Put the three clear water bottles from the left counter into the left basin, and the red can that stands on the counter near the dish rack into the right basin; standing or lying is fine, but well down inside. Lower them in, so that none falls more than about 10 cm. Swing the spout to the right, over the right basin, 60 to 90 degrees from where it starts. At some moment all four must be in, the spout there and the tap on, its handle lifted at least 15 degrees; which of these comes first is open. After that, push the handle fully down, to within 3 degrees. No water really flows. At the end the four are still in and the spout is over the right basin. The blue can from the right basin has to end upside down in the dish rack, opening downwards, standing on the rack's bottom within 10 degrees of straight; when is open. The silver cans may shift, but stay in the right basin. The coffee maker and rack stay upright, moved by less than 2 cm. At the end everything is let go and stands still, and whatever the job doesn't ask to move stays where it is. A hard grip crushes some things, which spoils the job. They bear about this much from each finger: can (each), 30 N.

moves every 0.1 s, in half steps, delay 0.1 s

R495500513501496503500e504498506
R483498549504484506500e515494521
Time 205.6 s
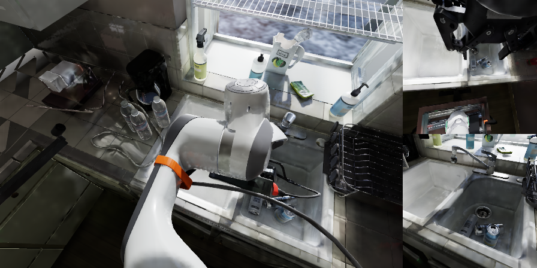C558 R536642295517596480412524541088e480576198

R461496603509464514500e531490547
R432494664516444524500e549486578
R401494721522426532500e560486614
R370496760524412538500e564492646
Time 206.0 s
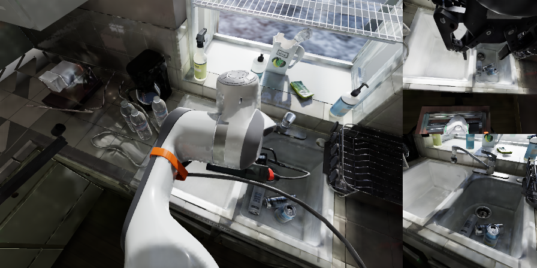C558 R529642308515598488405517525088e482575203

R403496698517434528500e550496623
R383500712517428528500e542506642
R355504728523418529500e531518655
R380498680520436525500e522518623
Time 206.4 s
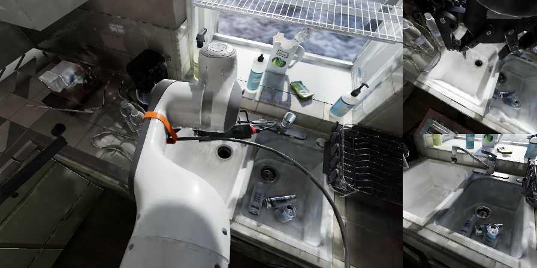C558 R511643339503600503401503488088e489574219

R349506694523430524500e511530638
R323512700527424524500e497542647
R360506657522440520500e494536616
R338514657523438518500e481546624
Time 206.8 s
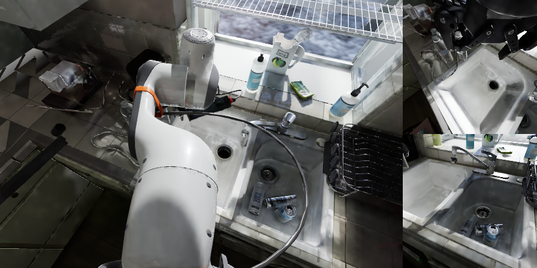C558 R484645369486598514414495450088e490578239

R332516650526438517500e471554620
R324516645528438516500e464560617
R341518624525446512500e463558604
R386514592520462510500e469548578
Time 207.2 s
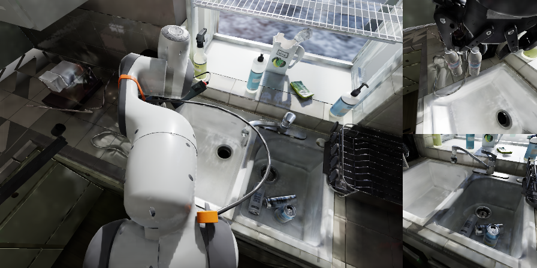C558 R458649387475595520432497427088e486584253

R439502560512476507500e482532551
R479492537507488505500
R499484523505494504500
R500482515505496504500
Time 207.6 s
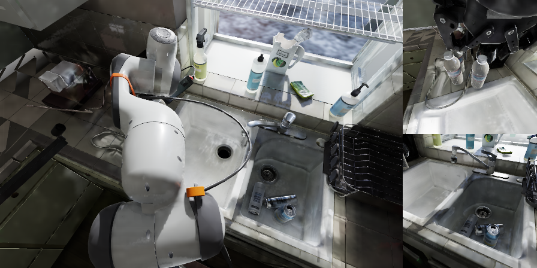C558 R451652393472594521439499421088e484588259

R498486510
R497490507
R498492506
R499496504
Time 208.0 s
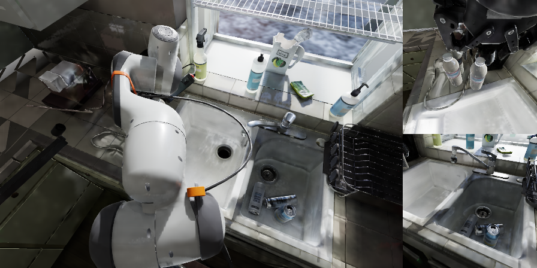C558 R451650394470593523440500420088e484588260

hold
hold
hold
hold
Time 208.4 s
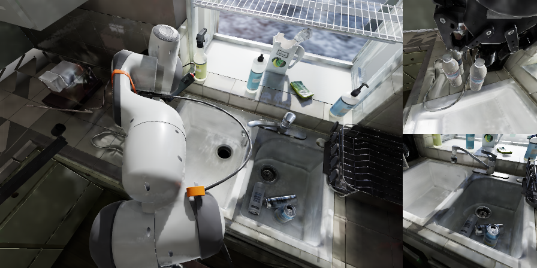C558 R451649395470592523440500420088e483589260

hold
hold
R494524500498500499460
R485548500498500499460
R487546501498500499460
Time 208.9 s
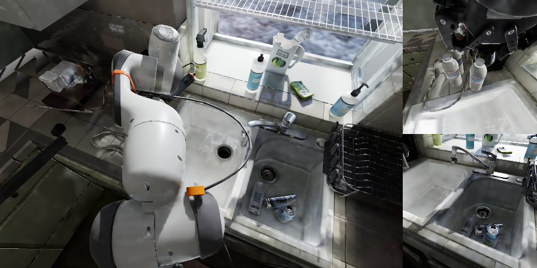C558 R450650395470593522440500420080e483589260

R490536503500500500460
R497518503503502499460
R499504502504502500460
R500500500504502500460
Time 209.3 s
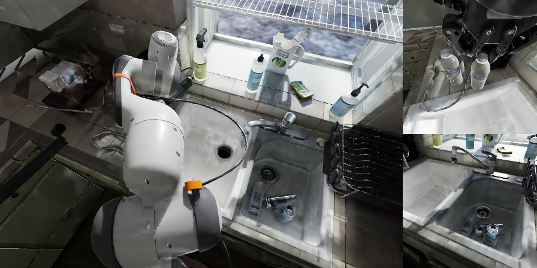C558 R449656395470593520441498420042e483590262

R500500500504502500463
R513468484503502499471
R526434467502502501471
R546432443500500500471
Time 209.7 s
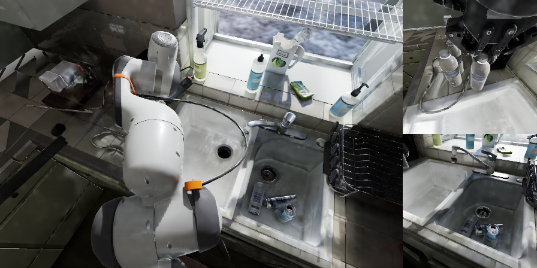C558 R449653396470593523440500420029e483589260

R564442422
R572462406
R555482421
R552494418
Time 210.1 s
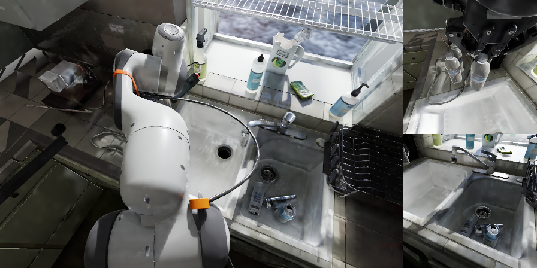C558 R458645389470592524439501420029e485584253

R553502416
R560504410
R549500425
R549508425
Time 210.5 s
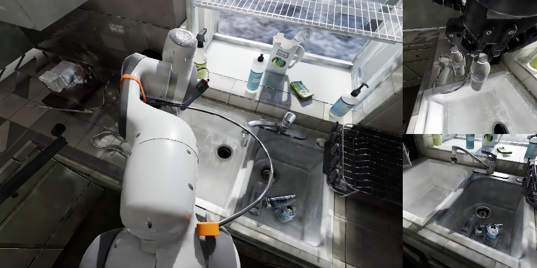C558 R466646380470593522440500420029e488580245

R550518423
R554528418
R543522435
R539534440
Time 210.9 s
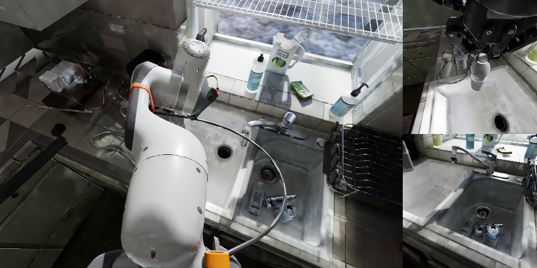C558 R474649371470593521440499420029e489578237

R536548443
R538564442
R529552454
R529554454
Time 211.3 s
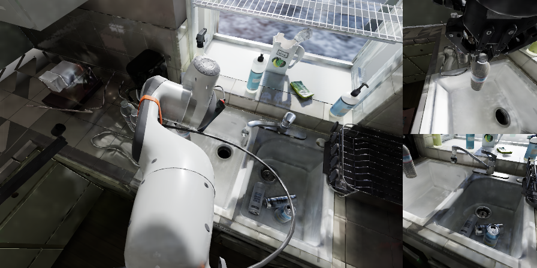C558 R480657364470593521440499420029e491576232

R529554454
R533564451
R527548459
R530550458
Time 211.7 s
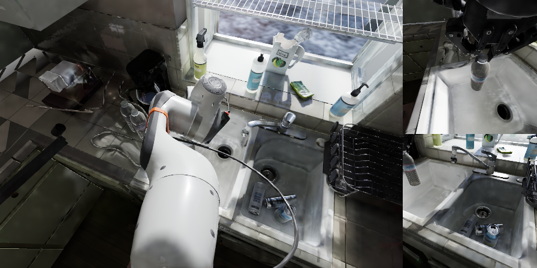C558 R484667359470593521440499420029e491576230

R530552456
R534562453
R526548461
R527550459
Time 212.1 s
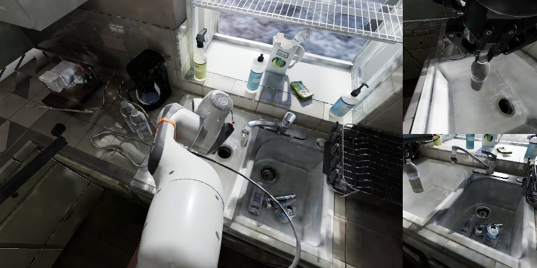C558 R489677354470593521440498420029e492576229

R530552458
R533560455
R527546464
R527550464
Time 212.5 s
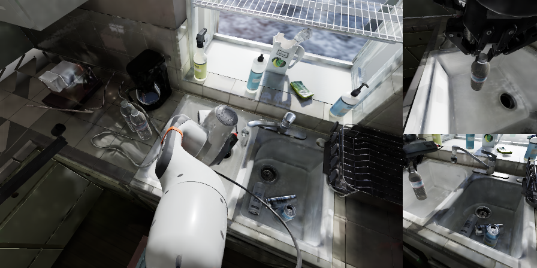C558 R493685349470593521440499420029e492576229

R527556465
R529568464
R524554473
R519564480
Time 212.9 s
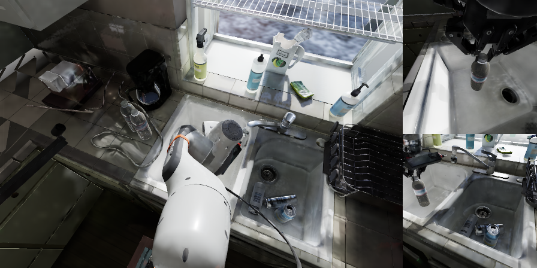C558 R497694344470593522440499420029e493576229

R513566490
R511570494
R510560497
R508552501
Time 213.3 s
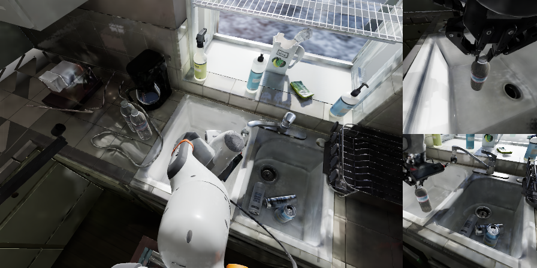C558 R499704341470593522440499420029e493577233

R504542506
R501536507
R499530508
R499526508
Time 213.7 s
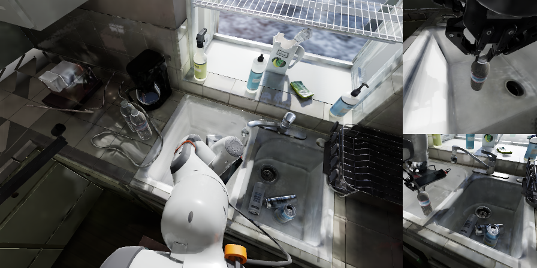C558 R500710340470593522440499420029e493578237

R496522509
R494520509
R494520510
R494520510
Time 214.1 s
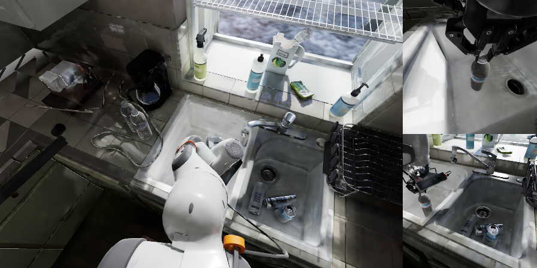C558 R500713340470593522439499420029e493579240

R494514510
R494508510
R493502512
R493500512
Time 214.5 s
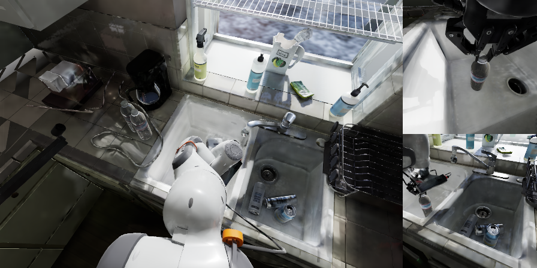C558 R500715340470593521440499420029e493579241

R493500512
R496500511
R498500510
R501500507
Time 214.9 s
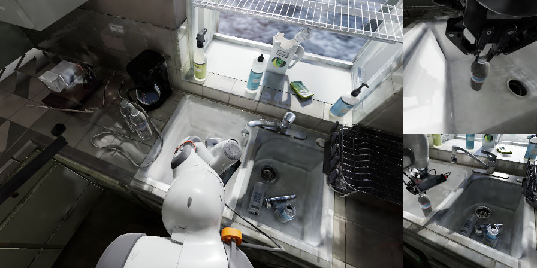C558 R499715341470593522440500420029e493579241

R505500504
R504500501
hold
hold
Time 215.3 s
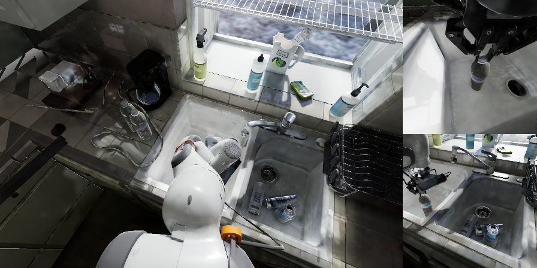C558 R500715341470593522440500420029e493579242

hold
hold
R499500497500500500540
R499500497500500500540
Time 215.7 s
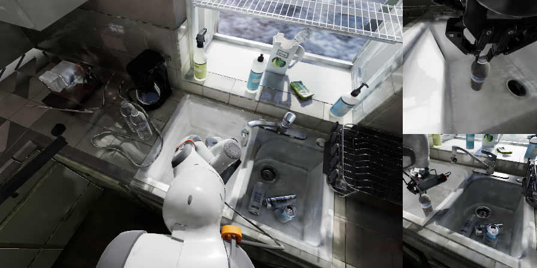C558 R500715341470593522440500420029e493579242

R499500497500500500540
R499500497500500500540
R499500497500500500540
R499500497500500500533
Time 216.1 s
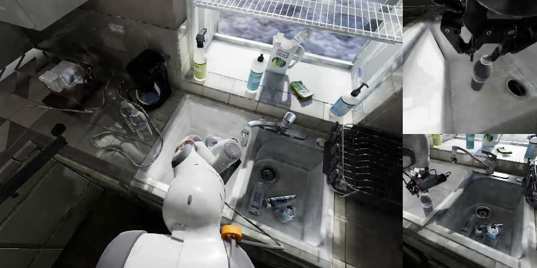C558 R500715341470593522440500420059e493579242

R499500497500500500524
R499500497500500500515
R501500498500500500506
hold
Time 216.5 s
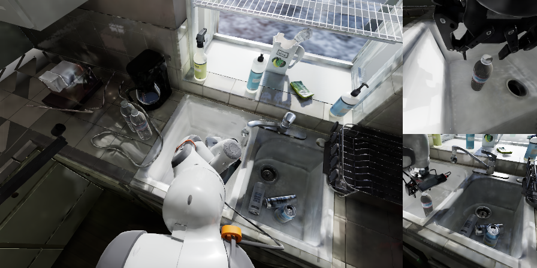C558 R500715341470593522440500420088e493579241

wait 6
R495462502
R490426504
R464392516
R438370525
R416368533
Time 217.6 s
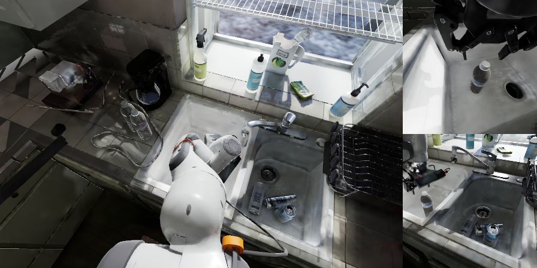C558 R498708343470593523441501420088e493578238

R402378536
R398388539
R400396540
R403398543494502498500
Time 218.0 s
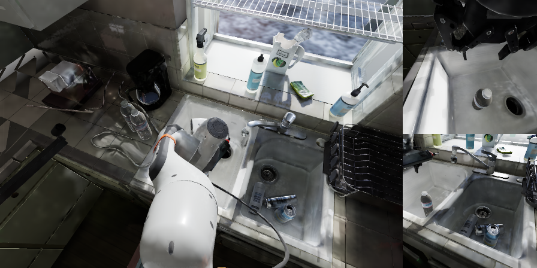C558 R481688350469592524441501419088e491576229

R407398545494504498500
R409398545494504498500
R410398546495504496500
R410400548493502495500
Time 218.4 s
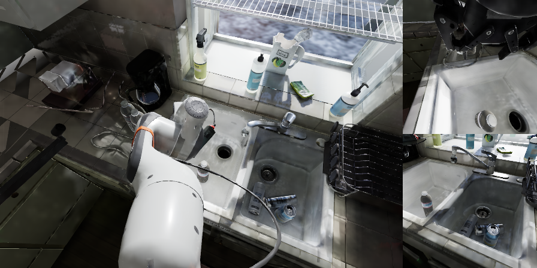C558 R466672357468591524441501419088e489575228

R409400550493502495500
R408404553493504495500
R407412560494504493500
R411438561494504493500
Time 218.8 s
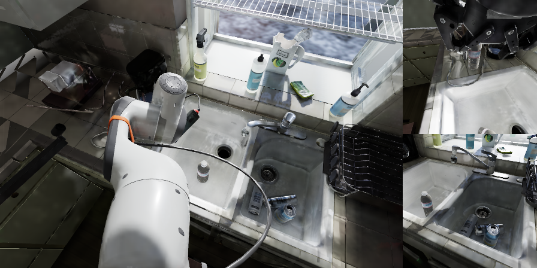C558 R451656363467591524441500419088e487576230

R415460561494504493500
R425478558494504493500
R448492548494504493500
R457500543494504493500
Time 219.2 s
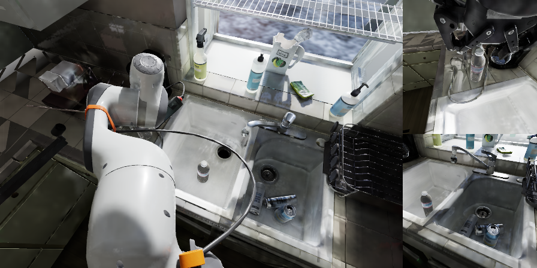C558 R439650368467591524442500419088e485577235

R464504537494506493500
R467506534494506493500
R468506530495504491500
R474506526497504492500
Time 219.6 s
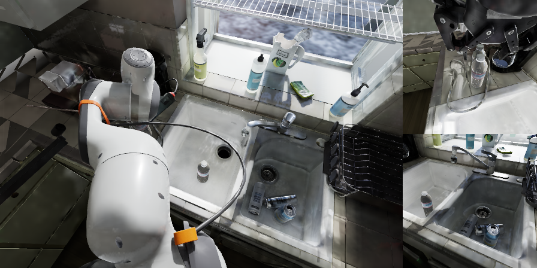C558 R433650372467591523442499419088e483579240

R480506524497504492500
R483506521497504492500
R486504520497506492500
R486504520497506492500
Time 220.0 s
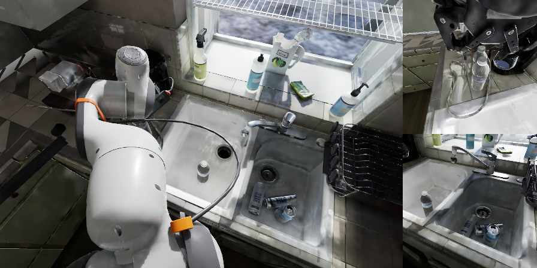C558 R429650374467591523442499419088e482580244

R486504518496506494500
R491504516496504494500
R497506512497504492500
R500506511497504492500
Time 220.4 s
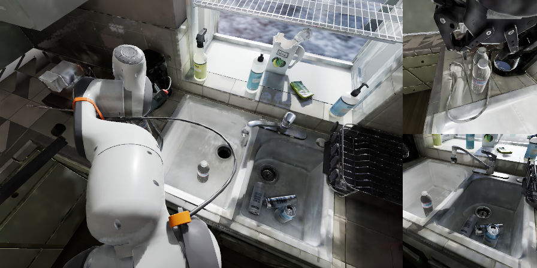C558 R427650376467591523442499419088e481581245

R501504507497504492500
R501504507497504492500
R501504507497504492500
R501504507496504494500
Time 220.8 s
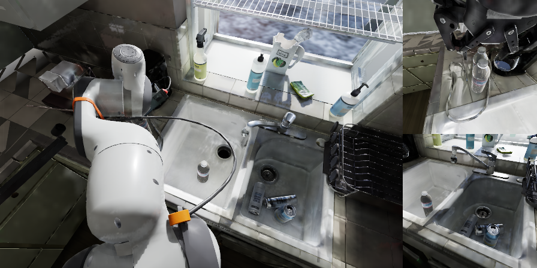C558 R427651376468592523441500419088e481581246

R500504506
R502502505
R503500503
hold
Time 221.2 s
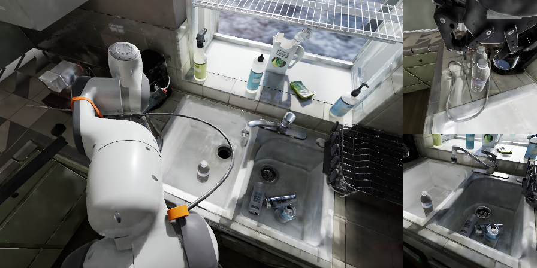C558 R427651377470593522440500420088e480582247

hold
hold
hold
hold
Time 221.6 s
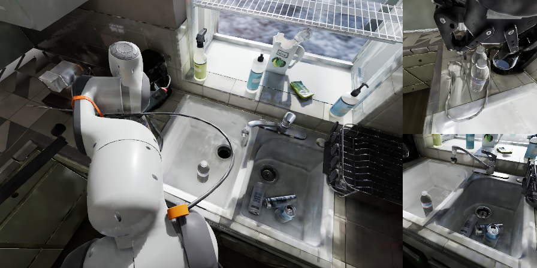C558 R427651377470593522440500420088e480582247

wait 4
R503518497500500500460
R508536497500500500460
R507536499502500501460
R504528500502500501460
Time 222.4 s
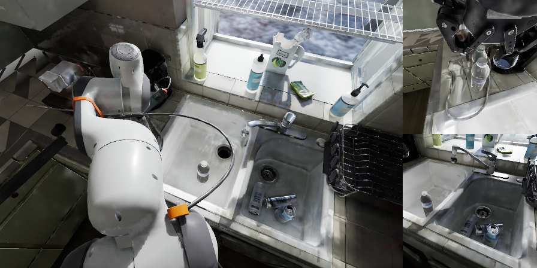C558 R428654376471593521440499420066e480582247

R500516504504498501460
R498508506506498502460
R497504507506498502460
R498504506506498502462
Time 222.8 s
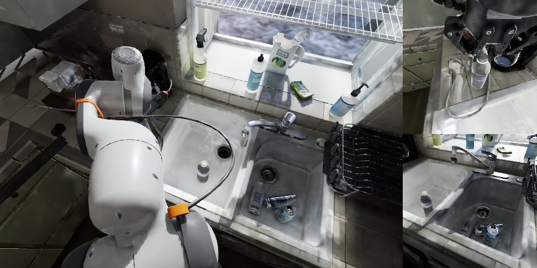C558 R428655376471593521439499420033e480582247

R512472492504498501471
R527438476502498501471
R548436457501500503471
R567440436
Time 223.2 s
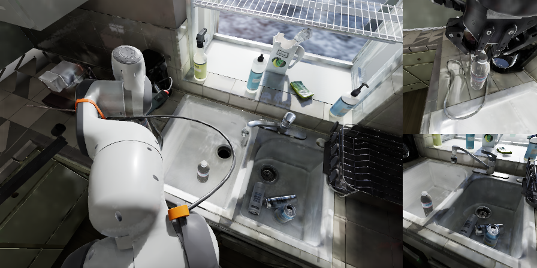C558 R429652377471593523440501420029e481581246

R577458421
R558476431
R556488425
R556494424
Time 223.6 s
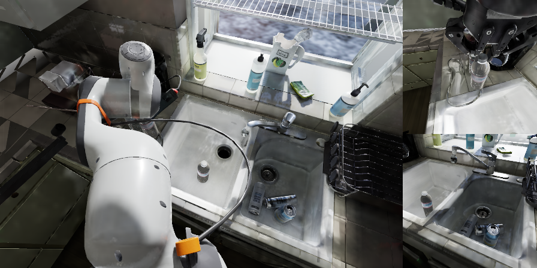C558 R439646370471593524439502421029e484578237

R566496416
R554494431
R555492427
R556492424
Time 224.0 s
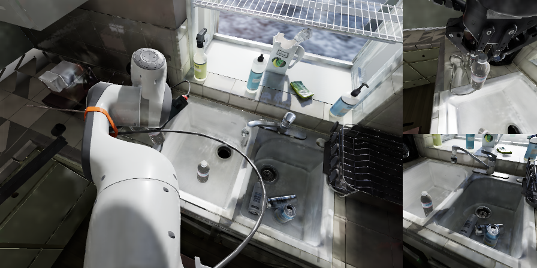C558 R448646363472593524439502421029e487576229

R565494418
R551492432
R549506431
R549520431
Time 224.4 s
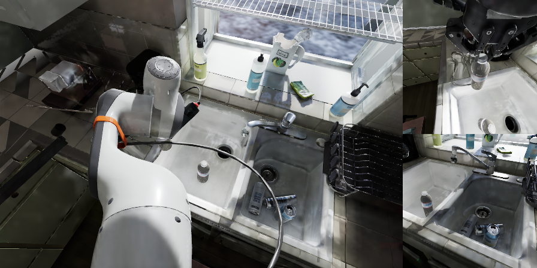C558 R458646354472593524439502421029e489574220

R553534426
R546554439
R535568451
R524580462
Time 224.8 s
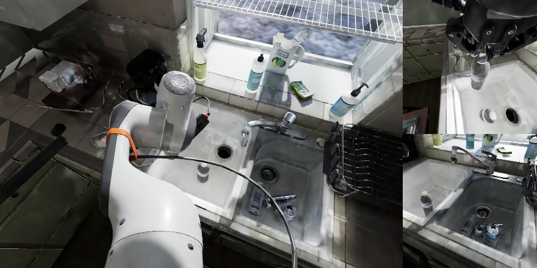C558 R466654346471593522440500420029e491574214

R512560475
R511560478
R511562483
R513574484
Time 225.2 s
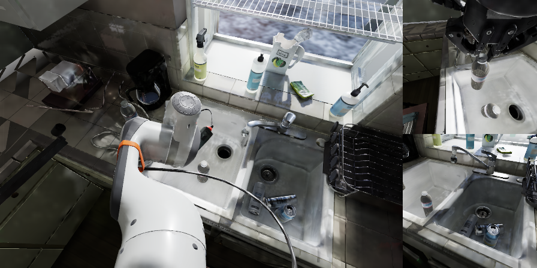C558 R468664343471593521440500420029e491574213

R511558489
R510564491
R511568494
R511580494
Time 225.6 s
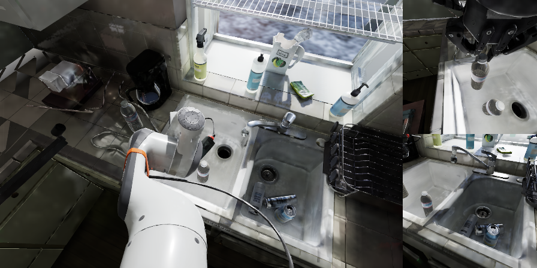C558 R470675340471593522440500420029e491574214

R509564495
R508568497
R507572499
R507582499
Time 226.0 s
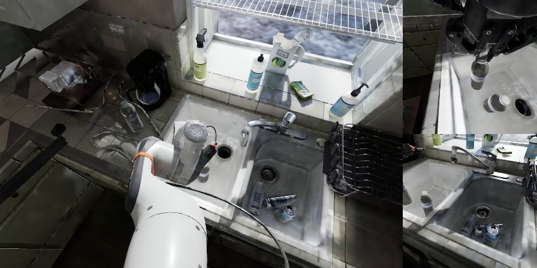C558 R472687338471593522440500420029e491574218

R504564500
R501570503
R500566506
R498568506
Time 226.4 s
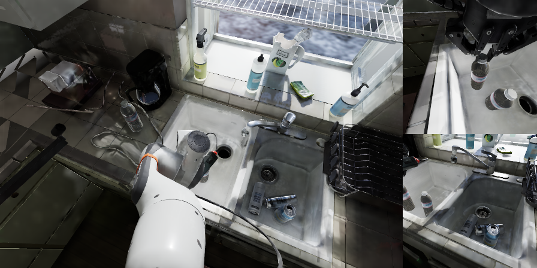C558 R473697337471593522440500420029e490575224

R500558506
R499550508
R497540512
R496532511
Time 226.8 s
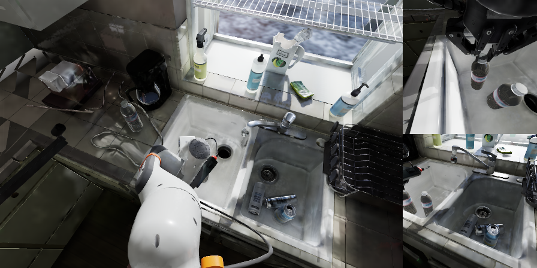C558 R474706336470593522440500420029e489576230

R496526511
R495520513
R495518513
R495516513
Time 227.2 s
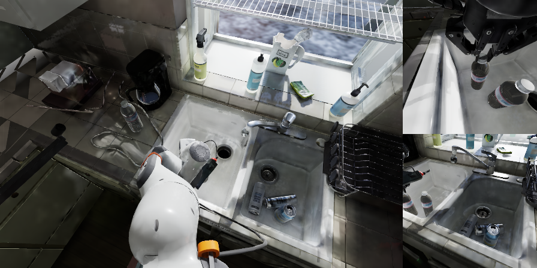C558 R474711336471593521440500420029e488576233

R495516513
R494516515
R494510515
R493506517
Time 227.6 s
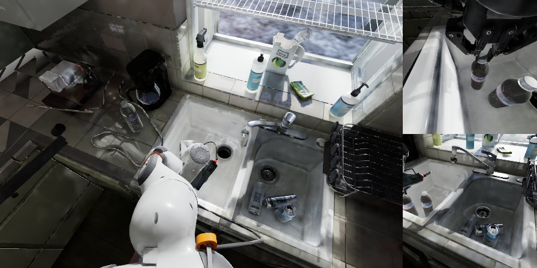C558 R474713336471593521440500420029e488577235

R493500517
R491500516
R491500516
R491500516
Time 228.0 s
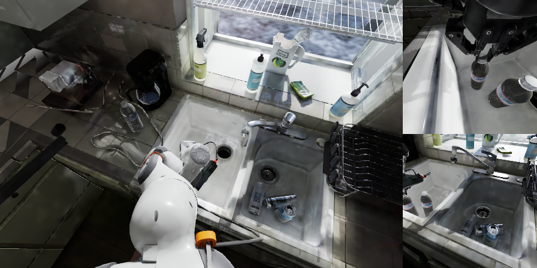C558 R474714336470593522440500420029e488577236

R494500515
R496500511
R498500506
hold
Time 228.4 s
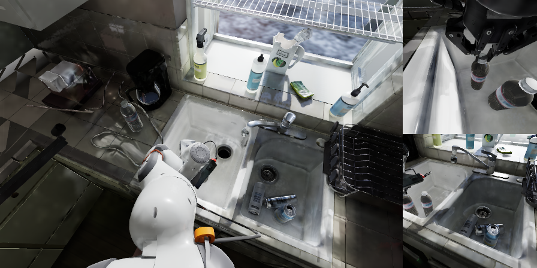C558 R473714338470593522440500420029e487578237

hold
hold
hold
R501500498500500500540
R501500498500500500540
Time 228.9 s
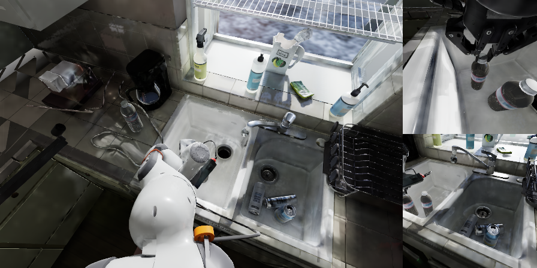C558 R473714338470593523440500420029e487578238

R501500498500500500540
R501500498500500500540
R503498499500500500540
R503498499500500500533
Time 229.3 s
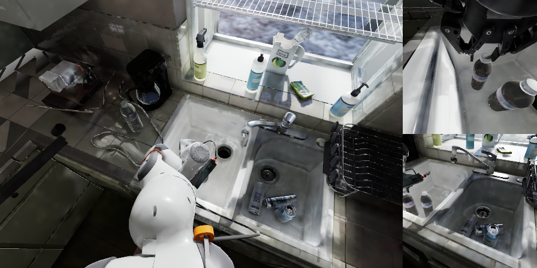C558 R473714338470593522440500420059e487578238

R503498499500500500524
R503498499500500500515
R503498499500500500506
hold
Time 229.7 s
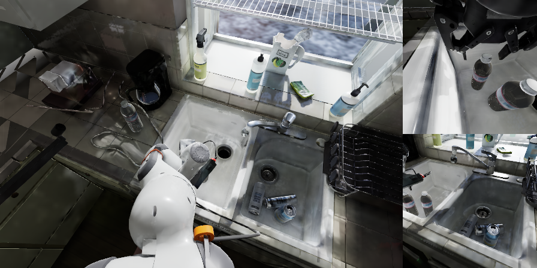C558 R473714338470593522440500420088e487578237

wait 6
R493458501500498500500
R486418507500496500500
R464386526500490500500
R442366543497488501500
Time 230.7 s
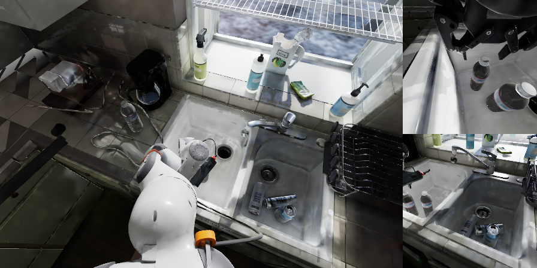C558 R472709339470593523442501419088e488577235

R424366556497484501500
R416376565496482500500
R412388570494480500500
R412396575494480500500
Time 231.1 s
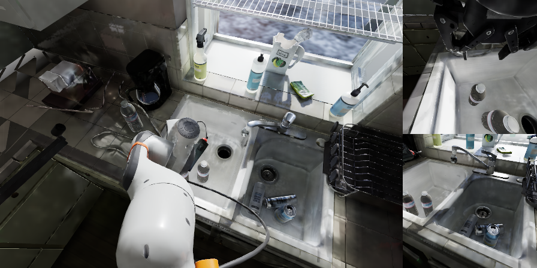C558 R460687349467592521451502413088e488576229

R412402581494480498500
R412406585493480497500
R410410589493480495500
R412412592491480494500
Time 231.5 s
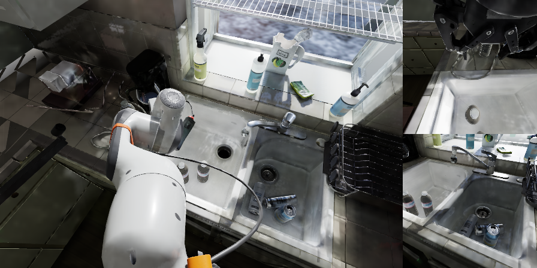C558 R448671357464591518460502408088e486576232

R410412595491480494500
R409414597491480494500
R415436595493484495500
R420458591493490495500
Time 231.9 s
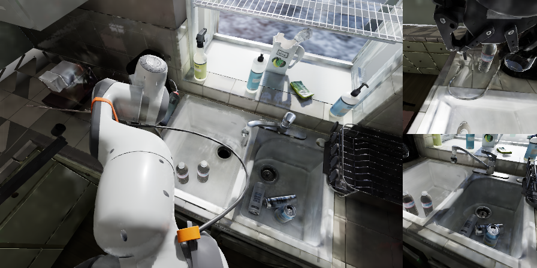C558 R435655368462591513471502404088e483579242

R427480585494494493500
R444494570492496493500
R449504562492500493500
R456510556494502493500
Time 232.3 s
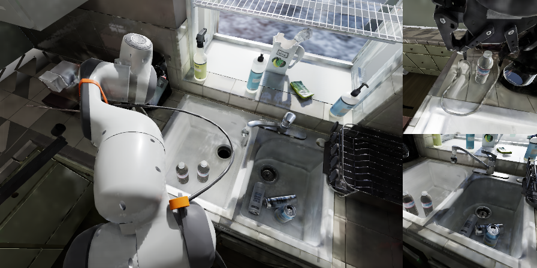C558 R424649378461591510477501403088e479586254

R461514549494502493500
R464514542494502493500
R471514536495504491500
R475514531497504492500
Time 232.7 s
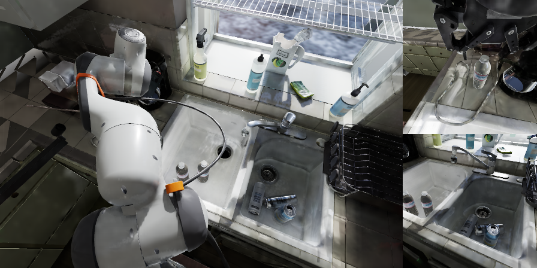C558 R418649384461591510478501403088e476590260

R479514526497504492500
R480514522494504493500
R483514521494504493500
R483514521494504493500
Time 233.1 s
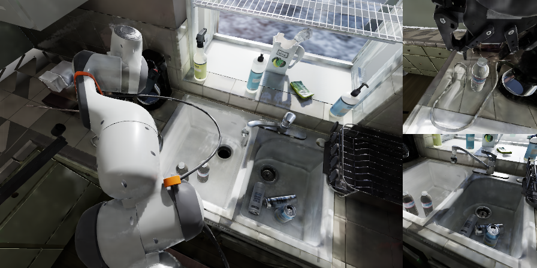C558 R416649386461591510478501403088e475593263

R486514518497504492500
R488514513497504492500
R493514508497504492500
R496514505494504493500
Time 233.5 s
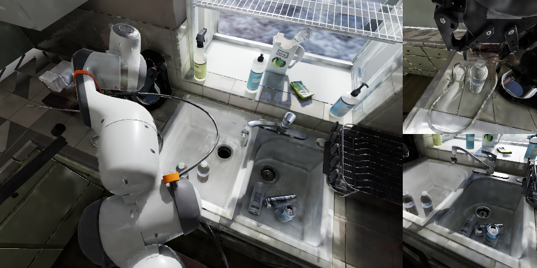C558 R414649388461591510478501402088e474595266

R497514503494504493500
R498512506496504494500
R498510506
R499506504
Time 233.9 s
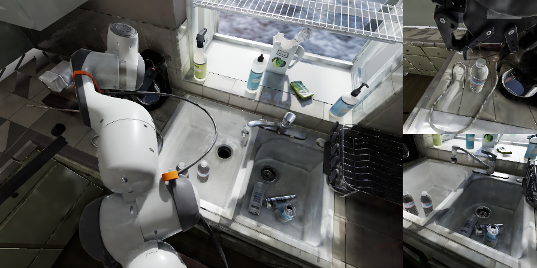C558 R414651389463593509476500403088e473596267

hold
R504498500
R505496498
R503498497
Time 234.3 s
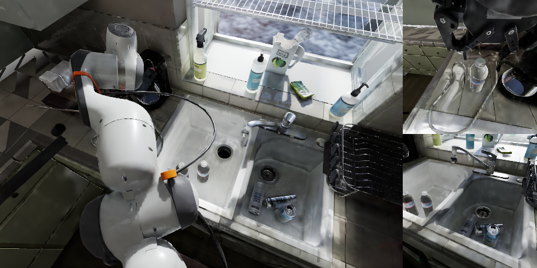C558 R414651389464593509476499403088e472597268

R501498496
R500500496
R500500496
R500500496
R500500496
R500518494500500500460
R499536491500500500460
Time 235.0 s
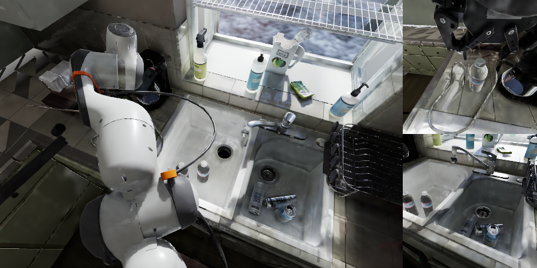C558 R414651389464593508476499403085e472597268

R499534491500500500460
R500524496502500501460
R501510498504500501460
R500500500506500502460
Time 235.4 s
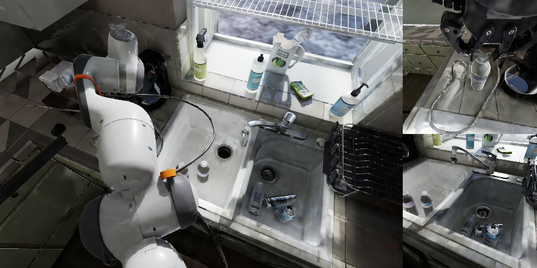C558 R414656388465593507476498403047e472597268

R500498500506498502460
R500498500504498501462
R517466490504498501470
R535432484502498501471
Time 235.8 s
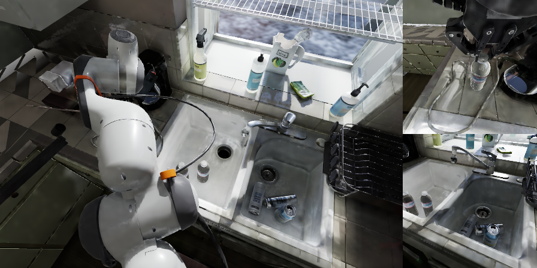C558 R414655388464593508476499403029e473596267

R561432473501500503471
R580444461
R592466453
R569486457
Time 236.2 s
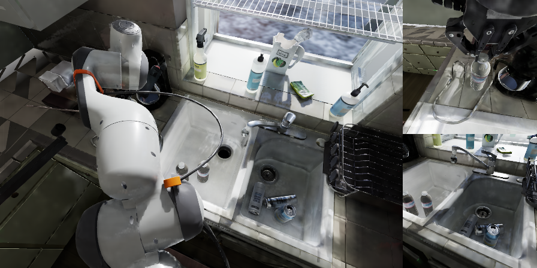C558 R422647387465593511475502403029e476592263

R566496453495496502490
R565500451496496505490
R574500450496496505490
R558498458498498506490
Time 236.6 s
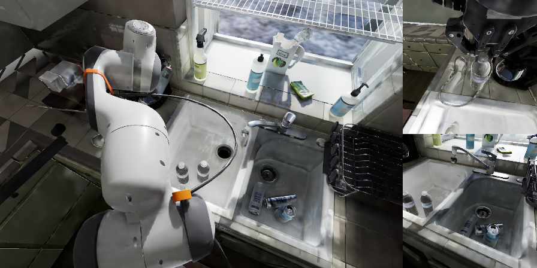C558 R434646381466594510475502403029e480587256

R562494458498498506490
R562494458498498506490
R572494455500498506490
R555494464500498506490
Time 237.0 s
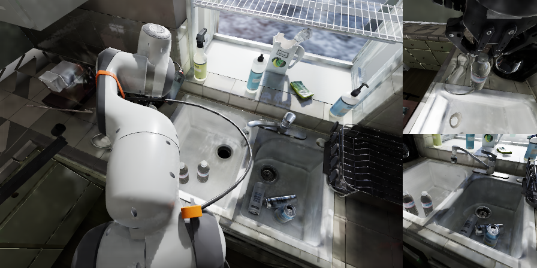C558 R445646376467594509476501403029e483583250

R558494463499498508490
R561494462500498506490
R570494459500498506490
R555494466500498506490
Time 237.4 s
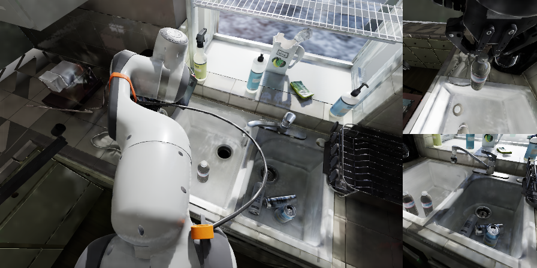C558 R458646371467594509476501403029e487580244

R555502466500502506490
R555514464500504506490
R562524463500506506490
R545518475501504507490
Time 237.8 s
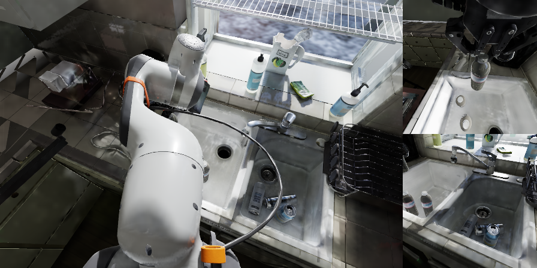C558 R468648365467594509474500404029e489578239

R531536482501508507490
R516554491502512505490
R511574494502516505490
R506560496502514505490
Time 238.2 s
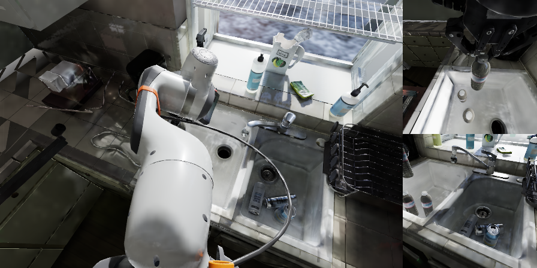C558 R474655363466594510470500405029e490577236

R505562498502518505490
R504562500502520505490
R504572500502524505490
R502556501502520505490
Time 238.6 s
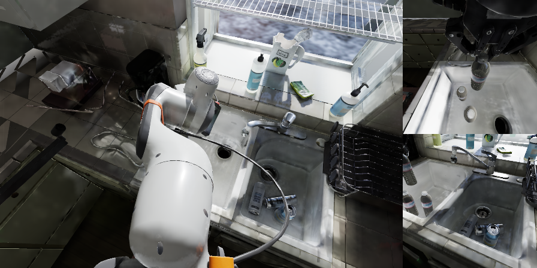C558 R476667362467594513463500407029e490577236

R504560501502520505490
R502564505502522505490
R504576506502524505490
R501560507500520504490
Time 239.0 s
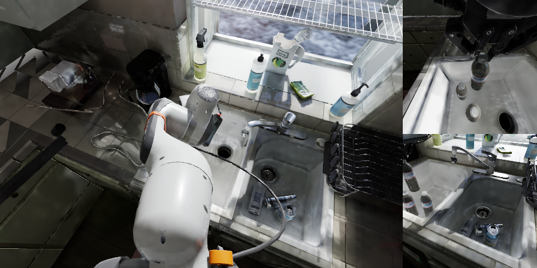C558 R478679360468593517454501411029e490577236

R502566512500520504490
R500572515500520504490
R501584518500522504490
R497568518500518504490
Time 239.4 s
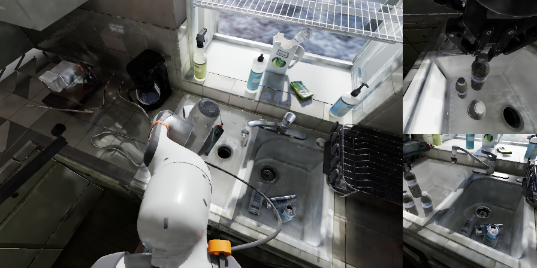C558 R480690358470593520447501415029e490578238

R494572519501514503490
R493570523501512503490
R490570524501508503490
R490562524501506503490
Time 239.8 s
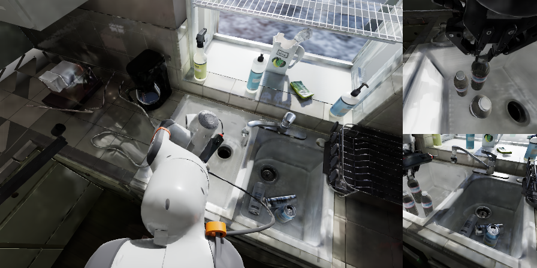C558 R481700357471593521442500419029e489579242

R490554524
R490544526
R490538526
R490532526
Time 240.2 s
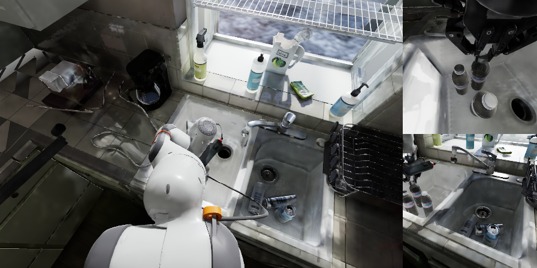C558 R481709357472594521440500420029e489581247

R490526524
R492522525
R492520525
R492522525
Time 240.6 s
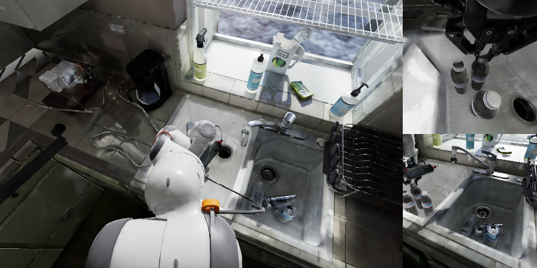C558 R481712357472594521440500420029e488582250

R490522524
R490516524
R492510525
R492504525
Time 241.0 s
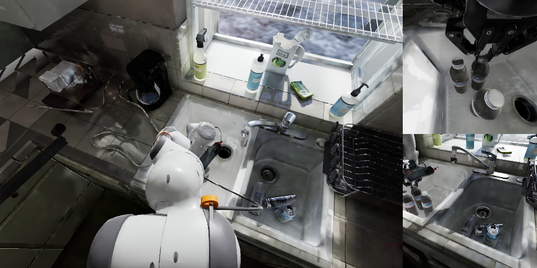C558 R481714357472594521440500420029e488583251

R491502527
R491502527
R491502527
R494502526
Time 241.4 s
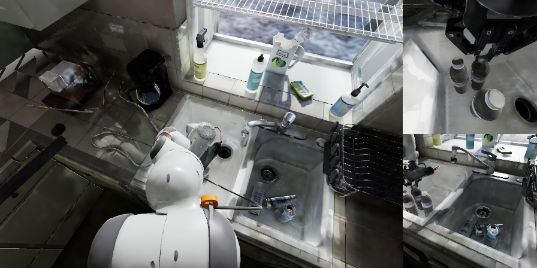C558 R480714358471593522440500420029e488584252

R496502520
R499502514
R500502506
hold
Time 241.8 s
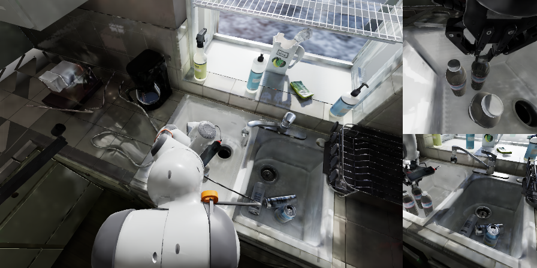C558 R480715360471593522440500420029e488584253

hold
R498498495
R498496495
R498496495
R500496496
R500496496
R500496496
R500496496
R500496496499500502540
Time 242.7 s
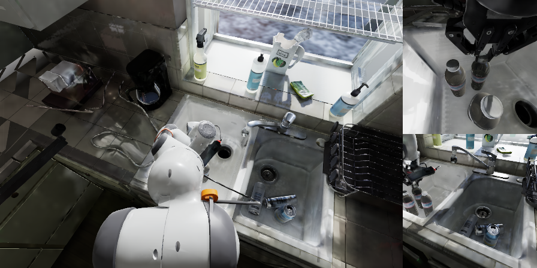C558 R480715361470593522440500420029e488585254

R500496496499500502540
R500496496499500502540
R500498496500500500540
R500498496500500500540
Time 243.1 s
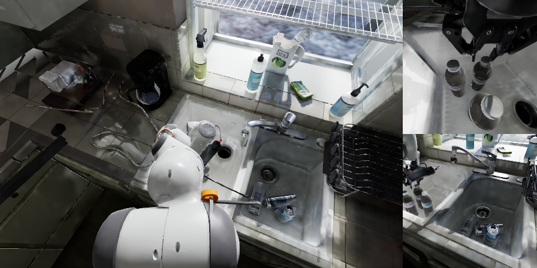C558 R479715361470593522440500420055e488585254

R500500496500500500532
R500500496500500500523
R500502496500500500515
R501502496500500500506
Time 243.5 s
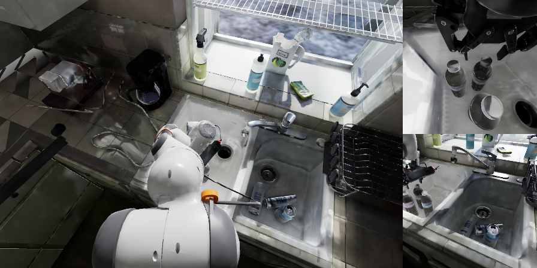C558 R479715360470593522440500420088e488585254

R501500498
hold
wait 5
R503464499
R503428497
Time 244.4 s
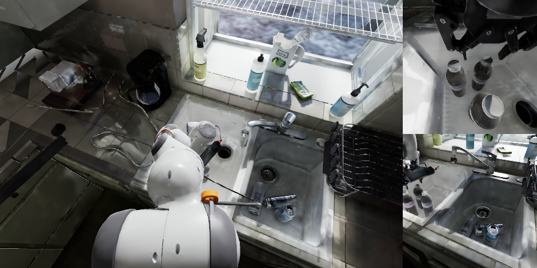C558 R479714360470593522440500420087e488584252

R509390482498506499500
R514366469497512497500
R524362445493520495500
R528368425491524494500
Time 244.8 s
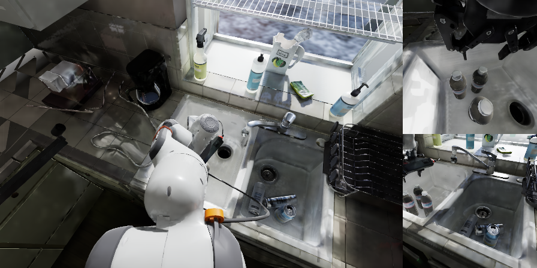C558 R481697359470592524437500422087e490579241

R533378412492530493500
R536384405492532493500
R539386403492534493500
R543386403492534493500
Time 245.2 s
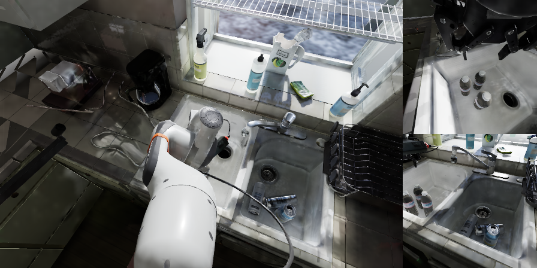C558 R485681350474593524429499430087e491575224

R546386406493534491500
R547386409493536491500
R545386410491536490500
R546388413492536488500
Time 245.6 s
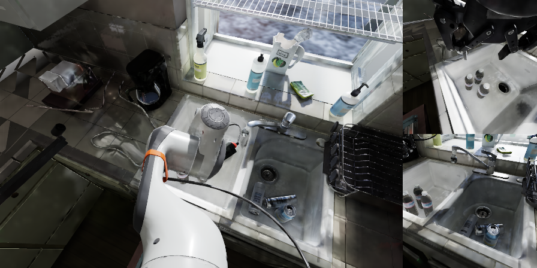C558 R491664336479595525419497442087e491575205

R547388415492536488500
R550386419494538489500
R539418445496528490500
R531450471497520490500
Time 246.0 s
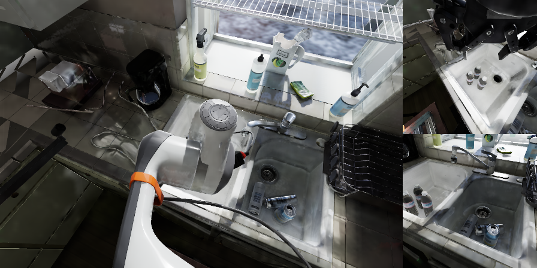C558 R496645322485596524410497456087e489578189

R522480494497512492500
R517498507495510491500
R517504511495508491500
R517504511495508491500
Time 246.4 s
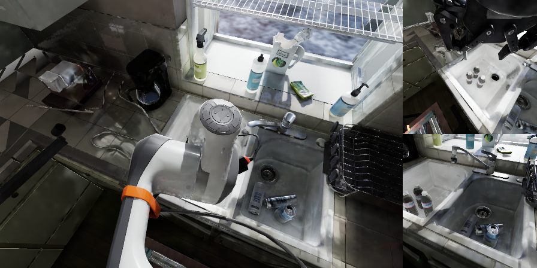C558 R497643320486596525409498458087e487579184

R514502512496506494500
R510498513
R506494511
R504494506
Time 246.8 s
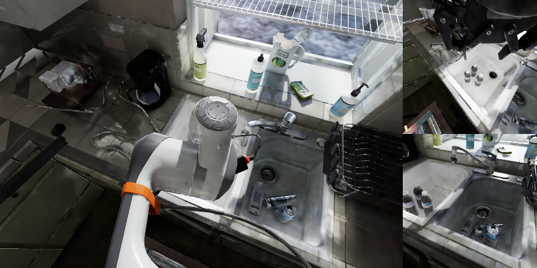C558 R498644321489597524408500461087e487579186

R501496503
hold
R498500495
R498500495
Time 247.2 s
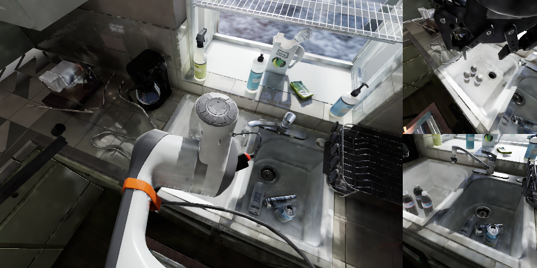C558 R499643322490597523408500461087e487578187

R499500497
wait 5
R510498502502504501500e498500499
R538494517503512499500e493494517
R587488537503528499500e489488543
R645484562503544499500e490478578
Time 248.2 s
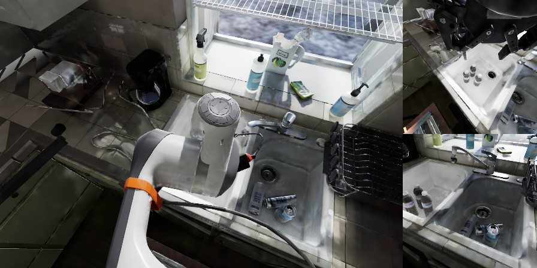C558 R501643322490597524407500464087e487578188

R709484581503562497500e496472617
R768490590503576497500e514472652
R708500573501556498500e520478627
R744508563501564498500e543484640
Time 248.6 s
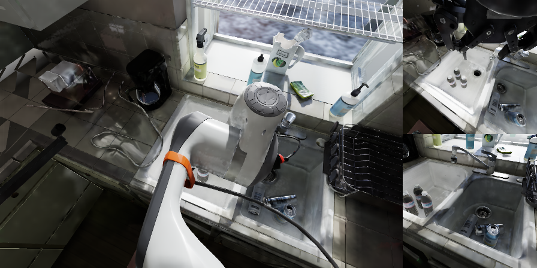C558 R535639329500596527400501497087e486575201

R793514542503576497500e570496649
R737510532503560497500e561500617
R791522500503568497500e588512624
R836534462505580498500e620526621
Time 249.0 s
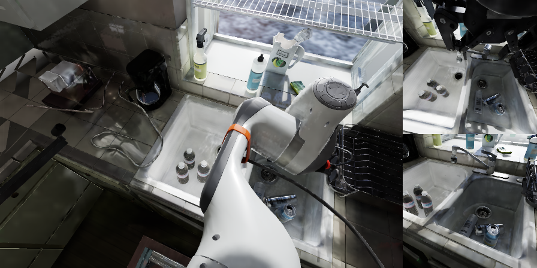C558 R568640330509596527403502526087e492574215

R767528467503564497500e601524592
R809544421504572495500e627540587
R709534452503550497500e594532561
R757546402504562495500e620546550
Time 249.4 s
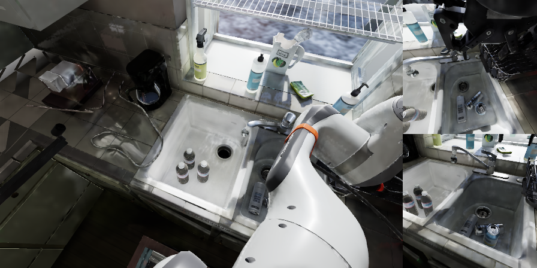C558 R610645319519595523418502558087e505577227

R685534430504544495500e594538533
R737550371507558494500e620554522
R762566318507568492500e639570508
R708554357507554494500e614560505
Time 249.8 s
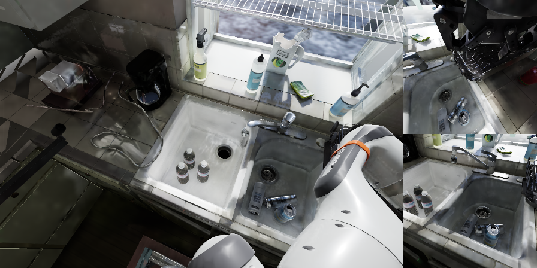C558 R646651297527595517442502581087e521583230

R710566326507556494500e622570491
R694568317507556494500e618576480
R681568305507556492500e613578470
R654562320506548491500e598574466
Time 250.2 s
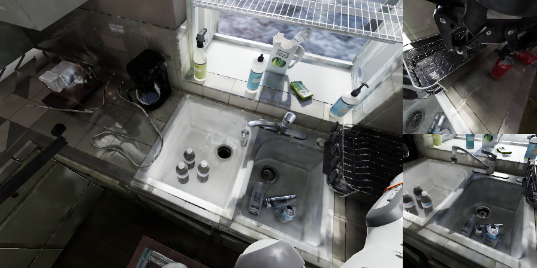C558 R671660269532594511465501594087e535590228

R611548374505534493500e573560473
R567528445504518495500e546540488
R538510498502508494500
R521502523
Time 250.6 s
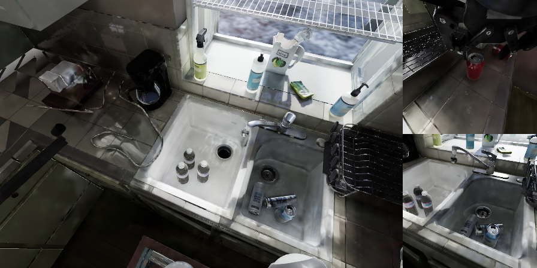C558 R686667246535593506482500598087e545597223

R514500525
R513504516
R513506512
R512508507
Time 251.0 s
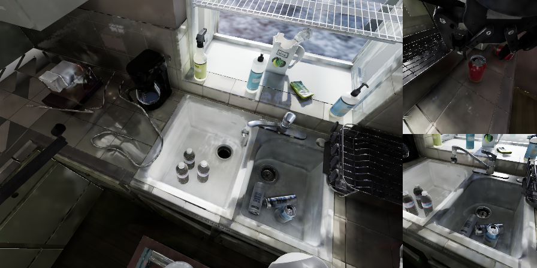C558 R686666249536593507482500598087e545598224

R509506506
R506504502
hold
hold
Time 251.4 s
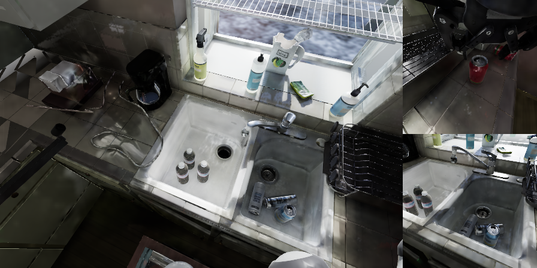C558 R688667250537593507482500598087e546599224

R499498497
hold
hold
hold
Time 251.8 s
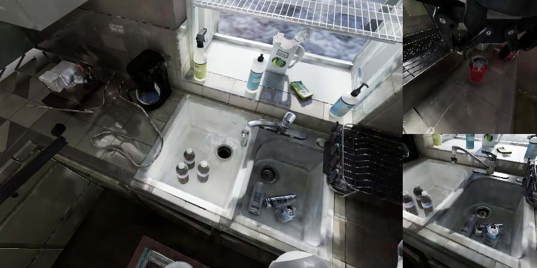C558 R688667249537593506483500598087e546599224

hold
R501522503
R502540505
R503552508
R506554507
R507548505
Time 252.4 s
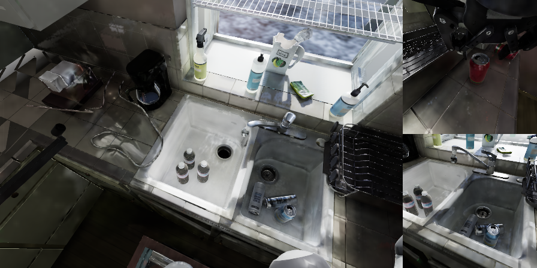C558 R689671250537593506482500598087e547600225

R508536501
R506528500
R507522499
R506518500
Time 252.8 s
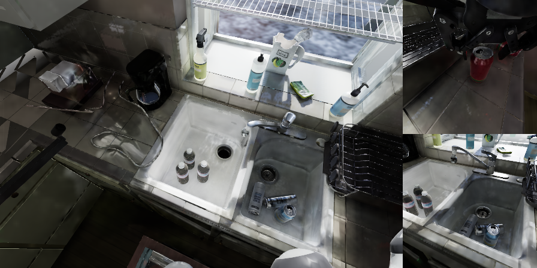C558 R690677251537593506482500598087e549603225

R508518501
R508518501
R508514501
R506508500
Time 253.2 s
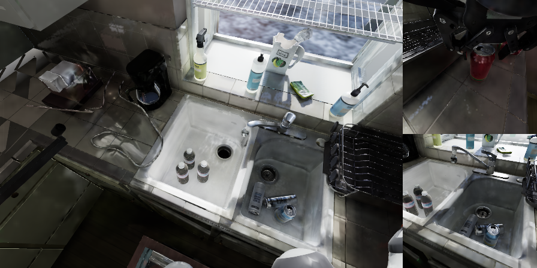C558 R690680251537593506482500598087e550604226

R506504500
R506500500
R504500500
R504500500
R504502500
hold
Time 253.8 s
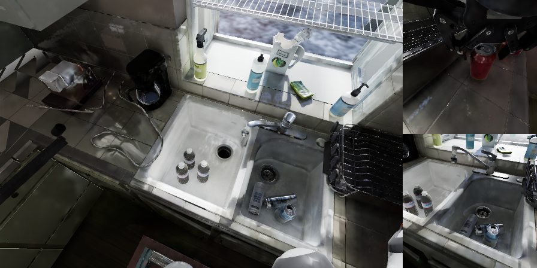C558 R691680251537593506482500598087e550604226

hold
hold
hold
hold
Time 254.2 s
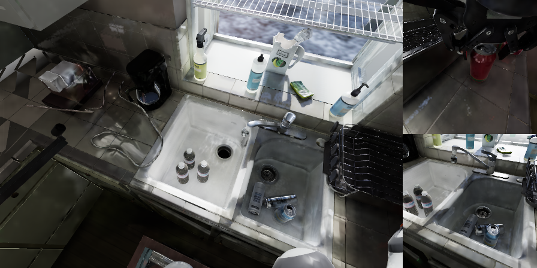C558 R691681251537593506483500598087e551605226

R498498499500500500478
R498500499500500500478
R498500499500500500481
R498500499502500501490
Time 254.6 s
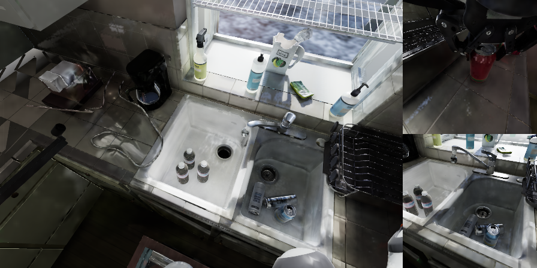C558 R691680251537593506483500598071e551605226

hold
hold
hold
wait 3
R497500503
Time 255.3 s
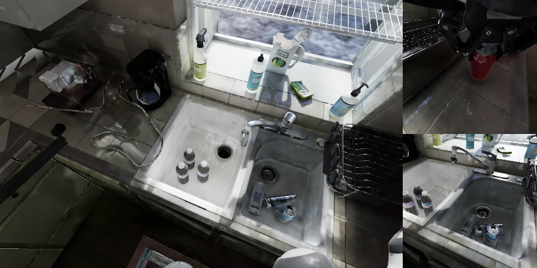C558 R691680251537593506483500599066e551605226

R496500505
R496500505
R497488503
R497476503
R489454506
R478434511
R477442510
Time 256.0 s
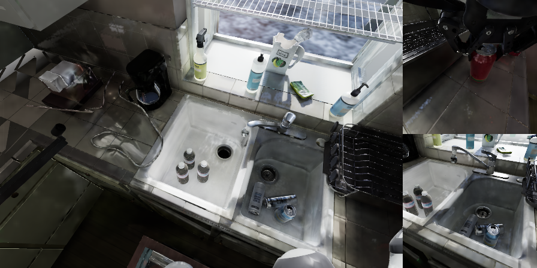C558 R692678251538592507483500598066e550604225

R476458506
R482478501
R485492500
R486498499
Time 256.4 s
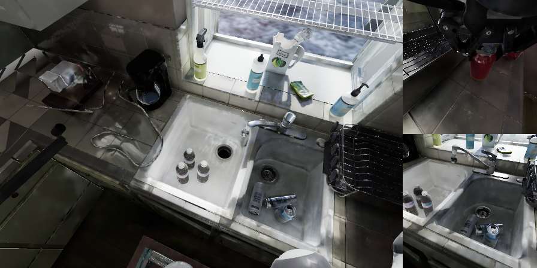C558 R691672252538592507482500598066e549602225

R487498499
R487496499
R489496500
R491496501
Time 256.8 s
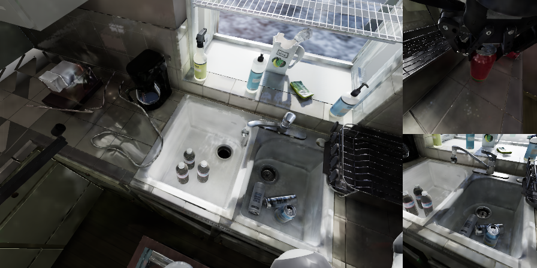C558 R690672252537593507482499598066e548602225

R493496501
R496500500
hold
hold
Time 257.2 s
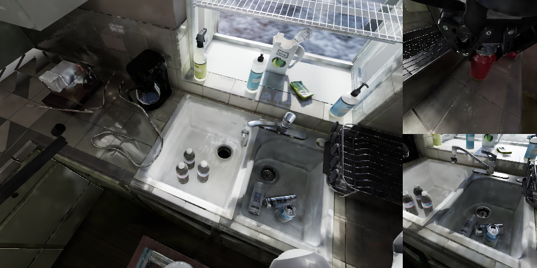C558 R689672252537593507482499598066e548601225

hold
hold
hold
hold
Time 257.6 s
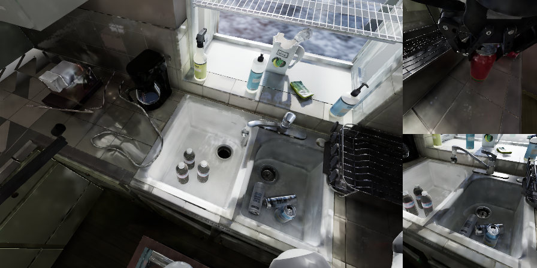C558 R688672252536593507483499598066e547601225

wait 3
R477498514498498499500
R450498527498494499500
R436498535498494499500
R420496539498492499500
R410496537499492497500
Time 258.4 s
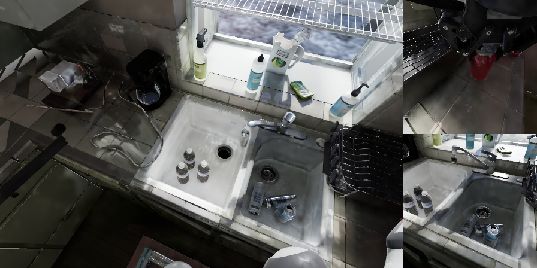C558 R684672256536593508480499598066e544598226

R403498537499492497500
R423500525
R421500526498494499500
R419498530499494497500
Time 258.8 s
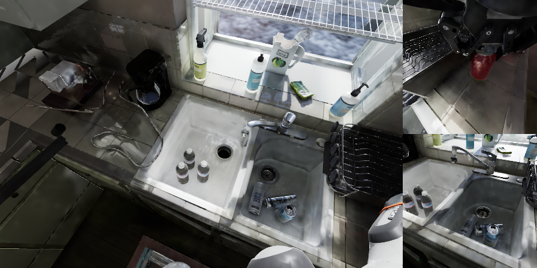C558 R671672263535593510477499597066e535590226

R412498536497492497500
R431498528497494497500
R427496531497494497500
R425496530495492496500
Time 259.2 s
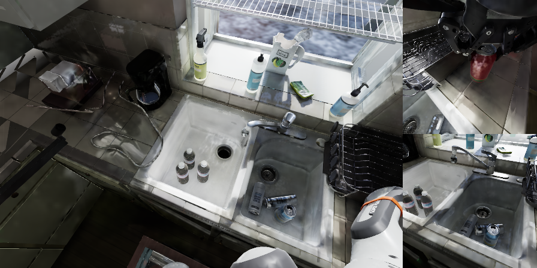C558 R660672268534593512474498597066e527585226

R419496536495492496500
R435496528496492494500
R432494531496492494500
R428494529496492494500
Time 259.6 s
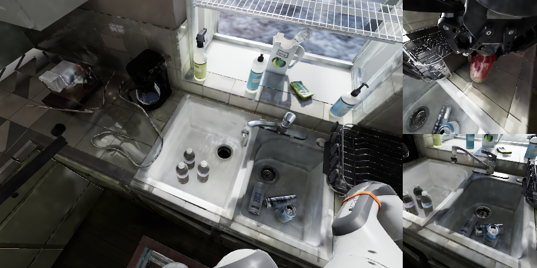C558 R649672273534593513471497596066e520582225

R419494536496492494500
R437494529496492494500
R434492532496492494500
R432492531496492494500
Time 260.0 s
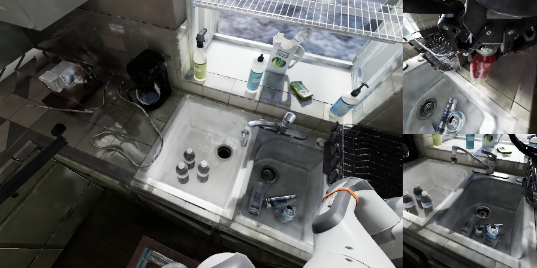C558 R639673278533593514468497595066e513579224

R424494539496492494500
R441494530496492494500
R441496535494492493500
R439500538494492493500
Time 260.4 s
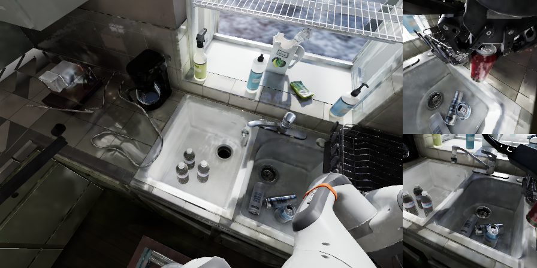C558 R629673283532593515465497594066e508577223

R431506548496490494500
R448504539497492492500
R452512543497492492500
R457520549497492492500
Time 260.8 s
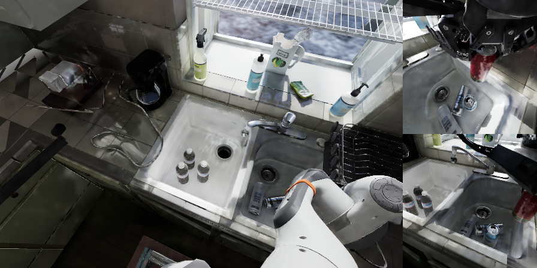C558 R620675289532594516462497592066e503576223

R455528559497492492500
R467522549496494494500
R476530555498494495500
R485538559498494495500
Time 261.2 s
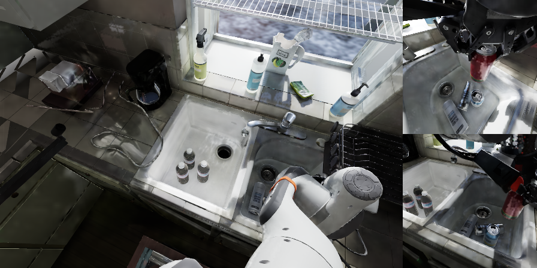C558 R612679296532594516460498591066e502576224

R489552571499492493500
R497544561498494495500
R502552565500494496500
R509556568500494496500
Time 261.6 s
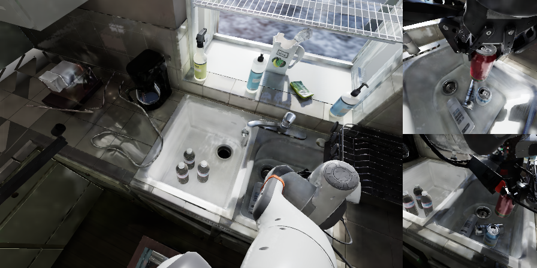C558 R608685303532593516458499591066e505577226

R512564578500494496500
R516550569500494496500
R517554576500494496500
R519556581500494496500
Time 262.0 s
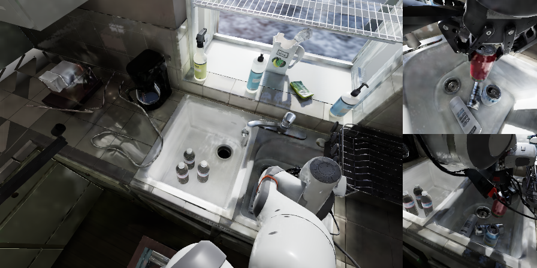C558 R606695310532593516457499590066e511579231

R516564588500494496500
R517552576501494496500
R520558575501494496500
R524562574502494494500
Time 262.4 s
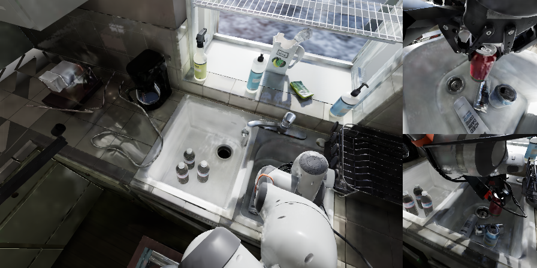C558 R605702317531594516456499590066e517582235

R524570579502494494500
R522558569501494496500
R527566562501496496500
R532568556501496496500
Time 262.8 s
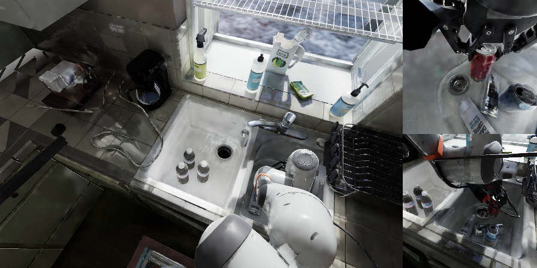C558 R605711324531594517455499589066e523587241

R534568550502496494500
R531560547502496494500
R529554540502496494500
R528546537501496496500
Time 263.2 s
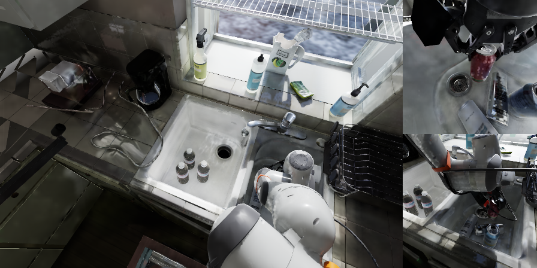C558 R607721328531594517455499589066e528593246

R528538533500496496500
R527532530500496494500
R523528529502496494500
R519526527502496494500
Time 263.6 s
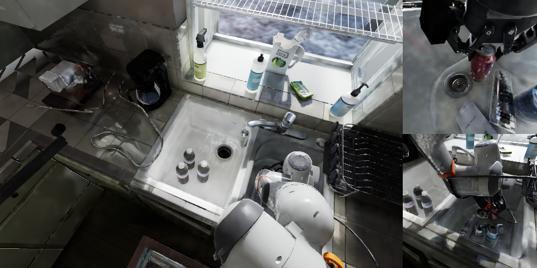C558 R609725329531594516455500589066e531596248

R516526526501496496500
R514526525501496496500
R514524525501496496500
R514518525502494494500
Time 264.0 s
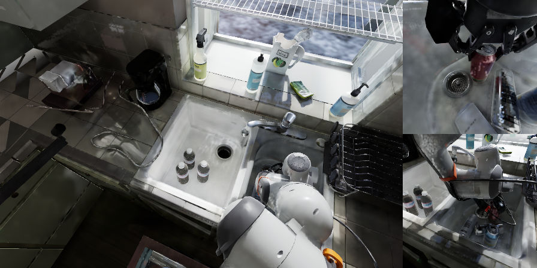C558 R609728329531594516455500589066e532597250

R514514525502494494500
R512508524502496494500
R512506524
R512506524
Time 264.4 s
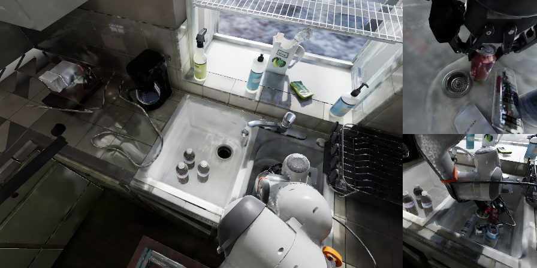C558 R609729329532593517454500589066e533598250

R512506524501496496500
R510508519
R507506514
R503504508
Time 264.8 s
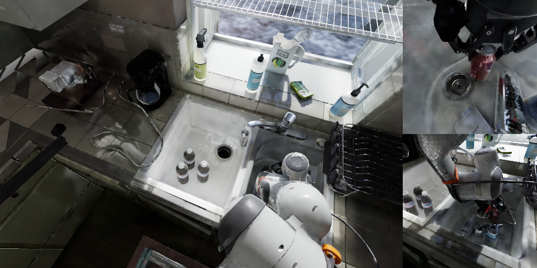C558 R610729331533593517453500588066e533599251

R500502504
hold
R496498499
R496496499
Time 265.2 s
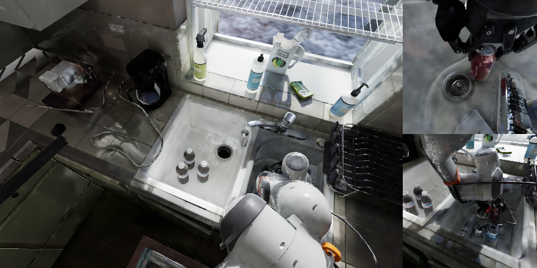C558 R611730332533593518453500588066e534600252

R497498497
R497498497
R500498496
R500498496
R500498496
R498498495
R497498497
R497498497
R497498497
R497498497500500500522
R497498497500500500522
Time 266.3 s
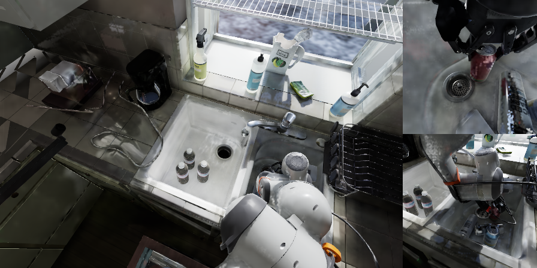C558 R611730332533593518453500588067e534600252

R497498497500500500520
R497498497500500500511
R499498497
R499498497
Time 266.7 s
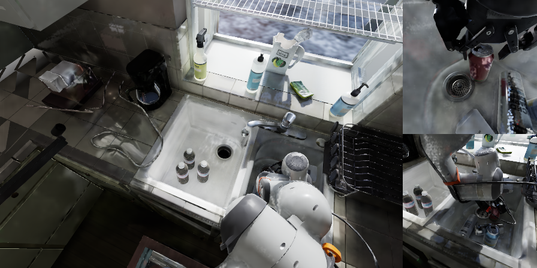C558 R611730332533593518453500588088e534600252

hold
hold
hold
hold
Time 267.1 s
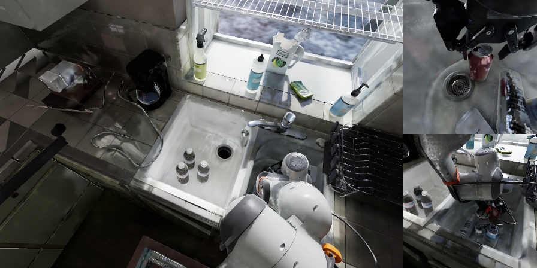C558 R611730332533593518453500588088e534599251

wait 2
R487462495
R473422487
R460404471490490503500
R448402453480480507500
R447428440469470513500
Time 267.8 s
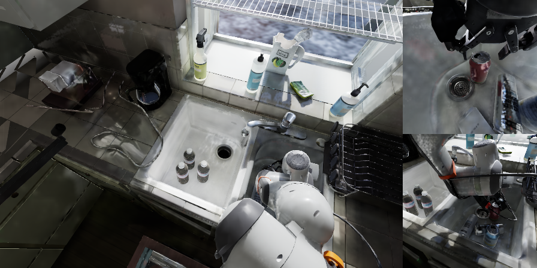C558 R608720330533593517450501587088e530594247

R450456437465462516500
R453478440463458517500
R458490444463456517500
R460492449462456519500
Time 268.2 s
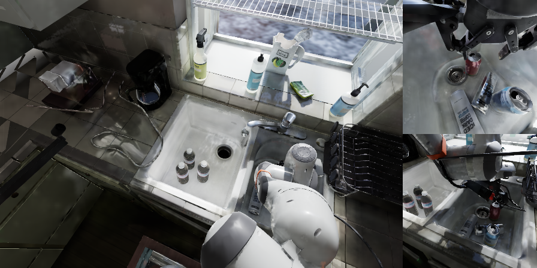C558 R602713321525597505434513574088e525588241

R461490452464458520500
R464488455464458520500
R471486458465458518500
R479488461465456518500
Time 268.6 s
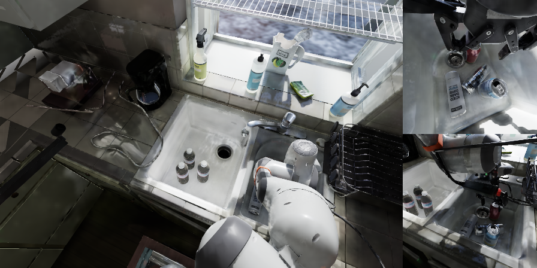C558 R597713313519598491419520556088e523587240

R486492464464456520500
R496496466464456520500
R506502468465456518500
R514508471463456517500
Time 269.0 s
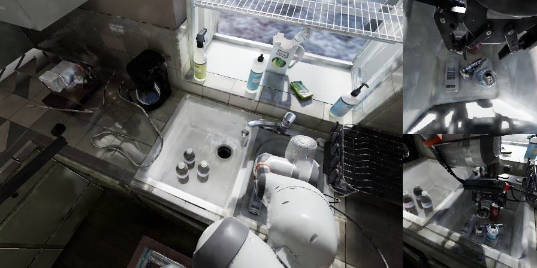C558 R594712305514596477408521534088e523587240

R517514474463456517500
R518518477463456517500
R518520481463454517500
R518518481463454517500
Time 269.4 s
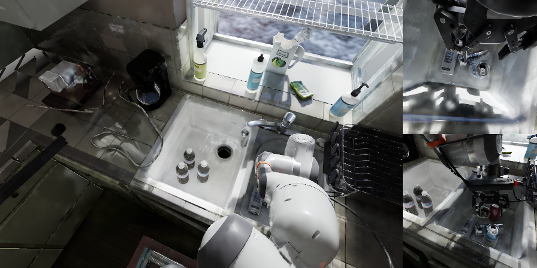C558 R595713298514592462402519510088e525588242

R518518481463456517500
R517516483463458517500
R516514487468464515500
R516512491473468513500
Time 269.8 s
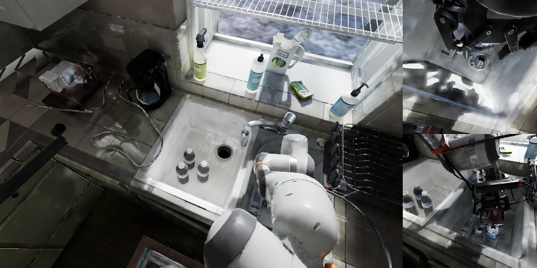C558 R596715293517585450402512486088e527591244

R513510499481478510500
R513508501481480510500
R513506499481480510500
R513508499479480509500
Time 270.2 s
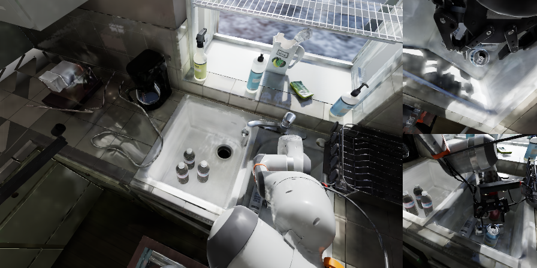C558 R597715290519582445403507476088e528592245

R514510497479478509500
R513510501484484507500
R510508506489488506500
R511506511494494504500
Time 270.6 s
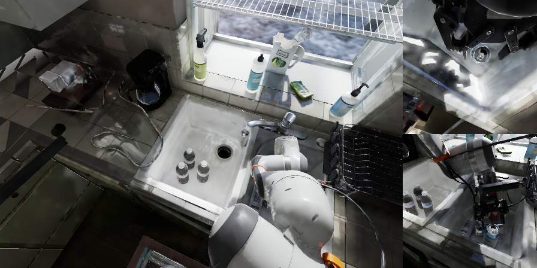C558 R597716288522578441405502468088e529593246

R510504513494496504500
R510504513495498502500
R510504513495498502500
R508504512
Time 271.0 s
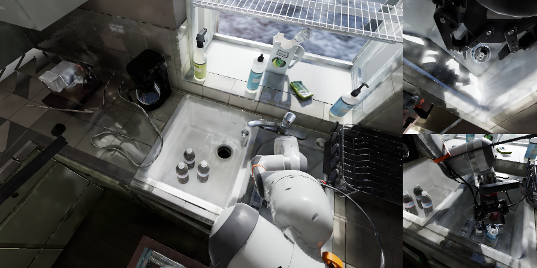C558 R598716288522577440406501466088e529594247

R507506509
R504504506
hold
hold
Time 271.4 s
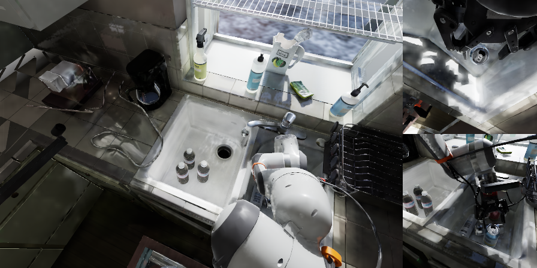C558 R599717290522576439406500466088e530595249

R499496497
R499496497
R497496497
R497496497
R497496497
R497496497
R497496497
R497498497
R498522495
R497540492
R497556492
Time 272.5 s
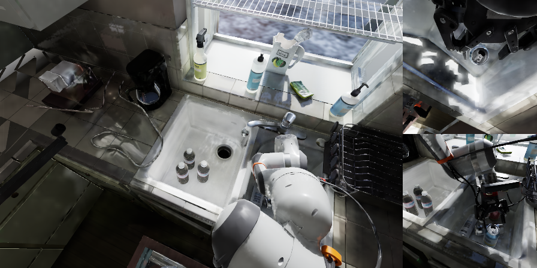C558 R599717289522576439406499466088e531596249

R500564496
R502564501
R502558505
R501550507
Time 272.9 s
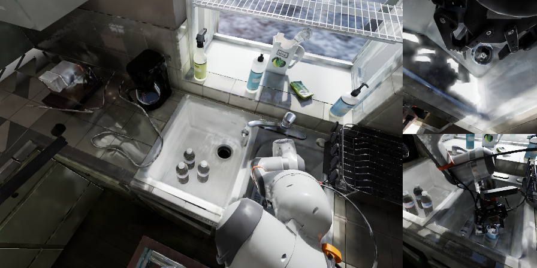C558 R598723287521575438406498465088e532598250

R501544507
R503540510505502498500
R503538510505502498500
R503538510
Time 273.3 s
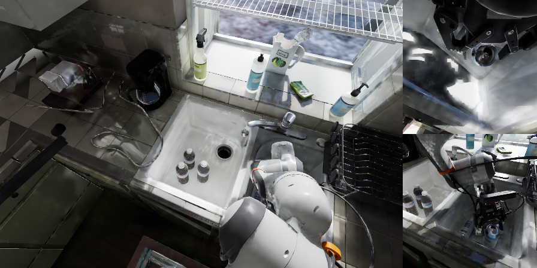C558 R598727287521576438406498465088e534599251

R503536510505502498500
R503530510505502498500
R503526510506502496500
R504522510504502495500
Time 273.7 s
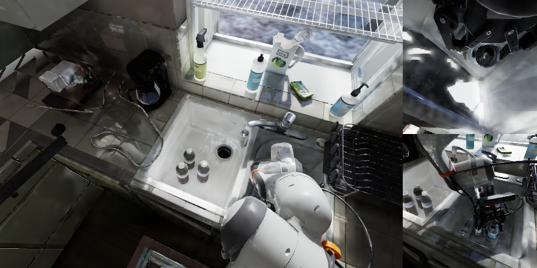C558 R598729287521576438406498465088e535600251

R503520510
R503520510
R501520509
R501518509
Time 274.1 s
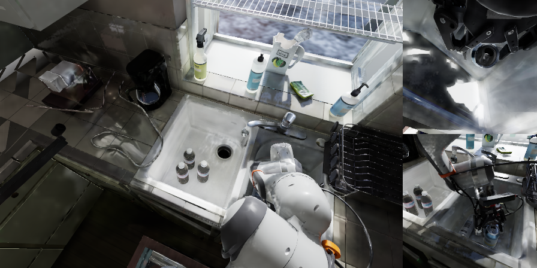C558 R598730287522576439406499465088e535601251

R501512507
R502506505
R503500503
R503498503
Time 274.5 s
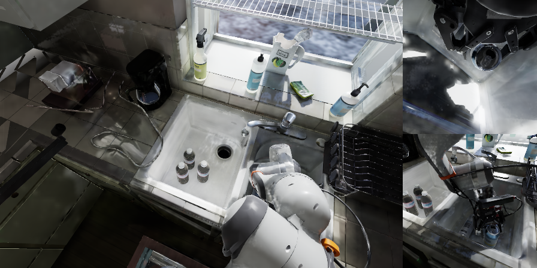C558 R598732288522576439406500466088e535601252

R504498501
hold
hold
hold
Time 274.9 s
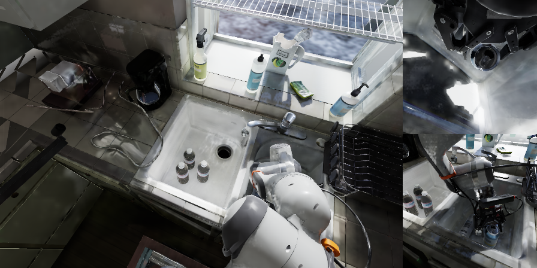C558 R599732288522576439406500466088e535601252

hold
R498500499499500502474
R498500499499500502474
R500498500499500502477
R498498499499500502487
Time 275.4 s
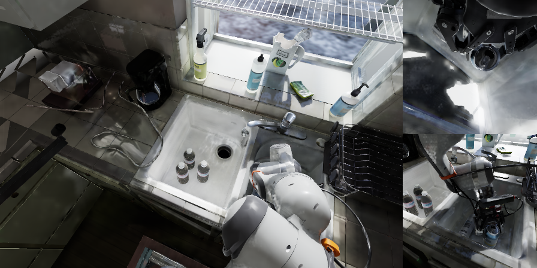C558 R599732288522576439406500466066e536602252

hold
hold
hold
hold
hold
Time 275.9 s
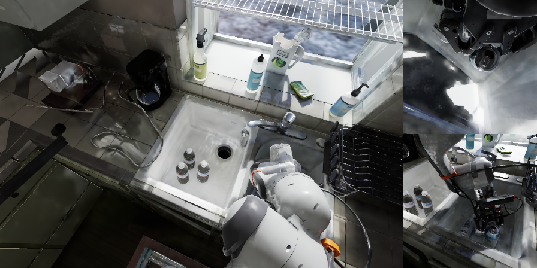C558 R599732288522576440406500466062e536602252

hold
hold
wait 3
R494460498506500502500
R490420494509498504500
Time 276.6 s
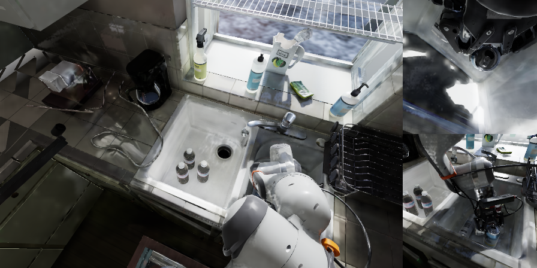C558 R599732288522576439406500466062e535601251

R488390493522496511500
R485370490534494518500
R484378485543492522500
R488392482549492522500
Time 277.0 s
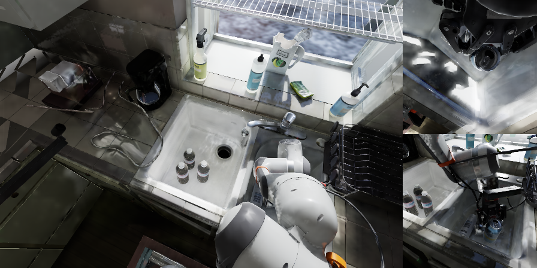C558 R599719290517583447407496464062e531594246

R492410477551490523500
R494420476551490523500
R501426475552490521500
R509428473550490520500
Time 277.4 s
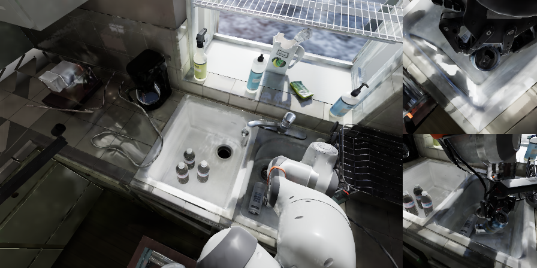C558 R599706288505595470409492460062e522584234

R514428471550490520500
R519428469550490520500
R525432469551492518500
R529434464548492519500
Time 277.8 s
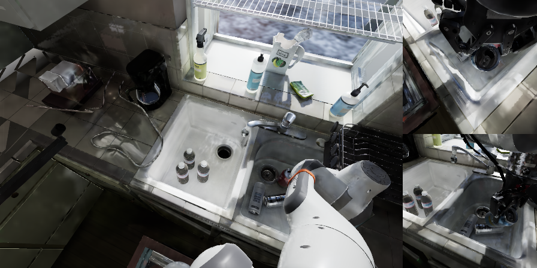C558 R602694285491600499412491453062e516580227

R537442457548492521500
R545446453548492521500
R556462445547492523500
R568476439545492522500
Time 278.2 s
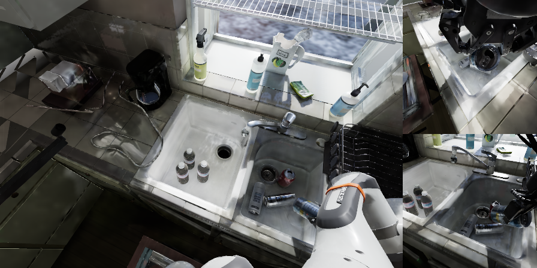C558 R607686278479595522415493447062e517580223

R560492453534494518500
R564506452532496517500
R566512453534496518500
R566512453532496517500
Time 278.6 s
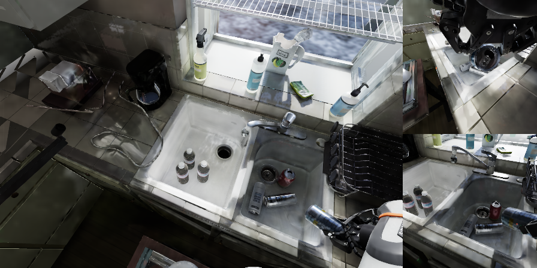C558 R614684271470589535418495444062e524583219

R575512442534496518500
R579512437535496520500
R578512439533496520500
R581518438532496517500
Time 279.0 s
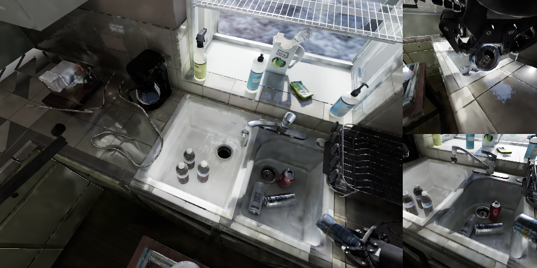C558 R622685263461579548420496440062e536590214

R580522441530498516500
R573524447526498515500
R562520458522498511500
R553524465514500508500
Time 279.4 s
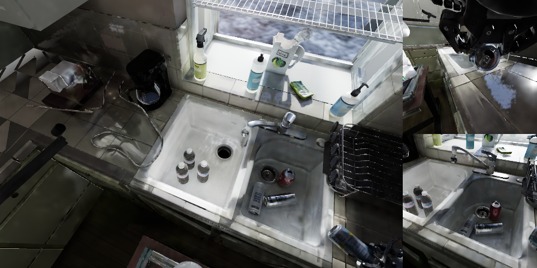C558 R631688254454568557421499438062e549601208

R543522474507500503500
R537520478
R530518480
R523516479
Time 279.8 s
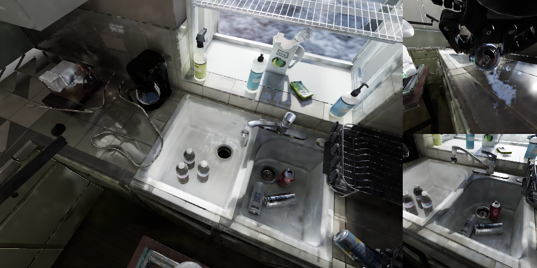C558 R637692251453565560422500438062e555610205

R517516479
R513518479
R511522478
R508524480
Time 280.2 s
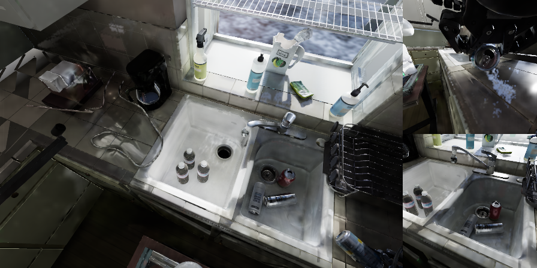C558 R638693251453564560422501438062e557612205

R506520481
R506516481
R506512481
R506510481
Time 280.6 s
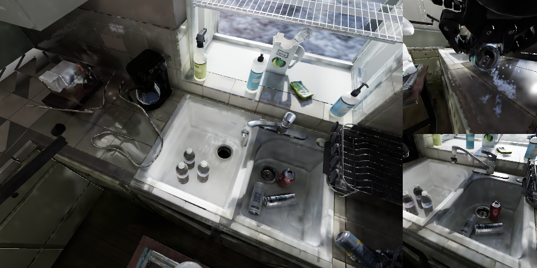C558 R638695250452564561422501438062e557613205

R506508481
R506510481
R503508482
R501508486
R501506492
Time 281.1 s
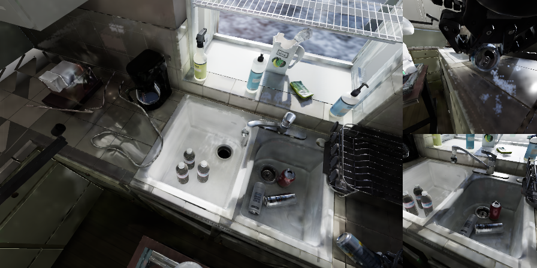C558 R639695249453564561421501438062e558614204

hold
hold
hold
hold
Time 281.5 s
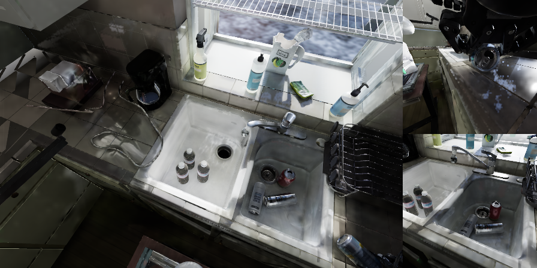C558 R639696248453565560422500438062e558614204

R499500504
R499500504
R499500504
R499500504
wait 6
R500500500501502503526
R500500500501502503526
R500500500502500501523
R500498500502500501514
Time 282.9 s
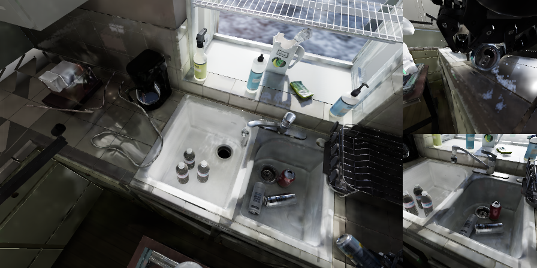C558 R639696248452564560421499438082e558614204

R502496501502500501505
R502494501
R503496499
hold
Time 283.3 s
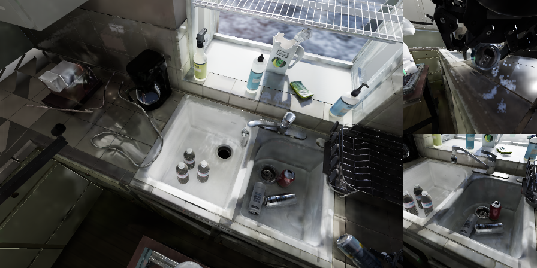C558 R639696248452564560422499438088e558615204

hold
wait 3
R499498504488500491500
R498496506477500482500
R495496507464500471500
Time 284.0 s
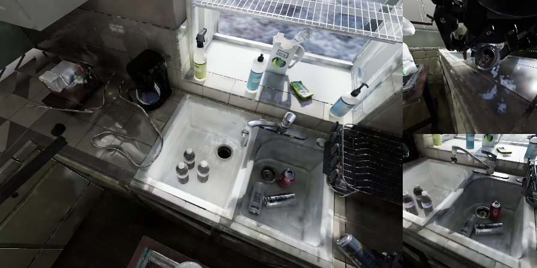C558 R640696248453566559421500438088e557613205

R486492507456500465500
R474490505450500463500
R468490500448500462500
R464494492447500461500
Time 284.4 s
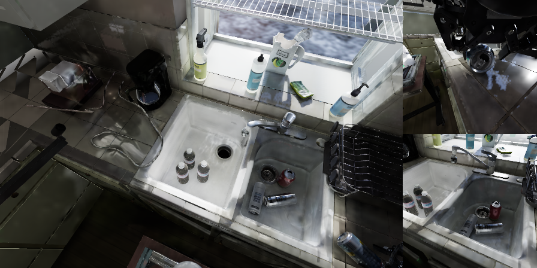C558 R642696251464580547421500438088e552605210

R463496485447500461500
R464498483449500460500
R464498481449500460500
R466498482451500461500
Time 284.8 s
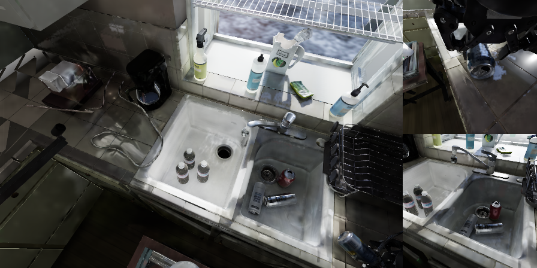C558 R641695253481596523421499438088e541594217

R467498485451500461500
R469496486454500460500
R470496488454500460500
R470496488454498460500
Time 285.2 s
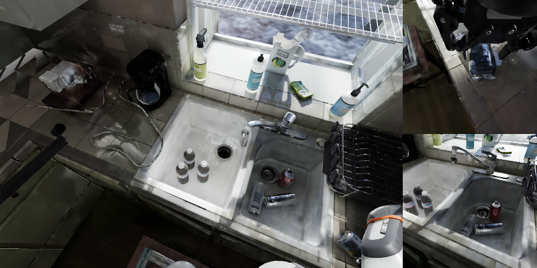C558 R639696253498600499421498439088e533588222

R472496489454498458500
R473496491456498459500
R474496494458496460500
R475496497459496462500
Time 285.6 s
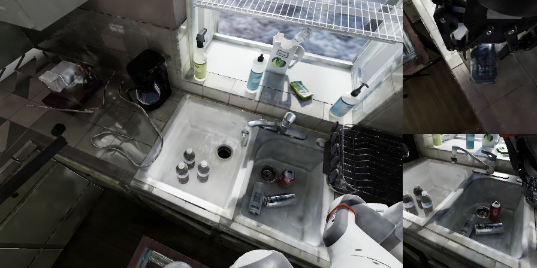C558 R638697253514596477420497440088e528585226

R477496499459496462500
R478498500459496462500
R477498499459496462500
R479496498472496474500
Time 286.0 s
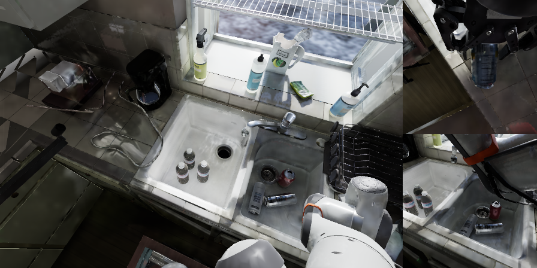C558 R637698254533582454420499439088e526585230

R484498498484496485500
R488498493494496493500
R492496488
R492498488
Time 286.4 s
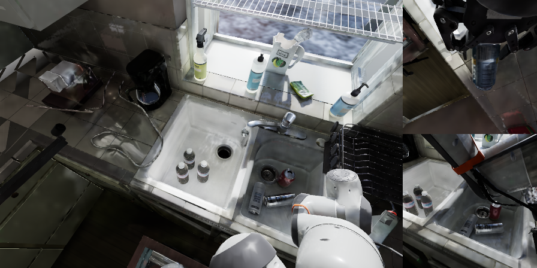C558 R636698254538578450420500439088e525585232

R490498494
R488498497
R488496502
R492494503
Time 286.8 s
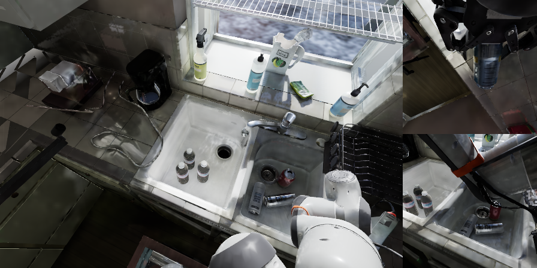C558 R635698253539577449421499439088e524585231

R496494500
R498496499
hold
hold
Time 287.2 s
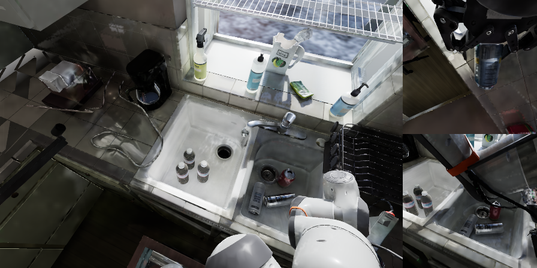C558 R634697253540577450422500438088e523584231

hold
hold
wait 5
R504502501499502502474
R502502501499502502474
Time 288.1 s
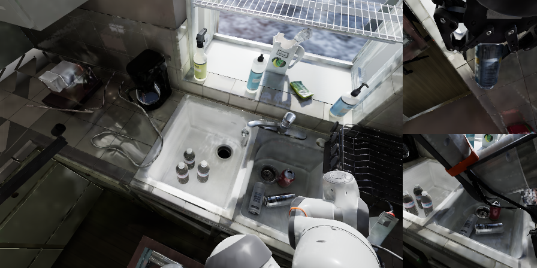C558 R634697253540577450422500438085e523584231

R504502501499502502477
R504502501499502502487
hold
hold
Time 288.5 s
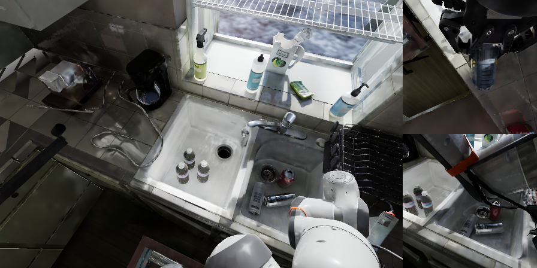C558 R634697254540577450422500438062e523584231

hold
hold
hold
R496500500
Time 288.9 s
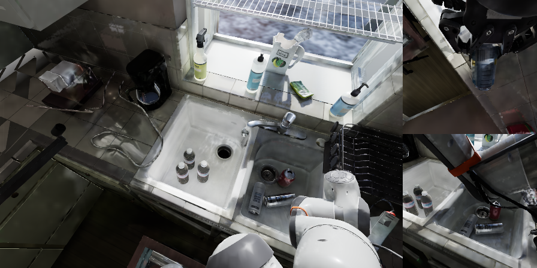C558 R635697254540576449421500438062e524584231

R496500500
R496500500
hold
hold
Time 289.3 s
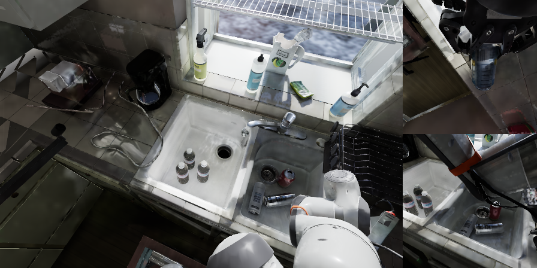C558 R635697254539577449421500439062e524584231

R498490499512498509500
R498482499521498517500
R499470502533498524500
R500460500541498527500
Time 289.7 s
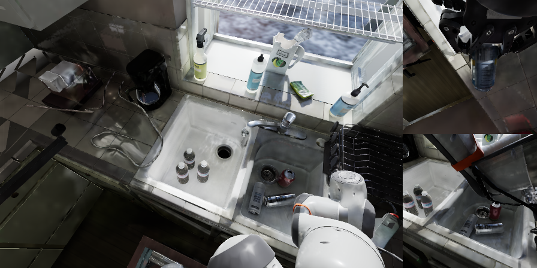C558 R634697254531583455420497440062e523584230

R502456501543498526500
R501456503545496527500
R500462504545496527500
R500464504545496527500
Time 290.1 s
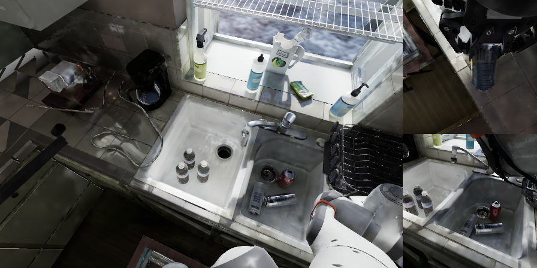C558 R634692254516596476421498439062e522583226

R499468502543498528500
R497468501542498530500
R499470502541498532500
R503474503541498532500
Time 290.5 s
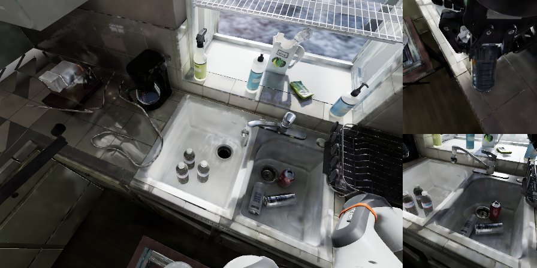C558 R632687255500600499421500439062e524583223

R508480501541500532500
R511486500541500532500
R519468516541508527500
R525448534540516525500
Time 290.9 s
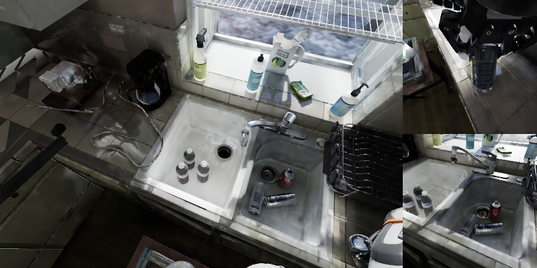C558 R631683256484596522421500439062e528585220

R535416559536526519500
R539392576533534513500
R541380585530540512500
R539376587529544514500
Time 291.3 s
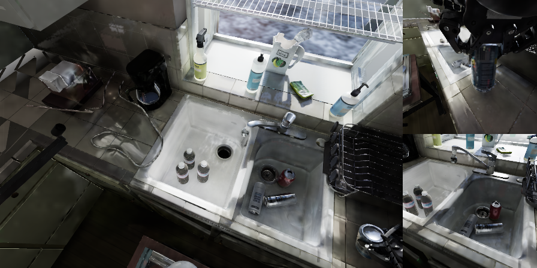C558 R635672266480589541414505448062e532587219

R541386592528546516500
R542398594528546516500
R542430590524542516500
R543460586520536514500
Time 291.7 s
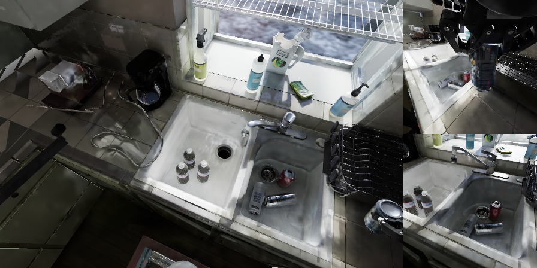C558 R640651284486578561405507469062e532587219

R548482584517534511500
R542500562510528508500
R544508563508526507500
R544512567508526507500
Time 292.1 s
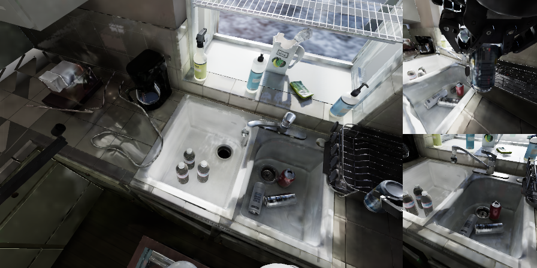C558 R644648296490571569402505481062e534589221

R548512579510526508500
R541514564506522507500
R542518566509522506500
R546522568509524506500
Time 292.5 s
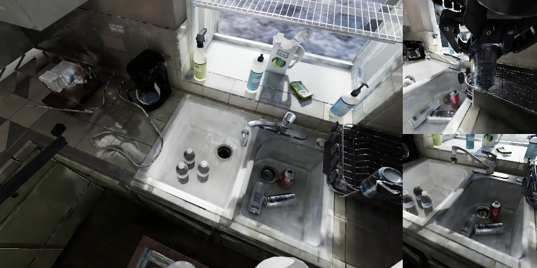C558 R648648307494567574401503489062e537591224

R549524578510526506500
R543522560506522507500
R535548546504518506500
R531566530502516505500
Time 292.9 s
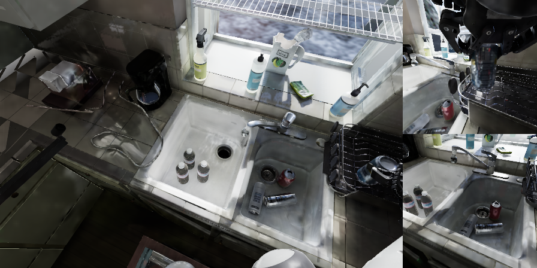C558 R651650317498562578400502496062e540594226

R529578520501516503500
R525572512499512502500
R517566505497510501500
R512556498496506499500
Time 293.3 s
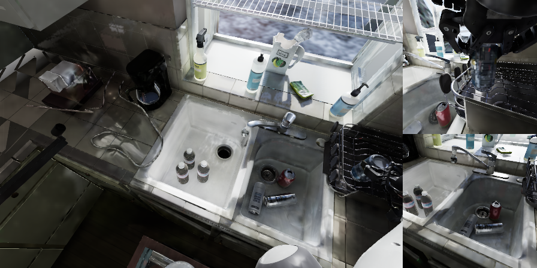C558 R654660321500560580400499501062e543597228

R509550495494506498500
R506546491494506498500
R506542491494506498500
R503534493494506498500
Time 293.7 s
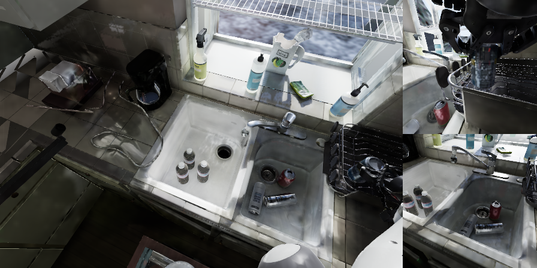C558 R654664322500560580400498501062e545599228

R503534493495504496500
R503534493495504496500
R504536491494504498500
R504536491494506498500
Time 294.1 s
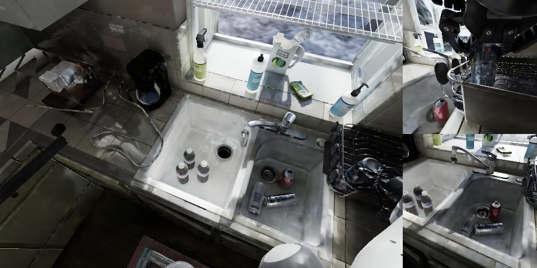C558 R654667322500560580400499501062e545599228

R506530491494506498500
R506526491494506498500
R504522491494504498500
R504520491494504498500
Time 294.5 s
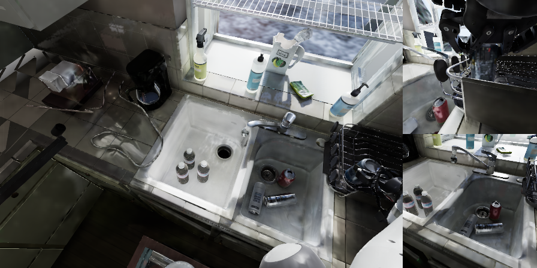C558 R654668322500560580400499501062e546599228

R504520491494504498500
R504520491494504498500
R503520493494504498500
R500516494
R498512495
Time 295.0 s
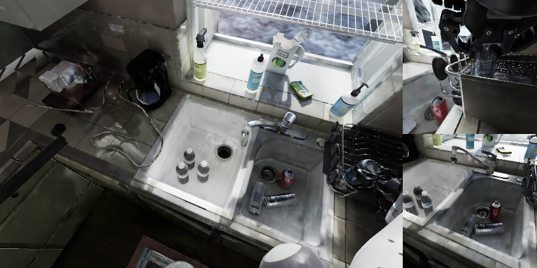C558 R655670321502561580400499503062e546600228

R498508495
R498504495
R498500495
R497498497
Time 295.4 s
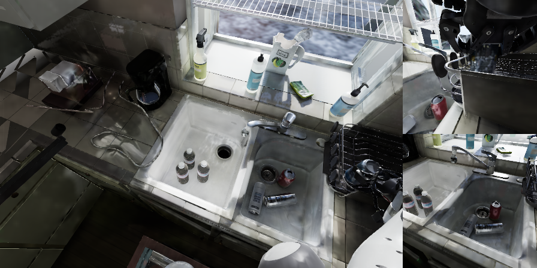C558 R655671321502561579400500504062e545599229

R497496497
R497496497
R497496497
R497496497
R498496499
hold
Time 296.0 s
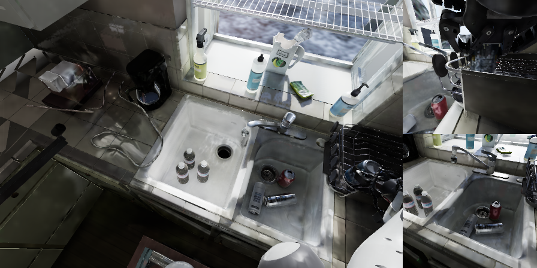C558 R655671321503562579400500504062e545599229

hold
hold
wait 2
R500500500502500501526
R500500500502500501526
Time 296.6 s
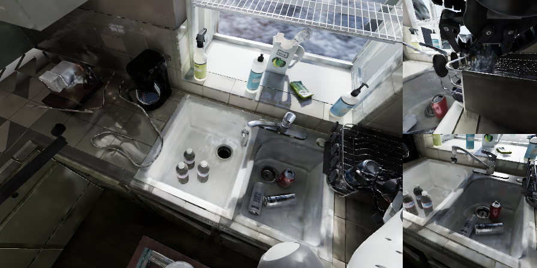C558 R655671321503562578400500503064e545599229

R500500500502500501523
R500500500502500501514
R500500500502500501505
hold
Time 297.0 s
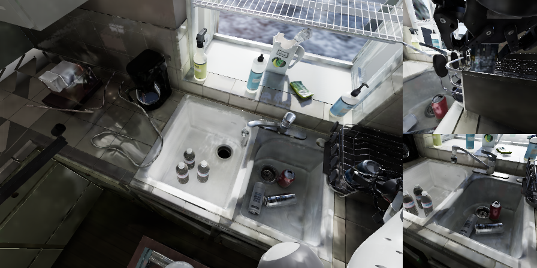C558 R655671321503562578400500503088e545599229

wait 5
R499498504
R499498504
hold
R500470474
R499442444
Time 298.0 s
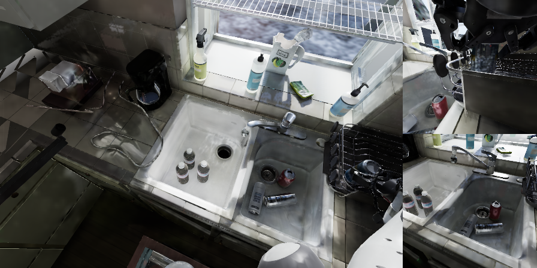C558 R655671320503562579400500503088e545599228

R496400429
R490368427
R463384464494496500500
R438412499487494501500
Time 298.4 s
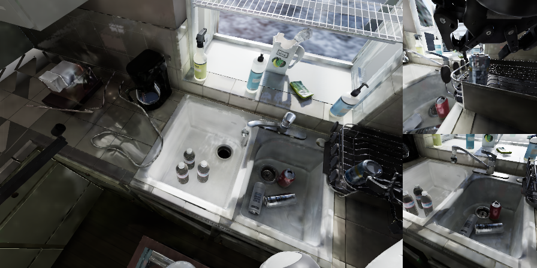C558 R656658312503560580400501503088e541595225

R420446528480494501500
R436478526480496503500
R432496531478496502500
R432504529478496502500
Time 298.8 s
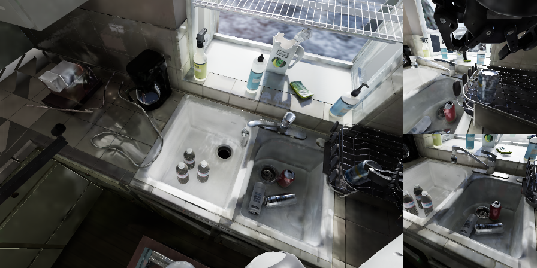C558 R646647316500563577400502498088e534589225

R424506534477494499500
R439504527479496498500
R437500529479498498500
R436498530477498497500
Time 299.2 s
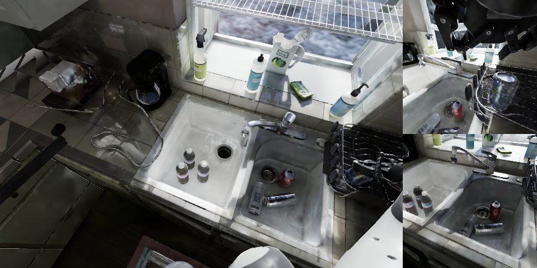C558 R636647322495569573400501493088e529586227

R430498535476498495500
R444498527480500496500
R442496531481500494500
R441496530481500494500
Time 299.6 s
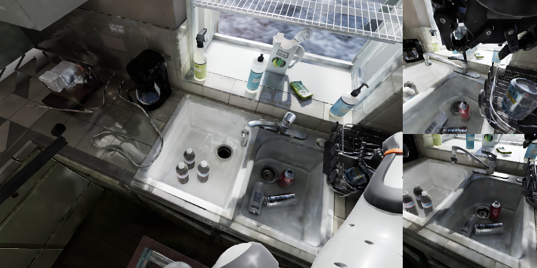C558 R624646329492574566401501488088e524584229

R434498536479498494500
R448498529483500495500
R446496532483500495500
R444494533483500495500
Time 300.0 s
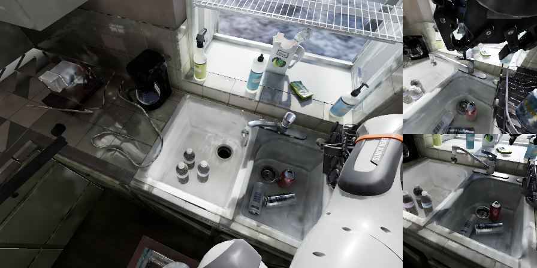C558 R614645335490579561401500484088e519582230

R438494537481500494500
R449494529483500493500
R446494532485500494500
R444492533485500494500
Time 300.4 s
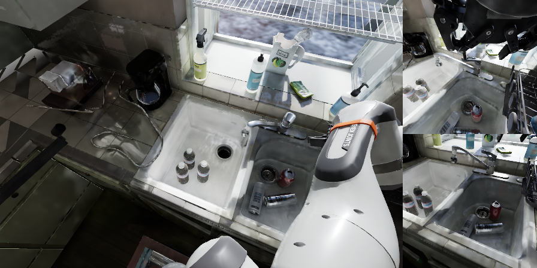C558 R604645341489582556402500480088e516581231

R437492539483500493500
R451492530485502494500
R448492533487502495500
R445492534487502495500
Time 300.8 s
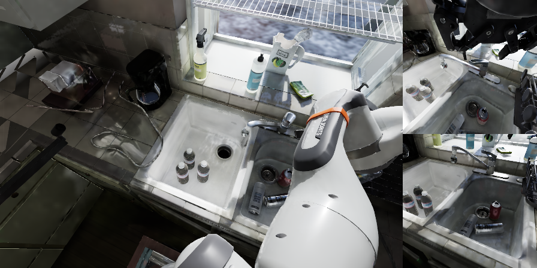C558 R595644347488585551402500478088e514580232

R437492539487502495500
R451492532490502494500
R448490533490502494500
R447490535490502494500
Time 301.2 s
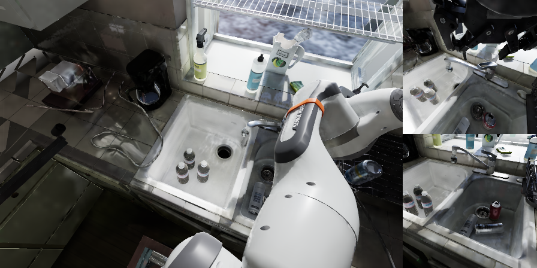C558 R584644354487587548403499476088e511580234

R439490540490502494500
R452490533490504494500
R451488536490504494500
R449486540491504494500
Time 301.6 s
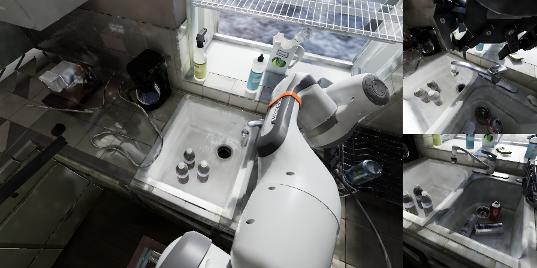C558 R573643360487589544404499474088e509580235

R442484548491502494500
R456482540493502495500
R454486544491502494500
R454490546491502494500
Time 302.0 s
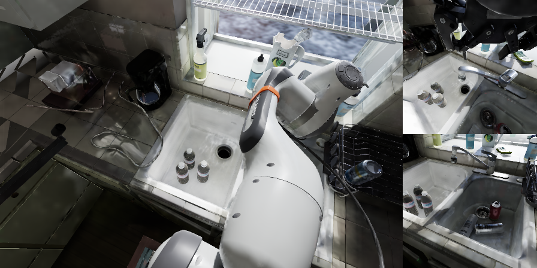C558 R564643365487590541404499472088e508580236

R444494553491502494500
R457496548493502497500
R461512549494502498500
R465528550494504498500
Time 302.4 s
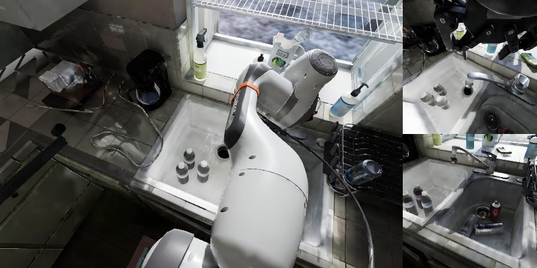C558 R552643371488592538404499471088e507580238

R463540554494504498500
R473534552497504497500
R481536548500504496500
R491534539502506494500
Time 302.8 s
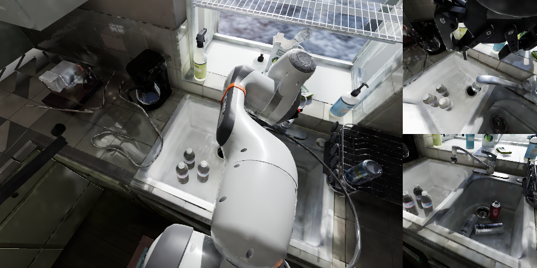C558 R546649375487593535405497470088e507581241

R497534535502506494500
R499532530502506494500
R500528528502506494500
R501522524502506494500
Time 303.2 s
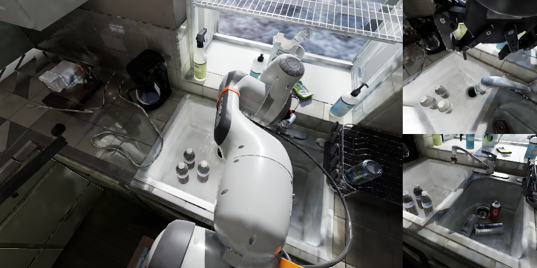C558 R543655378486593535405497470088e508582243

R502518522502506494500
R502514522500506494500
R502514522500506494500
R502514522502506494500
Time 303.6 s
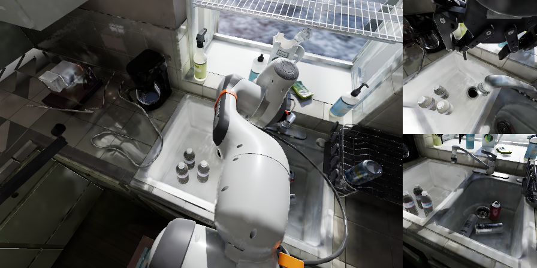C558 R541657378487593535405498470088e509583244

R504510521502506494500
R509506521501504496500
R510502519501504496500
R512498520502504494500
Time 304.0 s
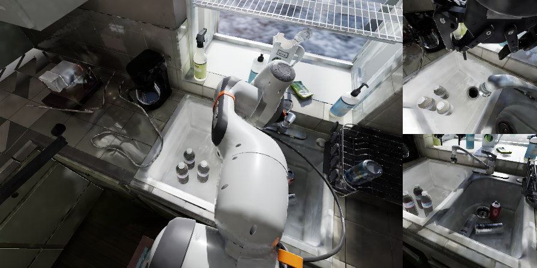C558 R540659379487593535405497470088e509583244

R512496520502504494500
R512496520502504494500
R509496516
R507498514
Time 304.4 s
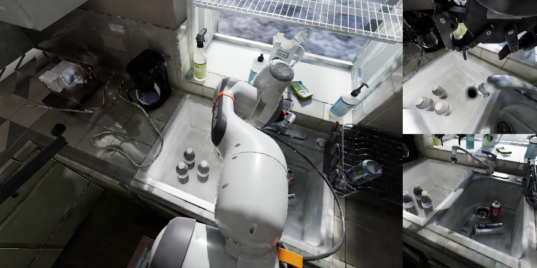C558 R541659380488593535404499471088e509583244

R506498511
R504498506
R504498501
hold
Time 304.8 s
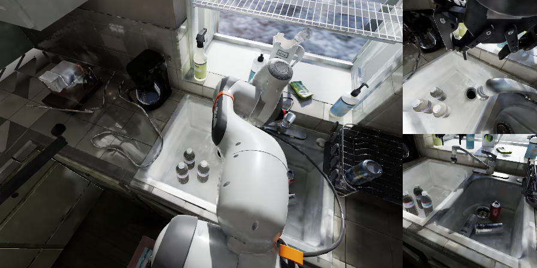C558 R542659381489593536404500472088e510584245

hold
hold
hold
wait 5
R501510470500500500474
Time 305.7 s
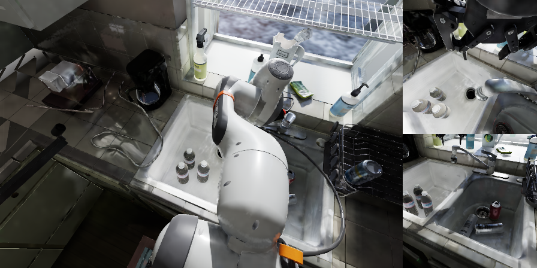C558 R542659382489593536404500472088e510584245

R505520444500500500474
R507522428500502500477
R508516421502502501487
R510506422
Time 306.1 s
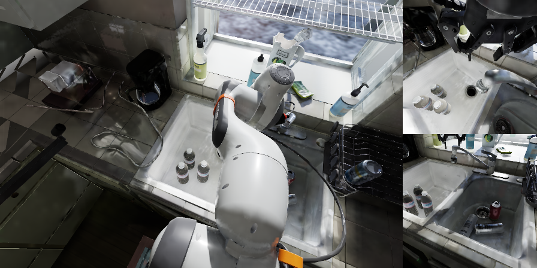C558 R543662377489593535404499473064e508582243

R508500426504504500500
R513498423506506500500
R517500421507510499500
R525502415507514499500
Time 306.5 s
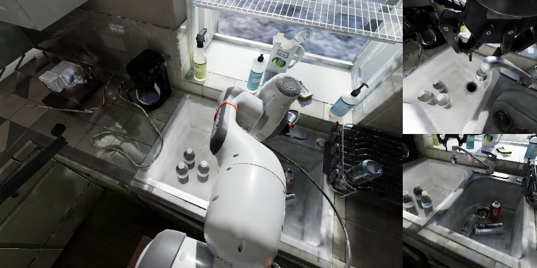C558 R546662368490593535403499475062e504579238

R531502411507518499500
R538502410507520499500
R543504409509520499500
R549504414509522499500
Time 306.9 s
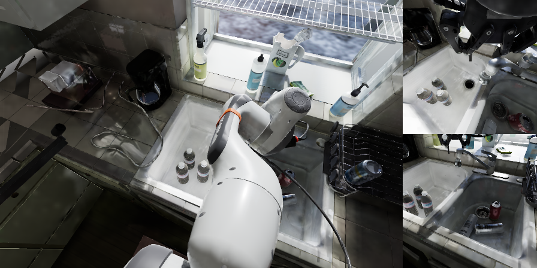C558 R551662358493592538401499484062e498577232

R554506418509522499500
R558506426507522499500
R560506431507520499500
R565506440509520499500
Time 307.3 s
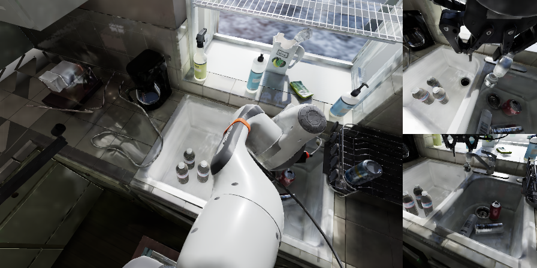C558 R560662348497591541400499495062e494575227

R567504445510520497500
R573504452510520497500
R574504456510520497500
R576504466509520499500
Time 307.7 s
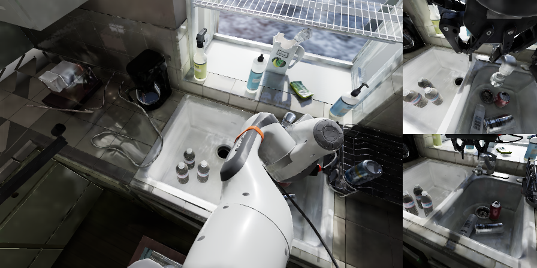C558 R571662341502590544400499506062e494575226

R578506471509522499500
R579506480509520499500
R575508491509520499500
R563508499506516500500
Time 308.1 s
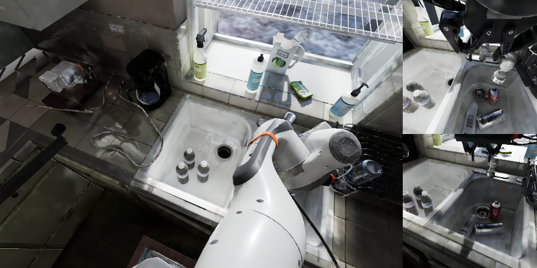C558 R582662336508589545401501515062e496575226

R556506505506514500500
R548504509506512500500
R546504508504512500500
R540504507504510500500
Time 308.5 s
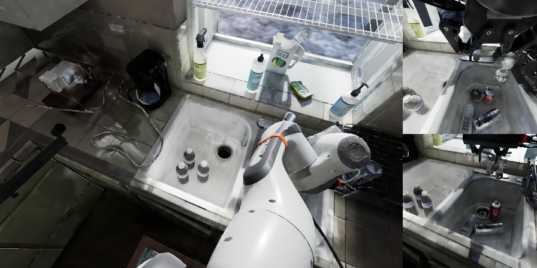C558 R589663336511588547402500522062e499576227

R536504506504508500500
R535504505503508499500
R535504505503508499500
R535504505503508499500
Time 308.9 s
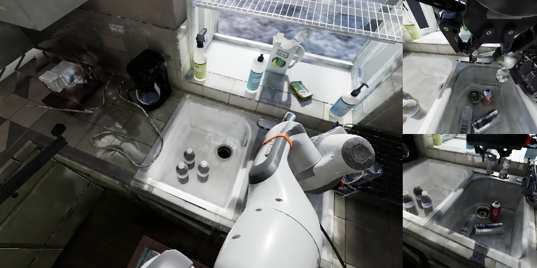C558 R592663336512587548403499524062e501576228

R533504504501506498500
R528504505
R523504503
R518504503
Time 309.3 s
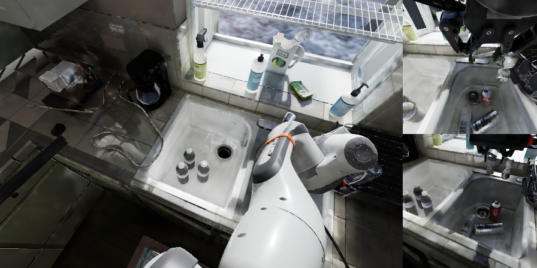C558 R594663337512587548404499526062e502577228

R516504502
R516504502
R514504501
R513504501
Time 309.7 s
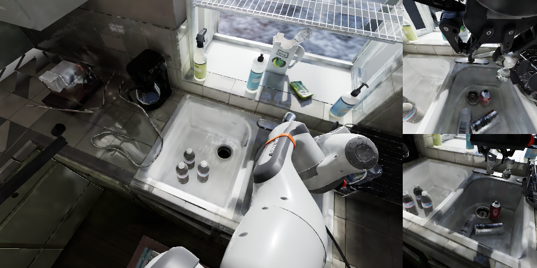C558 R595663337513587548404500527062e503577228

R508504501
R503502503
hold
hold
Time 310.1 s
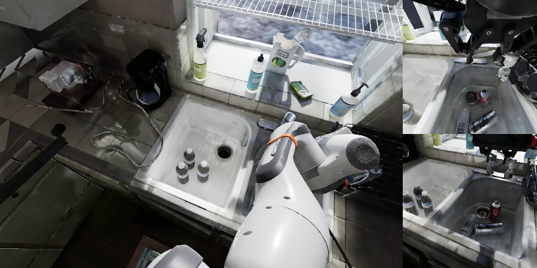C558 R597663337514587548404500528062e504577229

hold
hold
hold
hold
R483508521507512499460
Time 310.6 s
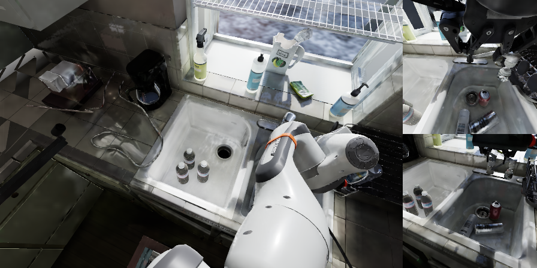C558 R597663337514587548404500527062e504577229

R465518544513524494460
R465520540511520494460
R449528546513524494460
R448530550516528493460
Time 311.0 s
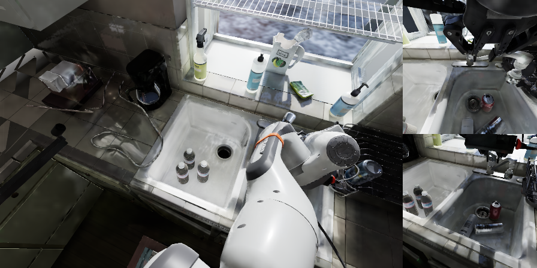C558 R594664343520584551407501536035e503577230

R455526542514528493469
R451530547514528493479
R458526541513528494488
R465524533512522496500
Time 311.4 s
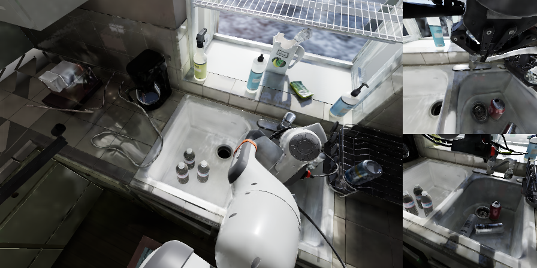C558 R587667353533578553414502550000e504578232

R474516528512518498500
R486506525509516499500
R499494523507512499500
R508482523504508500500
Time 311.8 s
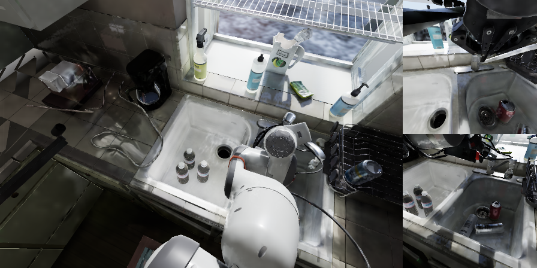C558 R583669357538575554418501557000e506579234

R516474526
R520472525
R522468526
R524464527
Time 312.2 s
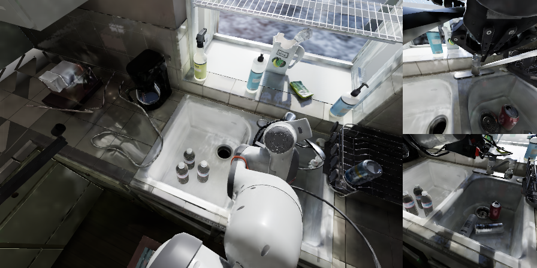C558 R585665360540573555419500558000e507579234

R522458530
R523458533
R522462532
R520466532
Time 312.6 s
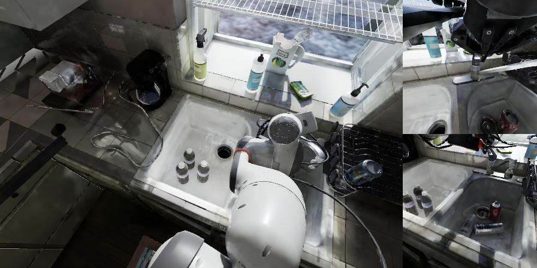C558 R588659364541573555420500560000e508579235

R514478525
R508488518
R504496512
R501500509
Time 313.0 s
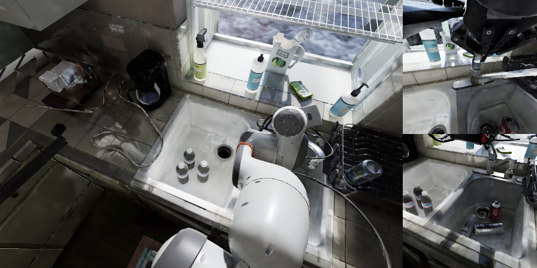C558 R590656366541573555420500560000e509580236

R500498506
R500498506
R500496504
R500496504
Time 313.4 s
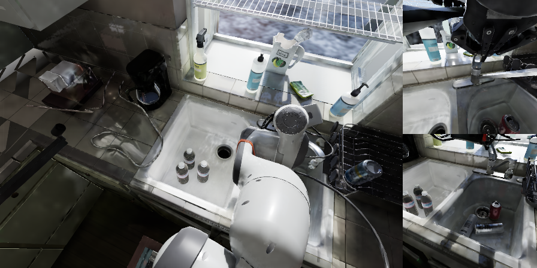C558 R590657367539574554419500559000e509580237

R501496503
R501494503
R501494503
R501494503
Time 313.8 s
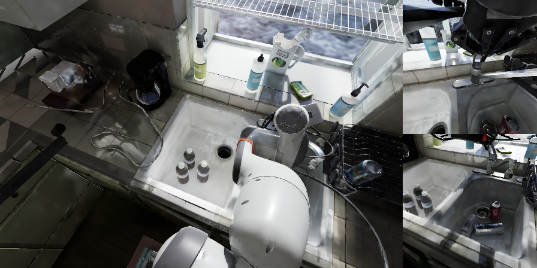C558 R590657367539575554419500559000e509580237

R501494503
R501494503
R486490481
R470488462
R465464452
R460444443
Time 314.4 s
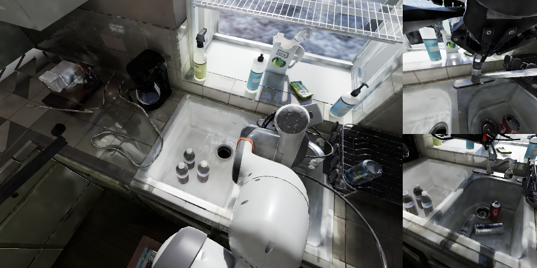C558 R589656366538575555419498558000e507580236

R472428452
R487416467
R507420492
R519448507494502500500
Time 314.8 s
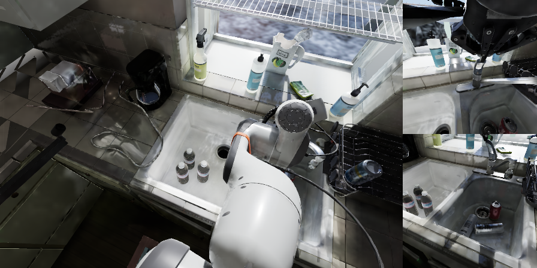C558 R587644365539572557419498558000e503578233

R528494522492502503500
R535528536492500503500
R533558535492500503500
R531574530490500503500
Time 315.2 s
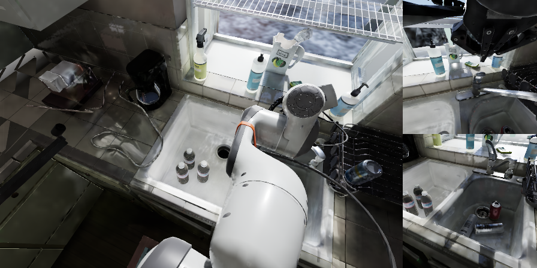C558 R591637370539572557418499558000e505579235

R511576504493502501500
R495570481493504501500
R482562465496504500500
R474558453496504499500
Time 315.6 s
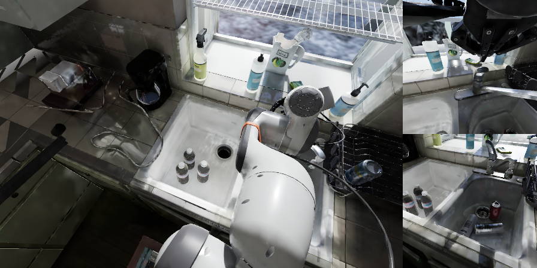C558 R593645372537574556418499557000e510581238

R476548452496506499500
R476546447496506499500
R477544445494506498500
R477548444494506500500
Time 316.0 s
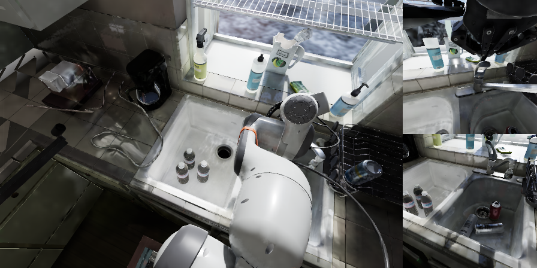C558 R591648371538573557418498557000e509581238

R478544446494506500500
R480546449494506500500
R480546449494506500500
R480548449493504501500
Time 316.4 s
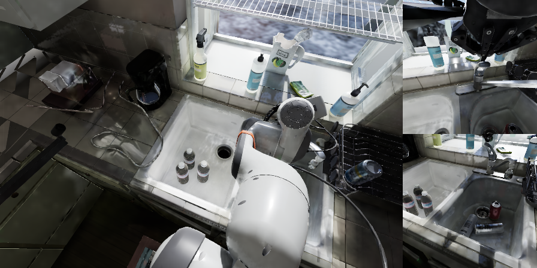C558 R590650370538572557418498557000e508580237

R480550449493504501500
R481548449493504501500
R483542452493504501500
R484538455494504500500
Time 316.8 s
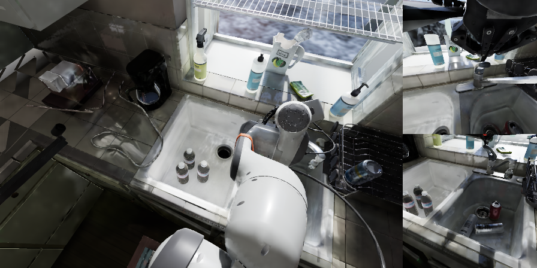C558 R589652368538573557418498557000e508580236

R487534456494504500500
R487532456494504500500
R487532458494506500500
R487532458493506501500
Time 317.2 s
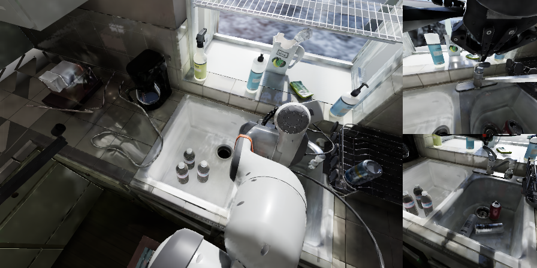C558 R588653368538573557418498557000e507579236

R488530461493504501500
R490528466493502501500
R493524475
R496518488
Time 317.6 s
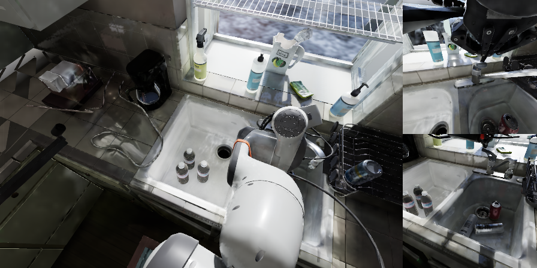C558 R587655363539574555419500558000e506579234

R496510499
R499506504
R499506504
R499506504
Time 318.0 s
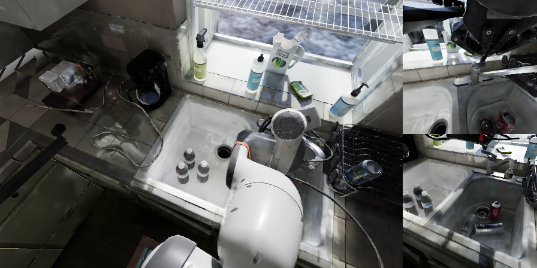C558 R587656362539574554419500559000e505578234

R499506504
R499506504
R499506504
R499506504
R499506504
R499506504
R497478503499500502540
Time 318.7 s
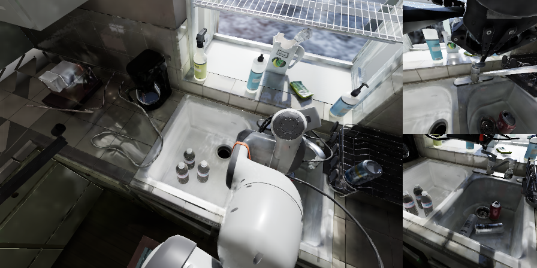C558 R587656362539574554419500559000e505578234

R497450501499500502540
R486420486500500500540
R475392471503500499540
R467372452503500497540
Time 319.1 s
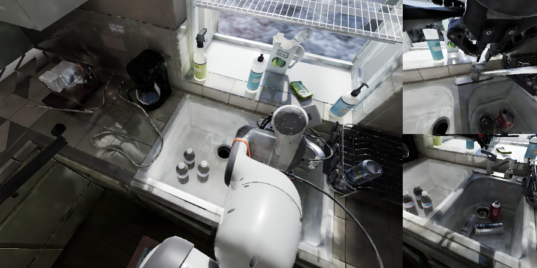C558 R586653362538576553419500559025e503578233

R461366437504500495540
R468396446504500495540
R477430461504500495540
R490458477506500496531
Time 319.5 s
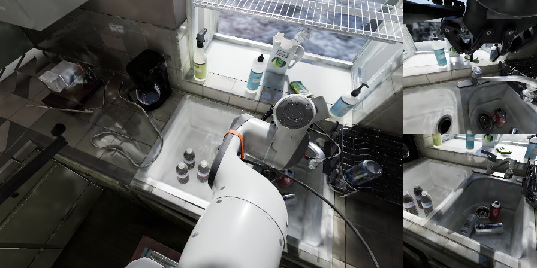C558 R581639356538576552419500559061e494575227

R498474488505498498522
R502476494507498499513
R503472497507498499500
R503470497508498497500
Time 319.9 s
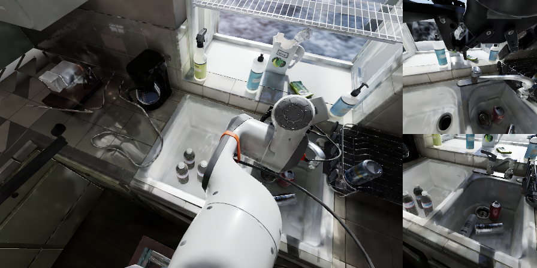C558 R580638354538576552419500559087e491575225

R503474499506500496500
R500484500
R499496502
hold
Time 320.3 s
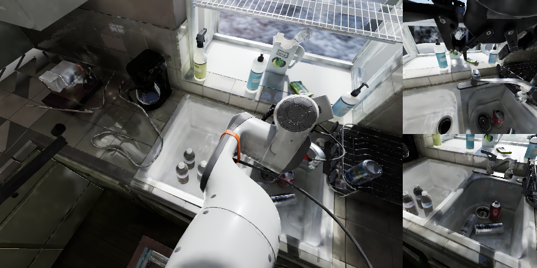C558 R580635354539575554419500559087e490575224

R502506501
R502504501
hold
hold
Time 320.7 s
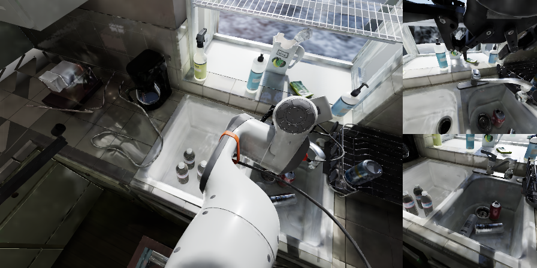C558 R580635354539574554419500559087e490575223

hold
hold
hold
hold
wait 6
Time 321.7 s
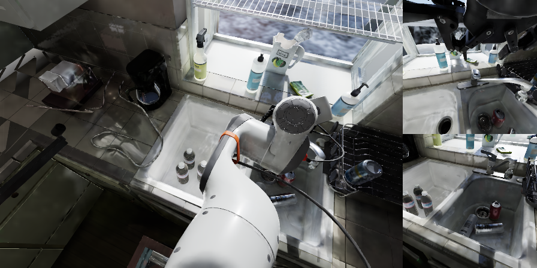C558 R580635354539574554419500559087e490575223

hold
hold
hold
hold
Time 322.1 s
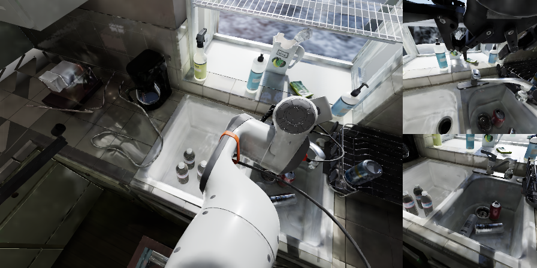C558 R580635354539574554419500559087e490575223

done
